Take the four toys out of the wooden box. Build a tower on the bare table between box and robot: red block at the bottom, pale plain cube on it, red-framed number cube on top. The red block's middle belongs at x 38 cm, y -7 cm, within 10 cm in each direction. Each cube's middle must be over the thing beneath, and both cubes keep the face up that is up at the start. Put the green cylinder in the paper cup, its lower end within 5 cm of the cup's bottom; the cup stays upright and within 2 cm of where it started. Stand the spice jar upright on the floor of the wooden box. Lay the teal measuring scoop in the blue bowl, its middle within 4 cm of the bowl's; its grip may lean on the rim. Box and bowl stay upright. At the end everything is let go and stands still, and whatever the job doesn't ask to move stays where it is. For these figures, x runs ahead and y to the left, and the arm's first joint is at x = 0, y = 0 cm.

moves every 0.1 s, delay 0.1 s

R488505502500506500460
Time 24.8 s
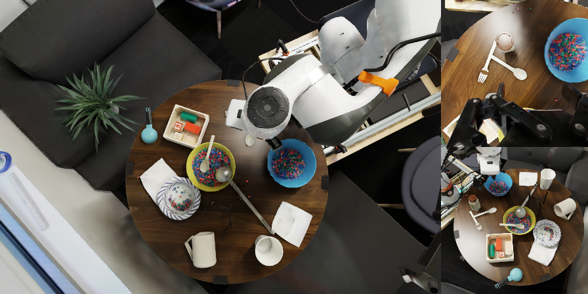C580 R534683294515598515550505414088e617600357

R475510504500512501460
R462516506499518502463
R454519507499521502472
R459516506500519501482
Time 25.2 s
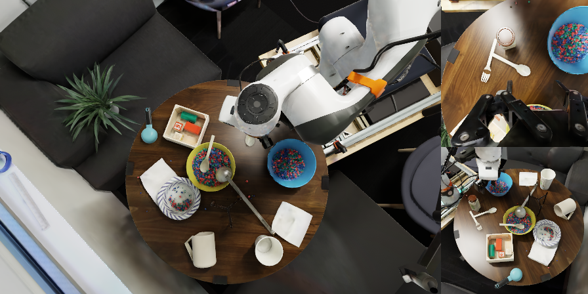C580 R527686296515598512538505408057e613599355

R458516506500519501491
R457515505500520501500
R461513504500518502500
R459514505500519502500
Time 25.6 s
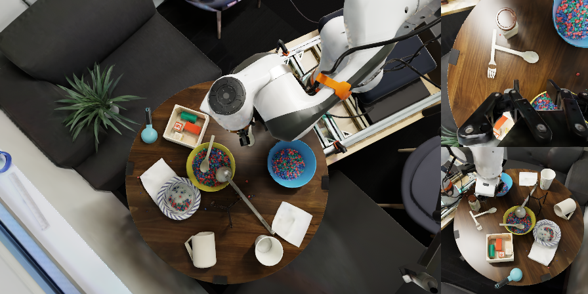C580 R516691298516598509520505402048e606599352

R457515505501521502500
R462513505501518501500
R459515506501519501500
R456516506501520502500
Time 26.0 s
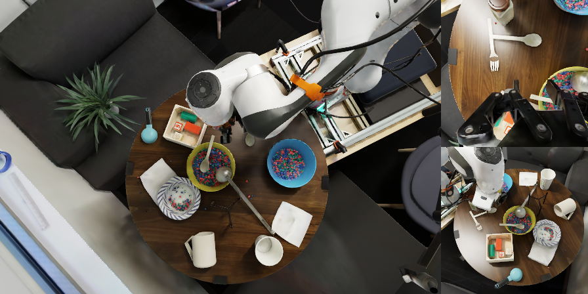C580 R505696300516598506501506400048e598599349

R460514505501518502500
R459515507501519502500
R457516507501521502500
R462514507501518501500
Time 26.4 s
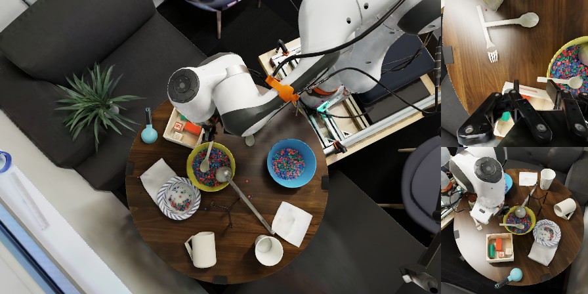C580 R496700301516599503485506401048e590601347

R463514506501517501500
R465513505501516501500
R468511504501515501500
R472509504501513501500
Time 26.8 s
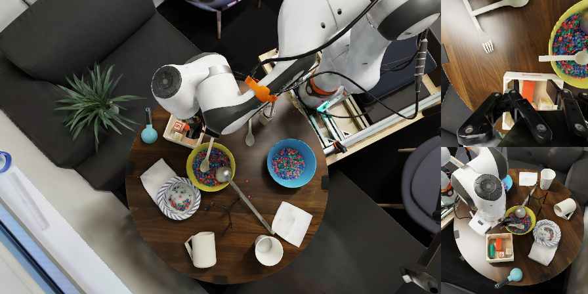C580 R486704304515599502468506405048e583602345

R478507503500510501500
R481505502500509501500
R484504502500508501500
R485504502500508501500
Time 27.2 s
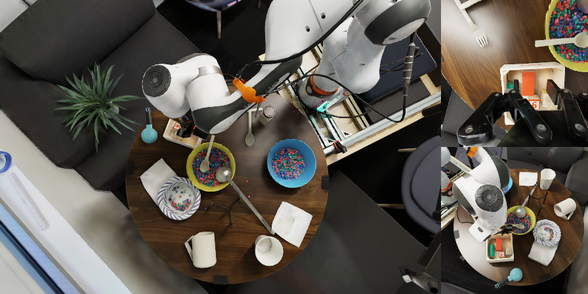C580 R480707305514599501459507409048e578604344

R486504502500507501500
R487504502500507500500
R489504501500506500500
R490503501500504500500
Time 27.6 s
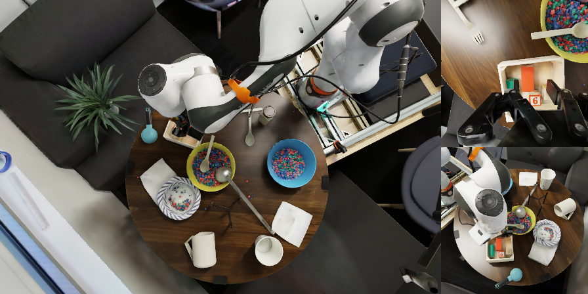C580 R477708305514599501454507411048e576605344

R491503501500503500500
R493502501
R494501501
R495500501
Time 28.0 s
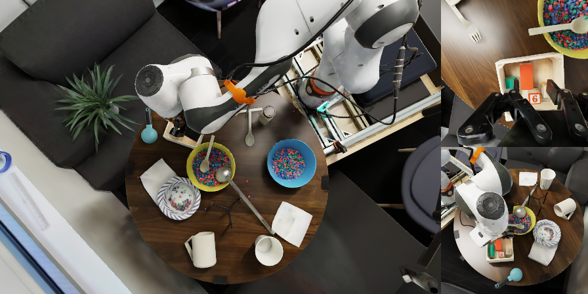C580 R476708305514599501453507412048e574606344

R496500502
R497500502
R497500502
R497500501
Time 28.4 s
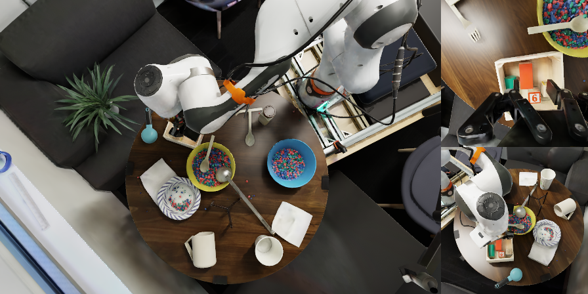C580 R475708305514599500452507412048e574606344

R498500501
hold
hold
hold
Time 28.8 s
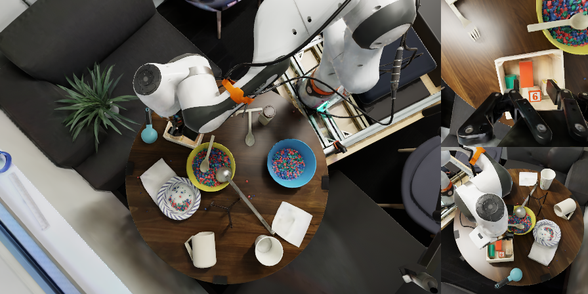C580 R475709305514599500451507413048e573606343

hold
R504510498499498500500
R508520497499495500500
R510534497499494500500
R513541496499494500500
R512538496500495500500
R512533497500496500500
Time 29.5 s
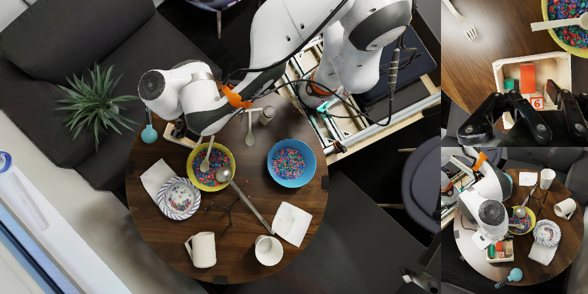C580 R476718305515599501453508412048e572607343

R510526498499496501500
R509518499499496501500
R507515499499497501500
R506513499499497501500
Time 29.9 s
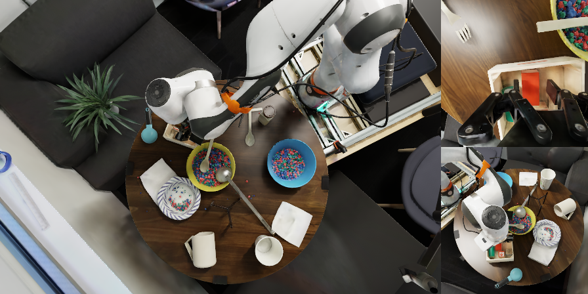C580 R478725305515599501454508412048e570608342

R505512498499497501500
R505512498499497501500
R505511498499497501500
R505511498499497501500
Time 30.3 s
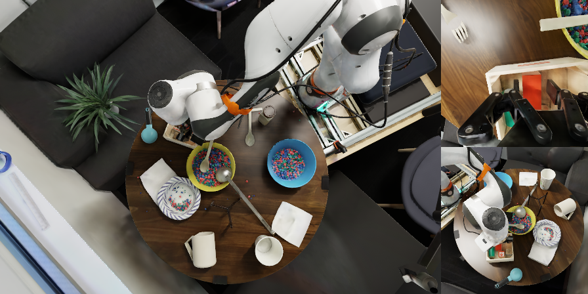C580 R478728305515599501454507412048e569608342

R505510498500497501500
R505509498500497501500
R505507498500497501500
R505505498500497501500
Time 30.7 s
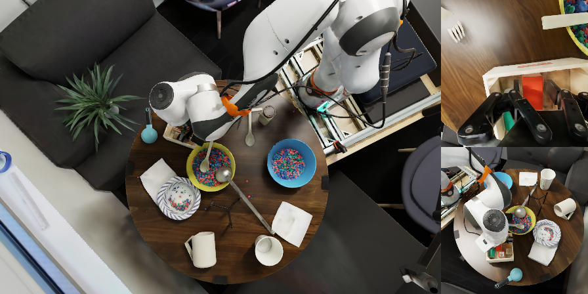C580 R478730305515599501454507412048e568609341

R505503498500497501500
R505502498500497501500
R505502499500497501500
R505501499500497500500
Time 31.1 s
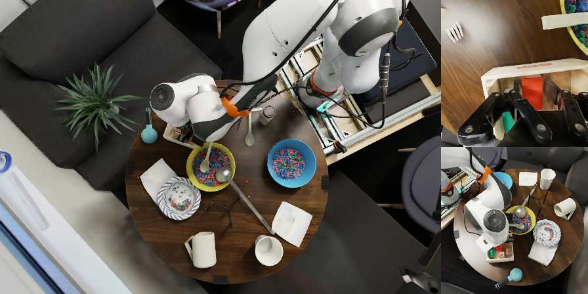C580 R478731305514599501454507411048e568609341

R504500500
R502499501
R501498502
R501498502
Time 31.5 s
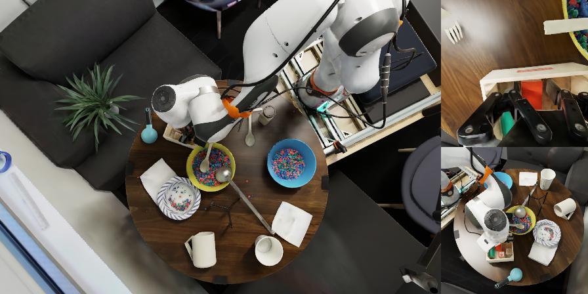C580 R479732304515599501456507410048e568609341

R501498502
R500498502
R500498502
hold
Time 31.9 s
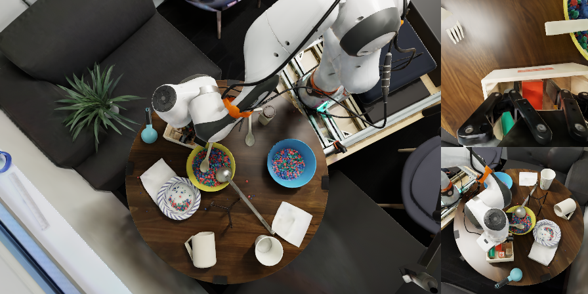C580 R479732304514599501457507410048e568609341

hold
hold
hold
R500501501500500500460
R500500501500500500460
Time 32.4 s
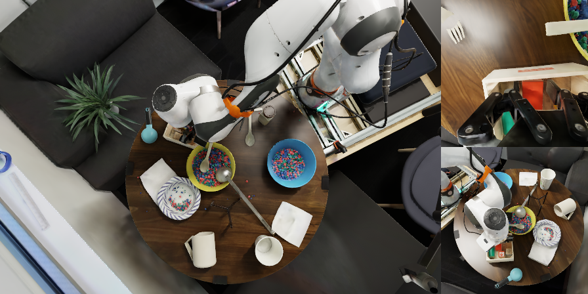C580 R479731305514599501457507410046e568609341

R500500501500500500460
R499500500500500500465
R499500500500500500469
R500500500500500500470
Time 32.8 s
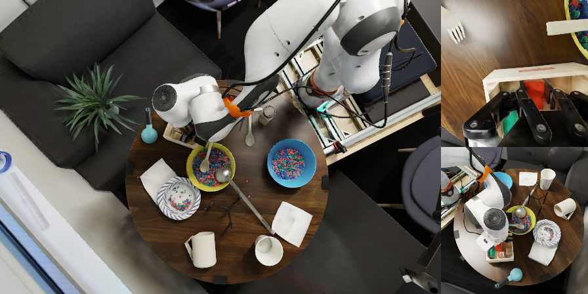C580 R479732305514599501457507410031e569608341

R500500500500500500470
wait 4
R502484501
R504468501
R503448502
R502432502
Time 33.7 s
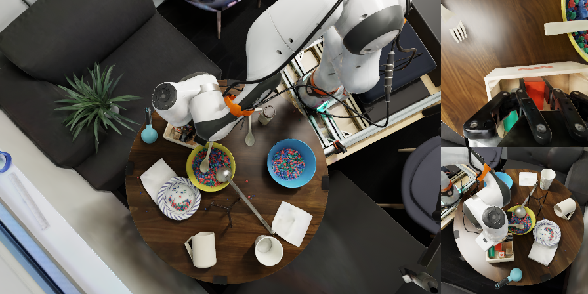C580 R479726305513599501456506410031e572607343

R506428509500496499490
R511432517500492499490
R520456527500485498490
R527478534500481498490
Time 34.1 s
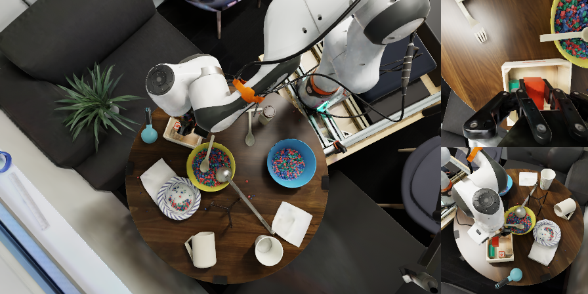C580 R480708308512599501461506408031e579604345

R524495529501484498490
R529504530501483498490
R532507530500482498490
R530506528500483499490
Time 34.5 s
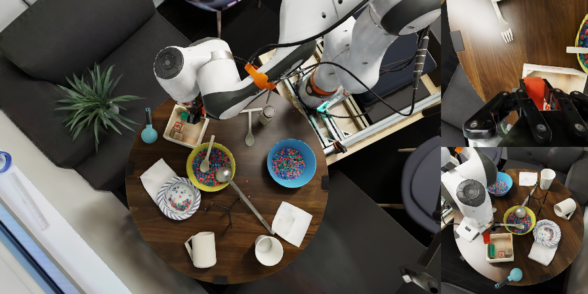C580 R488705318514599505480507402031e588601349

R531504530499483500490
R531504532499481501490
R528503529499483502490
R529504530499482502490
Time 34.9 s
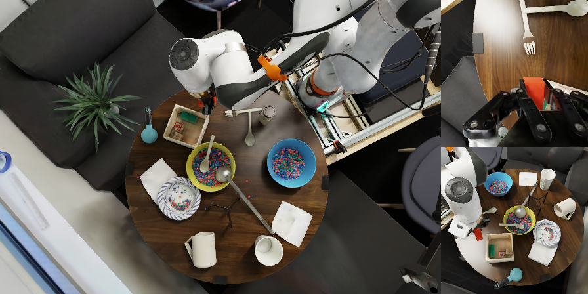C580 R496707326515599507496508400031e595600351

R530505531499481502490
R527505528499483502490
R526512527498483502490
R525518527498483502490
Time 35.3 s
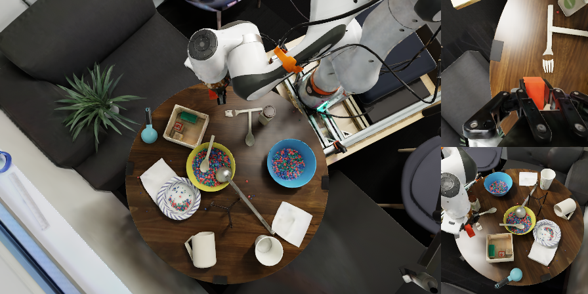C580 R506710336513599510516508402031e605599355

R523522526498484502490
R518529520499488502490
R512531513499492502490
R507531507499494502490
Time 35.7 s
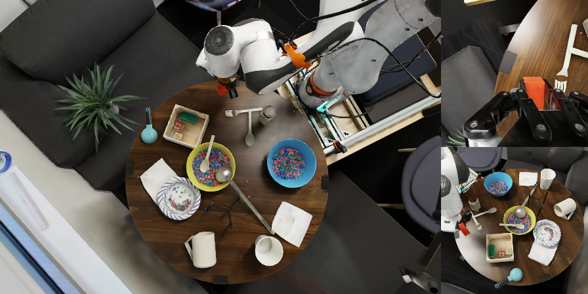C580 R512717343512599511528507404031e610599357

R503527505499496502490
R499520504499497502490
R496517503
R493514502
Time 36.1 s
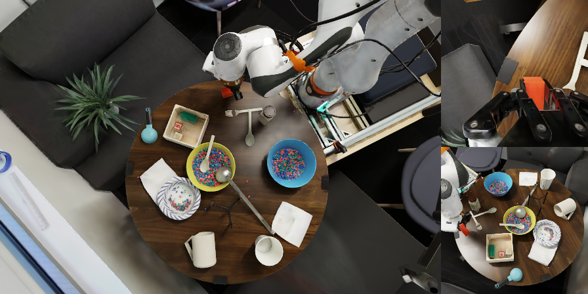C580 R515726344510599511533507406031e609599357

R492513502
R492512502
R492511502
R492511502
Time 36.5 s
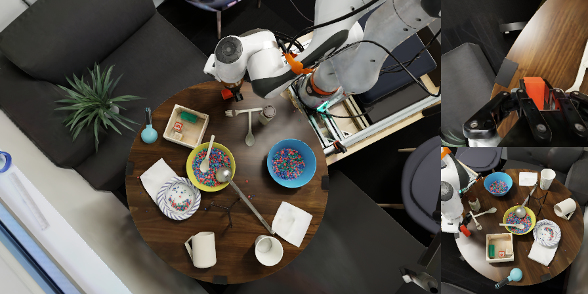C580 R515729344510599511533507406031e608599356

R492508502
R492507502
R492506502
R492504502
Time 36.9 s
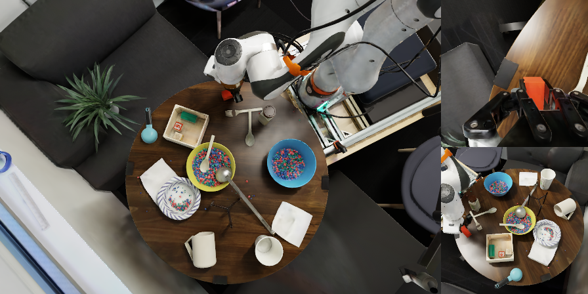C580 R515731344510599511533507406031e606599356

R492503502
R492502502
R493501502
R493501502
R493501502
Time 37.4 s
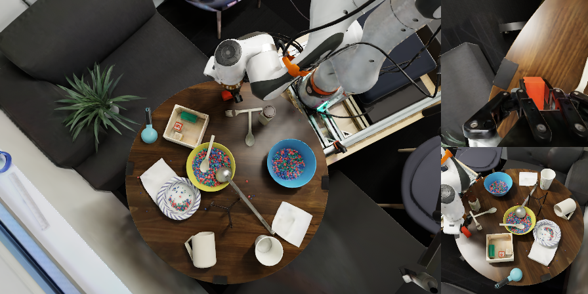C580 R515732344510599511533507406031e605599356

R493501502
R495500501
R496500500
R497500500
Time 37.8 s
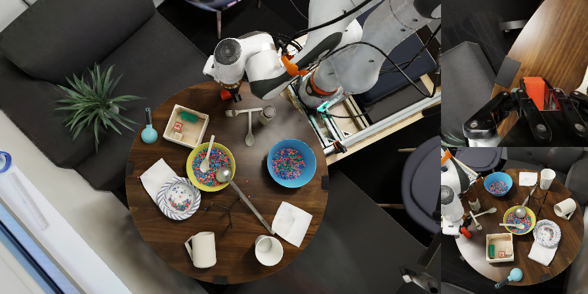C580 R514732344509599510533507406031e604599356

R498500499
hold
hold
hold
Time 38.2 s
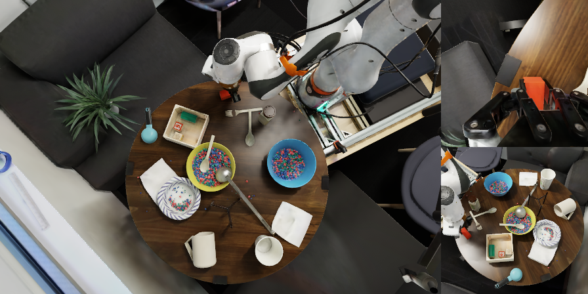C580 R513732344509599510533507406031e604599356

hold
hold
R501500500500500500520
R501500500500500500520
R501500500500500500520
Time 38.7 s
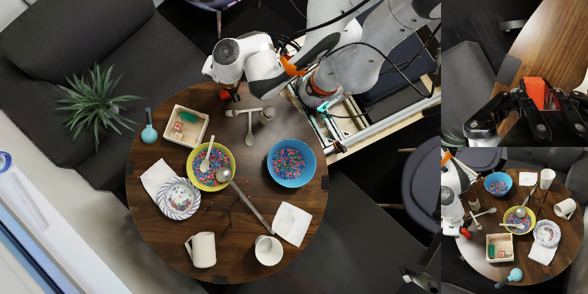C580 R513732344509599510533507406034e604599356

R501499500500500500512
hold
hold
hold
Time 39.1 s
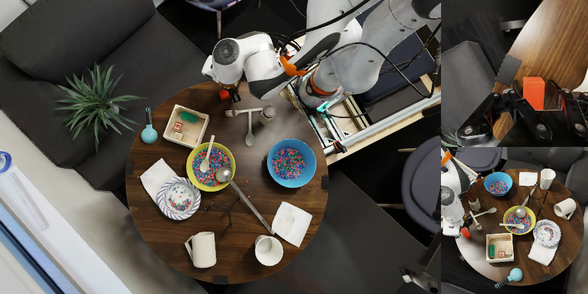C580 R513732344509599510533507406051e604599356

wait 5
R503484500
R505468500
R505448499
R503433498
R490436486499493502500
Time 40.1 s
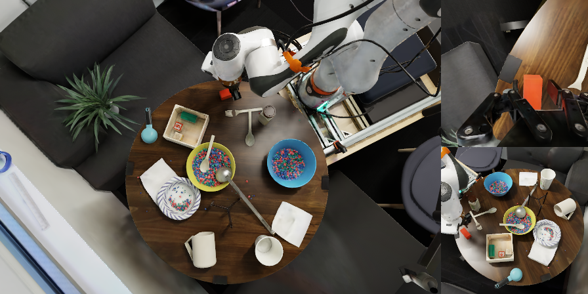C580 R513724345509599511533507406051e609599357

R478445475498488504500
R470468466498484504500
R467487463498484503500
R467500463498484502500
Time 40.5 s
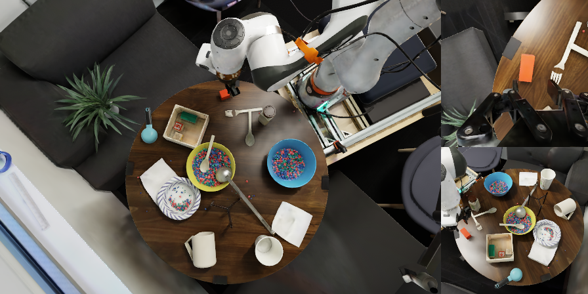C580 R506707338500599510545509411051e614600359

R463507463498484502500
R460509461497483503500
R461509463497484503500
R461509461496484503500
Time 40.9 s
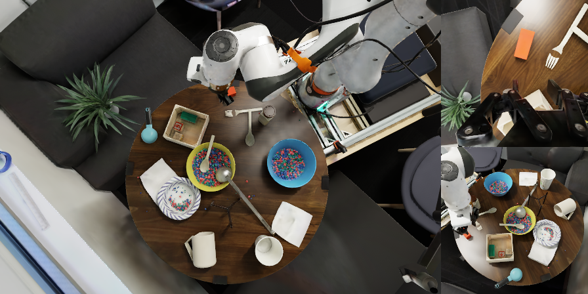C580 R498707330495599509557510419051e608599357

R460508460496484504500
R462507461495484503500
R462508461495484503500
R461508460495483503500
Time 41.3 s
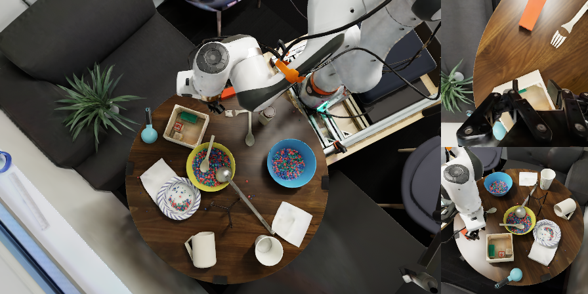C580 R486708320489599504571511431051e599599353

R462508462495485503500
R463509462495485503500
R466509465495486502500
R470509468495488502500
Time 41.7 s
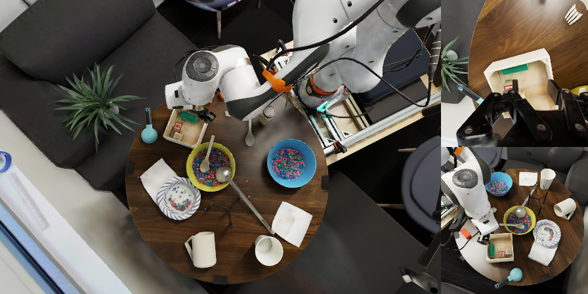C580 R477709311485599499581512443051e591600350

R474508472495490502500
R479507476496492501500
R482507479496494501500
R485506481496495500500
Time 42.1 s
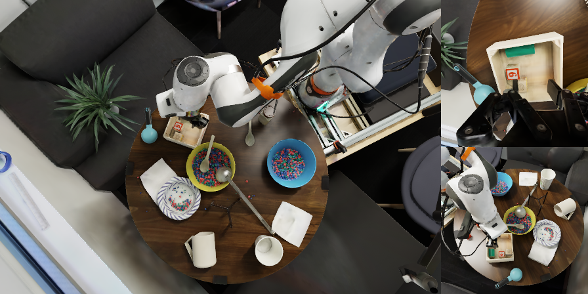C580 R471710307483598495586512450050e586601348

R486506482497495500500
R488506483497496500500
R488507483497496500500
R489507482496496500500
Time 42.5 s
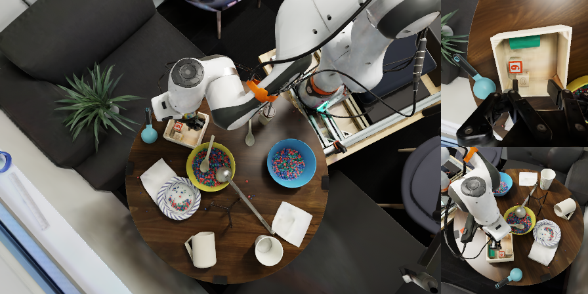C580 R468710304483598494588513454050e584602346

R489507483496497500500
R491507485497498500500
R493507488
R495506489
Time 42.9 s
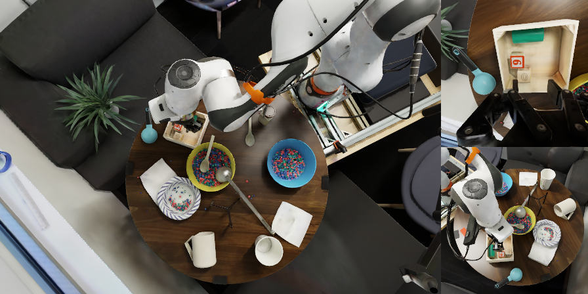C580 R466710303482598492589512456050e582603346

R496506490
R497506490
R497506490
R497506492
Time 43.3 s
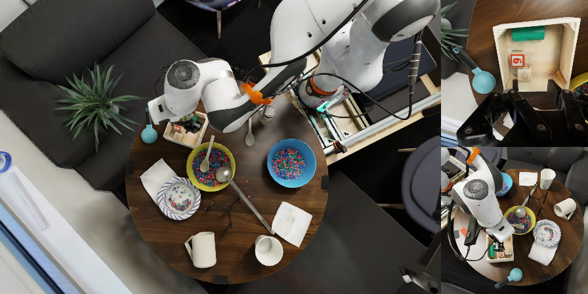C580 R466710302482598491589512457050e581603345

R497504495
R498502498
hold
hold
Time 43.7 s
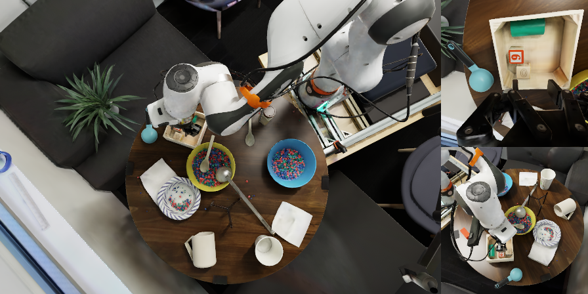C580 R465712300483598490589511457050e580603344

R501498502
R501499502
R501499501
hold
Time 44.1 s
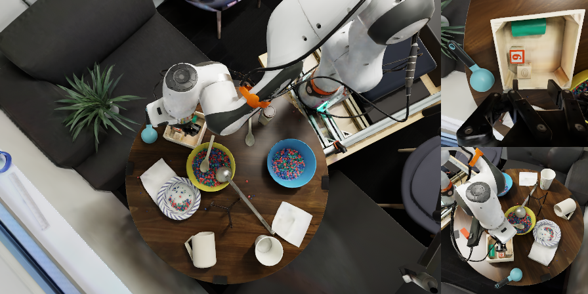C580 R465712300483598490589511456050e579604344

R502499500
R502499500
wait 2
R501499501
R496513499
R490525497501501501500
R489528496
R489535496
R491535496
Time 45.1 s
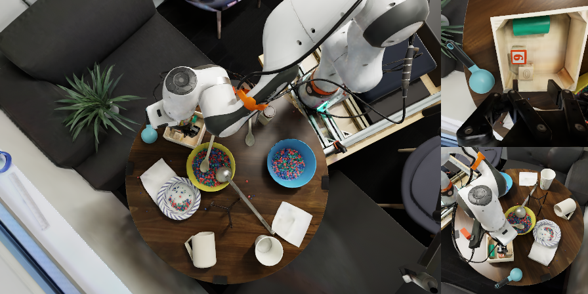C580 R464716299482598490589512456050e577605343

R492532497
R494528497
R496523498
R497519498
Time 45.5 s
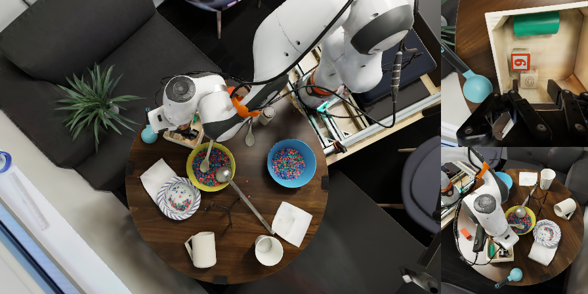C580 R462724299482598491589512457050e572607341

R498516499
R498514499
R499514499
R499514499
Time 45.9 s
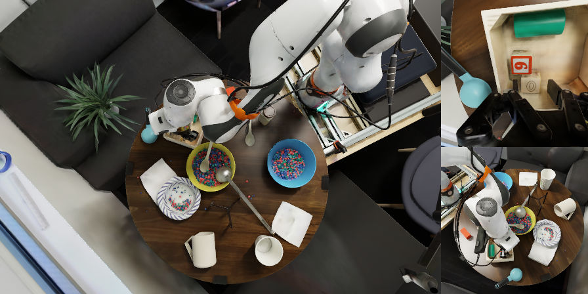C580 R462728299482598491589512456050e570608340

R500513499
R500512499
R500510499
R500508499
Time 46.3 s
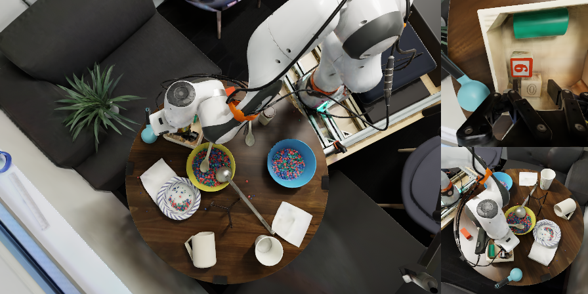C580 R461730299482598491589512456050e569609340

R500506499
R500506499
R500505499
R500505499
R500504500
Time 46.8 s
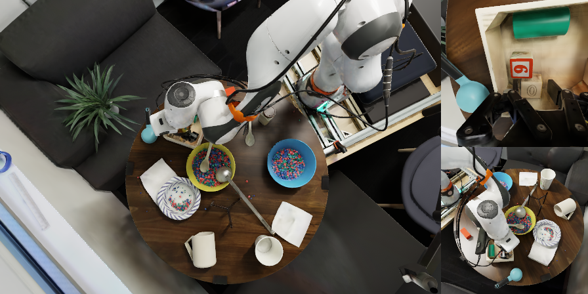C580 R461731298482598491589512456050e569609339

R500502500
hold
hold
hold
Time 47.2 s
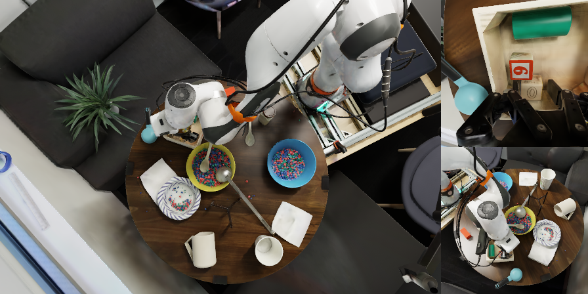C580 R461732298482598491589512456050e568609339

hold
R500499500500501500460
R500499500500501500460
R500499500500500500460
R500499500500500500463
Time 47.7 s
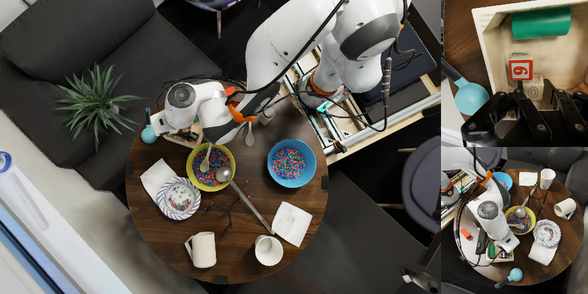C580 R461732298482598491589512455033e568609339

R501499500500500500467
R501499500500500500467
R501499500500500500467
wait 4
R503484502
R505470504
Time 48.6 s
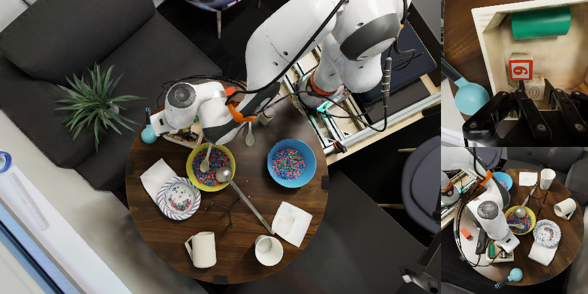C580 R461732298482598491589512455033e569609339

R507451506
R509437508
R515432512501502498490
R518431516501503498490
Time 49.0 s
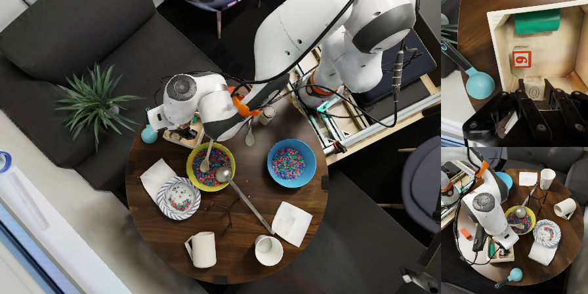C580 R462719298480597489588513455033e575606342

R526450526502508498490
R532469534502513498490
R532486535503513498490
R537498537503514498490
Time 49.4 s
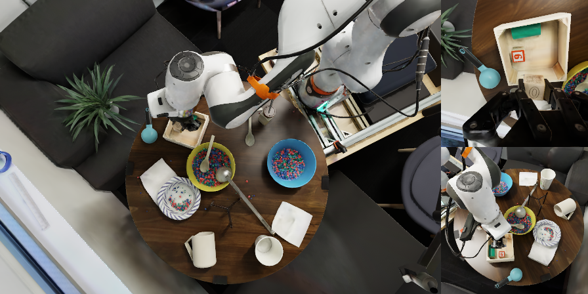C580 R467703303479597490584512447033e586601348

R539502538503515498490
R538502537502515498490
R539500538502516499490
R540499539502516499490
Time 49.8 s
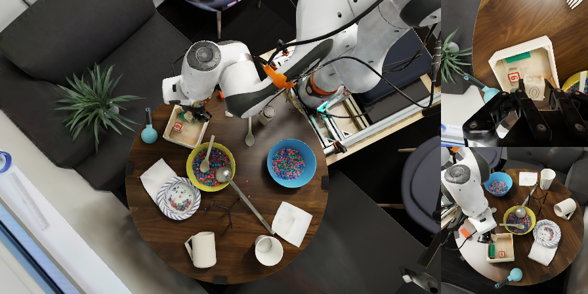C580 R478704313480598494574511434033e597599352

R539498538502515500490
R540498538501516500490
R541498539501516500490
R539498537501516500490
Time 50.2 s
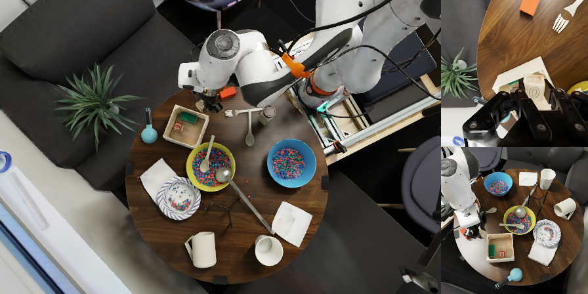C580 R488704323480598498562511422033e608599356

R540498538502516500490
R541498538502516500490
R540498536502515499490
R539505535502515499490
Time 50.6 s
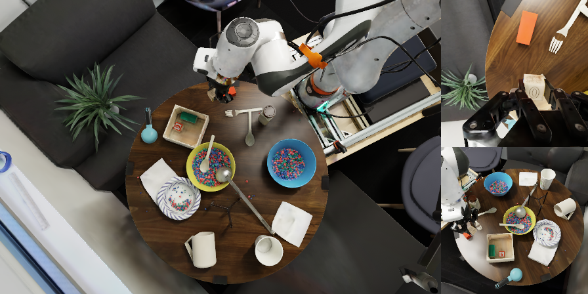C580 R498705333479598501548511413033e620601359

R537512534502515499490
R532516530502513500490
R523524521502509500490
R513527513502505501490
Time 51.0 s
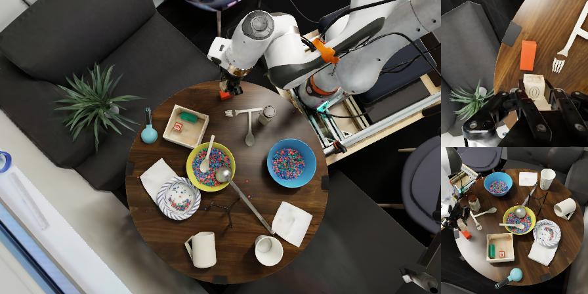C580 R507709340481598503537510408033e628602360

R506528507502502501490
R502526505
R499520504
R496517504
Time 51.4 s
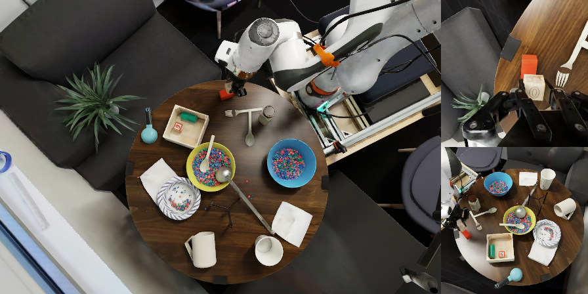C580 R511717342481598504534510406033e628603359

R495514504
R494512504
R494511503
R494511503
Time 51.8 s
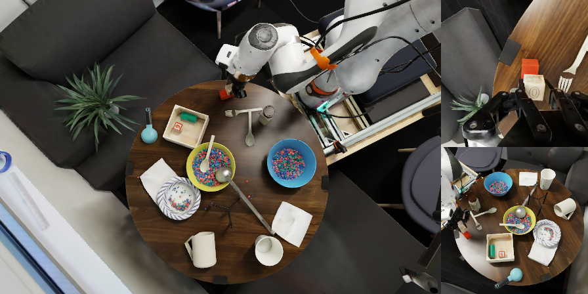C580 R511721343481598504534510406033e625602358

R494510503
R495508503
R495507503
R495504503
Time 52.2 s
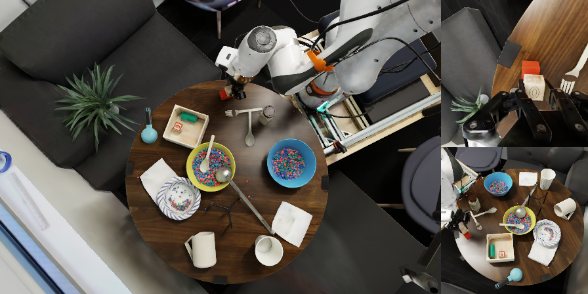C580 R511724343481598504534510406033e623601358

R495502503
R495501503
R495501502
R495501502
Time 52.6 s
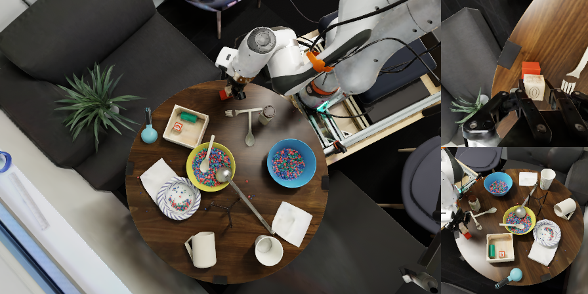C580 R511724343481598504534511406033e622601358

R496501502
R496500501
R497499501
R498499501
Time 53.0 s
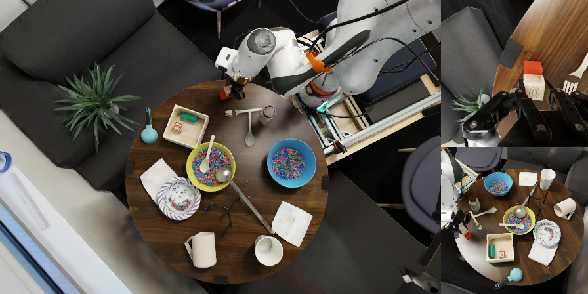C580 R510725343480598505534512407033e622601357

R498499500
hold
hold
hold
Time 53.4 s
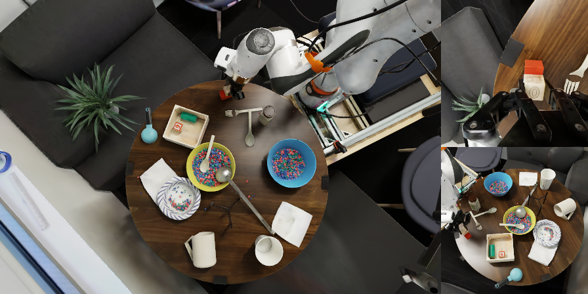C580 R509725343480598506534512407033e621601357

hold
hold
hold
R501500500500500500514
R501500500500500500511
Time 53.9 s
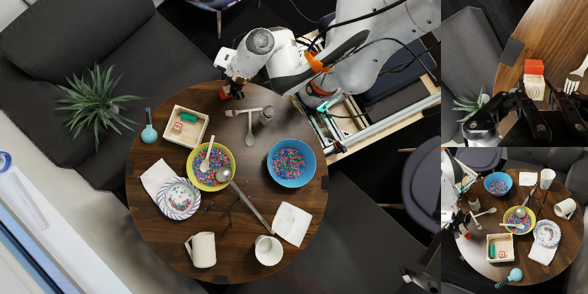C580 R509725343480598506534512407033e621601357

R501500500500500500511
hold
hold
hold
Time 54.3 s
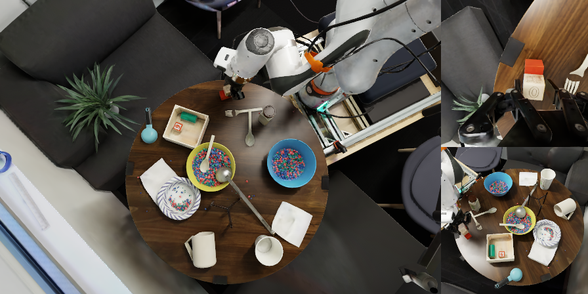C580 R509725343480598506534512407044e621601357

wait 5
R504485500
R506470501
R501452497500502500500
R496438493499504500500
R484449482498508499500
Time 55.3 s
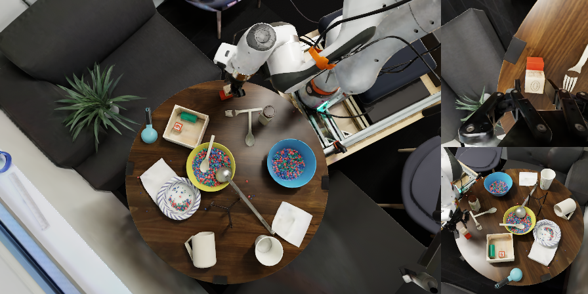C580 R509717344481598507533513406044e625602358

R474466473496512497500
R468484468496514496500
R463500466496515494500
R459508465495516493500
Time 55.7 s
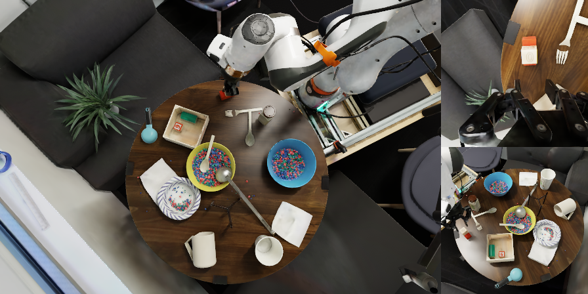C580 R503705339480598508521513403044e626602357

R459512466495516493500
R458512466495517493500
R457511466495517493500
R459510468495517494500
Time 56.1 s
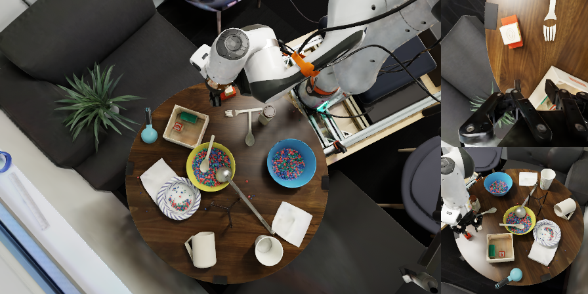C580 R492706330484598508506509401044e611599353

R458509468495517494500
R458510468495517494500
R460509469495517494500
R461510470495516494500
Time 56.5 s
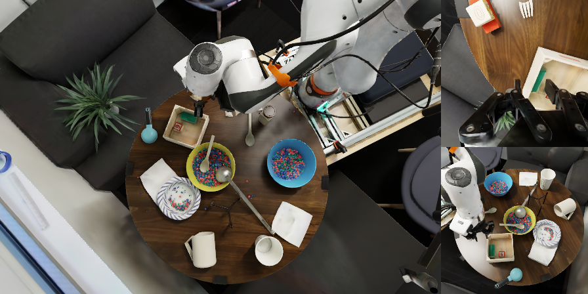C580 R479708321488599507487505401044e594600350

R464510472495515495500
R468509475495513495500
R473509478495511495500
R480507481496509496500
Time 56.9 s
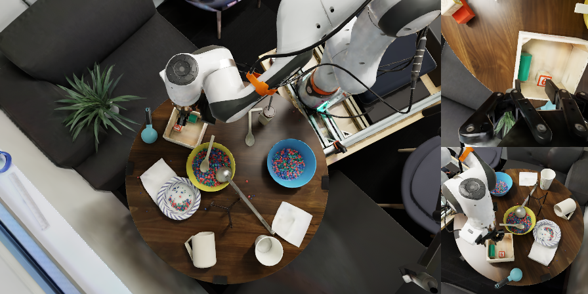C580 R471709315490599505475503403044e584602347

R484507484497507496500
R488506485497506496500
R490506486497505496500
R491506487497505497500
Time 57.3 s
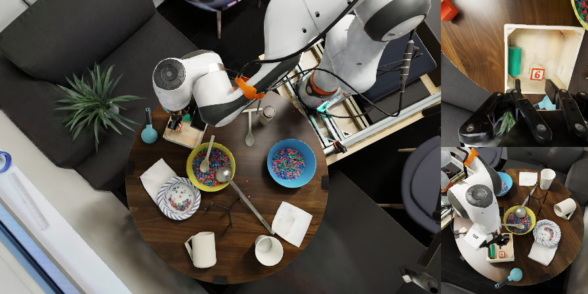C580 R466710312491600504468501405044e579604346

R492506487497504497500
R492506488497504497500
R493506488497504496500
R495506490498503496500
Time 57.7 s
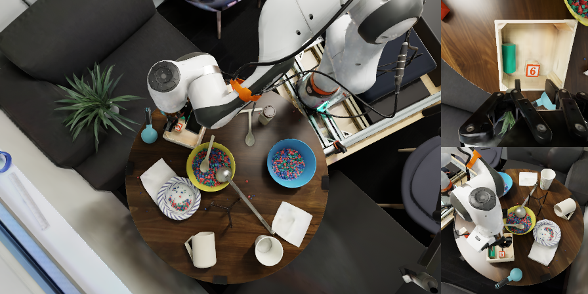C580 R463710310491600503464500407044e576605346

R498506491498502496500
R500506492498501497500
R501506493498500497500
R501505493498500497500
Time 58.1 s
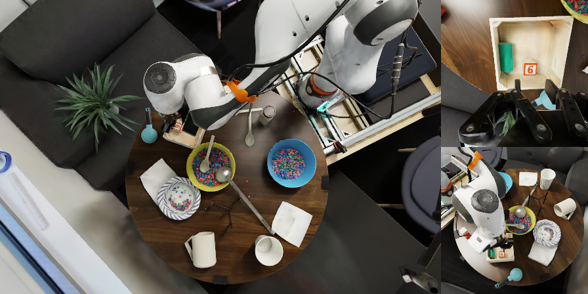C580 R462710309492600503462500407044e574605345

R501505494498500497500
R501505495
R500504497
R499502499
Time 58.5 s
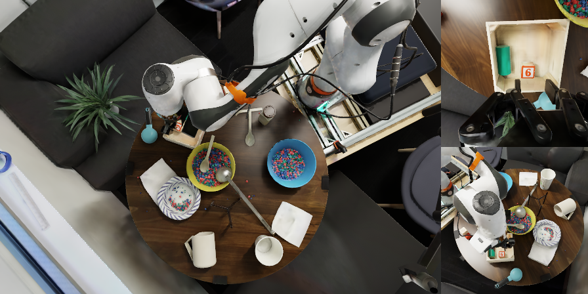C580 R462711308494600502462500408044e573606345

hold
R500499502
R500499502
R501499502
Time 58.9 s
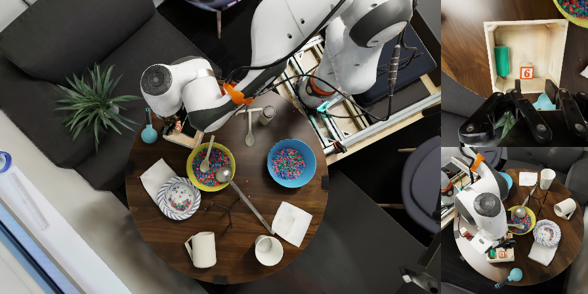C580 R462712307495600502462499407044e572606345

hold
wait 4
R499514500
R498527499500500501500
R497531499
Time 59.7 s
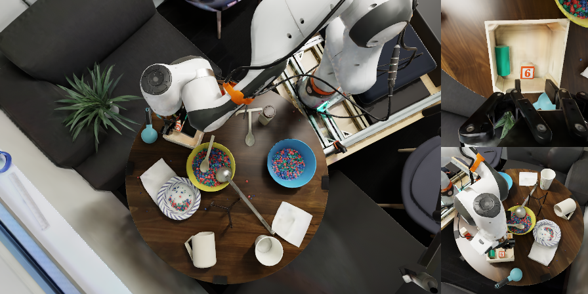C580 R462712308495600502463500407044e572606345

R495535499
R494533499
R494529500500501503500
R494523500500501503500
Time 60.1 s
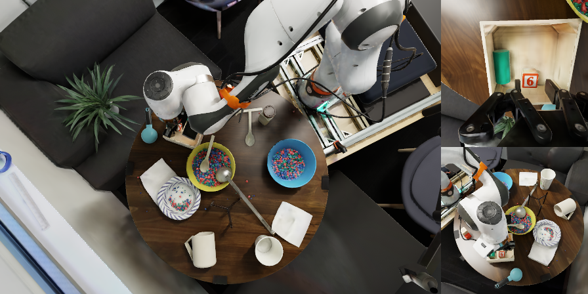C580 R463721308496600501463500407044e569608344

R495520500500501504500
R495517500500501504500
R496515500501500503500
R496514500501500503500
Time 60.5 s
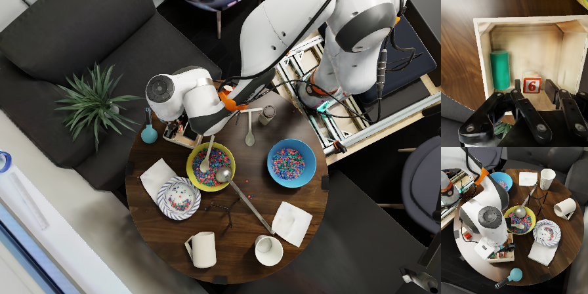C580 R462726308496600501463499407044e567609344

R495514500501500503500
R495513500501501504500
R495512501501501504500
R495511501501501504500
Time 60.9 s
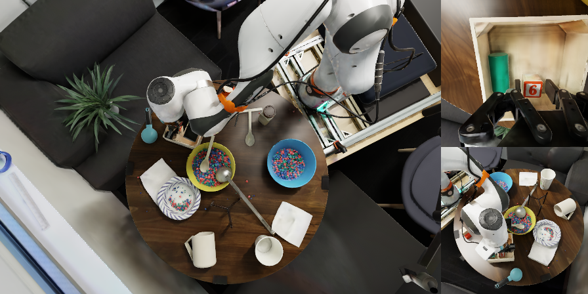C580 R462729307496600501463499407044e566610343

R495508501501501503500
R495507501501501503500
R495505500501501503500
R495505500501501503500
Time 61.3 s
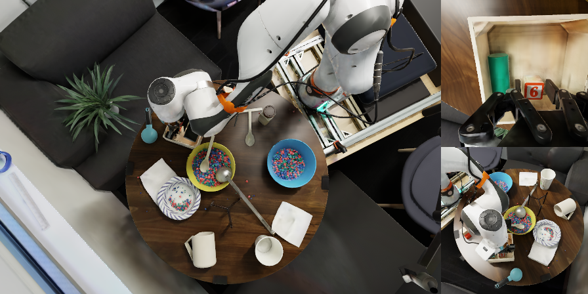C580 R462730308496600501463499407044e565610343

R495505500501501504500
R495505500501501504500
R497505500
R499503500
hold
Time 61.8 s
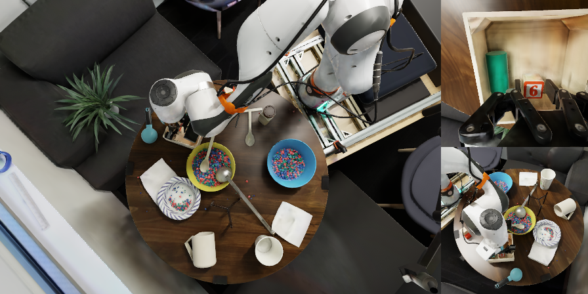C580 R461731308494600501462499407044e565610343

hold
hold
hold
hold
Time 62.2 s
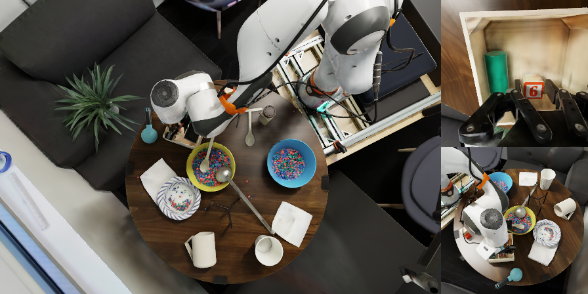C580 R461731308493600502462499408044e565610343

R501499500500499499460
R501499500500499499460
R501499500500499499460
R501499500500499499470
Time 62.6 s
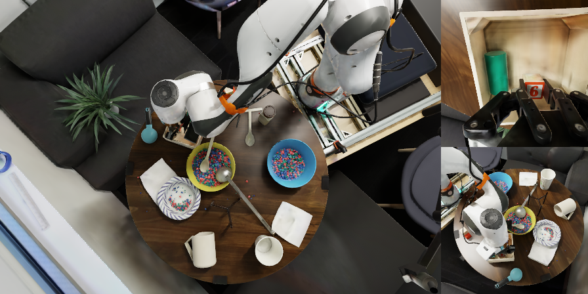C580 R461731308493600502462499408030e565610343

R501499500500500499471
R501499500500500499471
R501499500500499499471
hold
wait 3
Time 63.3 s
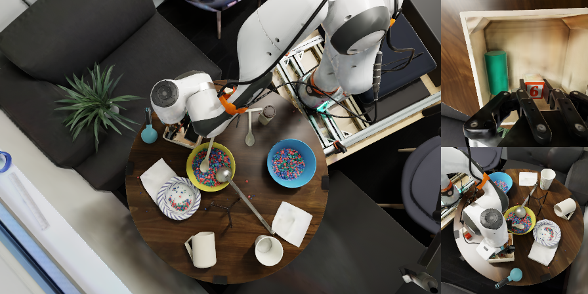C580 R461731308493600502462499407030e565610343

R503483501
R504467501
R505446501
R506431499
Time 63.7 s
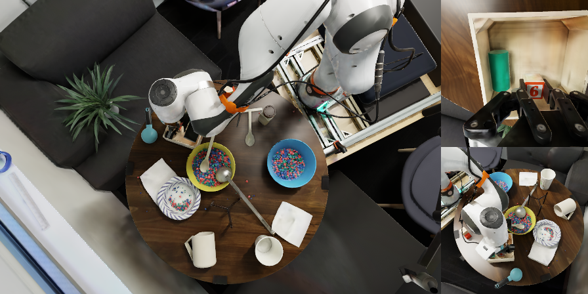C580 R462725308494600503463500407030e568609344

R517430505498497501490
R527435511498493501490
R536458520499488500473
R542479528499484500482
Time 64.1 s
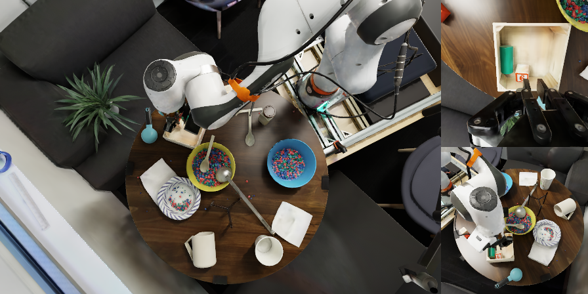C580 R465706310493600502467500406014e577604346

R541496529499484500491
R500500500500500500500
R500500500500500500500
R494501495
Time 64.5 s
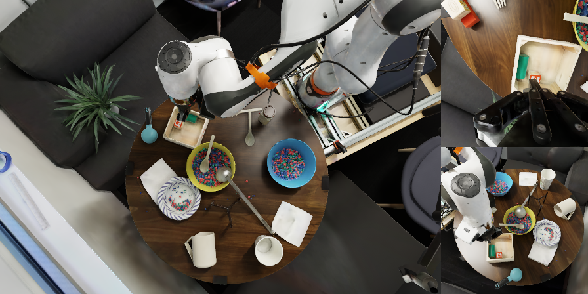C580 R472701315494600502478500403000e587601348

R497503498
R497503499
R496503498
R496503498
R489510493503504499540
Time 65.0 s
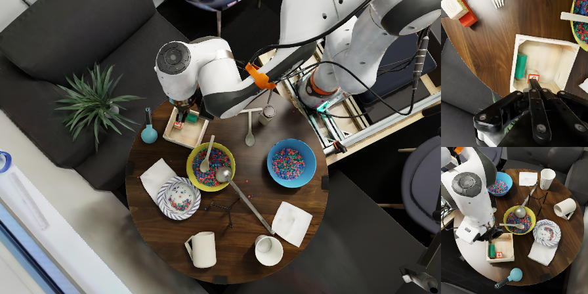C580 R473701315494600502478501402000e586601348

R483516488507507498540
R478520484510510497540
R476521482510511497531
R476519483509510497522
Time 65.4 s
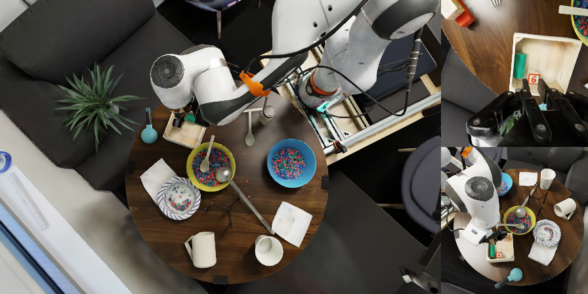C580 R470704312496600508473507404026e581603346

R478516486507509498514
R481511490506508499505
R484508492505507499500
R487506494505506499500
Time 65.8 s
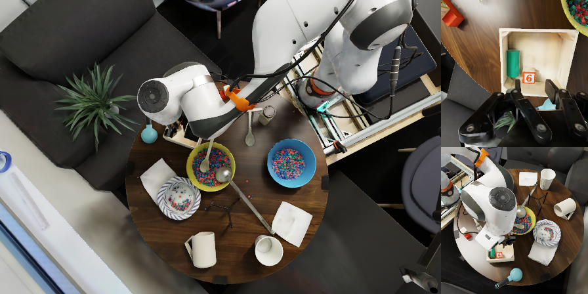C580 R465709309500599515467514407044e571607343

R488506494505506499500
R489506494505506499500
R490506494505505500500
R491506495504504500500
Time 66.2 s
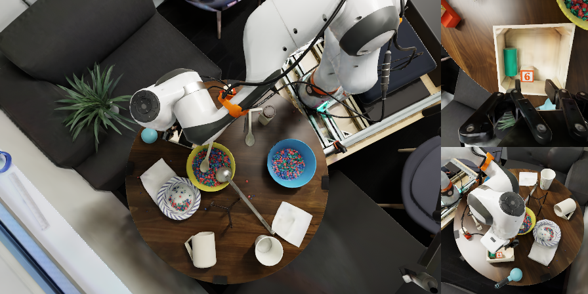C580 R463711307503598519463518409044e567609341

R492505495502503501500
R494503497
R495502499
R496501499
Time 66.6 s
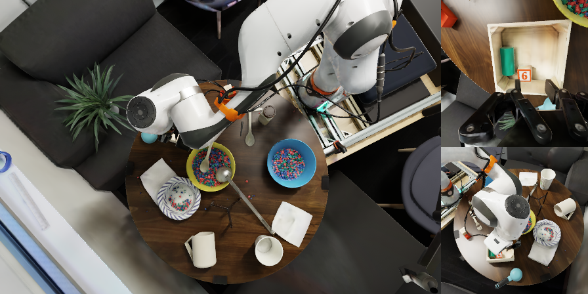C580 R462712306503598520462520410044e565611340

R496501499
R497501499
R497502499
R498502499
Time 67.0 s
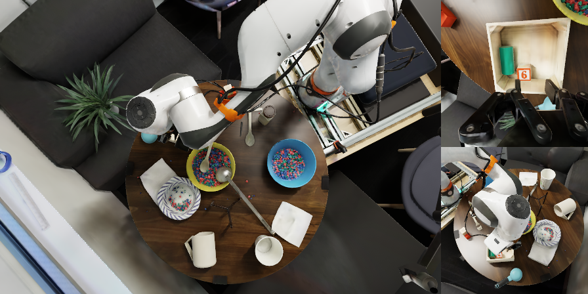C580 R461712306503598520461520410044e564611340

hold
hold
hold
hold
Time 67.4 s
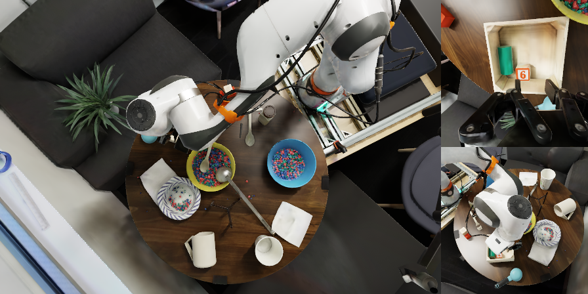C580 R461712306503598521460520411044e564612340

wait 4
R501503504500497497500
R501506507499494495500
R502514509498493494500
R502520509498494494500
R502522508497495495500
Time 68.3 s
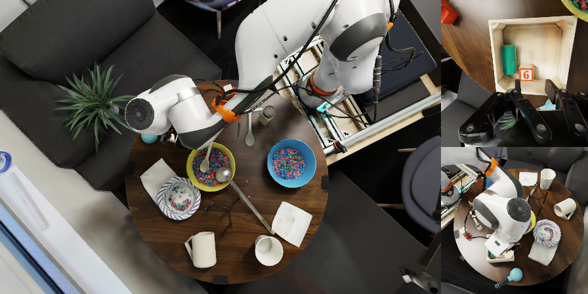C580 R461714308505597522464522409044e563612340

R503521506497496496500
R503517504497497497500
R502514502496498498500
R502512500496498499500
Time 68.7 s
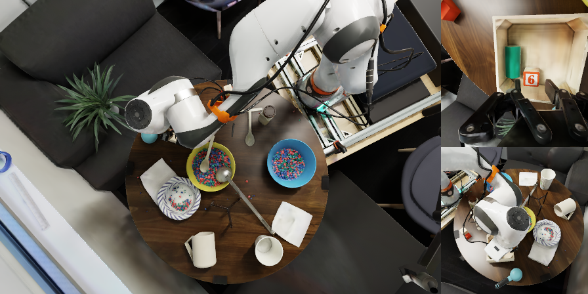C580 R462720310509597523467524409044e560614340

R502512500496498500500
R501513500496498501500
R501511500496498501500
R501510500496499500500
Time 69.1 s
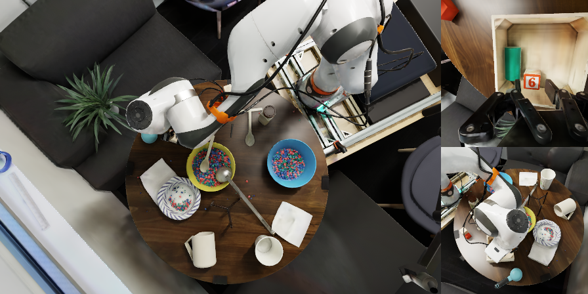C580 R462722310509597523468524409044e560614340

R501508500496499500500
R500507500496499501500
R500505499496499501500
R501505499496499501500
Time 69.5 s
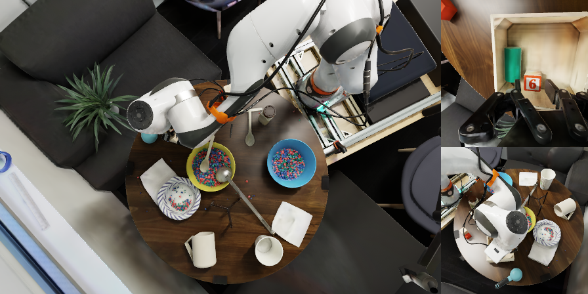C580 R462723311509597522468524409044e559614340

R501504499496499501500
R501504499496499501500
R502503499497499500500
R503500500
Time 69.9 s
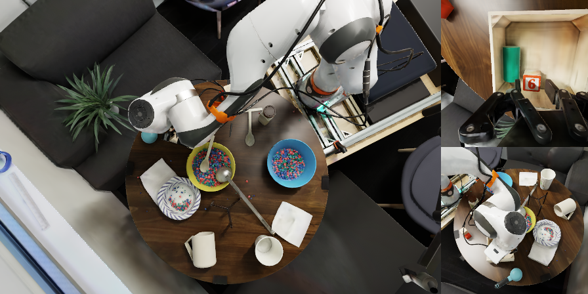C580 R462725311508597521468522408044e559614340

R503498499
R503497498
R502497498
R502498499
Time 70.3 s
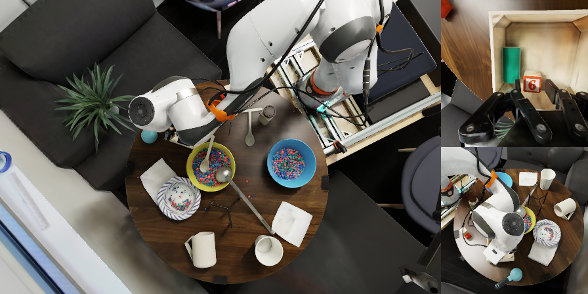C580 R462725311508598520468521408044e559614340

hold
hold
hold
hold
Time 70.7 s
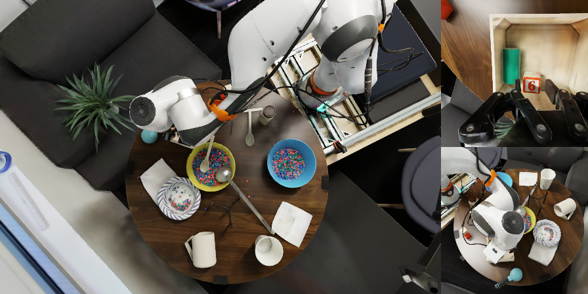C580 R463725311508598519469521407044e560614340

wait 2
R499504499
R499507499
R499510499
R498512499
R497514499
R497513499
R496512499
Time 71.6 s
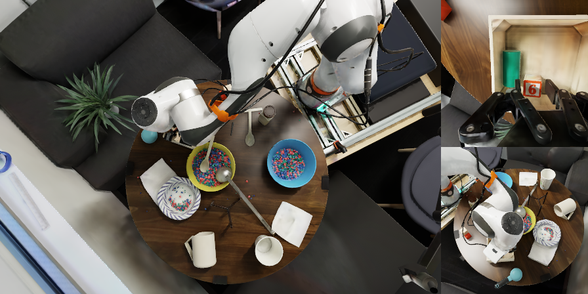C580 R463727311508598519469521407044e560614340

R496510500
R495508500
R495506500
R495505500
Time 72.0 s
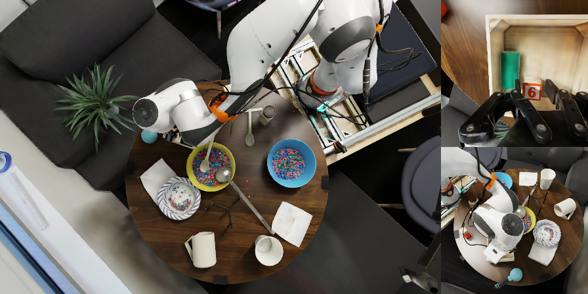C580 R463728311509598519469521407044e559614340

R495505500
R495505500
R496504500
R496503500
R496501500
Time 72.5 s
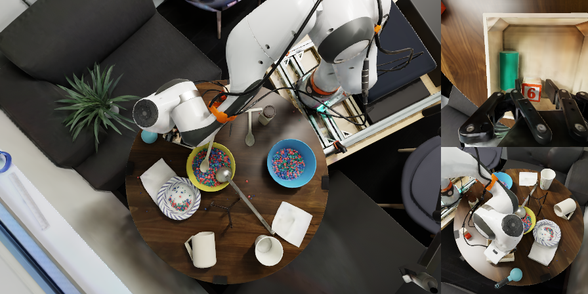C580 R463730310509598519469521407044e558615340

R496499501
R496498501
R498498501
hold
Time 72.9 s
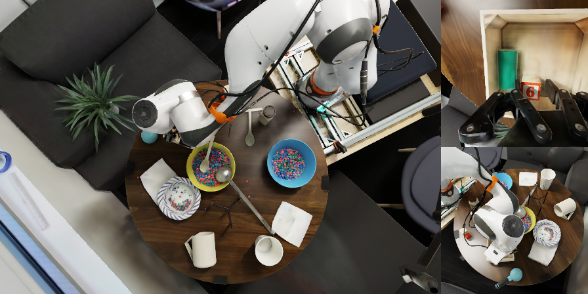C580 R462730310508598519468521407044e558615340

hold
hold
hold
hold
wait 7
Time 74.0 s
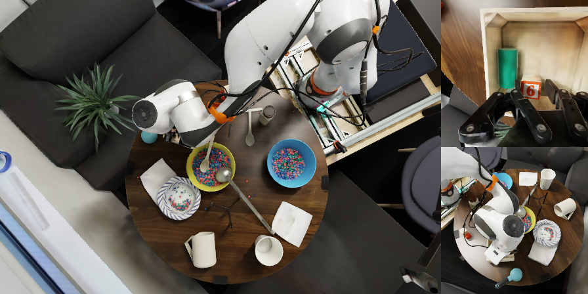C580 R462730310508598520468521407044e558615340

hold
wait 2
R500500500500500500460
R500500500500500500460
R500500500500500500461
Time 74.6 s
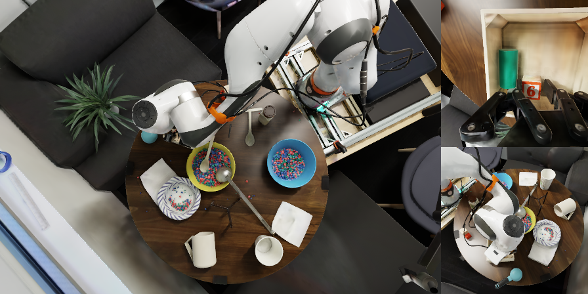C580 R462730311508598520468521408036e558615340

R500500500500500500469
R500500500500500500469
R500500500500500500469
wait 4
R502484500
R504469501
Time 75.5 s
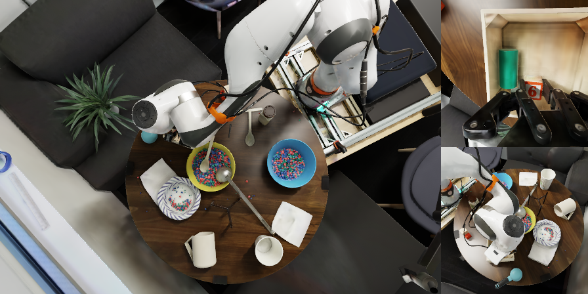C580 R462730311508598520468521408032e558615340

R505449500
R507434499
R518431504498495500490
R528435509498491500490
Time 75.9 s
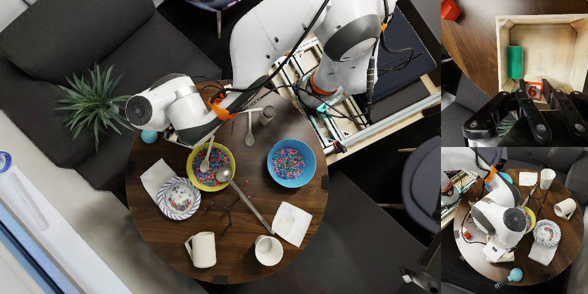C580 R463714311508597522468523408032e564611341

R538457517497486499490
R545478523497483499490
R545495525497484498490
R546503528497483499490
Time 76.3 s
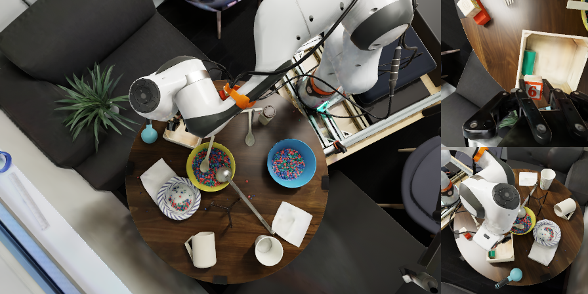C580 R470702315506597523479524405032e574606344

R545505529496482500490
R544505528496482501490
R545504529496482502490
R546503529496482503490
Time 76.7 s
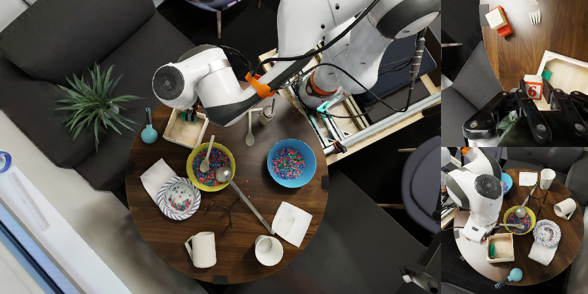C580 R481703324506597524495524403032e586602347

R545502529496482503490
R545502530496481503490
R545502530496481503490
R544502529496481503490
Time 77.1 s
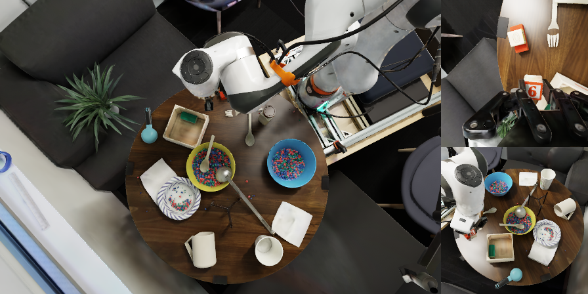C580 R493703332503597524511523403032e600599351

R540509526497483504490
R534515522497484504490
R528518518498486504490
R522518516498488504490
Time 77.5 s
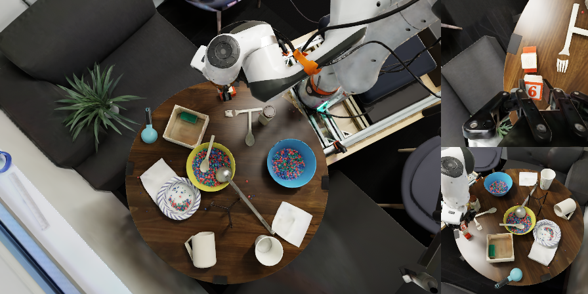C580 R506706340500598522526521406032e614599355

R515514512498491504490
R509513508498493504490
R504512504499495504490
R501511502499496504490
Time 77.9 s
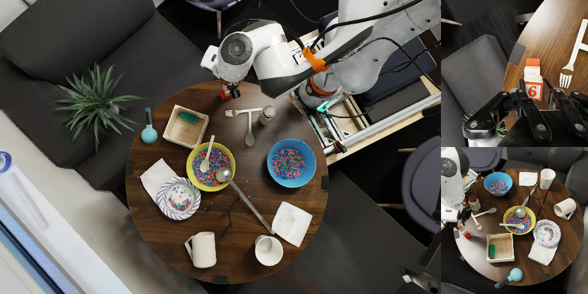C580 R510710343499598521530521407032e618600357

R499511502499496504490
R498511502499496504490
R498511502499497504490
R498509502499497503490
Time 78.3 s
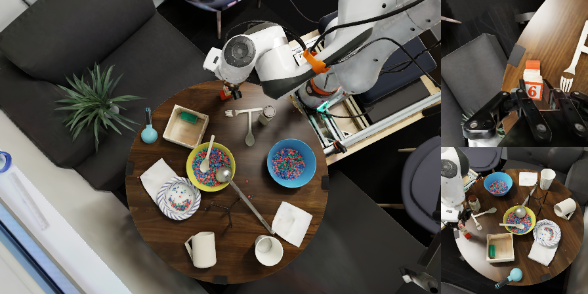C580 R510712343497598521532521407032e618600357

R497508502499497503490
R496507502499498503490
R496506502499498503490
R496505502499498503490
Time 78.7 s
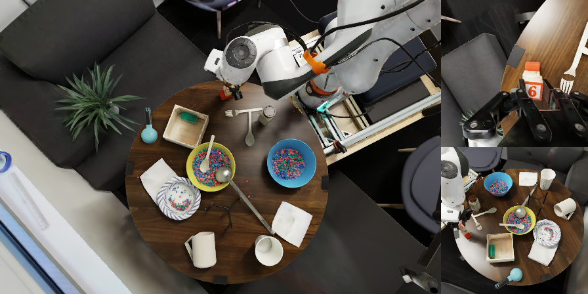C580 R511714343497598521532521408032e618600357

R496504502499498503490
R495504502499498503490
R495503502499498503490
R497503503
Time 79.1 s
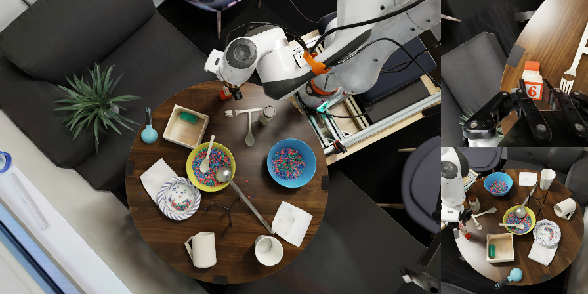C580 R510715343496598521532521408032e618600357

R498502503
R499500502
hold
hold
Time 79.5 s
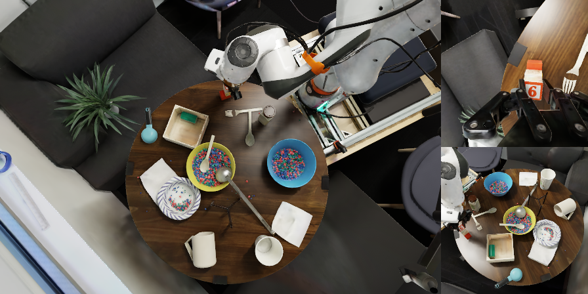C580 R510715343495598520533521408032e618600356

hold
hold
hold
hold
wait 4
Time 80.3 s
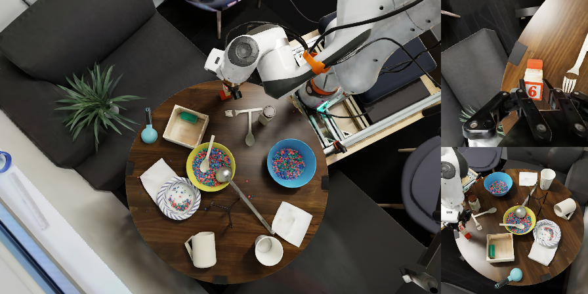C580 R510715343494598520534521408031e619600356

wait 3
R501501501500500500514
R501501500500500500511
R501500500500500500511
R501500500500500500505
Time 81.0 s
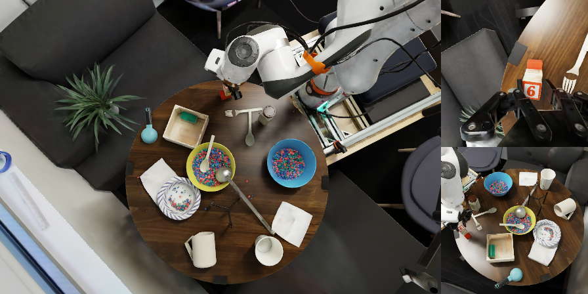C580 R510715343494598520534521408043e619600356

hold
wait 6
R502484500
R503468500
R491458489502506500500
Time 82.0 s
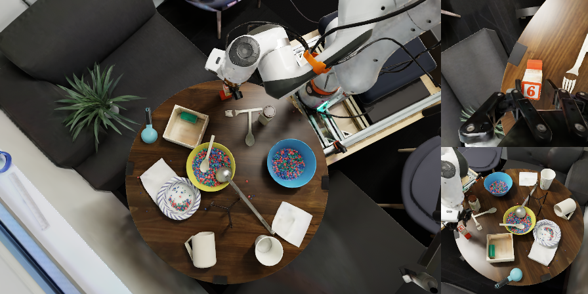C580 R510713344494598520533521408043e620600356

R477454477504511501500
R467470468505516501500
R461489464505518500500
R457506464506519498500
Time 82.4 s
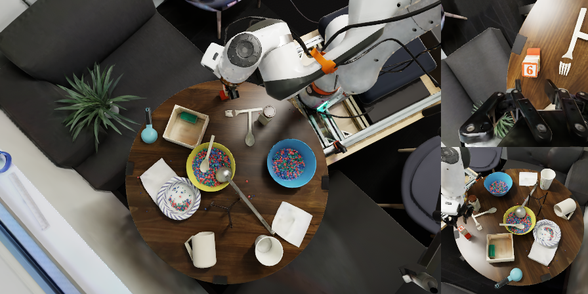C580 R504700337491596525522527406043e618600355

R465512475505514497500
R463514476505515496500
R461513475506516497500
R459512472507518498500
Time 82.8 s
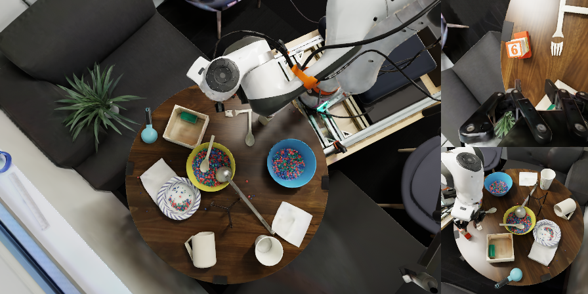C580 R497703331495596529511530405043e606599350

R456512468508518498500
R455514466508519498500
R455515465508519497500
R455516465508519497500
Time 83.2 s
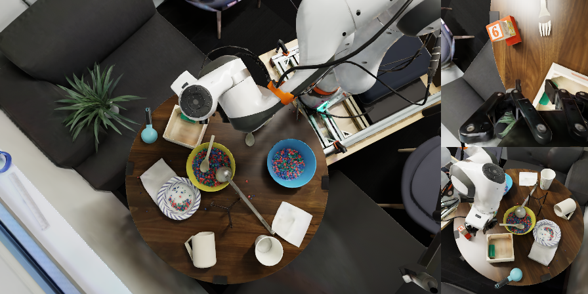C580 R487705323500594535496535407043e589601346

R458516467508517497500
R462515470507515497500
R468514474506513497500
R475512479505511498500
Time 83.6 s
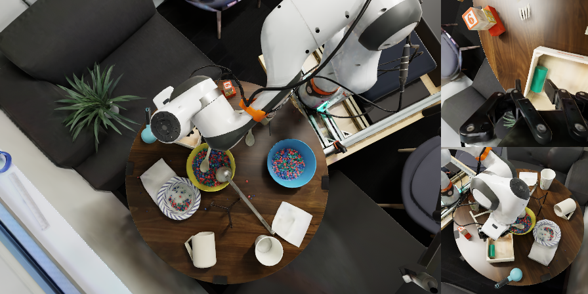C580 R476708314508591540481541411043e572607341

R479510483505509498500
R483509485505508498500
R486508487505507498500
R487509488505506498500
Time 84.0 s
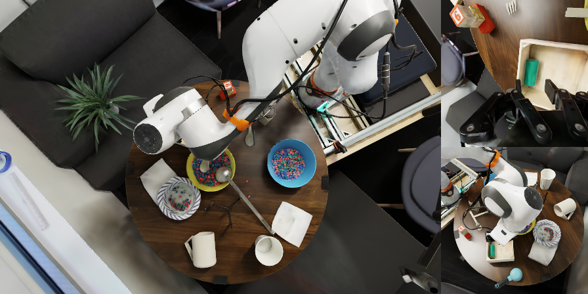C580 R471708311511590541476543413043e564612339

R488509489504506498500
R489510490504506499500
R489510490504506499500
R491509492504505499500
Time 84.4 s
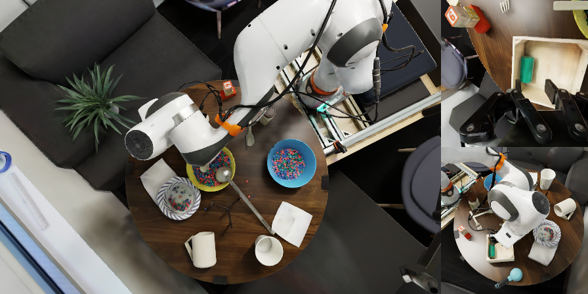C580 R469709308514590542473544414043e560615337

R493508494504503499500
R495508496504503499500
R497508497504502499500
R498508498504502499500
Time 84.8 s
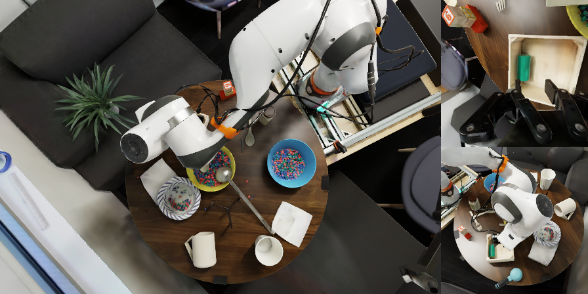C580 R467709307514590542472544415043e558617336

R499508498503502499500
R498507498503502499500
R498505499
R498502500
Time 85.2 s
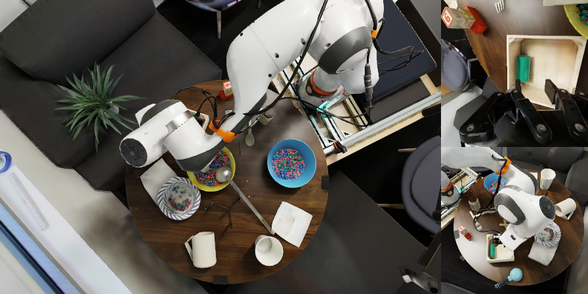C580 R467711307516588544471547417043e556618335

hold
hold
R501498501
R502499500
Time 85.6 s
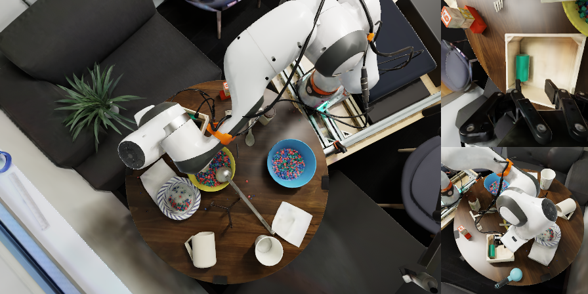C580 R466711306516588545470548417043e555619334

R502500500
R502500500
R502500500
R502500500
R502500500
R504511506499499500493
R505523512499499500493
R507533518
R507536520
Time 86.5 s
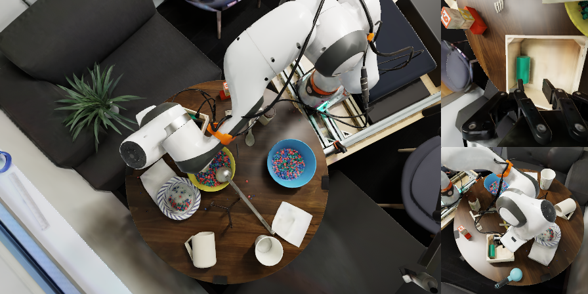C580 R468715308517587545471549418036e555619334

R506533520
R505526517
R504519514499500503500
R503515512498500503500
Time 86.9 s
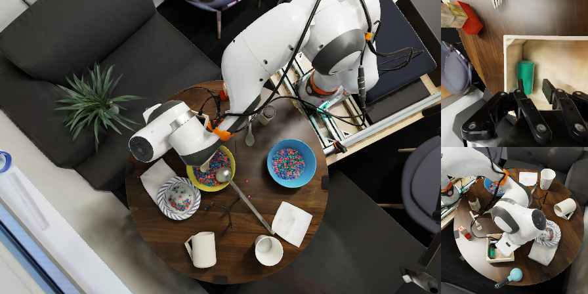C580 R470724313518587545472549418036e554619335

R502511510498500503500
R501510508498500503500
R501509507498500503500
R500507506499500503500
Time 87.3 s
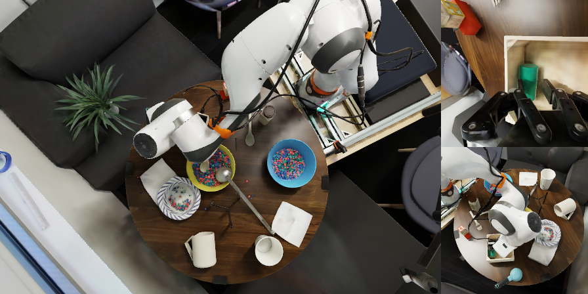C580 R471728315519587545471549418036e555619336

R499508505499499503500
R499508503499499503500
R498508502498500503500
R498506502498500503500
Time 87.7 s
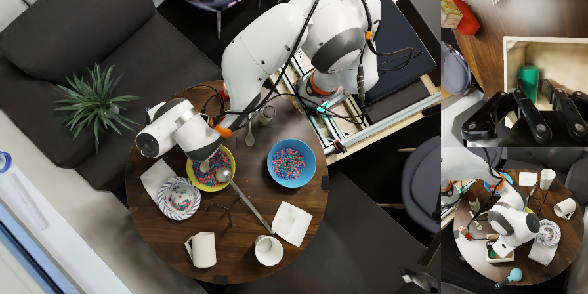C580 R471730316518587546472549418036e555619336

R497504502498500503500
R497504502498500503500
R497504502498500503500
R497504502498500503500
R498504502
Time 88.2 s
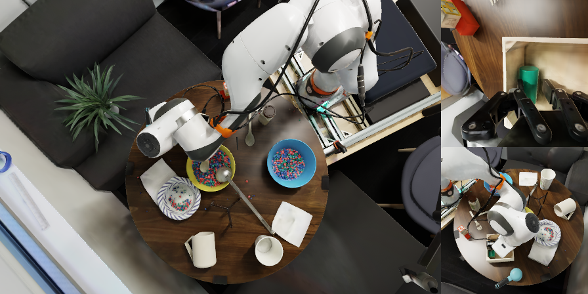C580 R471730316518587545471548418036e555619336

R499504502
R499504501
R500504501
R500504501
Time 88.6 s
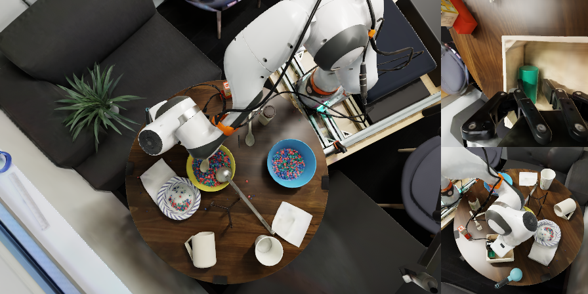C580 R471730316516588544470547417036e556618337

R500504501
R500504501
R500504501
R500504501
R500504501
R500504501
R498503498497500500500
R497502494493500502500
R495501490489500503500
R495501486485500503500
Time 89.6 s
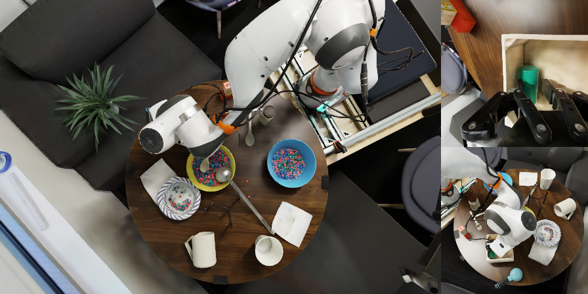C580 R470730316514590542469544416036e557617338

R496500482483499503500
R496500479483499503500
R497500478483498503500
R499500477484498502500
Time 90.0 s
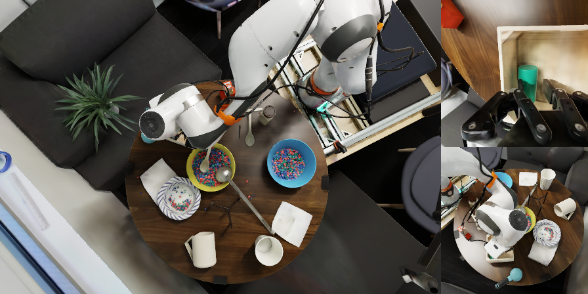C580 R467729315509595530466531411036e560614341

R501500479487498501500
R502499481488498503500
R504497481489498505500
R504495484491497506500
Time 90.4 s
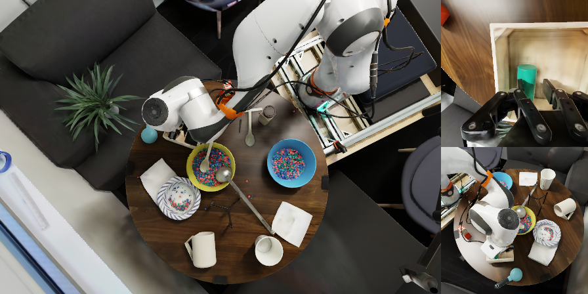C580 R465729312504598520465520408036e562612343

R505493487493497507500
R506494490495497505500
R506495491497498502500
R506495492
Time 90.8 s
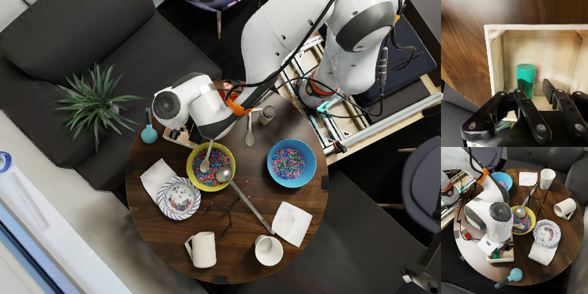C580 R465728311495599514465512407036e566609344

R504495493
R503495493
R503495492
R502495493
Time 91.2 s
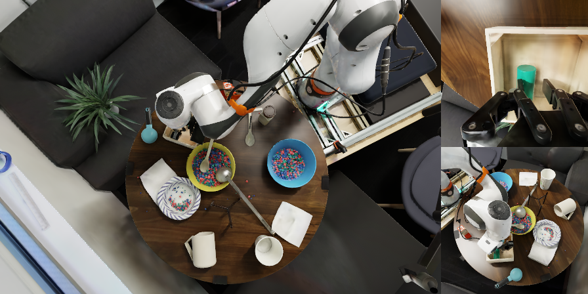C580 R466728310494599514466511407036e567609344

R502495495
R501496499
R500497501
R500497502
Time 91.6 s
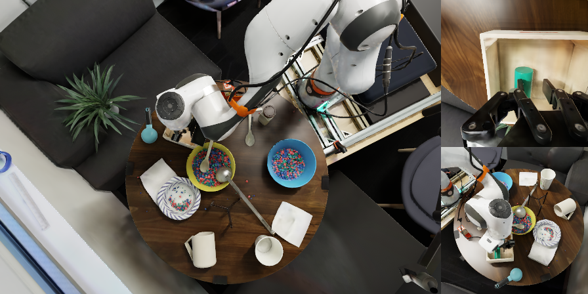C580 R467727308495599512466510406036e568609344

R500498501
hold
hold
hold
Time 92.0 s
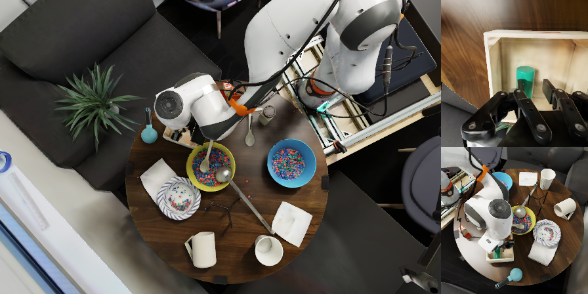C580 R467727309495599513466511406036e568608344

hold
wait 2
R501502501503499504506
R504502503506499507506
R507503505511498513500
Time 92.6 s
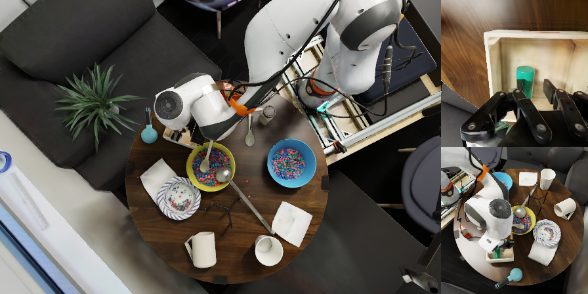C580 R467727309495599514467512406042e568608343

R510503505514498517500
R512502504512498517500
R512500504510498516500
R508502504505499512500
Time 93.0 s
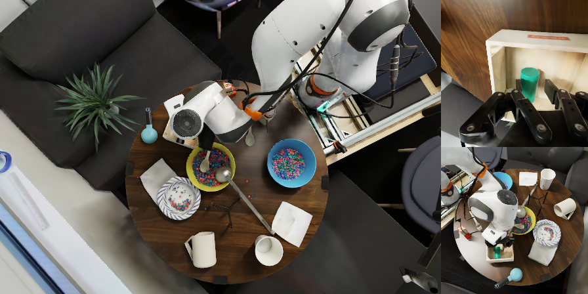C580 R468728310484595527468520408042e570607342

R504505504502500508500
R502508503500500506500
R500509502499500505500
R499509500499499504500
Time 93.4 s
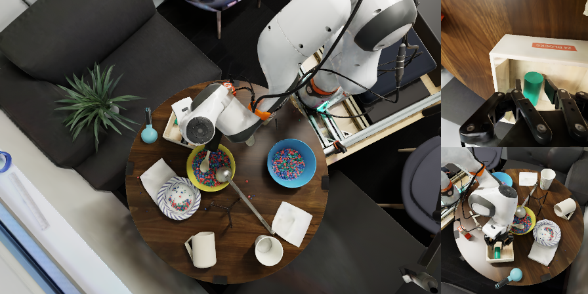C580 R470729311479593531467523408042e572607342

R499509499499499504500
R499509498499499504500
R498508497499499504500
R498507497499499504500
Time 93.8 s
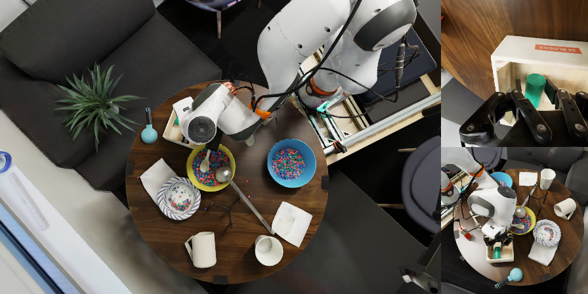C580 R470730312478593531467523408042e572607342

R498506497499500503500
R498506497498500503500
R498506497498500503500
R499505498499499503500
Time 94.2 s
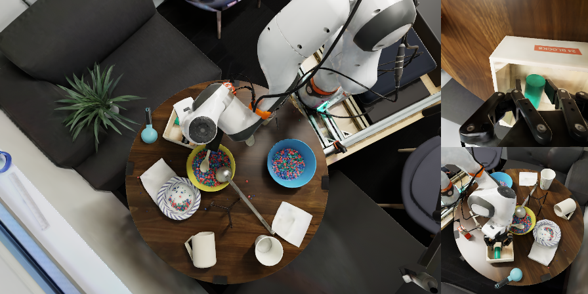C580 R470731311477593530466521408042e572607342

R500504499
hold
hold
hold
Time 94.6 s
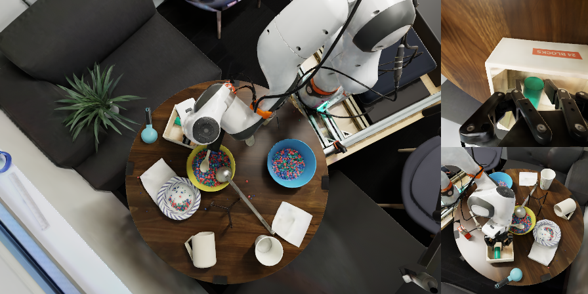C580 R470732311475592530467520408042e572607342

hold
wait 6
R499499500500500500460
R499499500500500500460
R499499500500500500462
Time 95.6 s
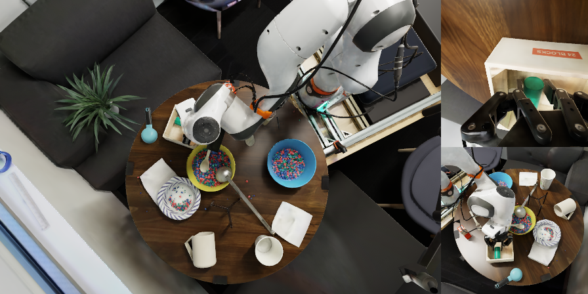C580 R470732311475592529467520408034e572607342

R499499500500500500471
R499499500500500500472
R499499500500500500472
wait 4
R503484501
R505468502
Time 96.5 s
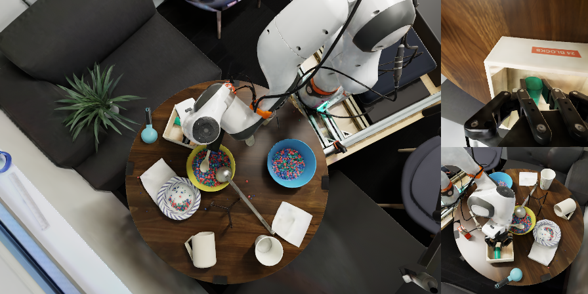C580 R470731311474592529467520408029e574606342

R505448502
R507433501
R510426496500500497490
R514426490500500496490
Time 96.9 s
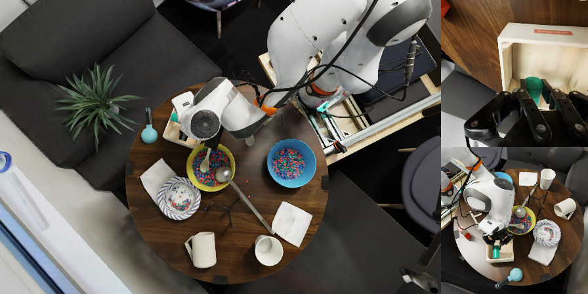C580 R468718311473592529466519408029e579604344

R523439474498501493490
R531452460496501490490
R534470453495501488490
R532481452495500487490
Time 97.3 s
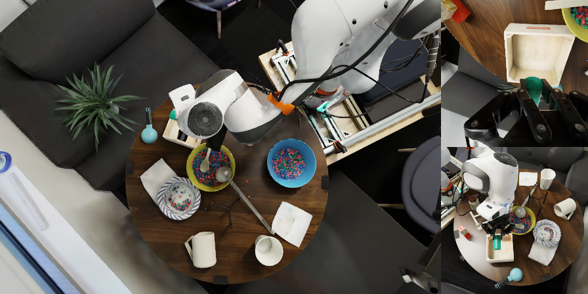C580 R474697303478594526465517408029e588601344

R529488456495500488490
R528491457495501488490
R527493457495501488490
R527494456495501488490
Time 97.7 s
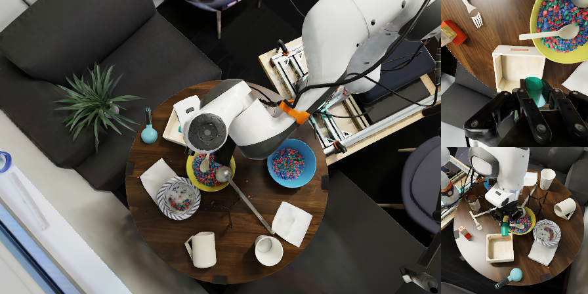C580 R482692292485596522465516408029e589601343

R527495454494501488490
R527496453494501487490
R527496454495502488490
R527498453495502488490
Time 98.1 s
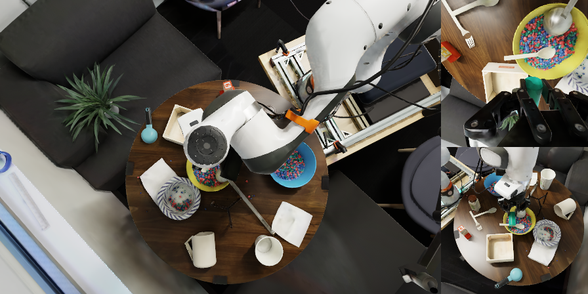C580 R489689280493598516466513407029e588602341

R528499452495502488490
R528500452495502488490
R529500452495503487490
R529501452495503487490
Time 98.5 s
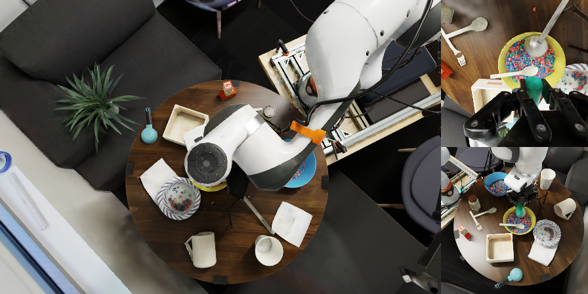C580 R497688266502599511467511406029e584603338

R528502452495502487490
R528503452495502488490
R529504452495502488490
R529504453495502488490
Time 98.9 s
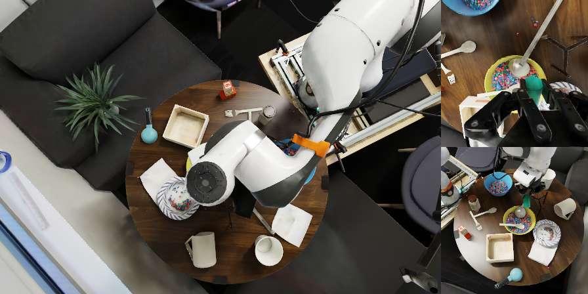C580 R504688255510599506467508406029e581605336

R530504453495502487490
R530503453495502487490
R530503453495502487490
R530503452495502487490
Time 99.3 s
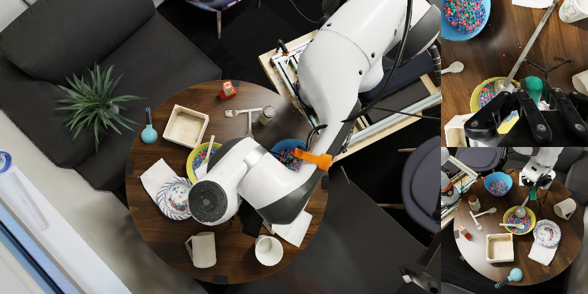C580 R511689242518598500466506406029e578607332

R530503452495502487490
R530503453495501487490
R530503453495501487490
R530502453495501487490
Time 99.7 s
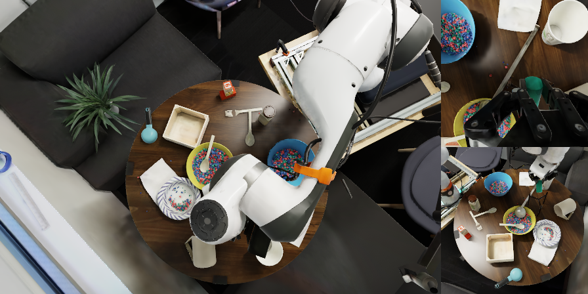C580 R519690229526596494466503406029e574610328

R530502454496501487490
R529502454496501487490
R528502457496501488490
R525501462497501489490
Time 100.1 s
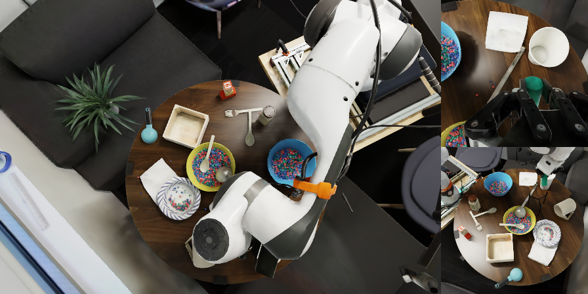C580 R527690215535593488467501406029e570614323

R521501468497501490490
R516500475498501491490
R514500479498501492490
R513499482498502492490
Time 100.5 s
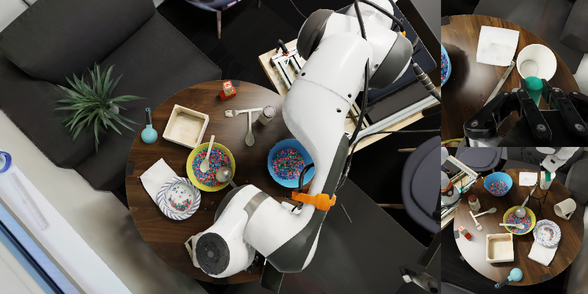C580 R531691209539591486467500406029e568616320

R513499483499501493490
R513499484499501493490
R513500485499501493490
R513500486499501493490
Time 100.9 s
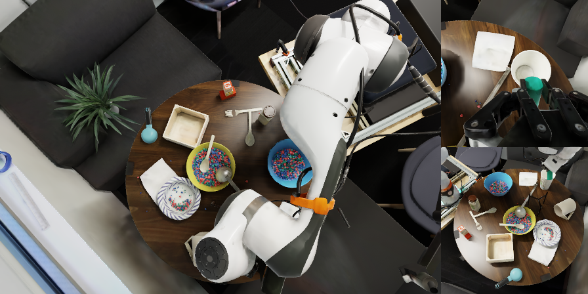C580 R533691205541590485467499406029e567618318

R512500486499501494490
R510500488500501494490
R509500490500501495490
R508500492500501495490
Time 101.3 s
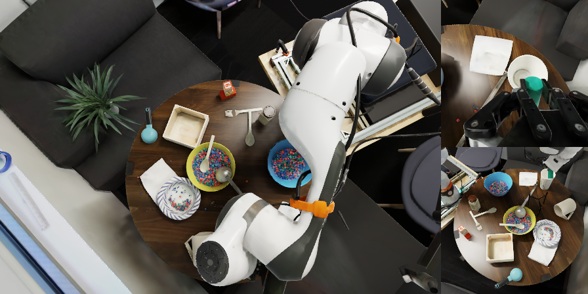C580 R534691203542589484467499406029e566619317

R507500494500501495490
R507500495500502495490
R507499495500501495490
R506500497501501496490
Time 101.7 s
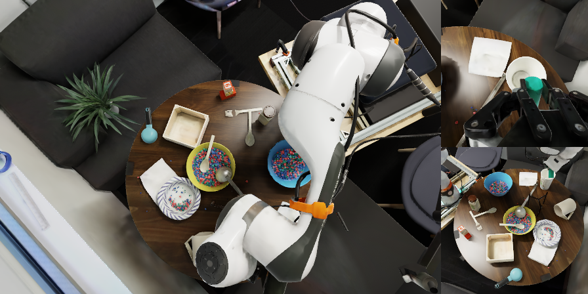C580 R535691202543589483466499406029e566619316

R504500498501500497490
R502500499
hold
hold
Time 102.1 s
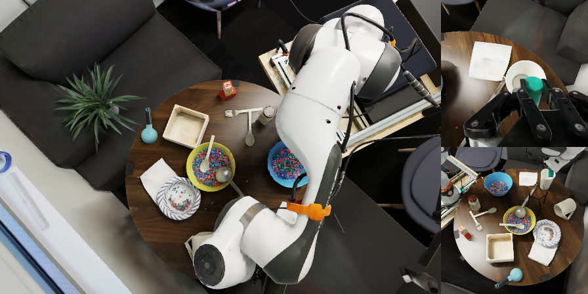C580 R536691201546587484466500406029e565620316

hold
hold
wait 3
R512508497
R525515493
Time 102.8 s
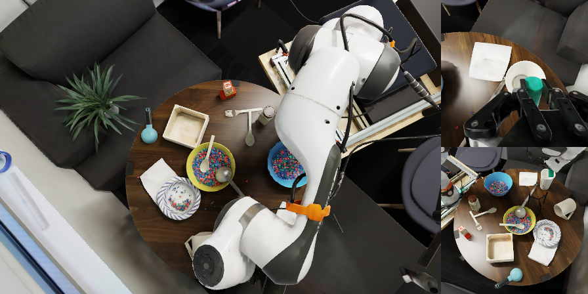C580 R536691201546587484466501406029e565621315

R526517492
R519528494
R509534497499502502490
R502537500498502502490
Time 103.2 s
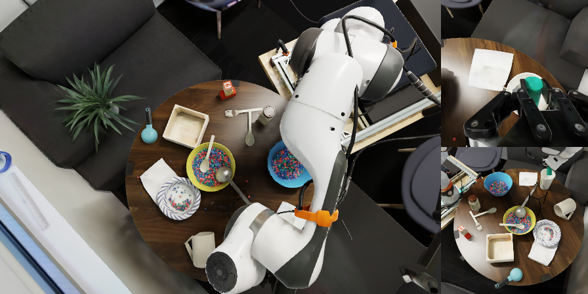C580 R543696199548587486467502406029e566621314

R499535501498502502490
R498528502498501502490
R497523502497500502490
R496519501497500502490
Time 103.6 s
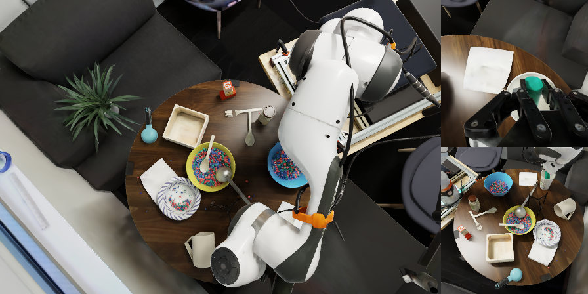C580 R545705198548587485465503406029e566621314

R496517501497500502490
R495516501497500502490
R495515502497499502490
R495515502497499502490
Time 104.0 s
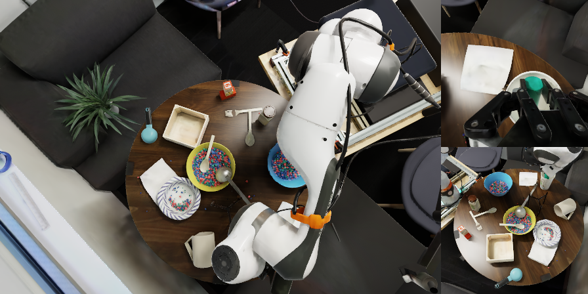C580 R545709198548587485465503406029e565622313

R495513501497499502490
R494511501497500502490
R494510501497500502490
R494508501497500503490
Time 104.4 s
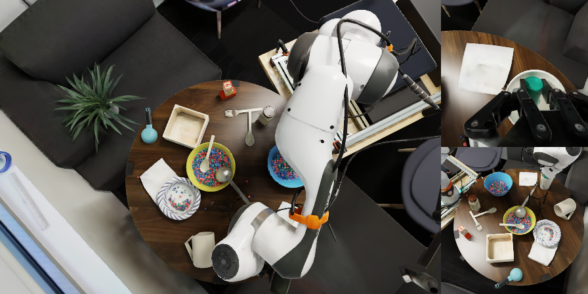C580 R545711198548587485465503406029e565622313

R495507501497499503490
R495506501497499502490
R495505502497499502490
R495505502497499502490
R495505502497499502490
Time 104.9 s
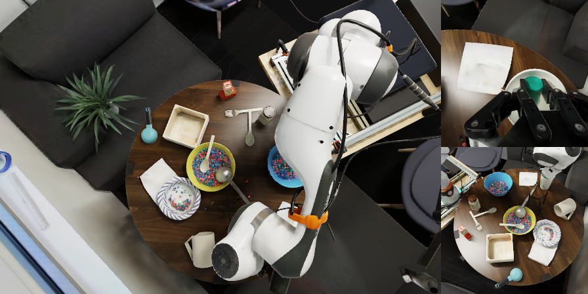C580 R545712198548587485465503406029e565623313

R496504502
R498502502
R499500502
R500498502
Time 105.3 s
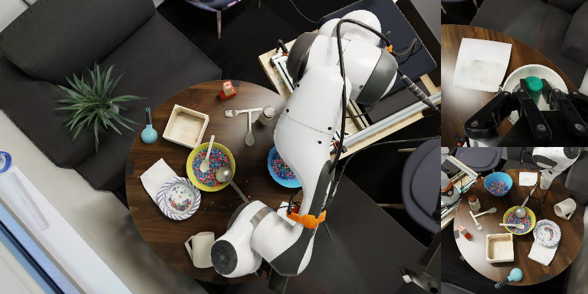C580 R544714198547587483466500406029e565623313

R501497502
R501497502
R501498502
hold
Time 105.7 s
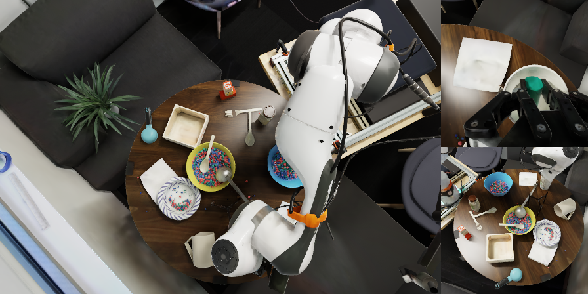C580 R544713199546587483466500406029e565622314

hold
hold
hold
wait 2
R500500499500500500514
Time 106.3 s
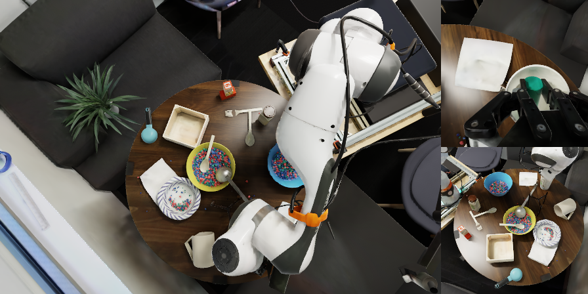C580 R544713199546587483466500406029e565621314

R500500499500500500509
R500500499500500500509
R500500499
hold
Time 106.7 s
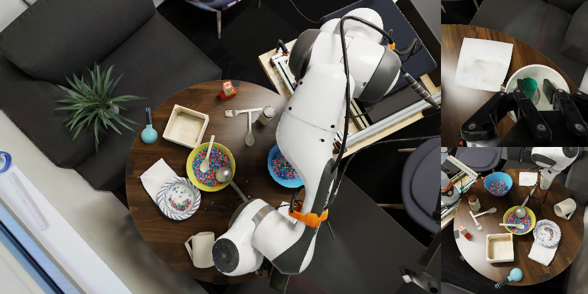C580 R544713199546587483466500406037e565621314

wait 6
R500484501
R501467503
R502446506
R503431511502501500500
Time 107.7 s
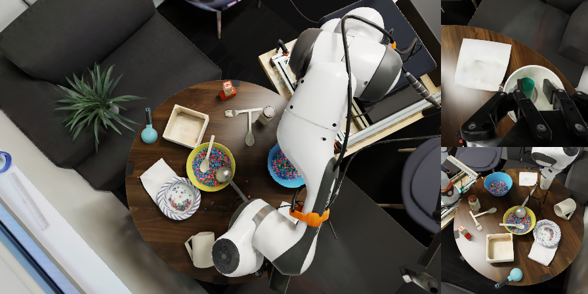C580 R543709198545587482466498406037e566620315

R503441526503503502500
R502458539504505503500
R502478546505505503500
R503493554506505503500
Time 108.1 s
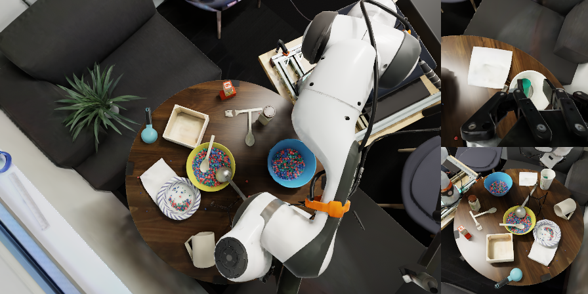C580 R543691204542589480463497407037e573613321

R504501559506506504500
R504503560505506504500
R504502561504506506500
R504502560503506507500
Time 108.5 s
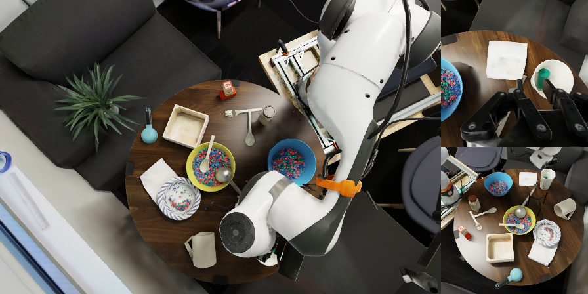C580 R543691216539591483459500409037e580608328

R504502560503506507500
R504501545502504506500
R504501544501504506500
R503502545501504506500
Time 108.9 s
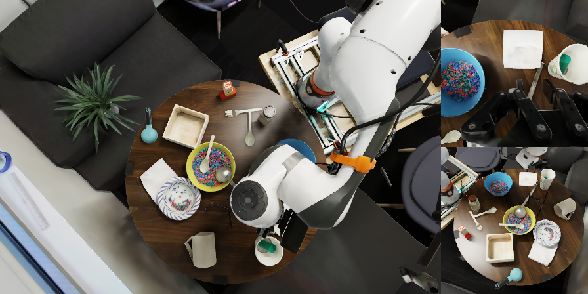C580 R543691231533593484454501411037e590602336

R502502551502504506500
R502501540501503505500
R502500541501504505500
R503501543501504505500
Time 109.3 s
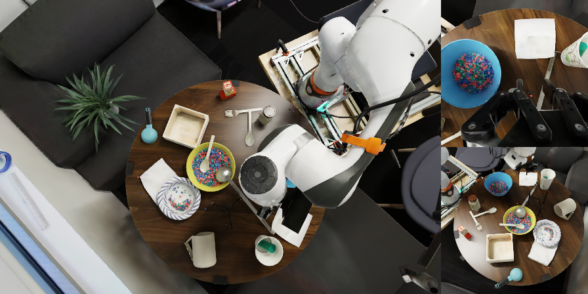C580 R543692244528595485450501413037e600600343

R502501549502504506500
R502501538501503505500
R502500539502503505500
R502500542502504506500
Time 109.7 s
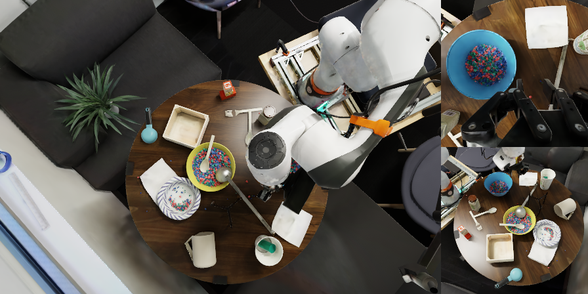C580 R543692255524596486446501416037e609599349

R501501548503504506500
R500500539502503506500
R500500542503502506500
R500500545503503507500
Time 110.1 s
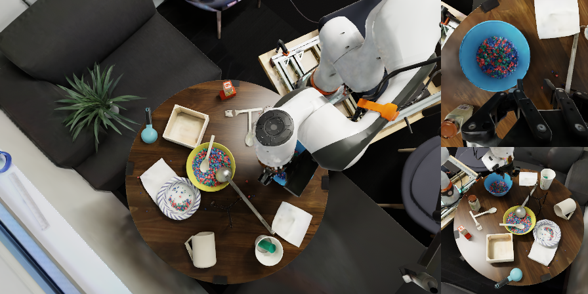C580 R544693265521597487443501418037e617600353

R499501551504503507500
R499501541504502506500
R499500543504502506500
R500500546505502506500
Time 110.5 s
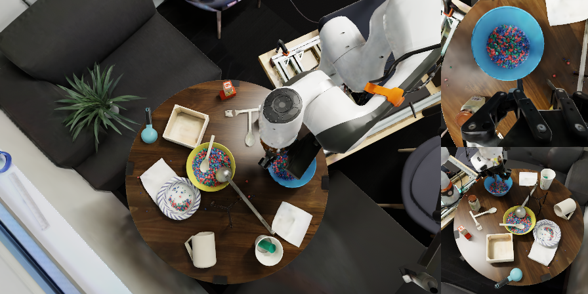C580 R544693276516598488439500421037e625602357

R499500552506503506500
R500499542505502505500
R502498544505502505500
R503498547505502505500
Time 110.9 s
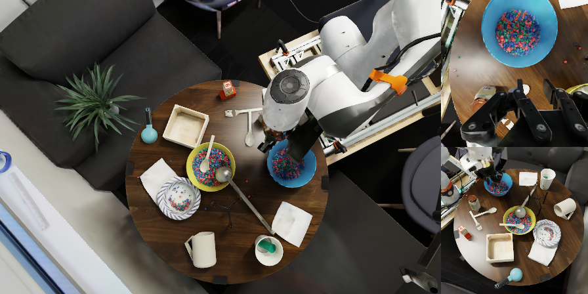C580 R543694287511599490436499423037e633604361

R503498554506503505500
R503498543505502504500
R503498544505502504500
R503498543506502504500
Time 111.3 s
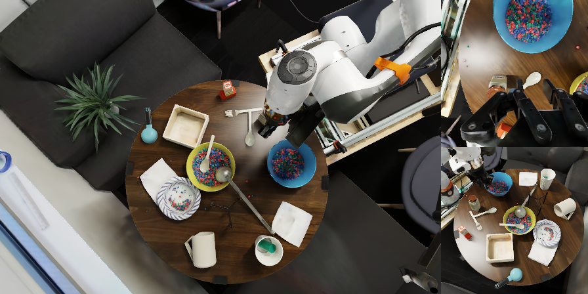C580 R543694298506599492433498426037e641608364

R503498543506502503500
R503497540506502503500
R503497533505501502500
R503497528505501502500
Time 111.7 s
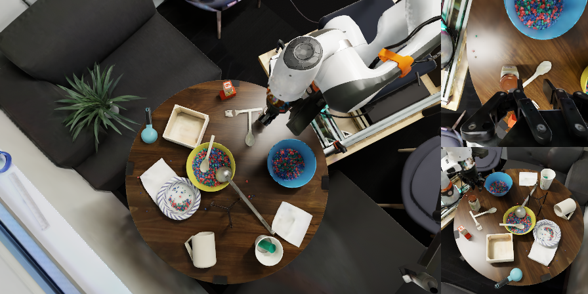C580 R543694308502600495430498428037e648612366

R502497525504500501500
R502497523504500501500
R502497522504500501500
R502496521504500501500
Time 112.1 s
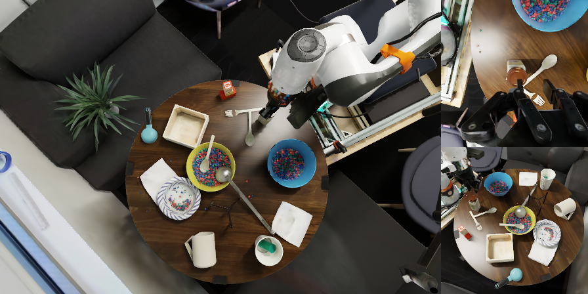C580 R543694312501600496429498429037e651614366

R502496521504500501500
R502496521504500500500
R502496519504500500500
R501496515504499500500
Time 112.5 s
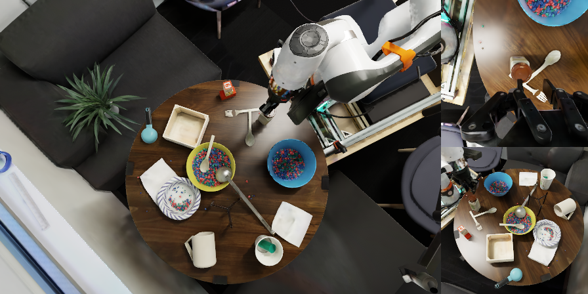C580 R543694316500600497428498430037e653616366

R501496512504499500500
R501496511504499499500
R501497511504499499500
R501497510503499499500
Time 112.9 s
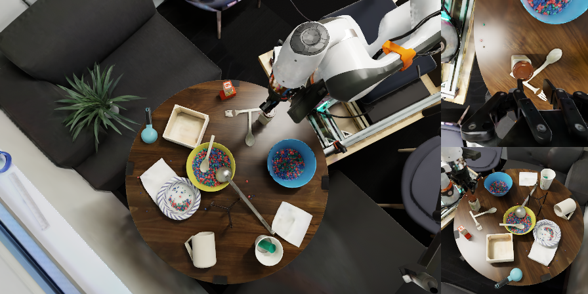C580 R543695316500600497428498430037e654616366

R501496508
R500496505
R500496502
R499497500
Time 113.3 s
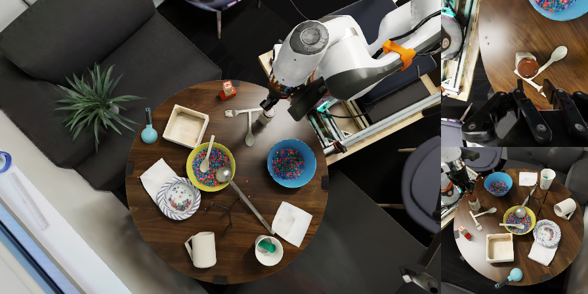C580 R544694319500600500429500430037e654617366

R499498499
hold
hold
hold
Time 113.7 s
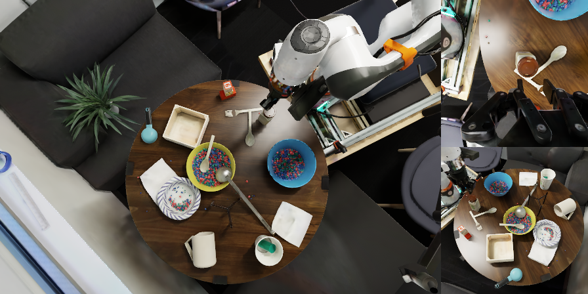C580 R544693319500600500429500430037e654617366

hold
R502515495500500500529
R505529491500499500529
R504529491500499500525
R503536489500499501517
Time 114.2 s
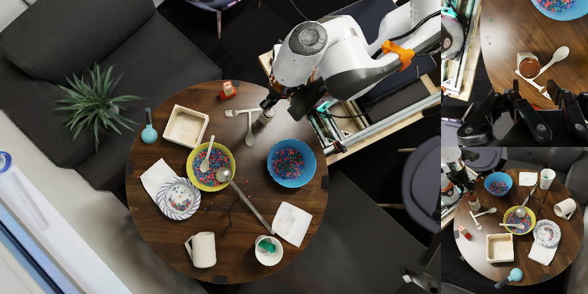C580 R544696319501600501429501430054e654616366

R502538488499500502508
R501532489
R502532490
R501529491498501502500
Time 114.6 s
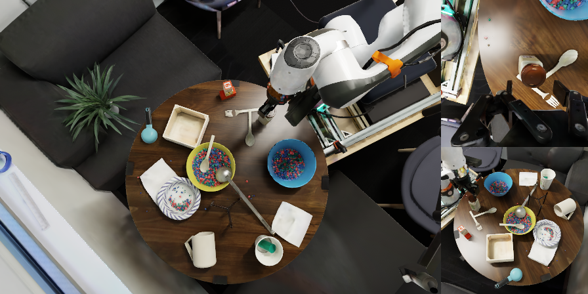C580 R545705319502600502430503429067e652615365

R501527491498501502500
R501523491498501502500
R501520491498501502500
R501518491498501503500
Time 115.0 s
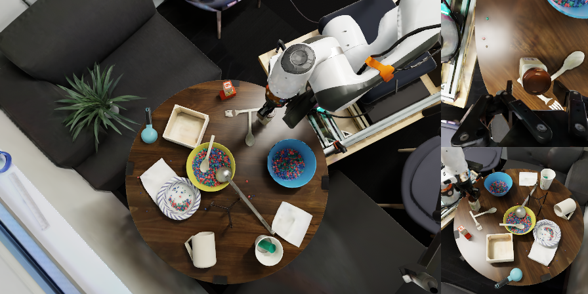C580 R545711319502600502430503429067e651614365

R501517491498501503500
R501517491498501503500
R501517491498501503500
R500514491498501502500
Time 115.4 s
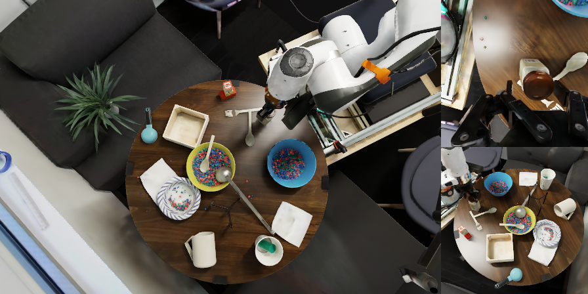C580 R545714319502600502430503429067e650613364

R501512491498501502500
R500511491498501502500e501500496
R500510491498501502500e502501497
R500508492498501503500
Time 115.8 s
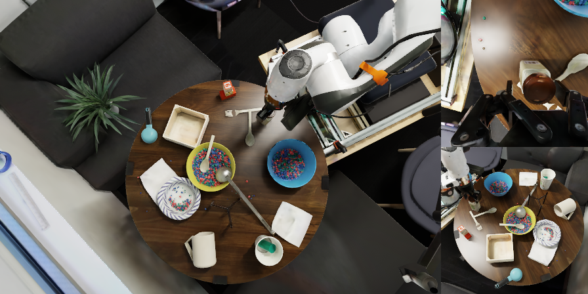C580 R546716318503600502430503429067e649612364

R499507494498501503500
R499507495498501503500
R499506496498501503500
R499505497
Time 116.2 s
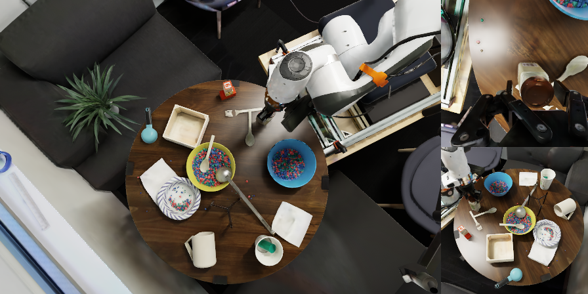C580 R546717317502600501430502429067e649612363

R500503499
hold
hold
hold
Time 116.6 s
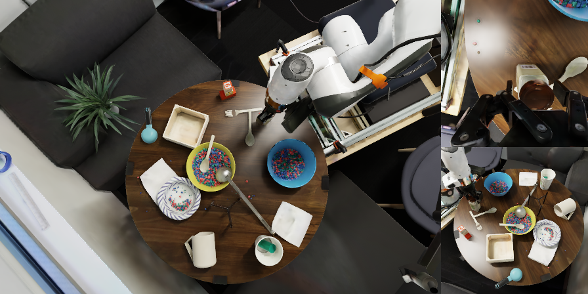C580 R546718316500600500429500429067e649612363

hold
hold
hold
hold
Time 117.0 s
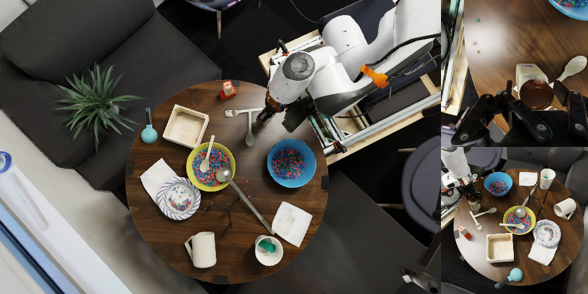C580 R545718317499600500429499429067e650613363

hold
hold
R500500500500500499460
R500500500500500499460
R500500500500500499460
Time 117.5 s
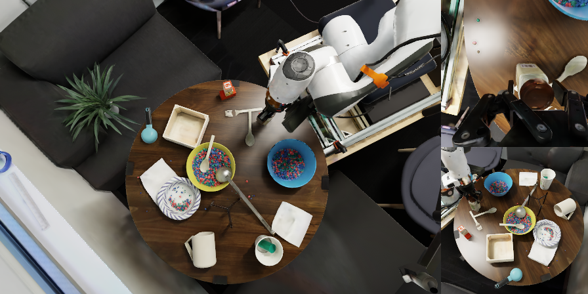C580 R545718317499600500429499429058e650613363

R500500500500500499460
R500500499501499499460
R501500500501499499460
R501500500501499499460
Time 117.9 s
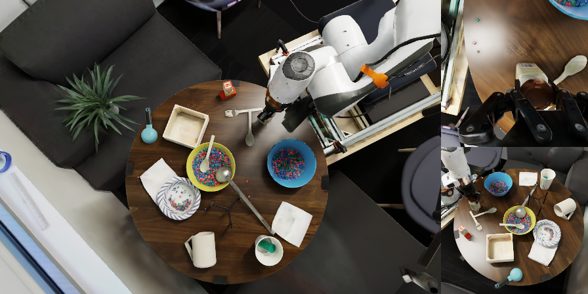C580 R545718317499600500429499430044e650613363

R501500500
hold
R501500500
hold
R502485501
R504470503
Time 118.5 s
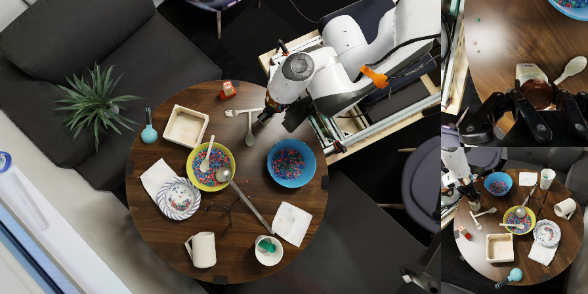C580 R546718316500600500430500429044e650613363

R502449503
R499432503
R494423503499502504490
R490421503498503504490
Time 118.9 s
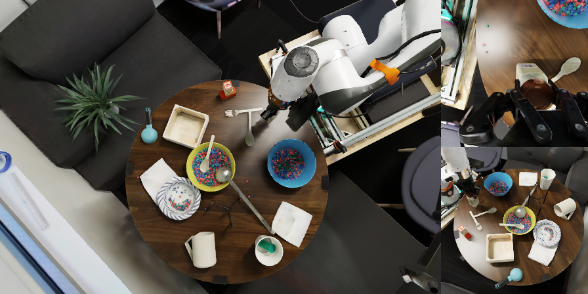C580 R547706316503600501430503428044e652615363

R478436502499506503490
R467452501499509502490
R461466500500511501490
R455481498500513499490
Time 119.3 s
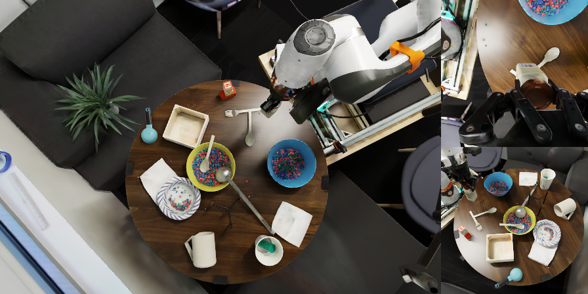C580 R541687315499600500427499432044e652614361

R450490496500514499490
R445495494500515499490
R456496494501512500490
R454497493501512501490
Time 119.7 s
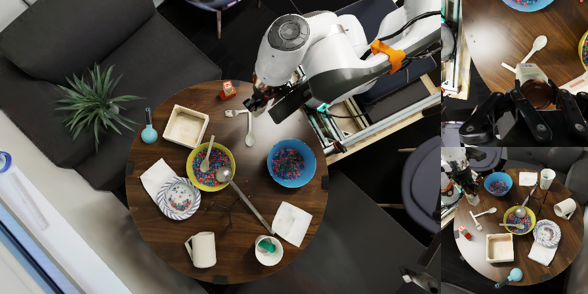C580 R529685315502600499419501441044e641608356

R451497492501513503490
R448496492501514504490
R445496493501514503490
R443497493501515503490
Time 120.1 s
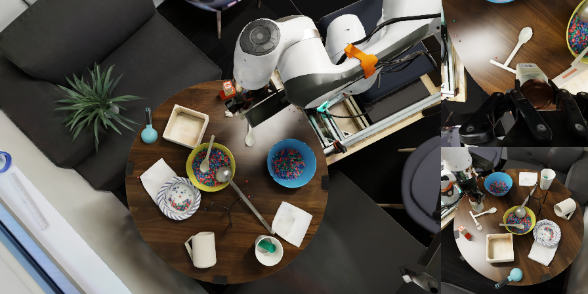C580 R519686313503600499414502449044e630603352

R443497493501515503490
R442497492501515503490
R441497491501515503490
R442497491501515503490
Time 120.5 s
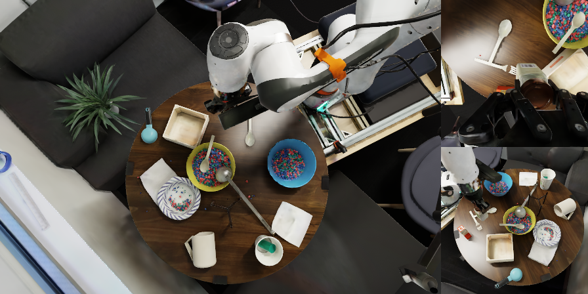C580 R504686311503600499408502461044e615600349

R442497491501515503490
R441497491501515503490
R442497491501515503490
R443503491501515503490
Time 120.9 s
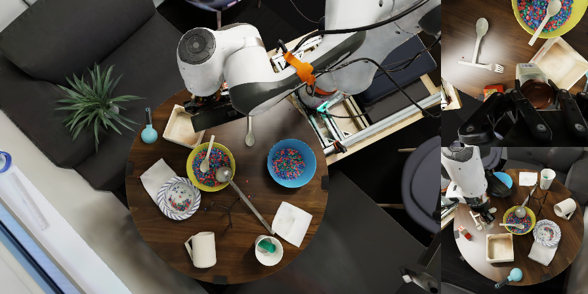C580 R491687310503600500404503472044e602599347

R444510491501514503490
R448514491501514503490
R458525492500511503490
R467533493500509504490
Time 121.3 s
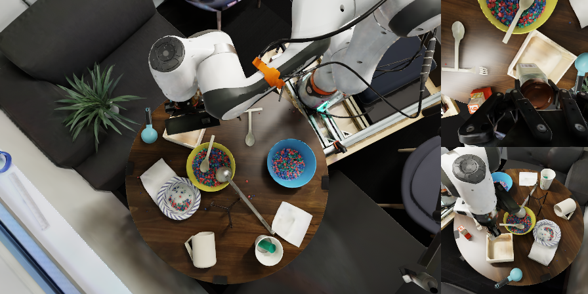C580 R477692308504600500401503485044e587601347

R475536495501507504490
R484537496501505504490
R490534497501504504490
R494530498501503504490
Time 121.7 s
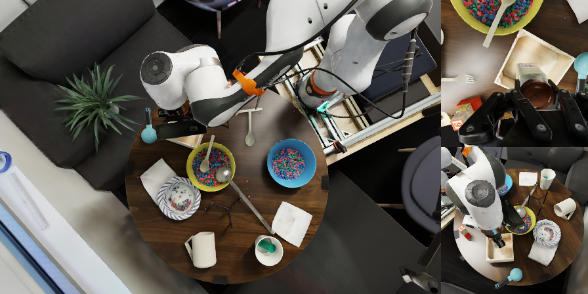C580 R472704307504600499401504488044e579604347

R497524500501502505490
R497517500501502505490
R498512500501502505490
R497509500501502505490
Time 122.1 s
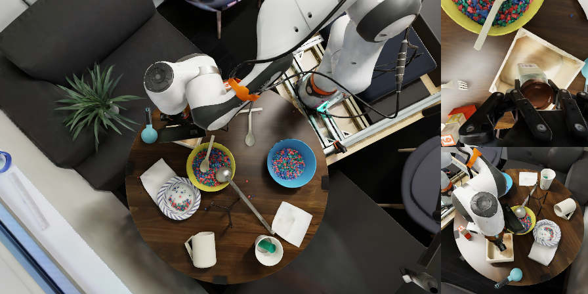C580 R472712307504600499401504488044e575605347

R497508500501503505490
R497507499501503505490
R497507500501502505490
R497507500501502504490
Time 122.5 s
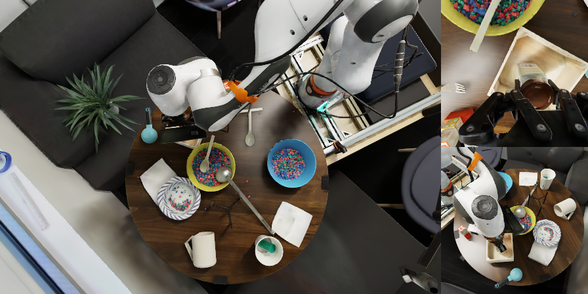C580 R472716307504600499401504489044e574605347

R497505500501502504490
R497504499501502505490
R496503500501502505490
R497503500502502505490
R497503500502502504490
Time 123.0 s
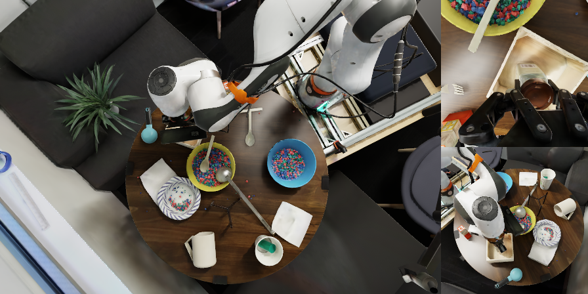C580 R472717307504600499401504488044e574606347

R497503500501502504490
R497503500501502504490
R497503500501502504490
R498503500501502503490
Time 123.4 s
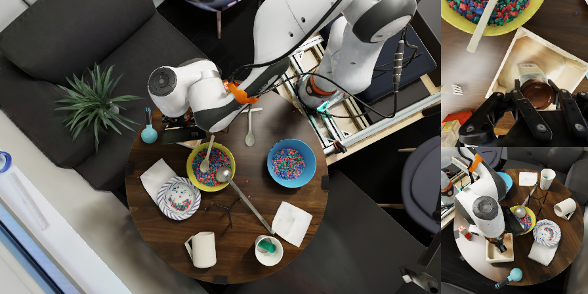C580 R471717307503600499401503489044e574606346

R500503500
R501502501
R501502501
R501502501
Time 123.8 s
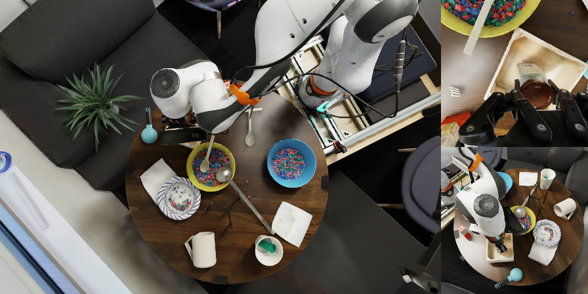C580 R471717306501600500400501490044e574605346

R501502501
R501502501
R501502502
R501502502
R501502501
R501502501500500500516
R501502501500500500516
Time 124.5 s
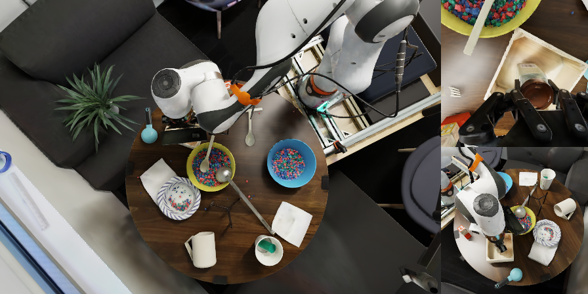C580 R471717306500600500400500490044e574605346

R501502502500500500516
R500500501500500500510
R499497501
R498495499
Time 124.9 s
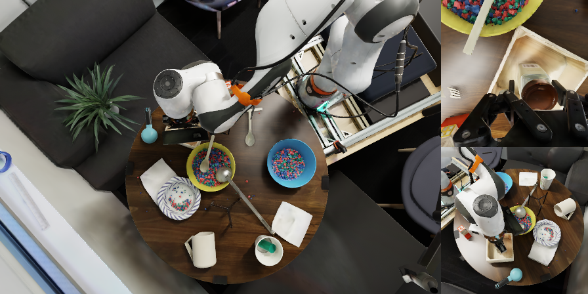C580 R471719307500600500400500491060e574605346

R498495499
R499495499
R499495499
R500496500
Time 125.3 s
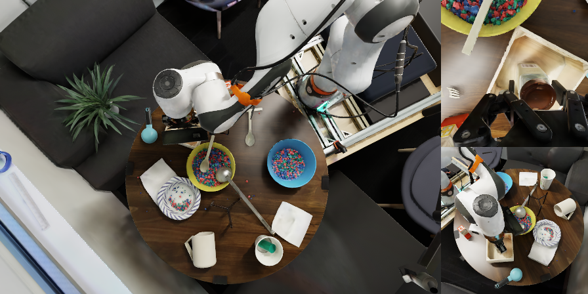C580 R471719307500600500400500490061e574605346

R501497500
R504484501
R506470502
R504452503
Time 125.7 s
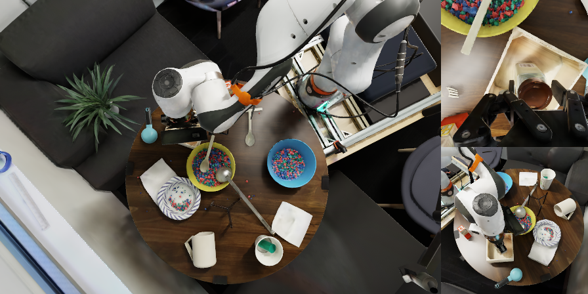C580 R470717307499600500400499490061e575605346

R502439502
R487450502
R474467502
R464486502498499497500
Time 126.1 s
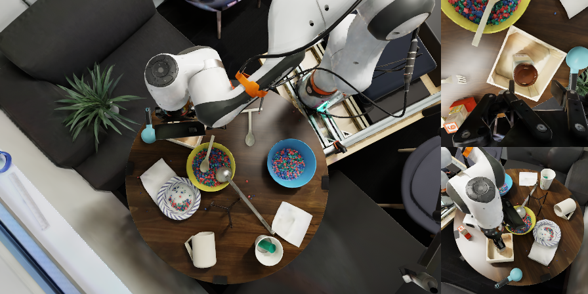C580 R467699308497600501400497491061e578604347

R456502503499499496500
R450511503499499496500
R449514503500498496500
R447514503500498496500
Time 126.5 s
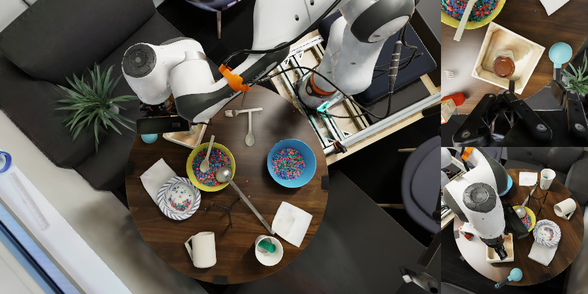C580 R456697310497600500400497492061e570607347

R447513504500498496500
R449511503500498497500
R454517503499498497500
R461522502499498497500
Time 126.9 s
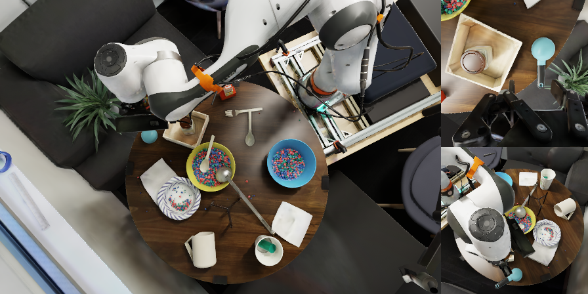C580 R442700312498600500400498492061e558614347

R468525502500498497500
R474524502500498497500
R481519501
R487517500
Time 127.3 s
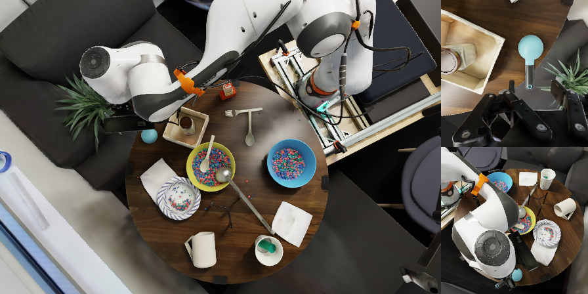C580 R434705312499600500400499492061e550621346

R492516501
R496515501
R497515502
R497515502
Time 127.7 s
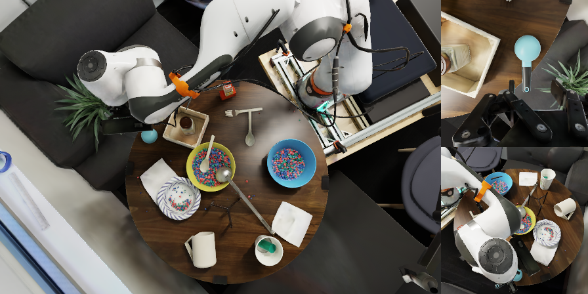C580 R433708312500600500400500492061e547623346

R496515502
R496514501
R495513501
R495511501
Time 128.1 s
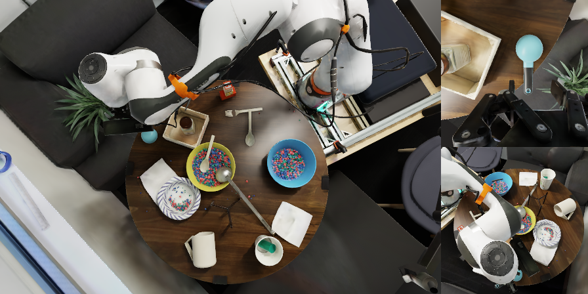C580 R433711312501600500400501492061e547624346

R495509501
R495508501
R494508501
R494508501
R495507501
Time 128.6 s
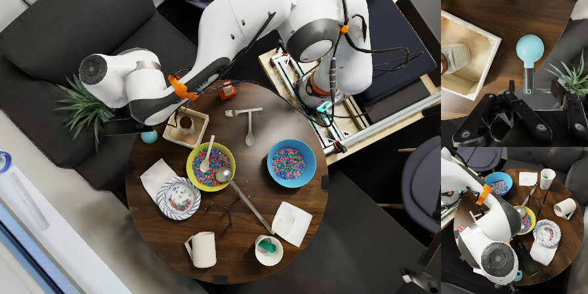C580 R433711312501600500400501491061e546624346

R496505500
R498502500
hold
hold
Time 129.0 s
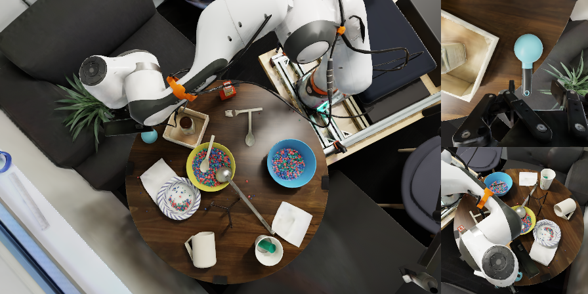C580 R432713312501600500400501490061e545625346

hold
hold
hold
hold
R499514499500499500484
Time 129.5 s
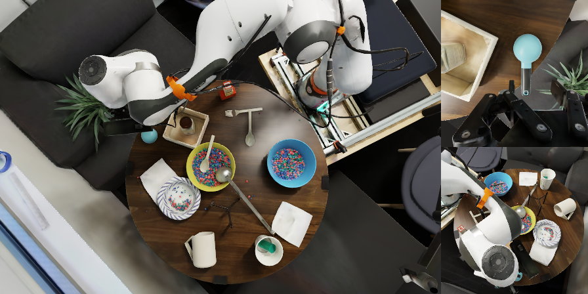C580 R431713312501600500400500490061e545626346

R498528499500499500484
R498540499500499500487
R500544499
R501540500
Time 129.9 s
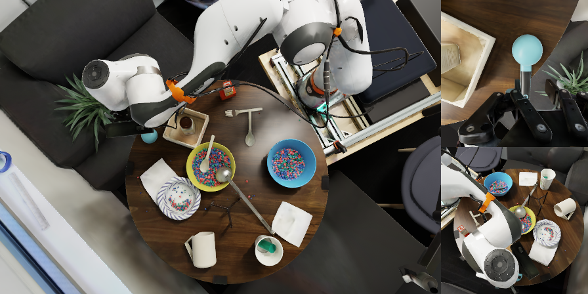C580 R431719312500600500401500490044e544627346

R502531501
R503522501
R503516501
R503513501
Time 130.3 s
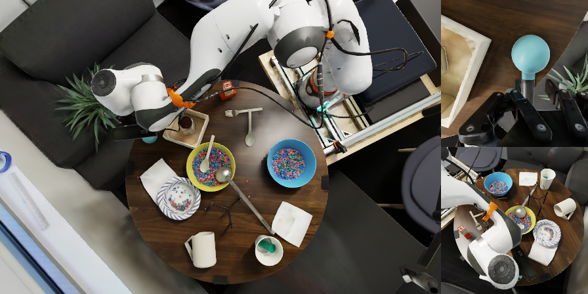C580 R430730312501600499401501489044e541630345

R503512501
R503512501
R503512502
R502511502
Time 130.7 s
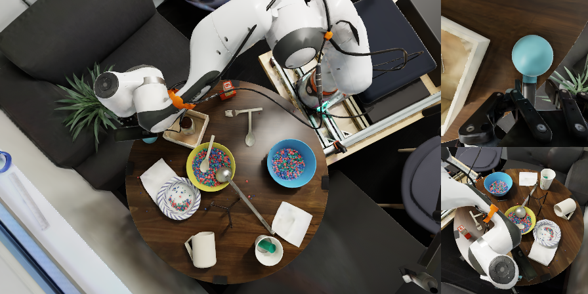C580 R431732312501600499401501489044e541631345

R502510501
R502508501
R503506501
R503504501
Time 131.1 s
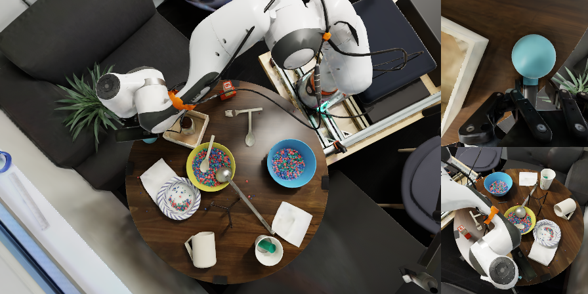C580 R430734312501600499401501489044e540632345

R503503501
R503503501
R503503501
R503502501
R502501501
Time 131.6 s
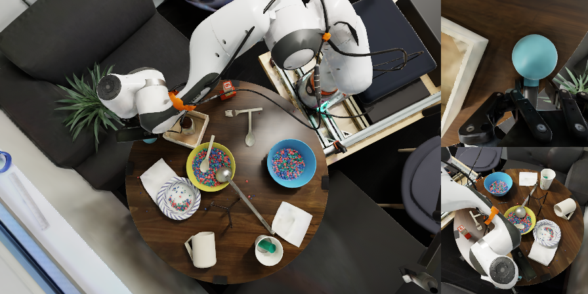C580 R431735312501600500401500489044e540632345

R502500501
R502500501
R502500501
R502500501
R502500501
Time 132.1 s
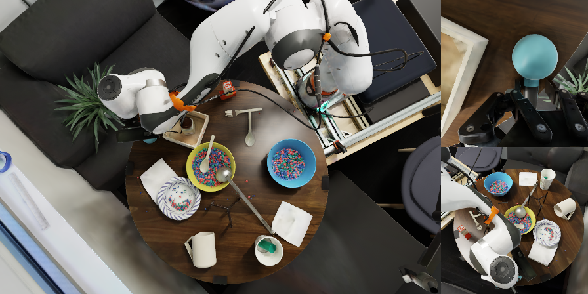C580 R431735312500600500401500489044e540632345

R502500501
R502500501
hold
hold
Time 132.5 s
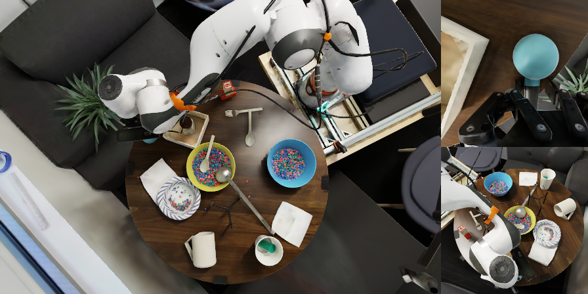C580 R431735312500600500401500489044e540631345

hold
hold
hold
R500500500500500500460
R500500500500500500460
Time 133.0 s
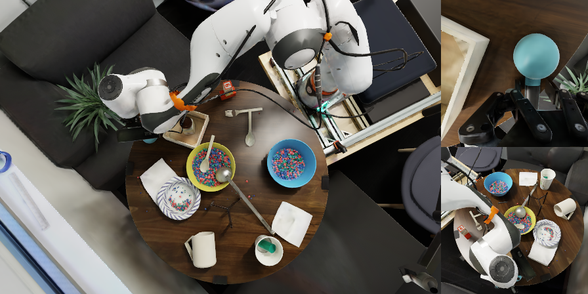C580 R431735312500600500401500489041e541631345

R500500500500500500460
R500501499500500500469
R500502499500500500478
R500502499500500500478
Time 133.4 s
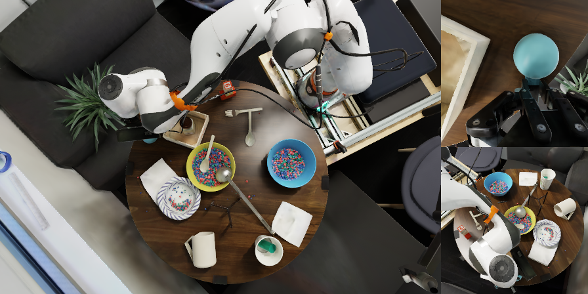C580 R431735312500600500401500489023e541630345

R500502499500500500478
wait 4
R503486500
R507469501
R509447502
R510428502
R512415502
R512411500
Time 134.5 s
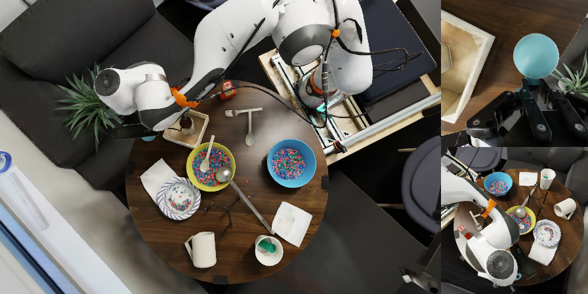C580 R432725313499600501401499489023e544627345

R518415496499498499490
R524421492499497499490
R534443486499494498490
R543462482500492498490
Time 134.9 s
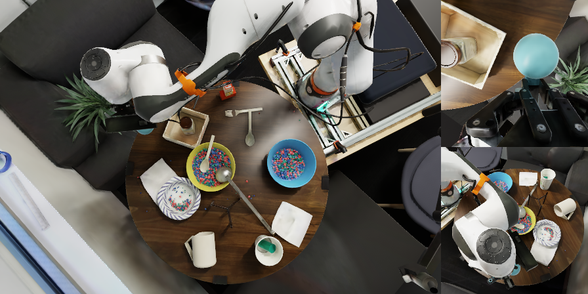C580 R437699313498600504401499489023e553618345

R545479482500491498490
R550489483500491498490
R552492485501491499490
R551492485501490500490
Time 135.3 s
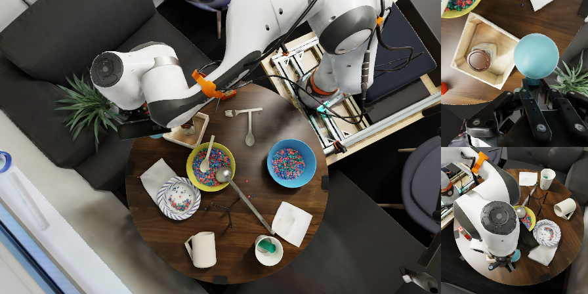C580 R450697308500600506401501483023e562612344

R551491485501490502490
R551490485501490502490
R550490486501490503490
R550490486501490503490
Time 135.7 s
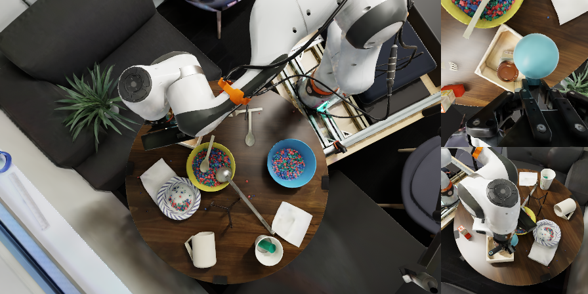C580 R463697304500600509403503477023e571607344

R549490486501489503490
R549490485501489503490
R548490485501489503490
R548490484501490503490
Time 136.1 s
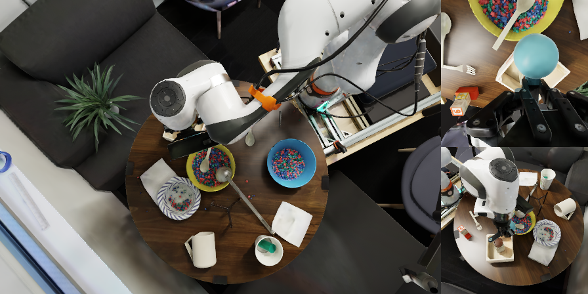C580 R477697300499599512405503469023e583603344

R547490484500490503490
R547490483500490504490
R547490483500490504490
R547490482500490503490
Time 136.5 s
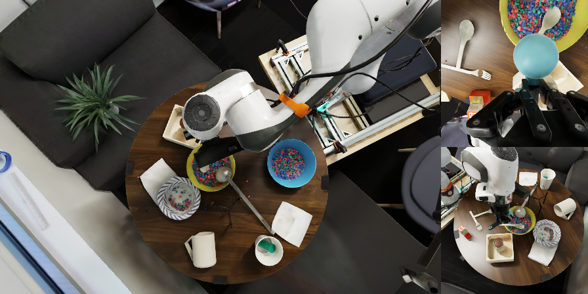C580 R491697296496599515408503462023e594600345

R548491482500490503490
R547491481500490503490
R546492481500490503490
R546493481499491504490
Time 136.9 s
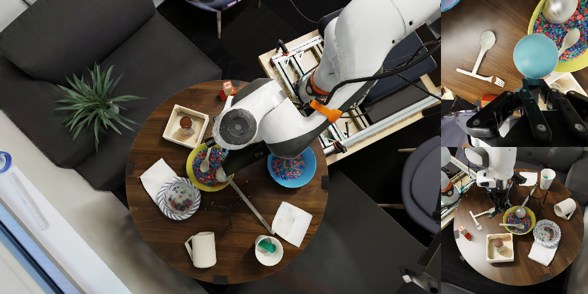C580 R508698291494598519412503453023e606599347

R546493480499491504490
R546493481499491504490
R546493480500491504490
R546494480500492504490
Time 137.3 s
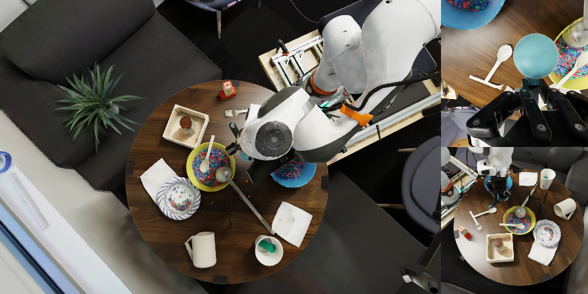C580 R520699288491598520415503447023e615600349

R546495480500492504490
R546496480500492503490
R546496480500492503490
R546496480500492503490
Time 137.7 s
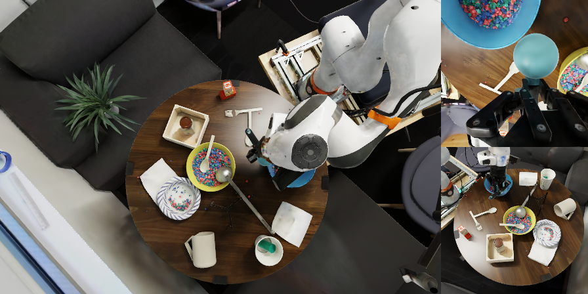C580 R534700284487597522420502440023e624601352

R547496480500492503490
R548497480500492503490
R548497480500492503490
R546504481500492503490
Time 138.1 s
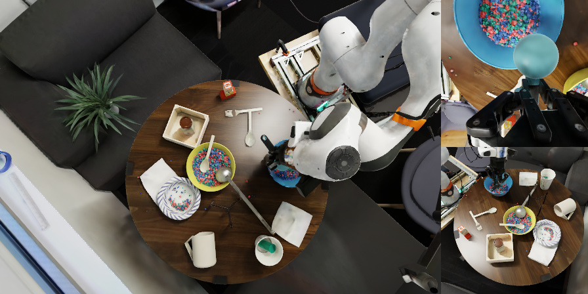C580 R547703279483596522424502434023e630603355

R543510482500493503490
R539515483500493502490
R527523484499495502490
R517527486498496501490
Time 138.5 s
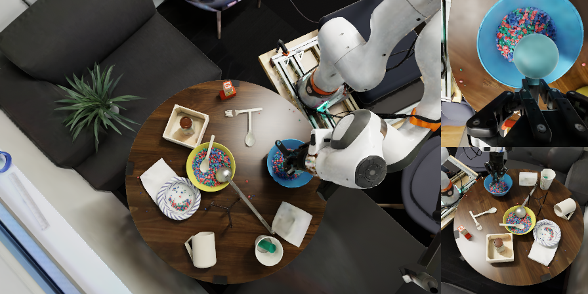C580 R559708277479595524429501430023e634604357

R510527487498497500490
R508525487498498499490
R506518485498498499490
R504513484
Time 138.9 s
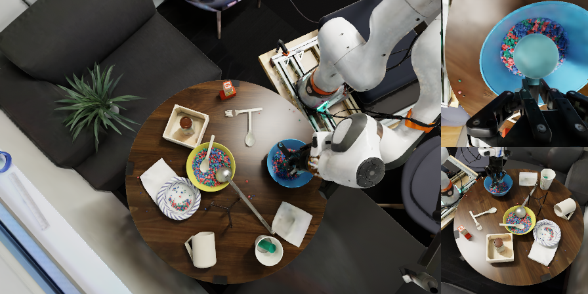C580 R562717278477594524430501429023e633604356

R502509484
R500507484
R500506485
R499505485
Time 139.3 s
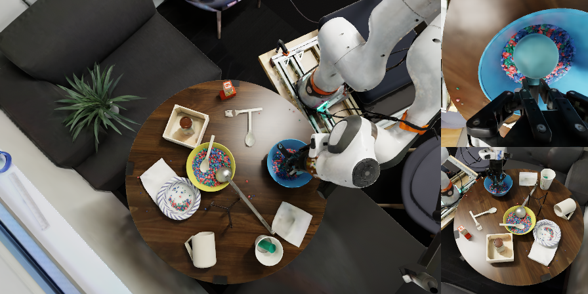C580 R563723277478595523430501429023e631603354

R499504485
R499502485
R498500485
R498499485
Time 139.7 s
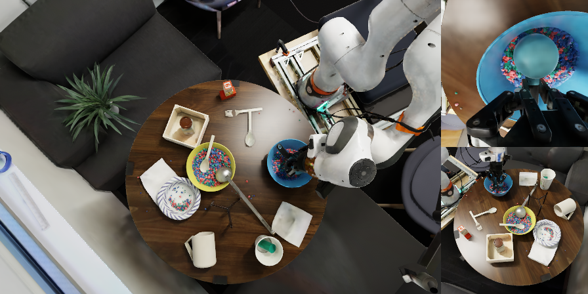C580 R563725277478595523430501429023e630603353

R498498485
R498496485
R499495485
R498494484
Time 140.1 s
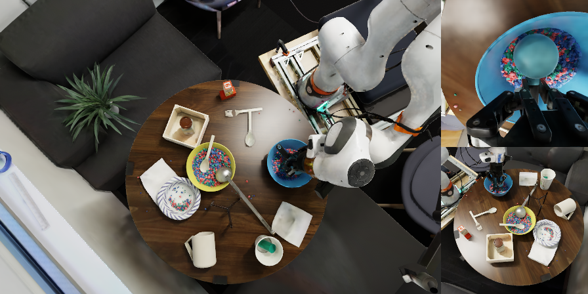C580 R563726277478595523430501429023e629603352

R498494484
R499494486
R499495489
R500497493
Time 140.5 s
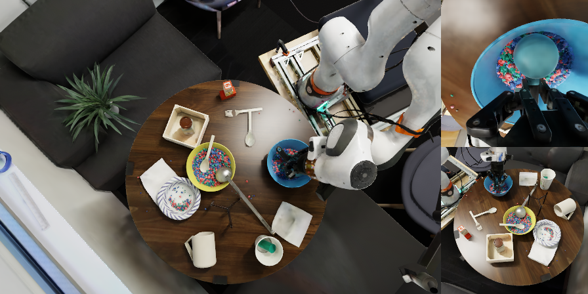C580 R563725275477595522431499428023e629603351

R500499497
hold
hold
R501500502
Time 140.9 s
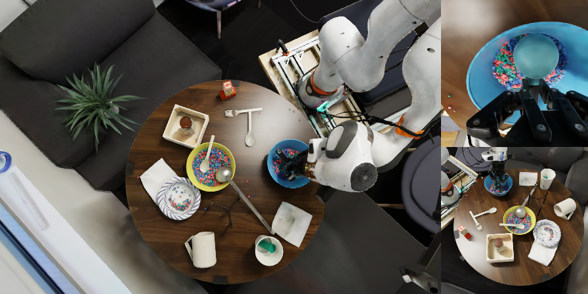C580 R563725273477595521431499428023e629603350

R501500502
R501500502
R501500502
R501500502
R501500502
R501500502
R501500502500500499520
R501500502500500499520
R501500501500500499520
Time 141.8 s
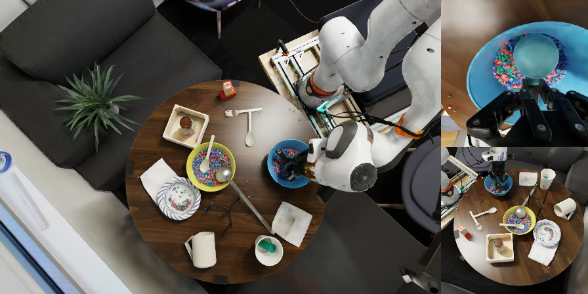C580 R563725273477595521431500428027e629603350

R501500501500500499512
hold
hold
hold
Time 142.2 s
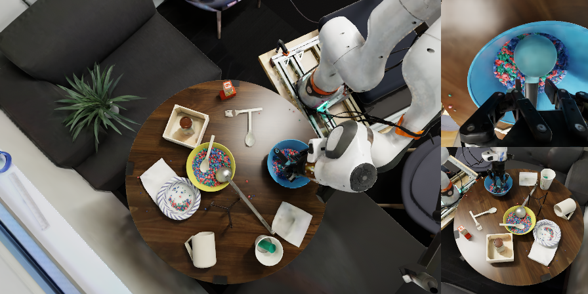C580 R563725274477595522431500427042e629603350

hold
hold
hold
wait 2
R502485502
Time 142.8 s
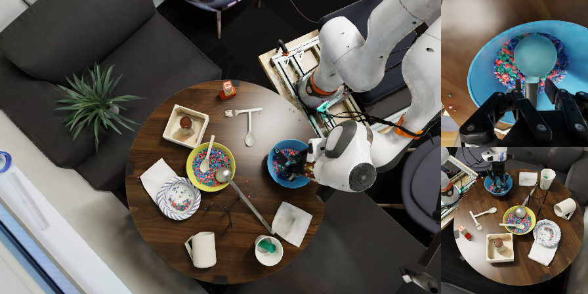C580 R563725274478595521431500428043e629603351

R503471504
R502452503498500499500
R501437501495500498500
R500430500491500494500
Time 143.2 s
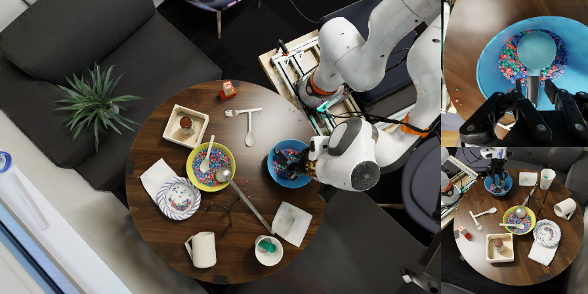C580 R564716274481596521431502428043e632604356

R500428500488500491500
R498439499488500491500
R497450497490500492500
R498470497494500495500
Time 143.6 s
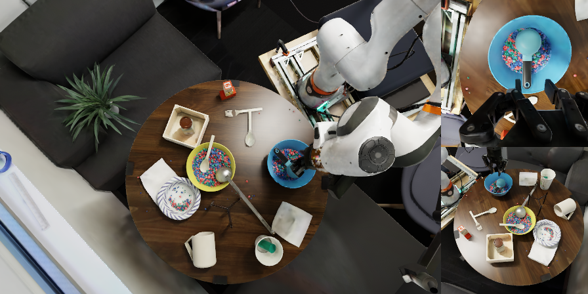C580 R564698274490599510431501428043e637606364

R499486498497500498500
R499496499
hold
hold
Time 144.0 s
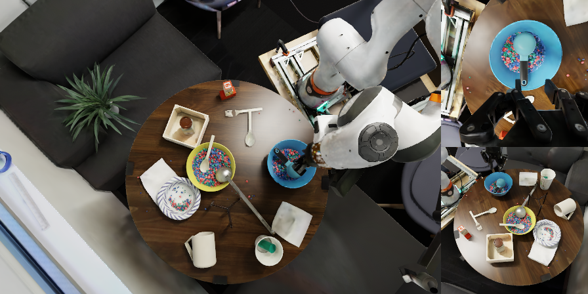C580 R564692273493600506432500427043e638607366

hold
hold
hold
hold
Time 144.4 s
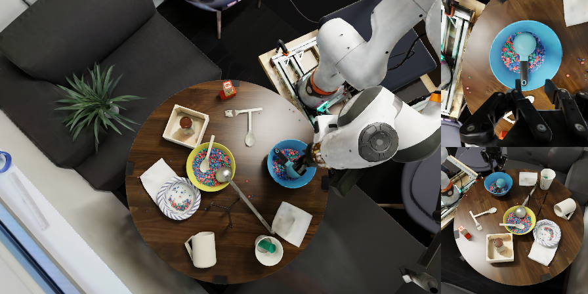C580 R564692273493600506432500427043e638607366

hold
hold
hold
hold
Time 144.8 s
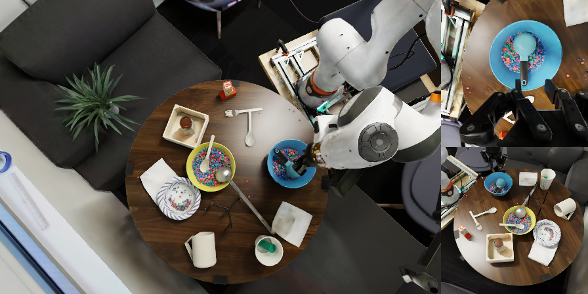C580 R564692273493600506432500427043e638607366

hold
hold
hold
hold
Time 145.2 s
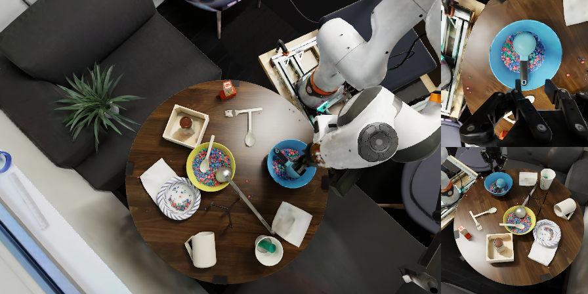C580 R564692273493600506431500427043e638607366

done
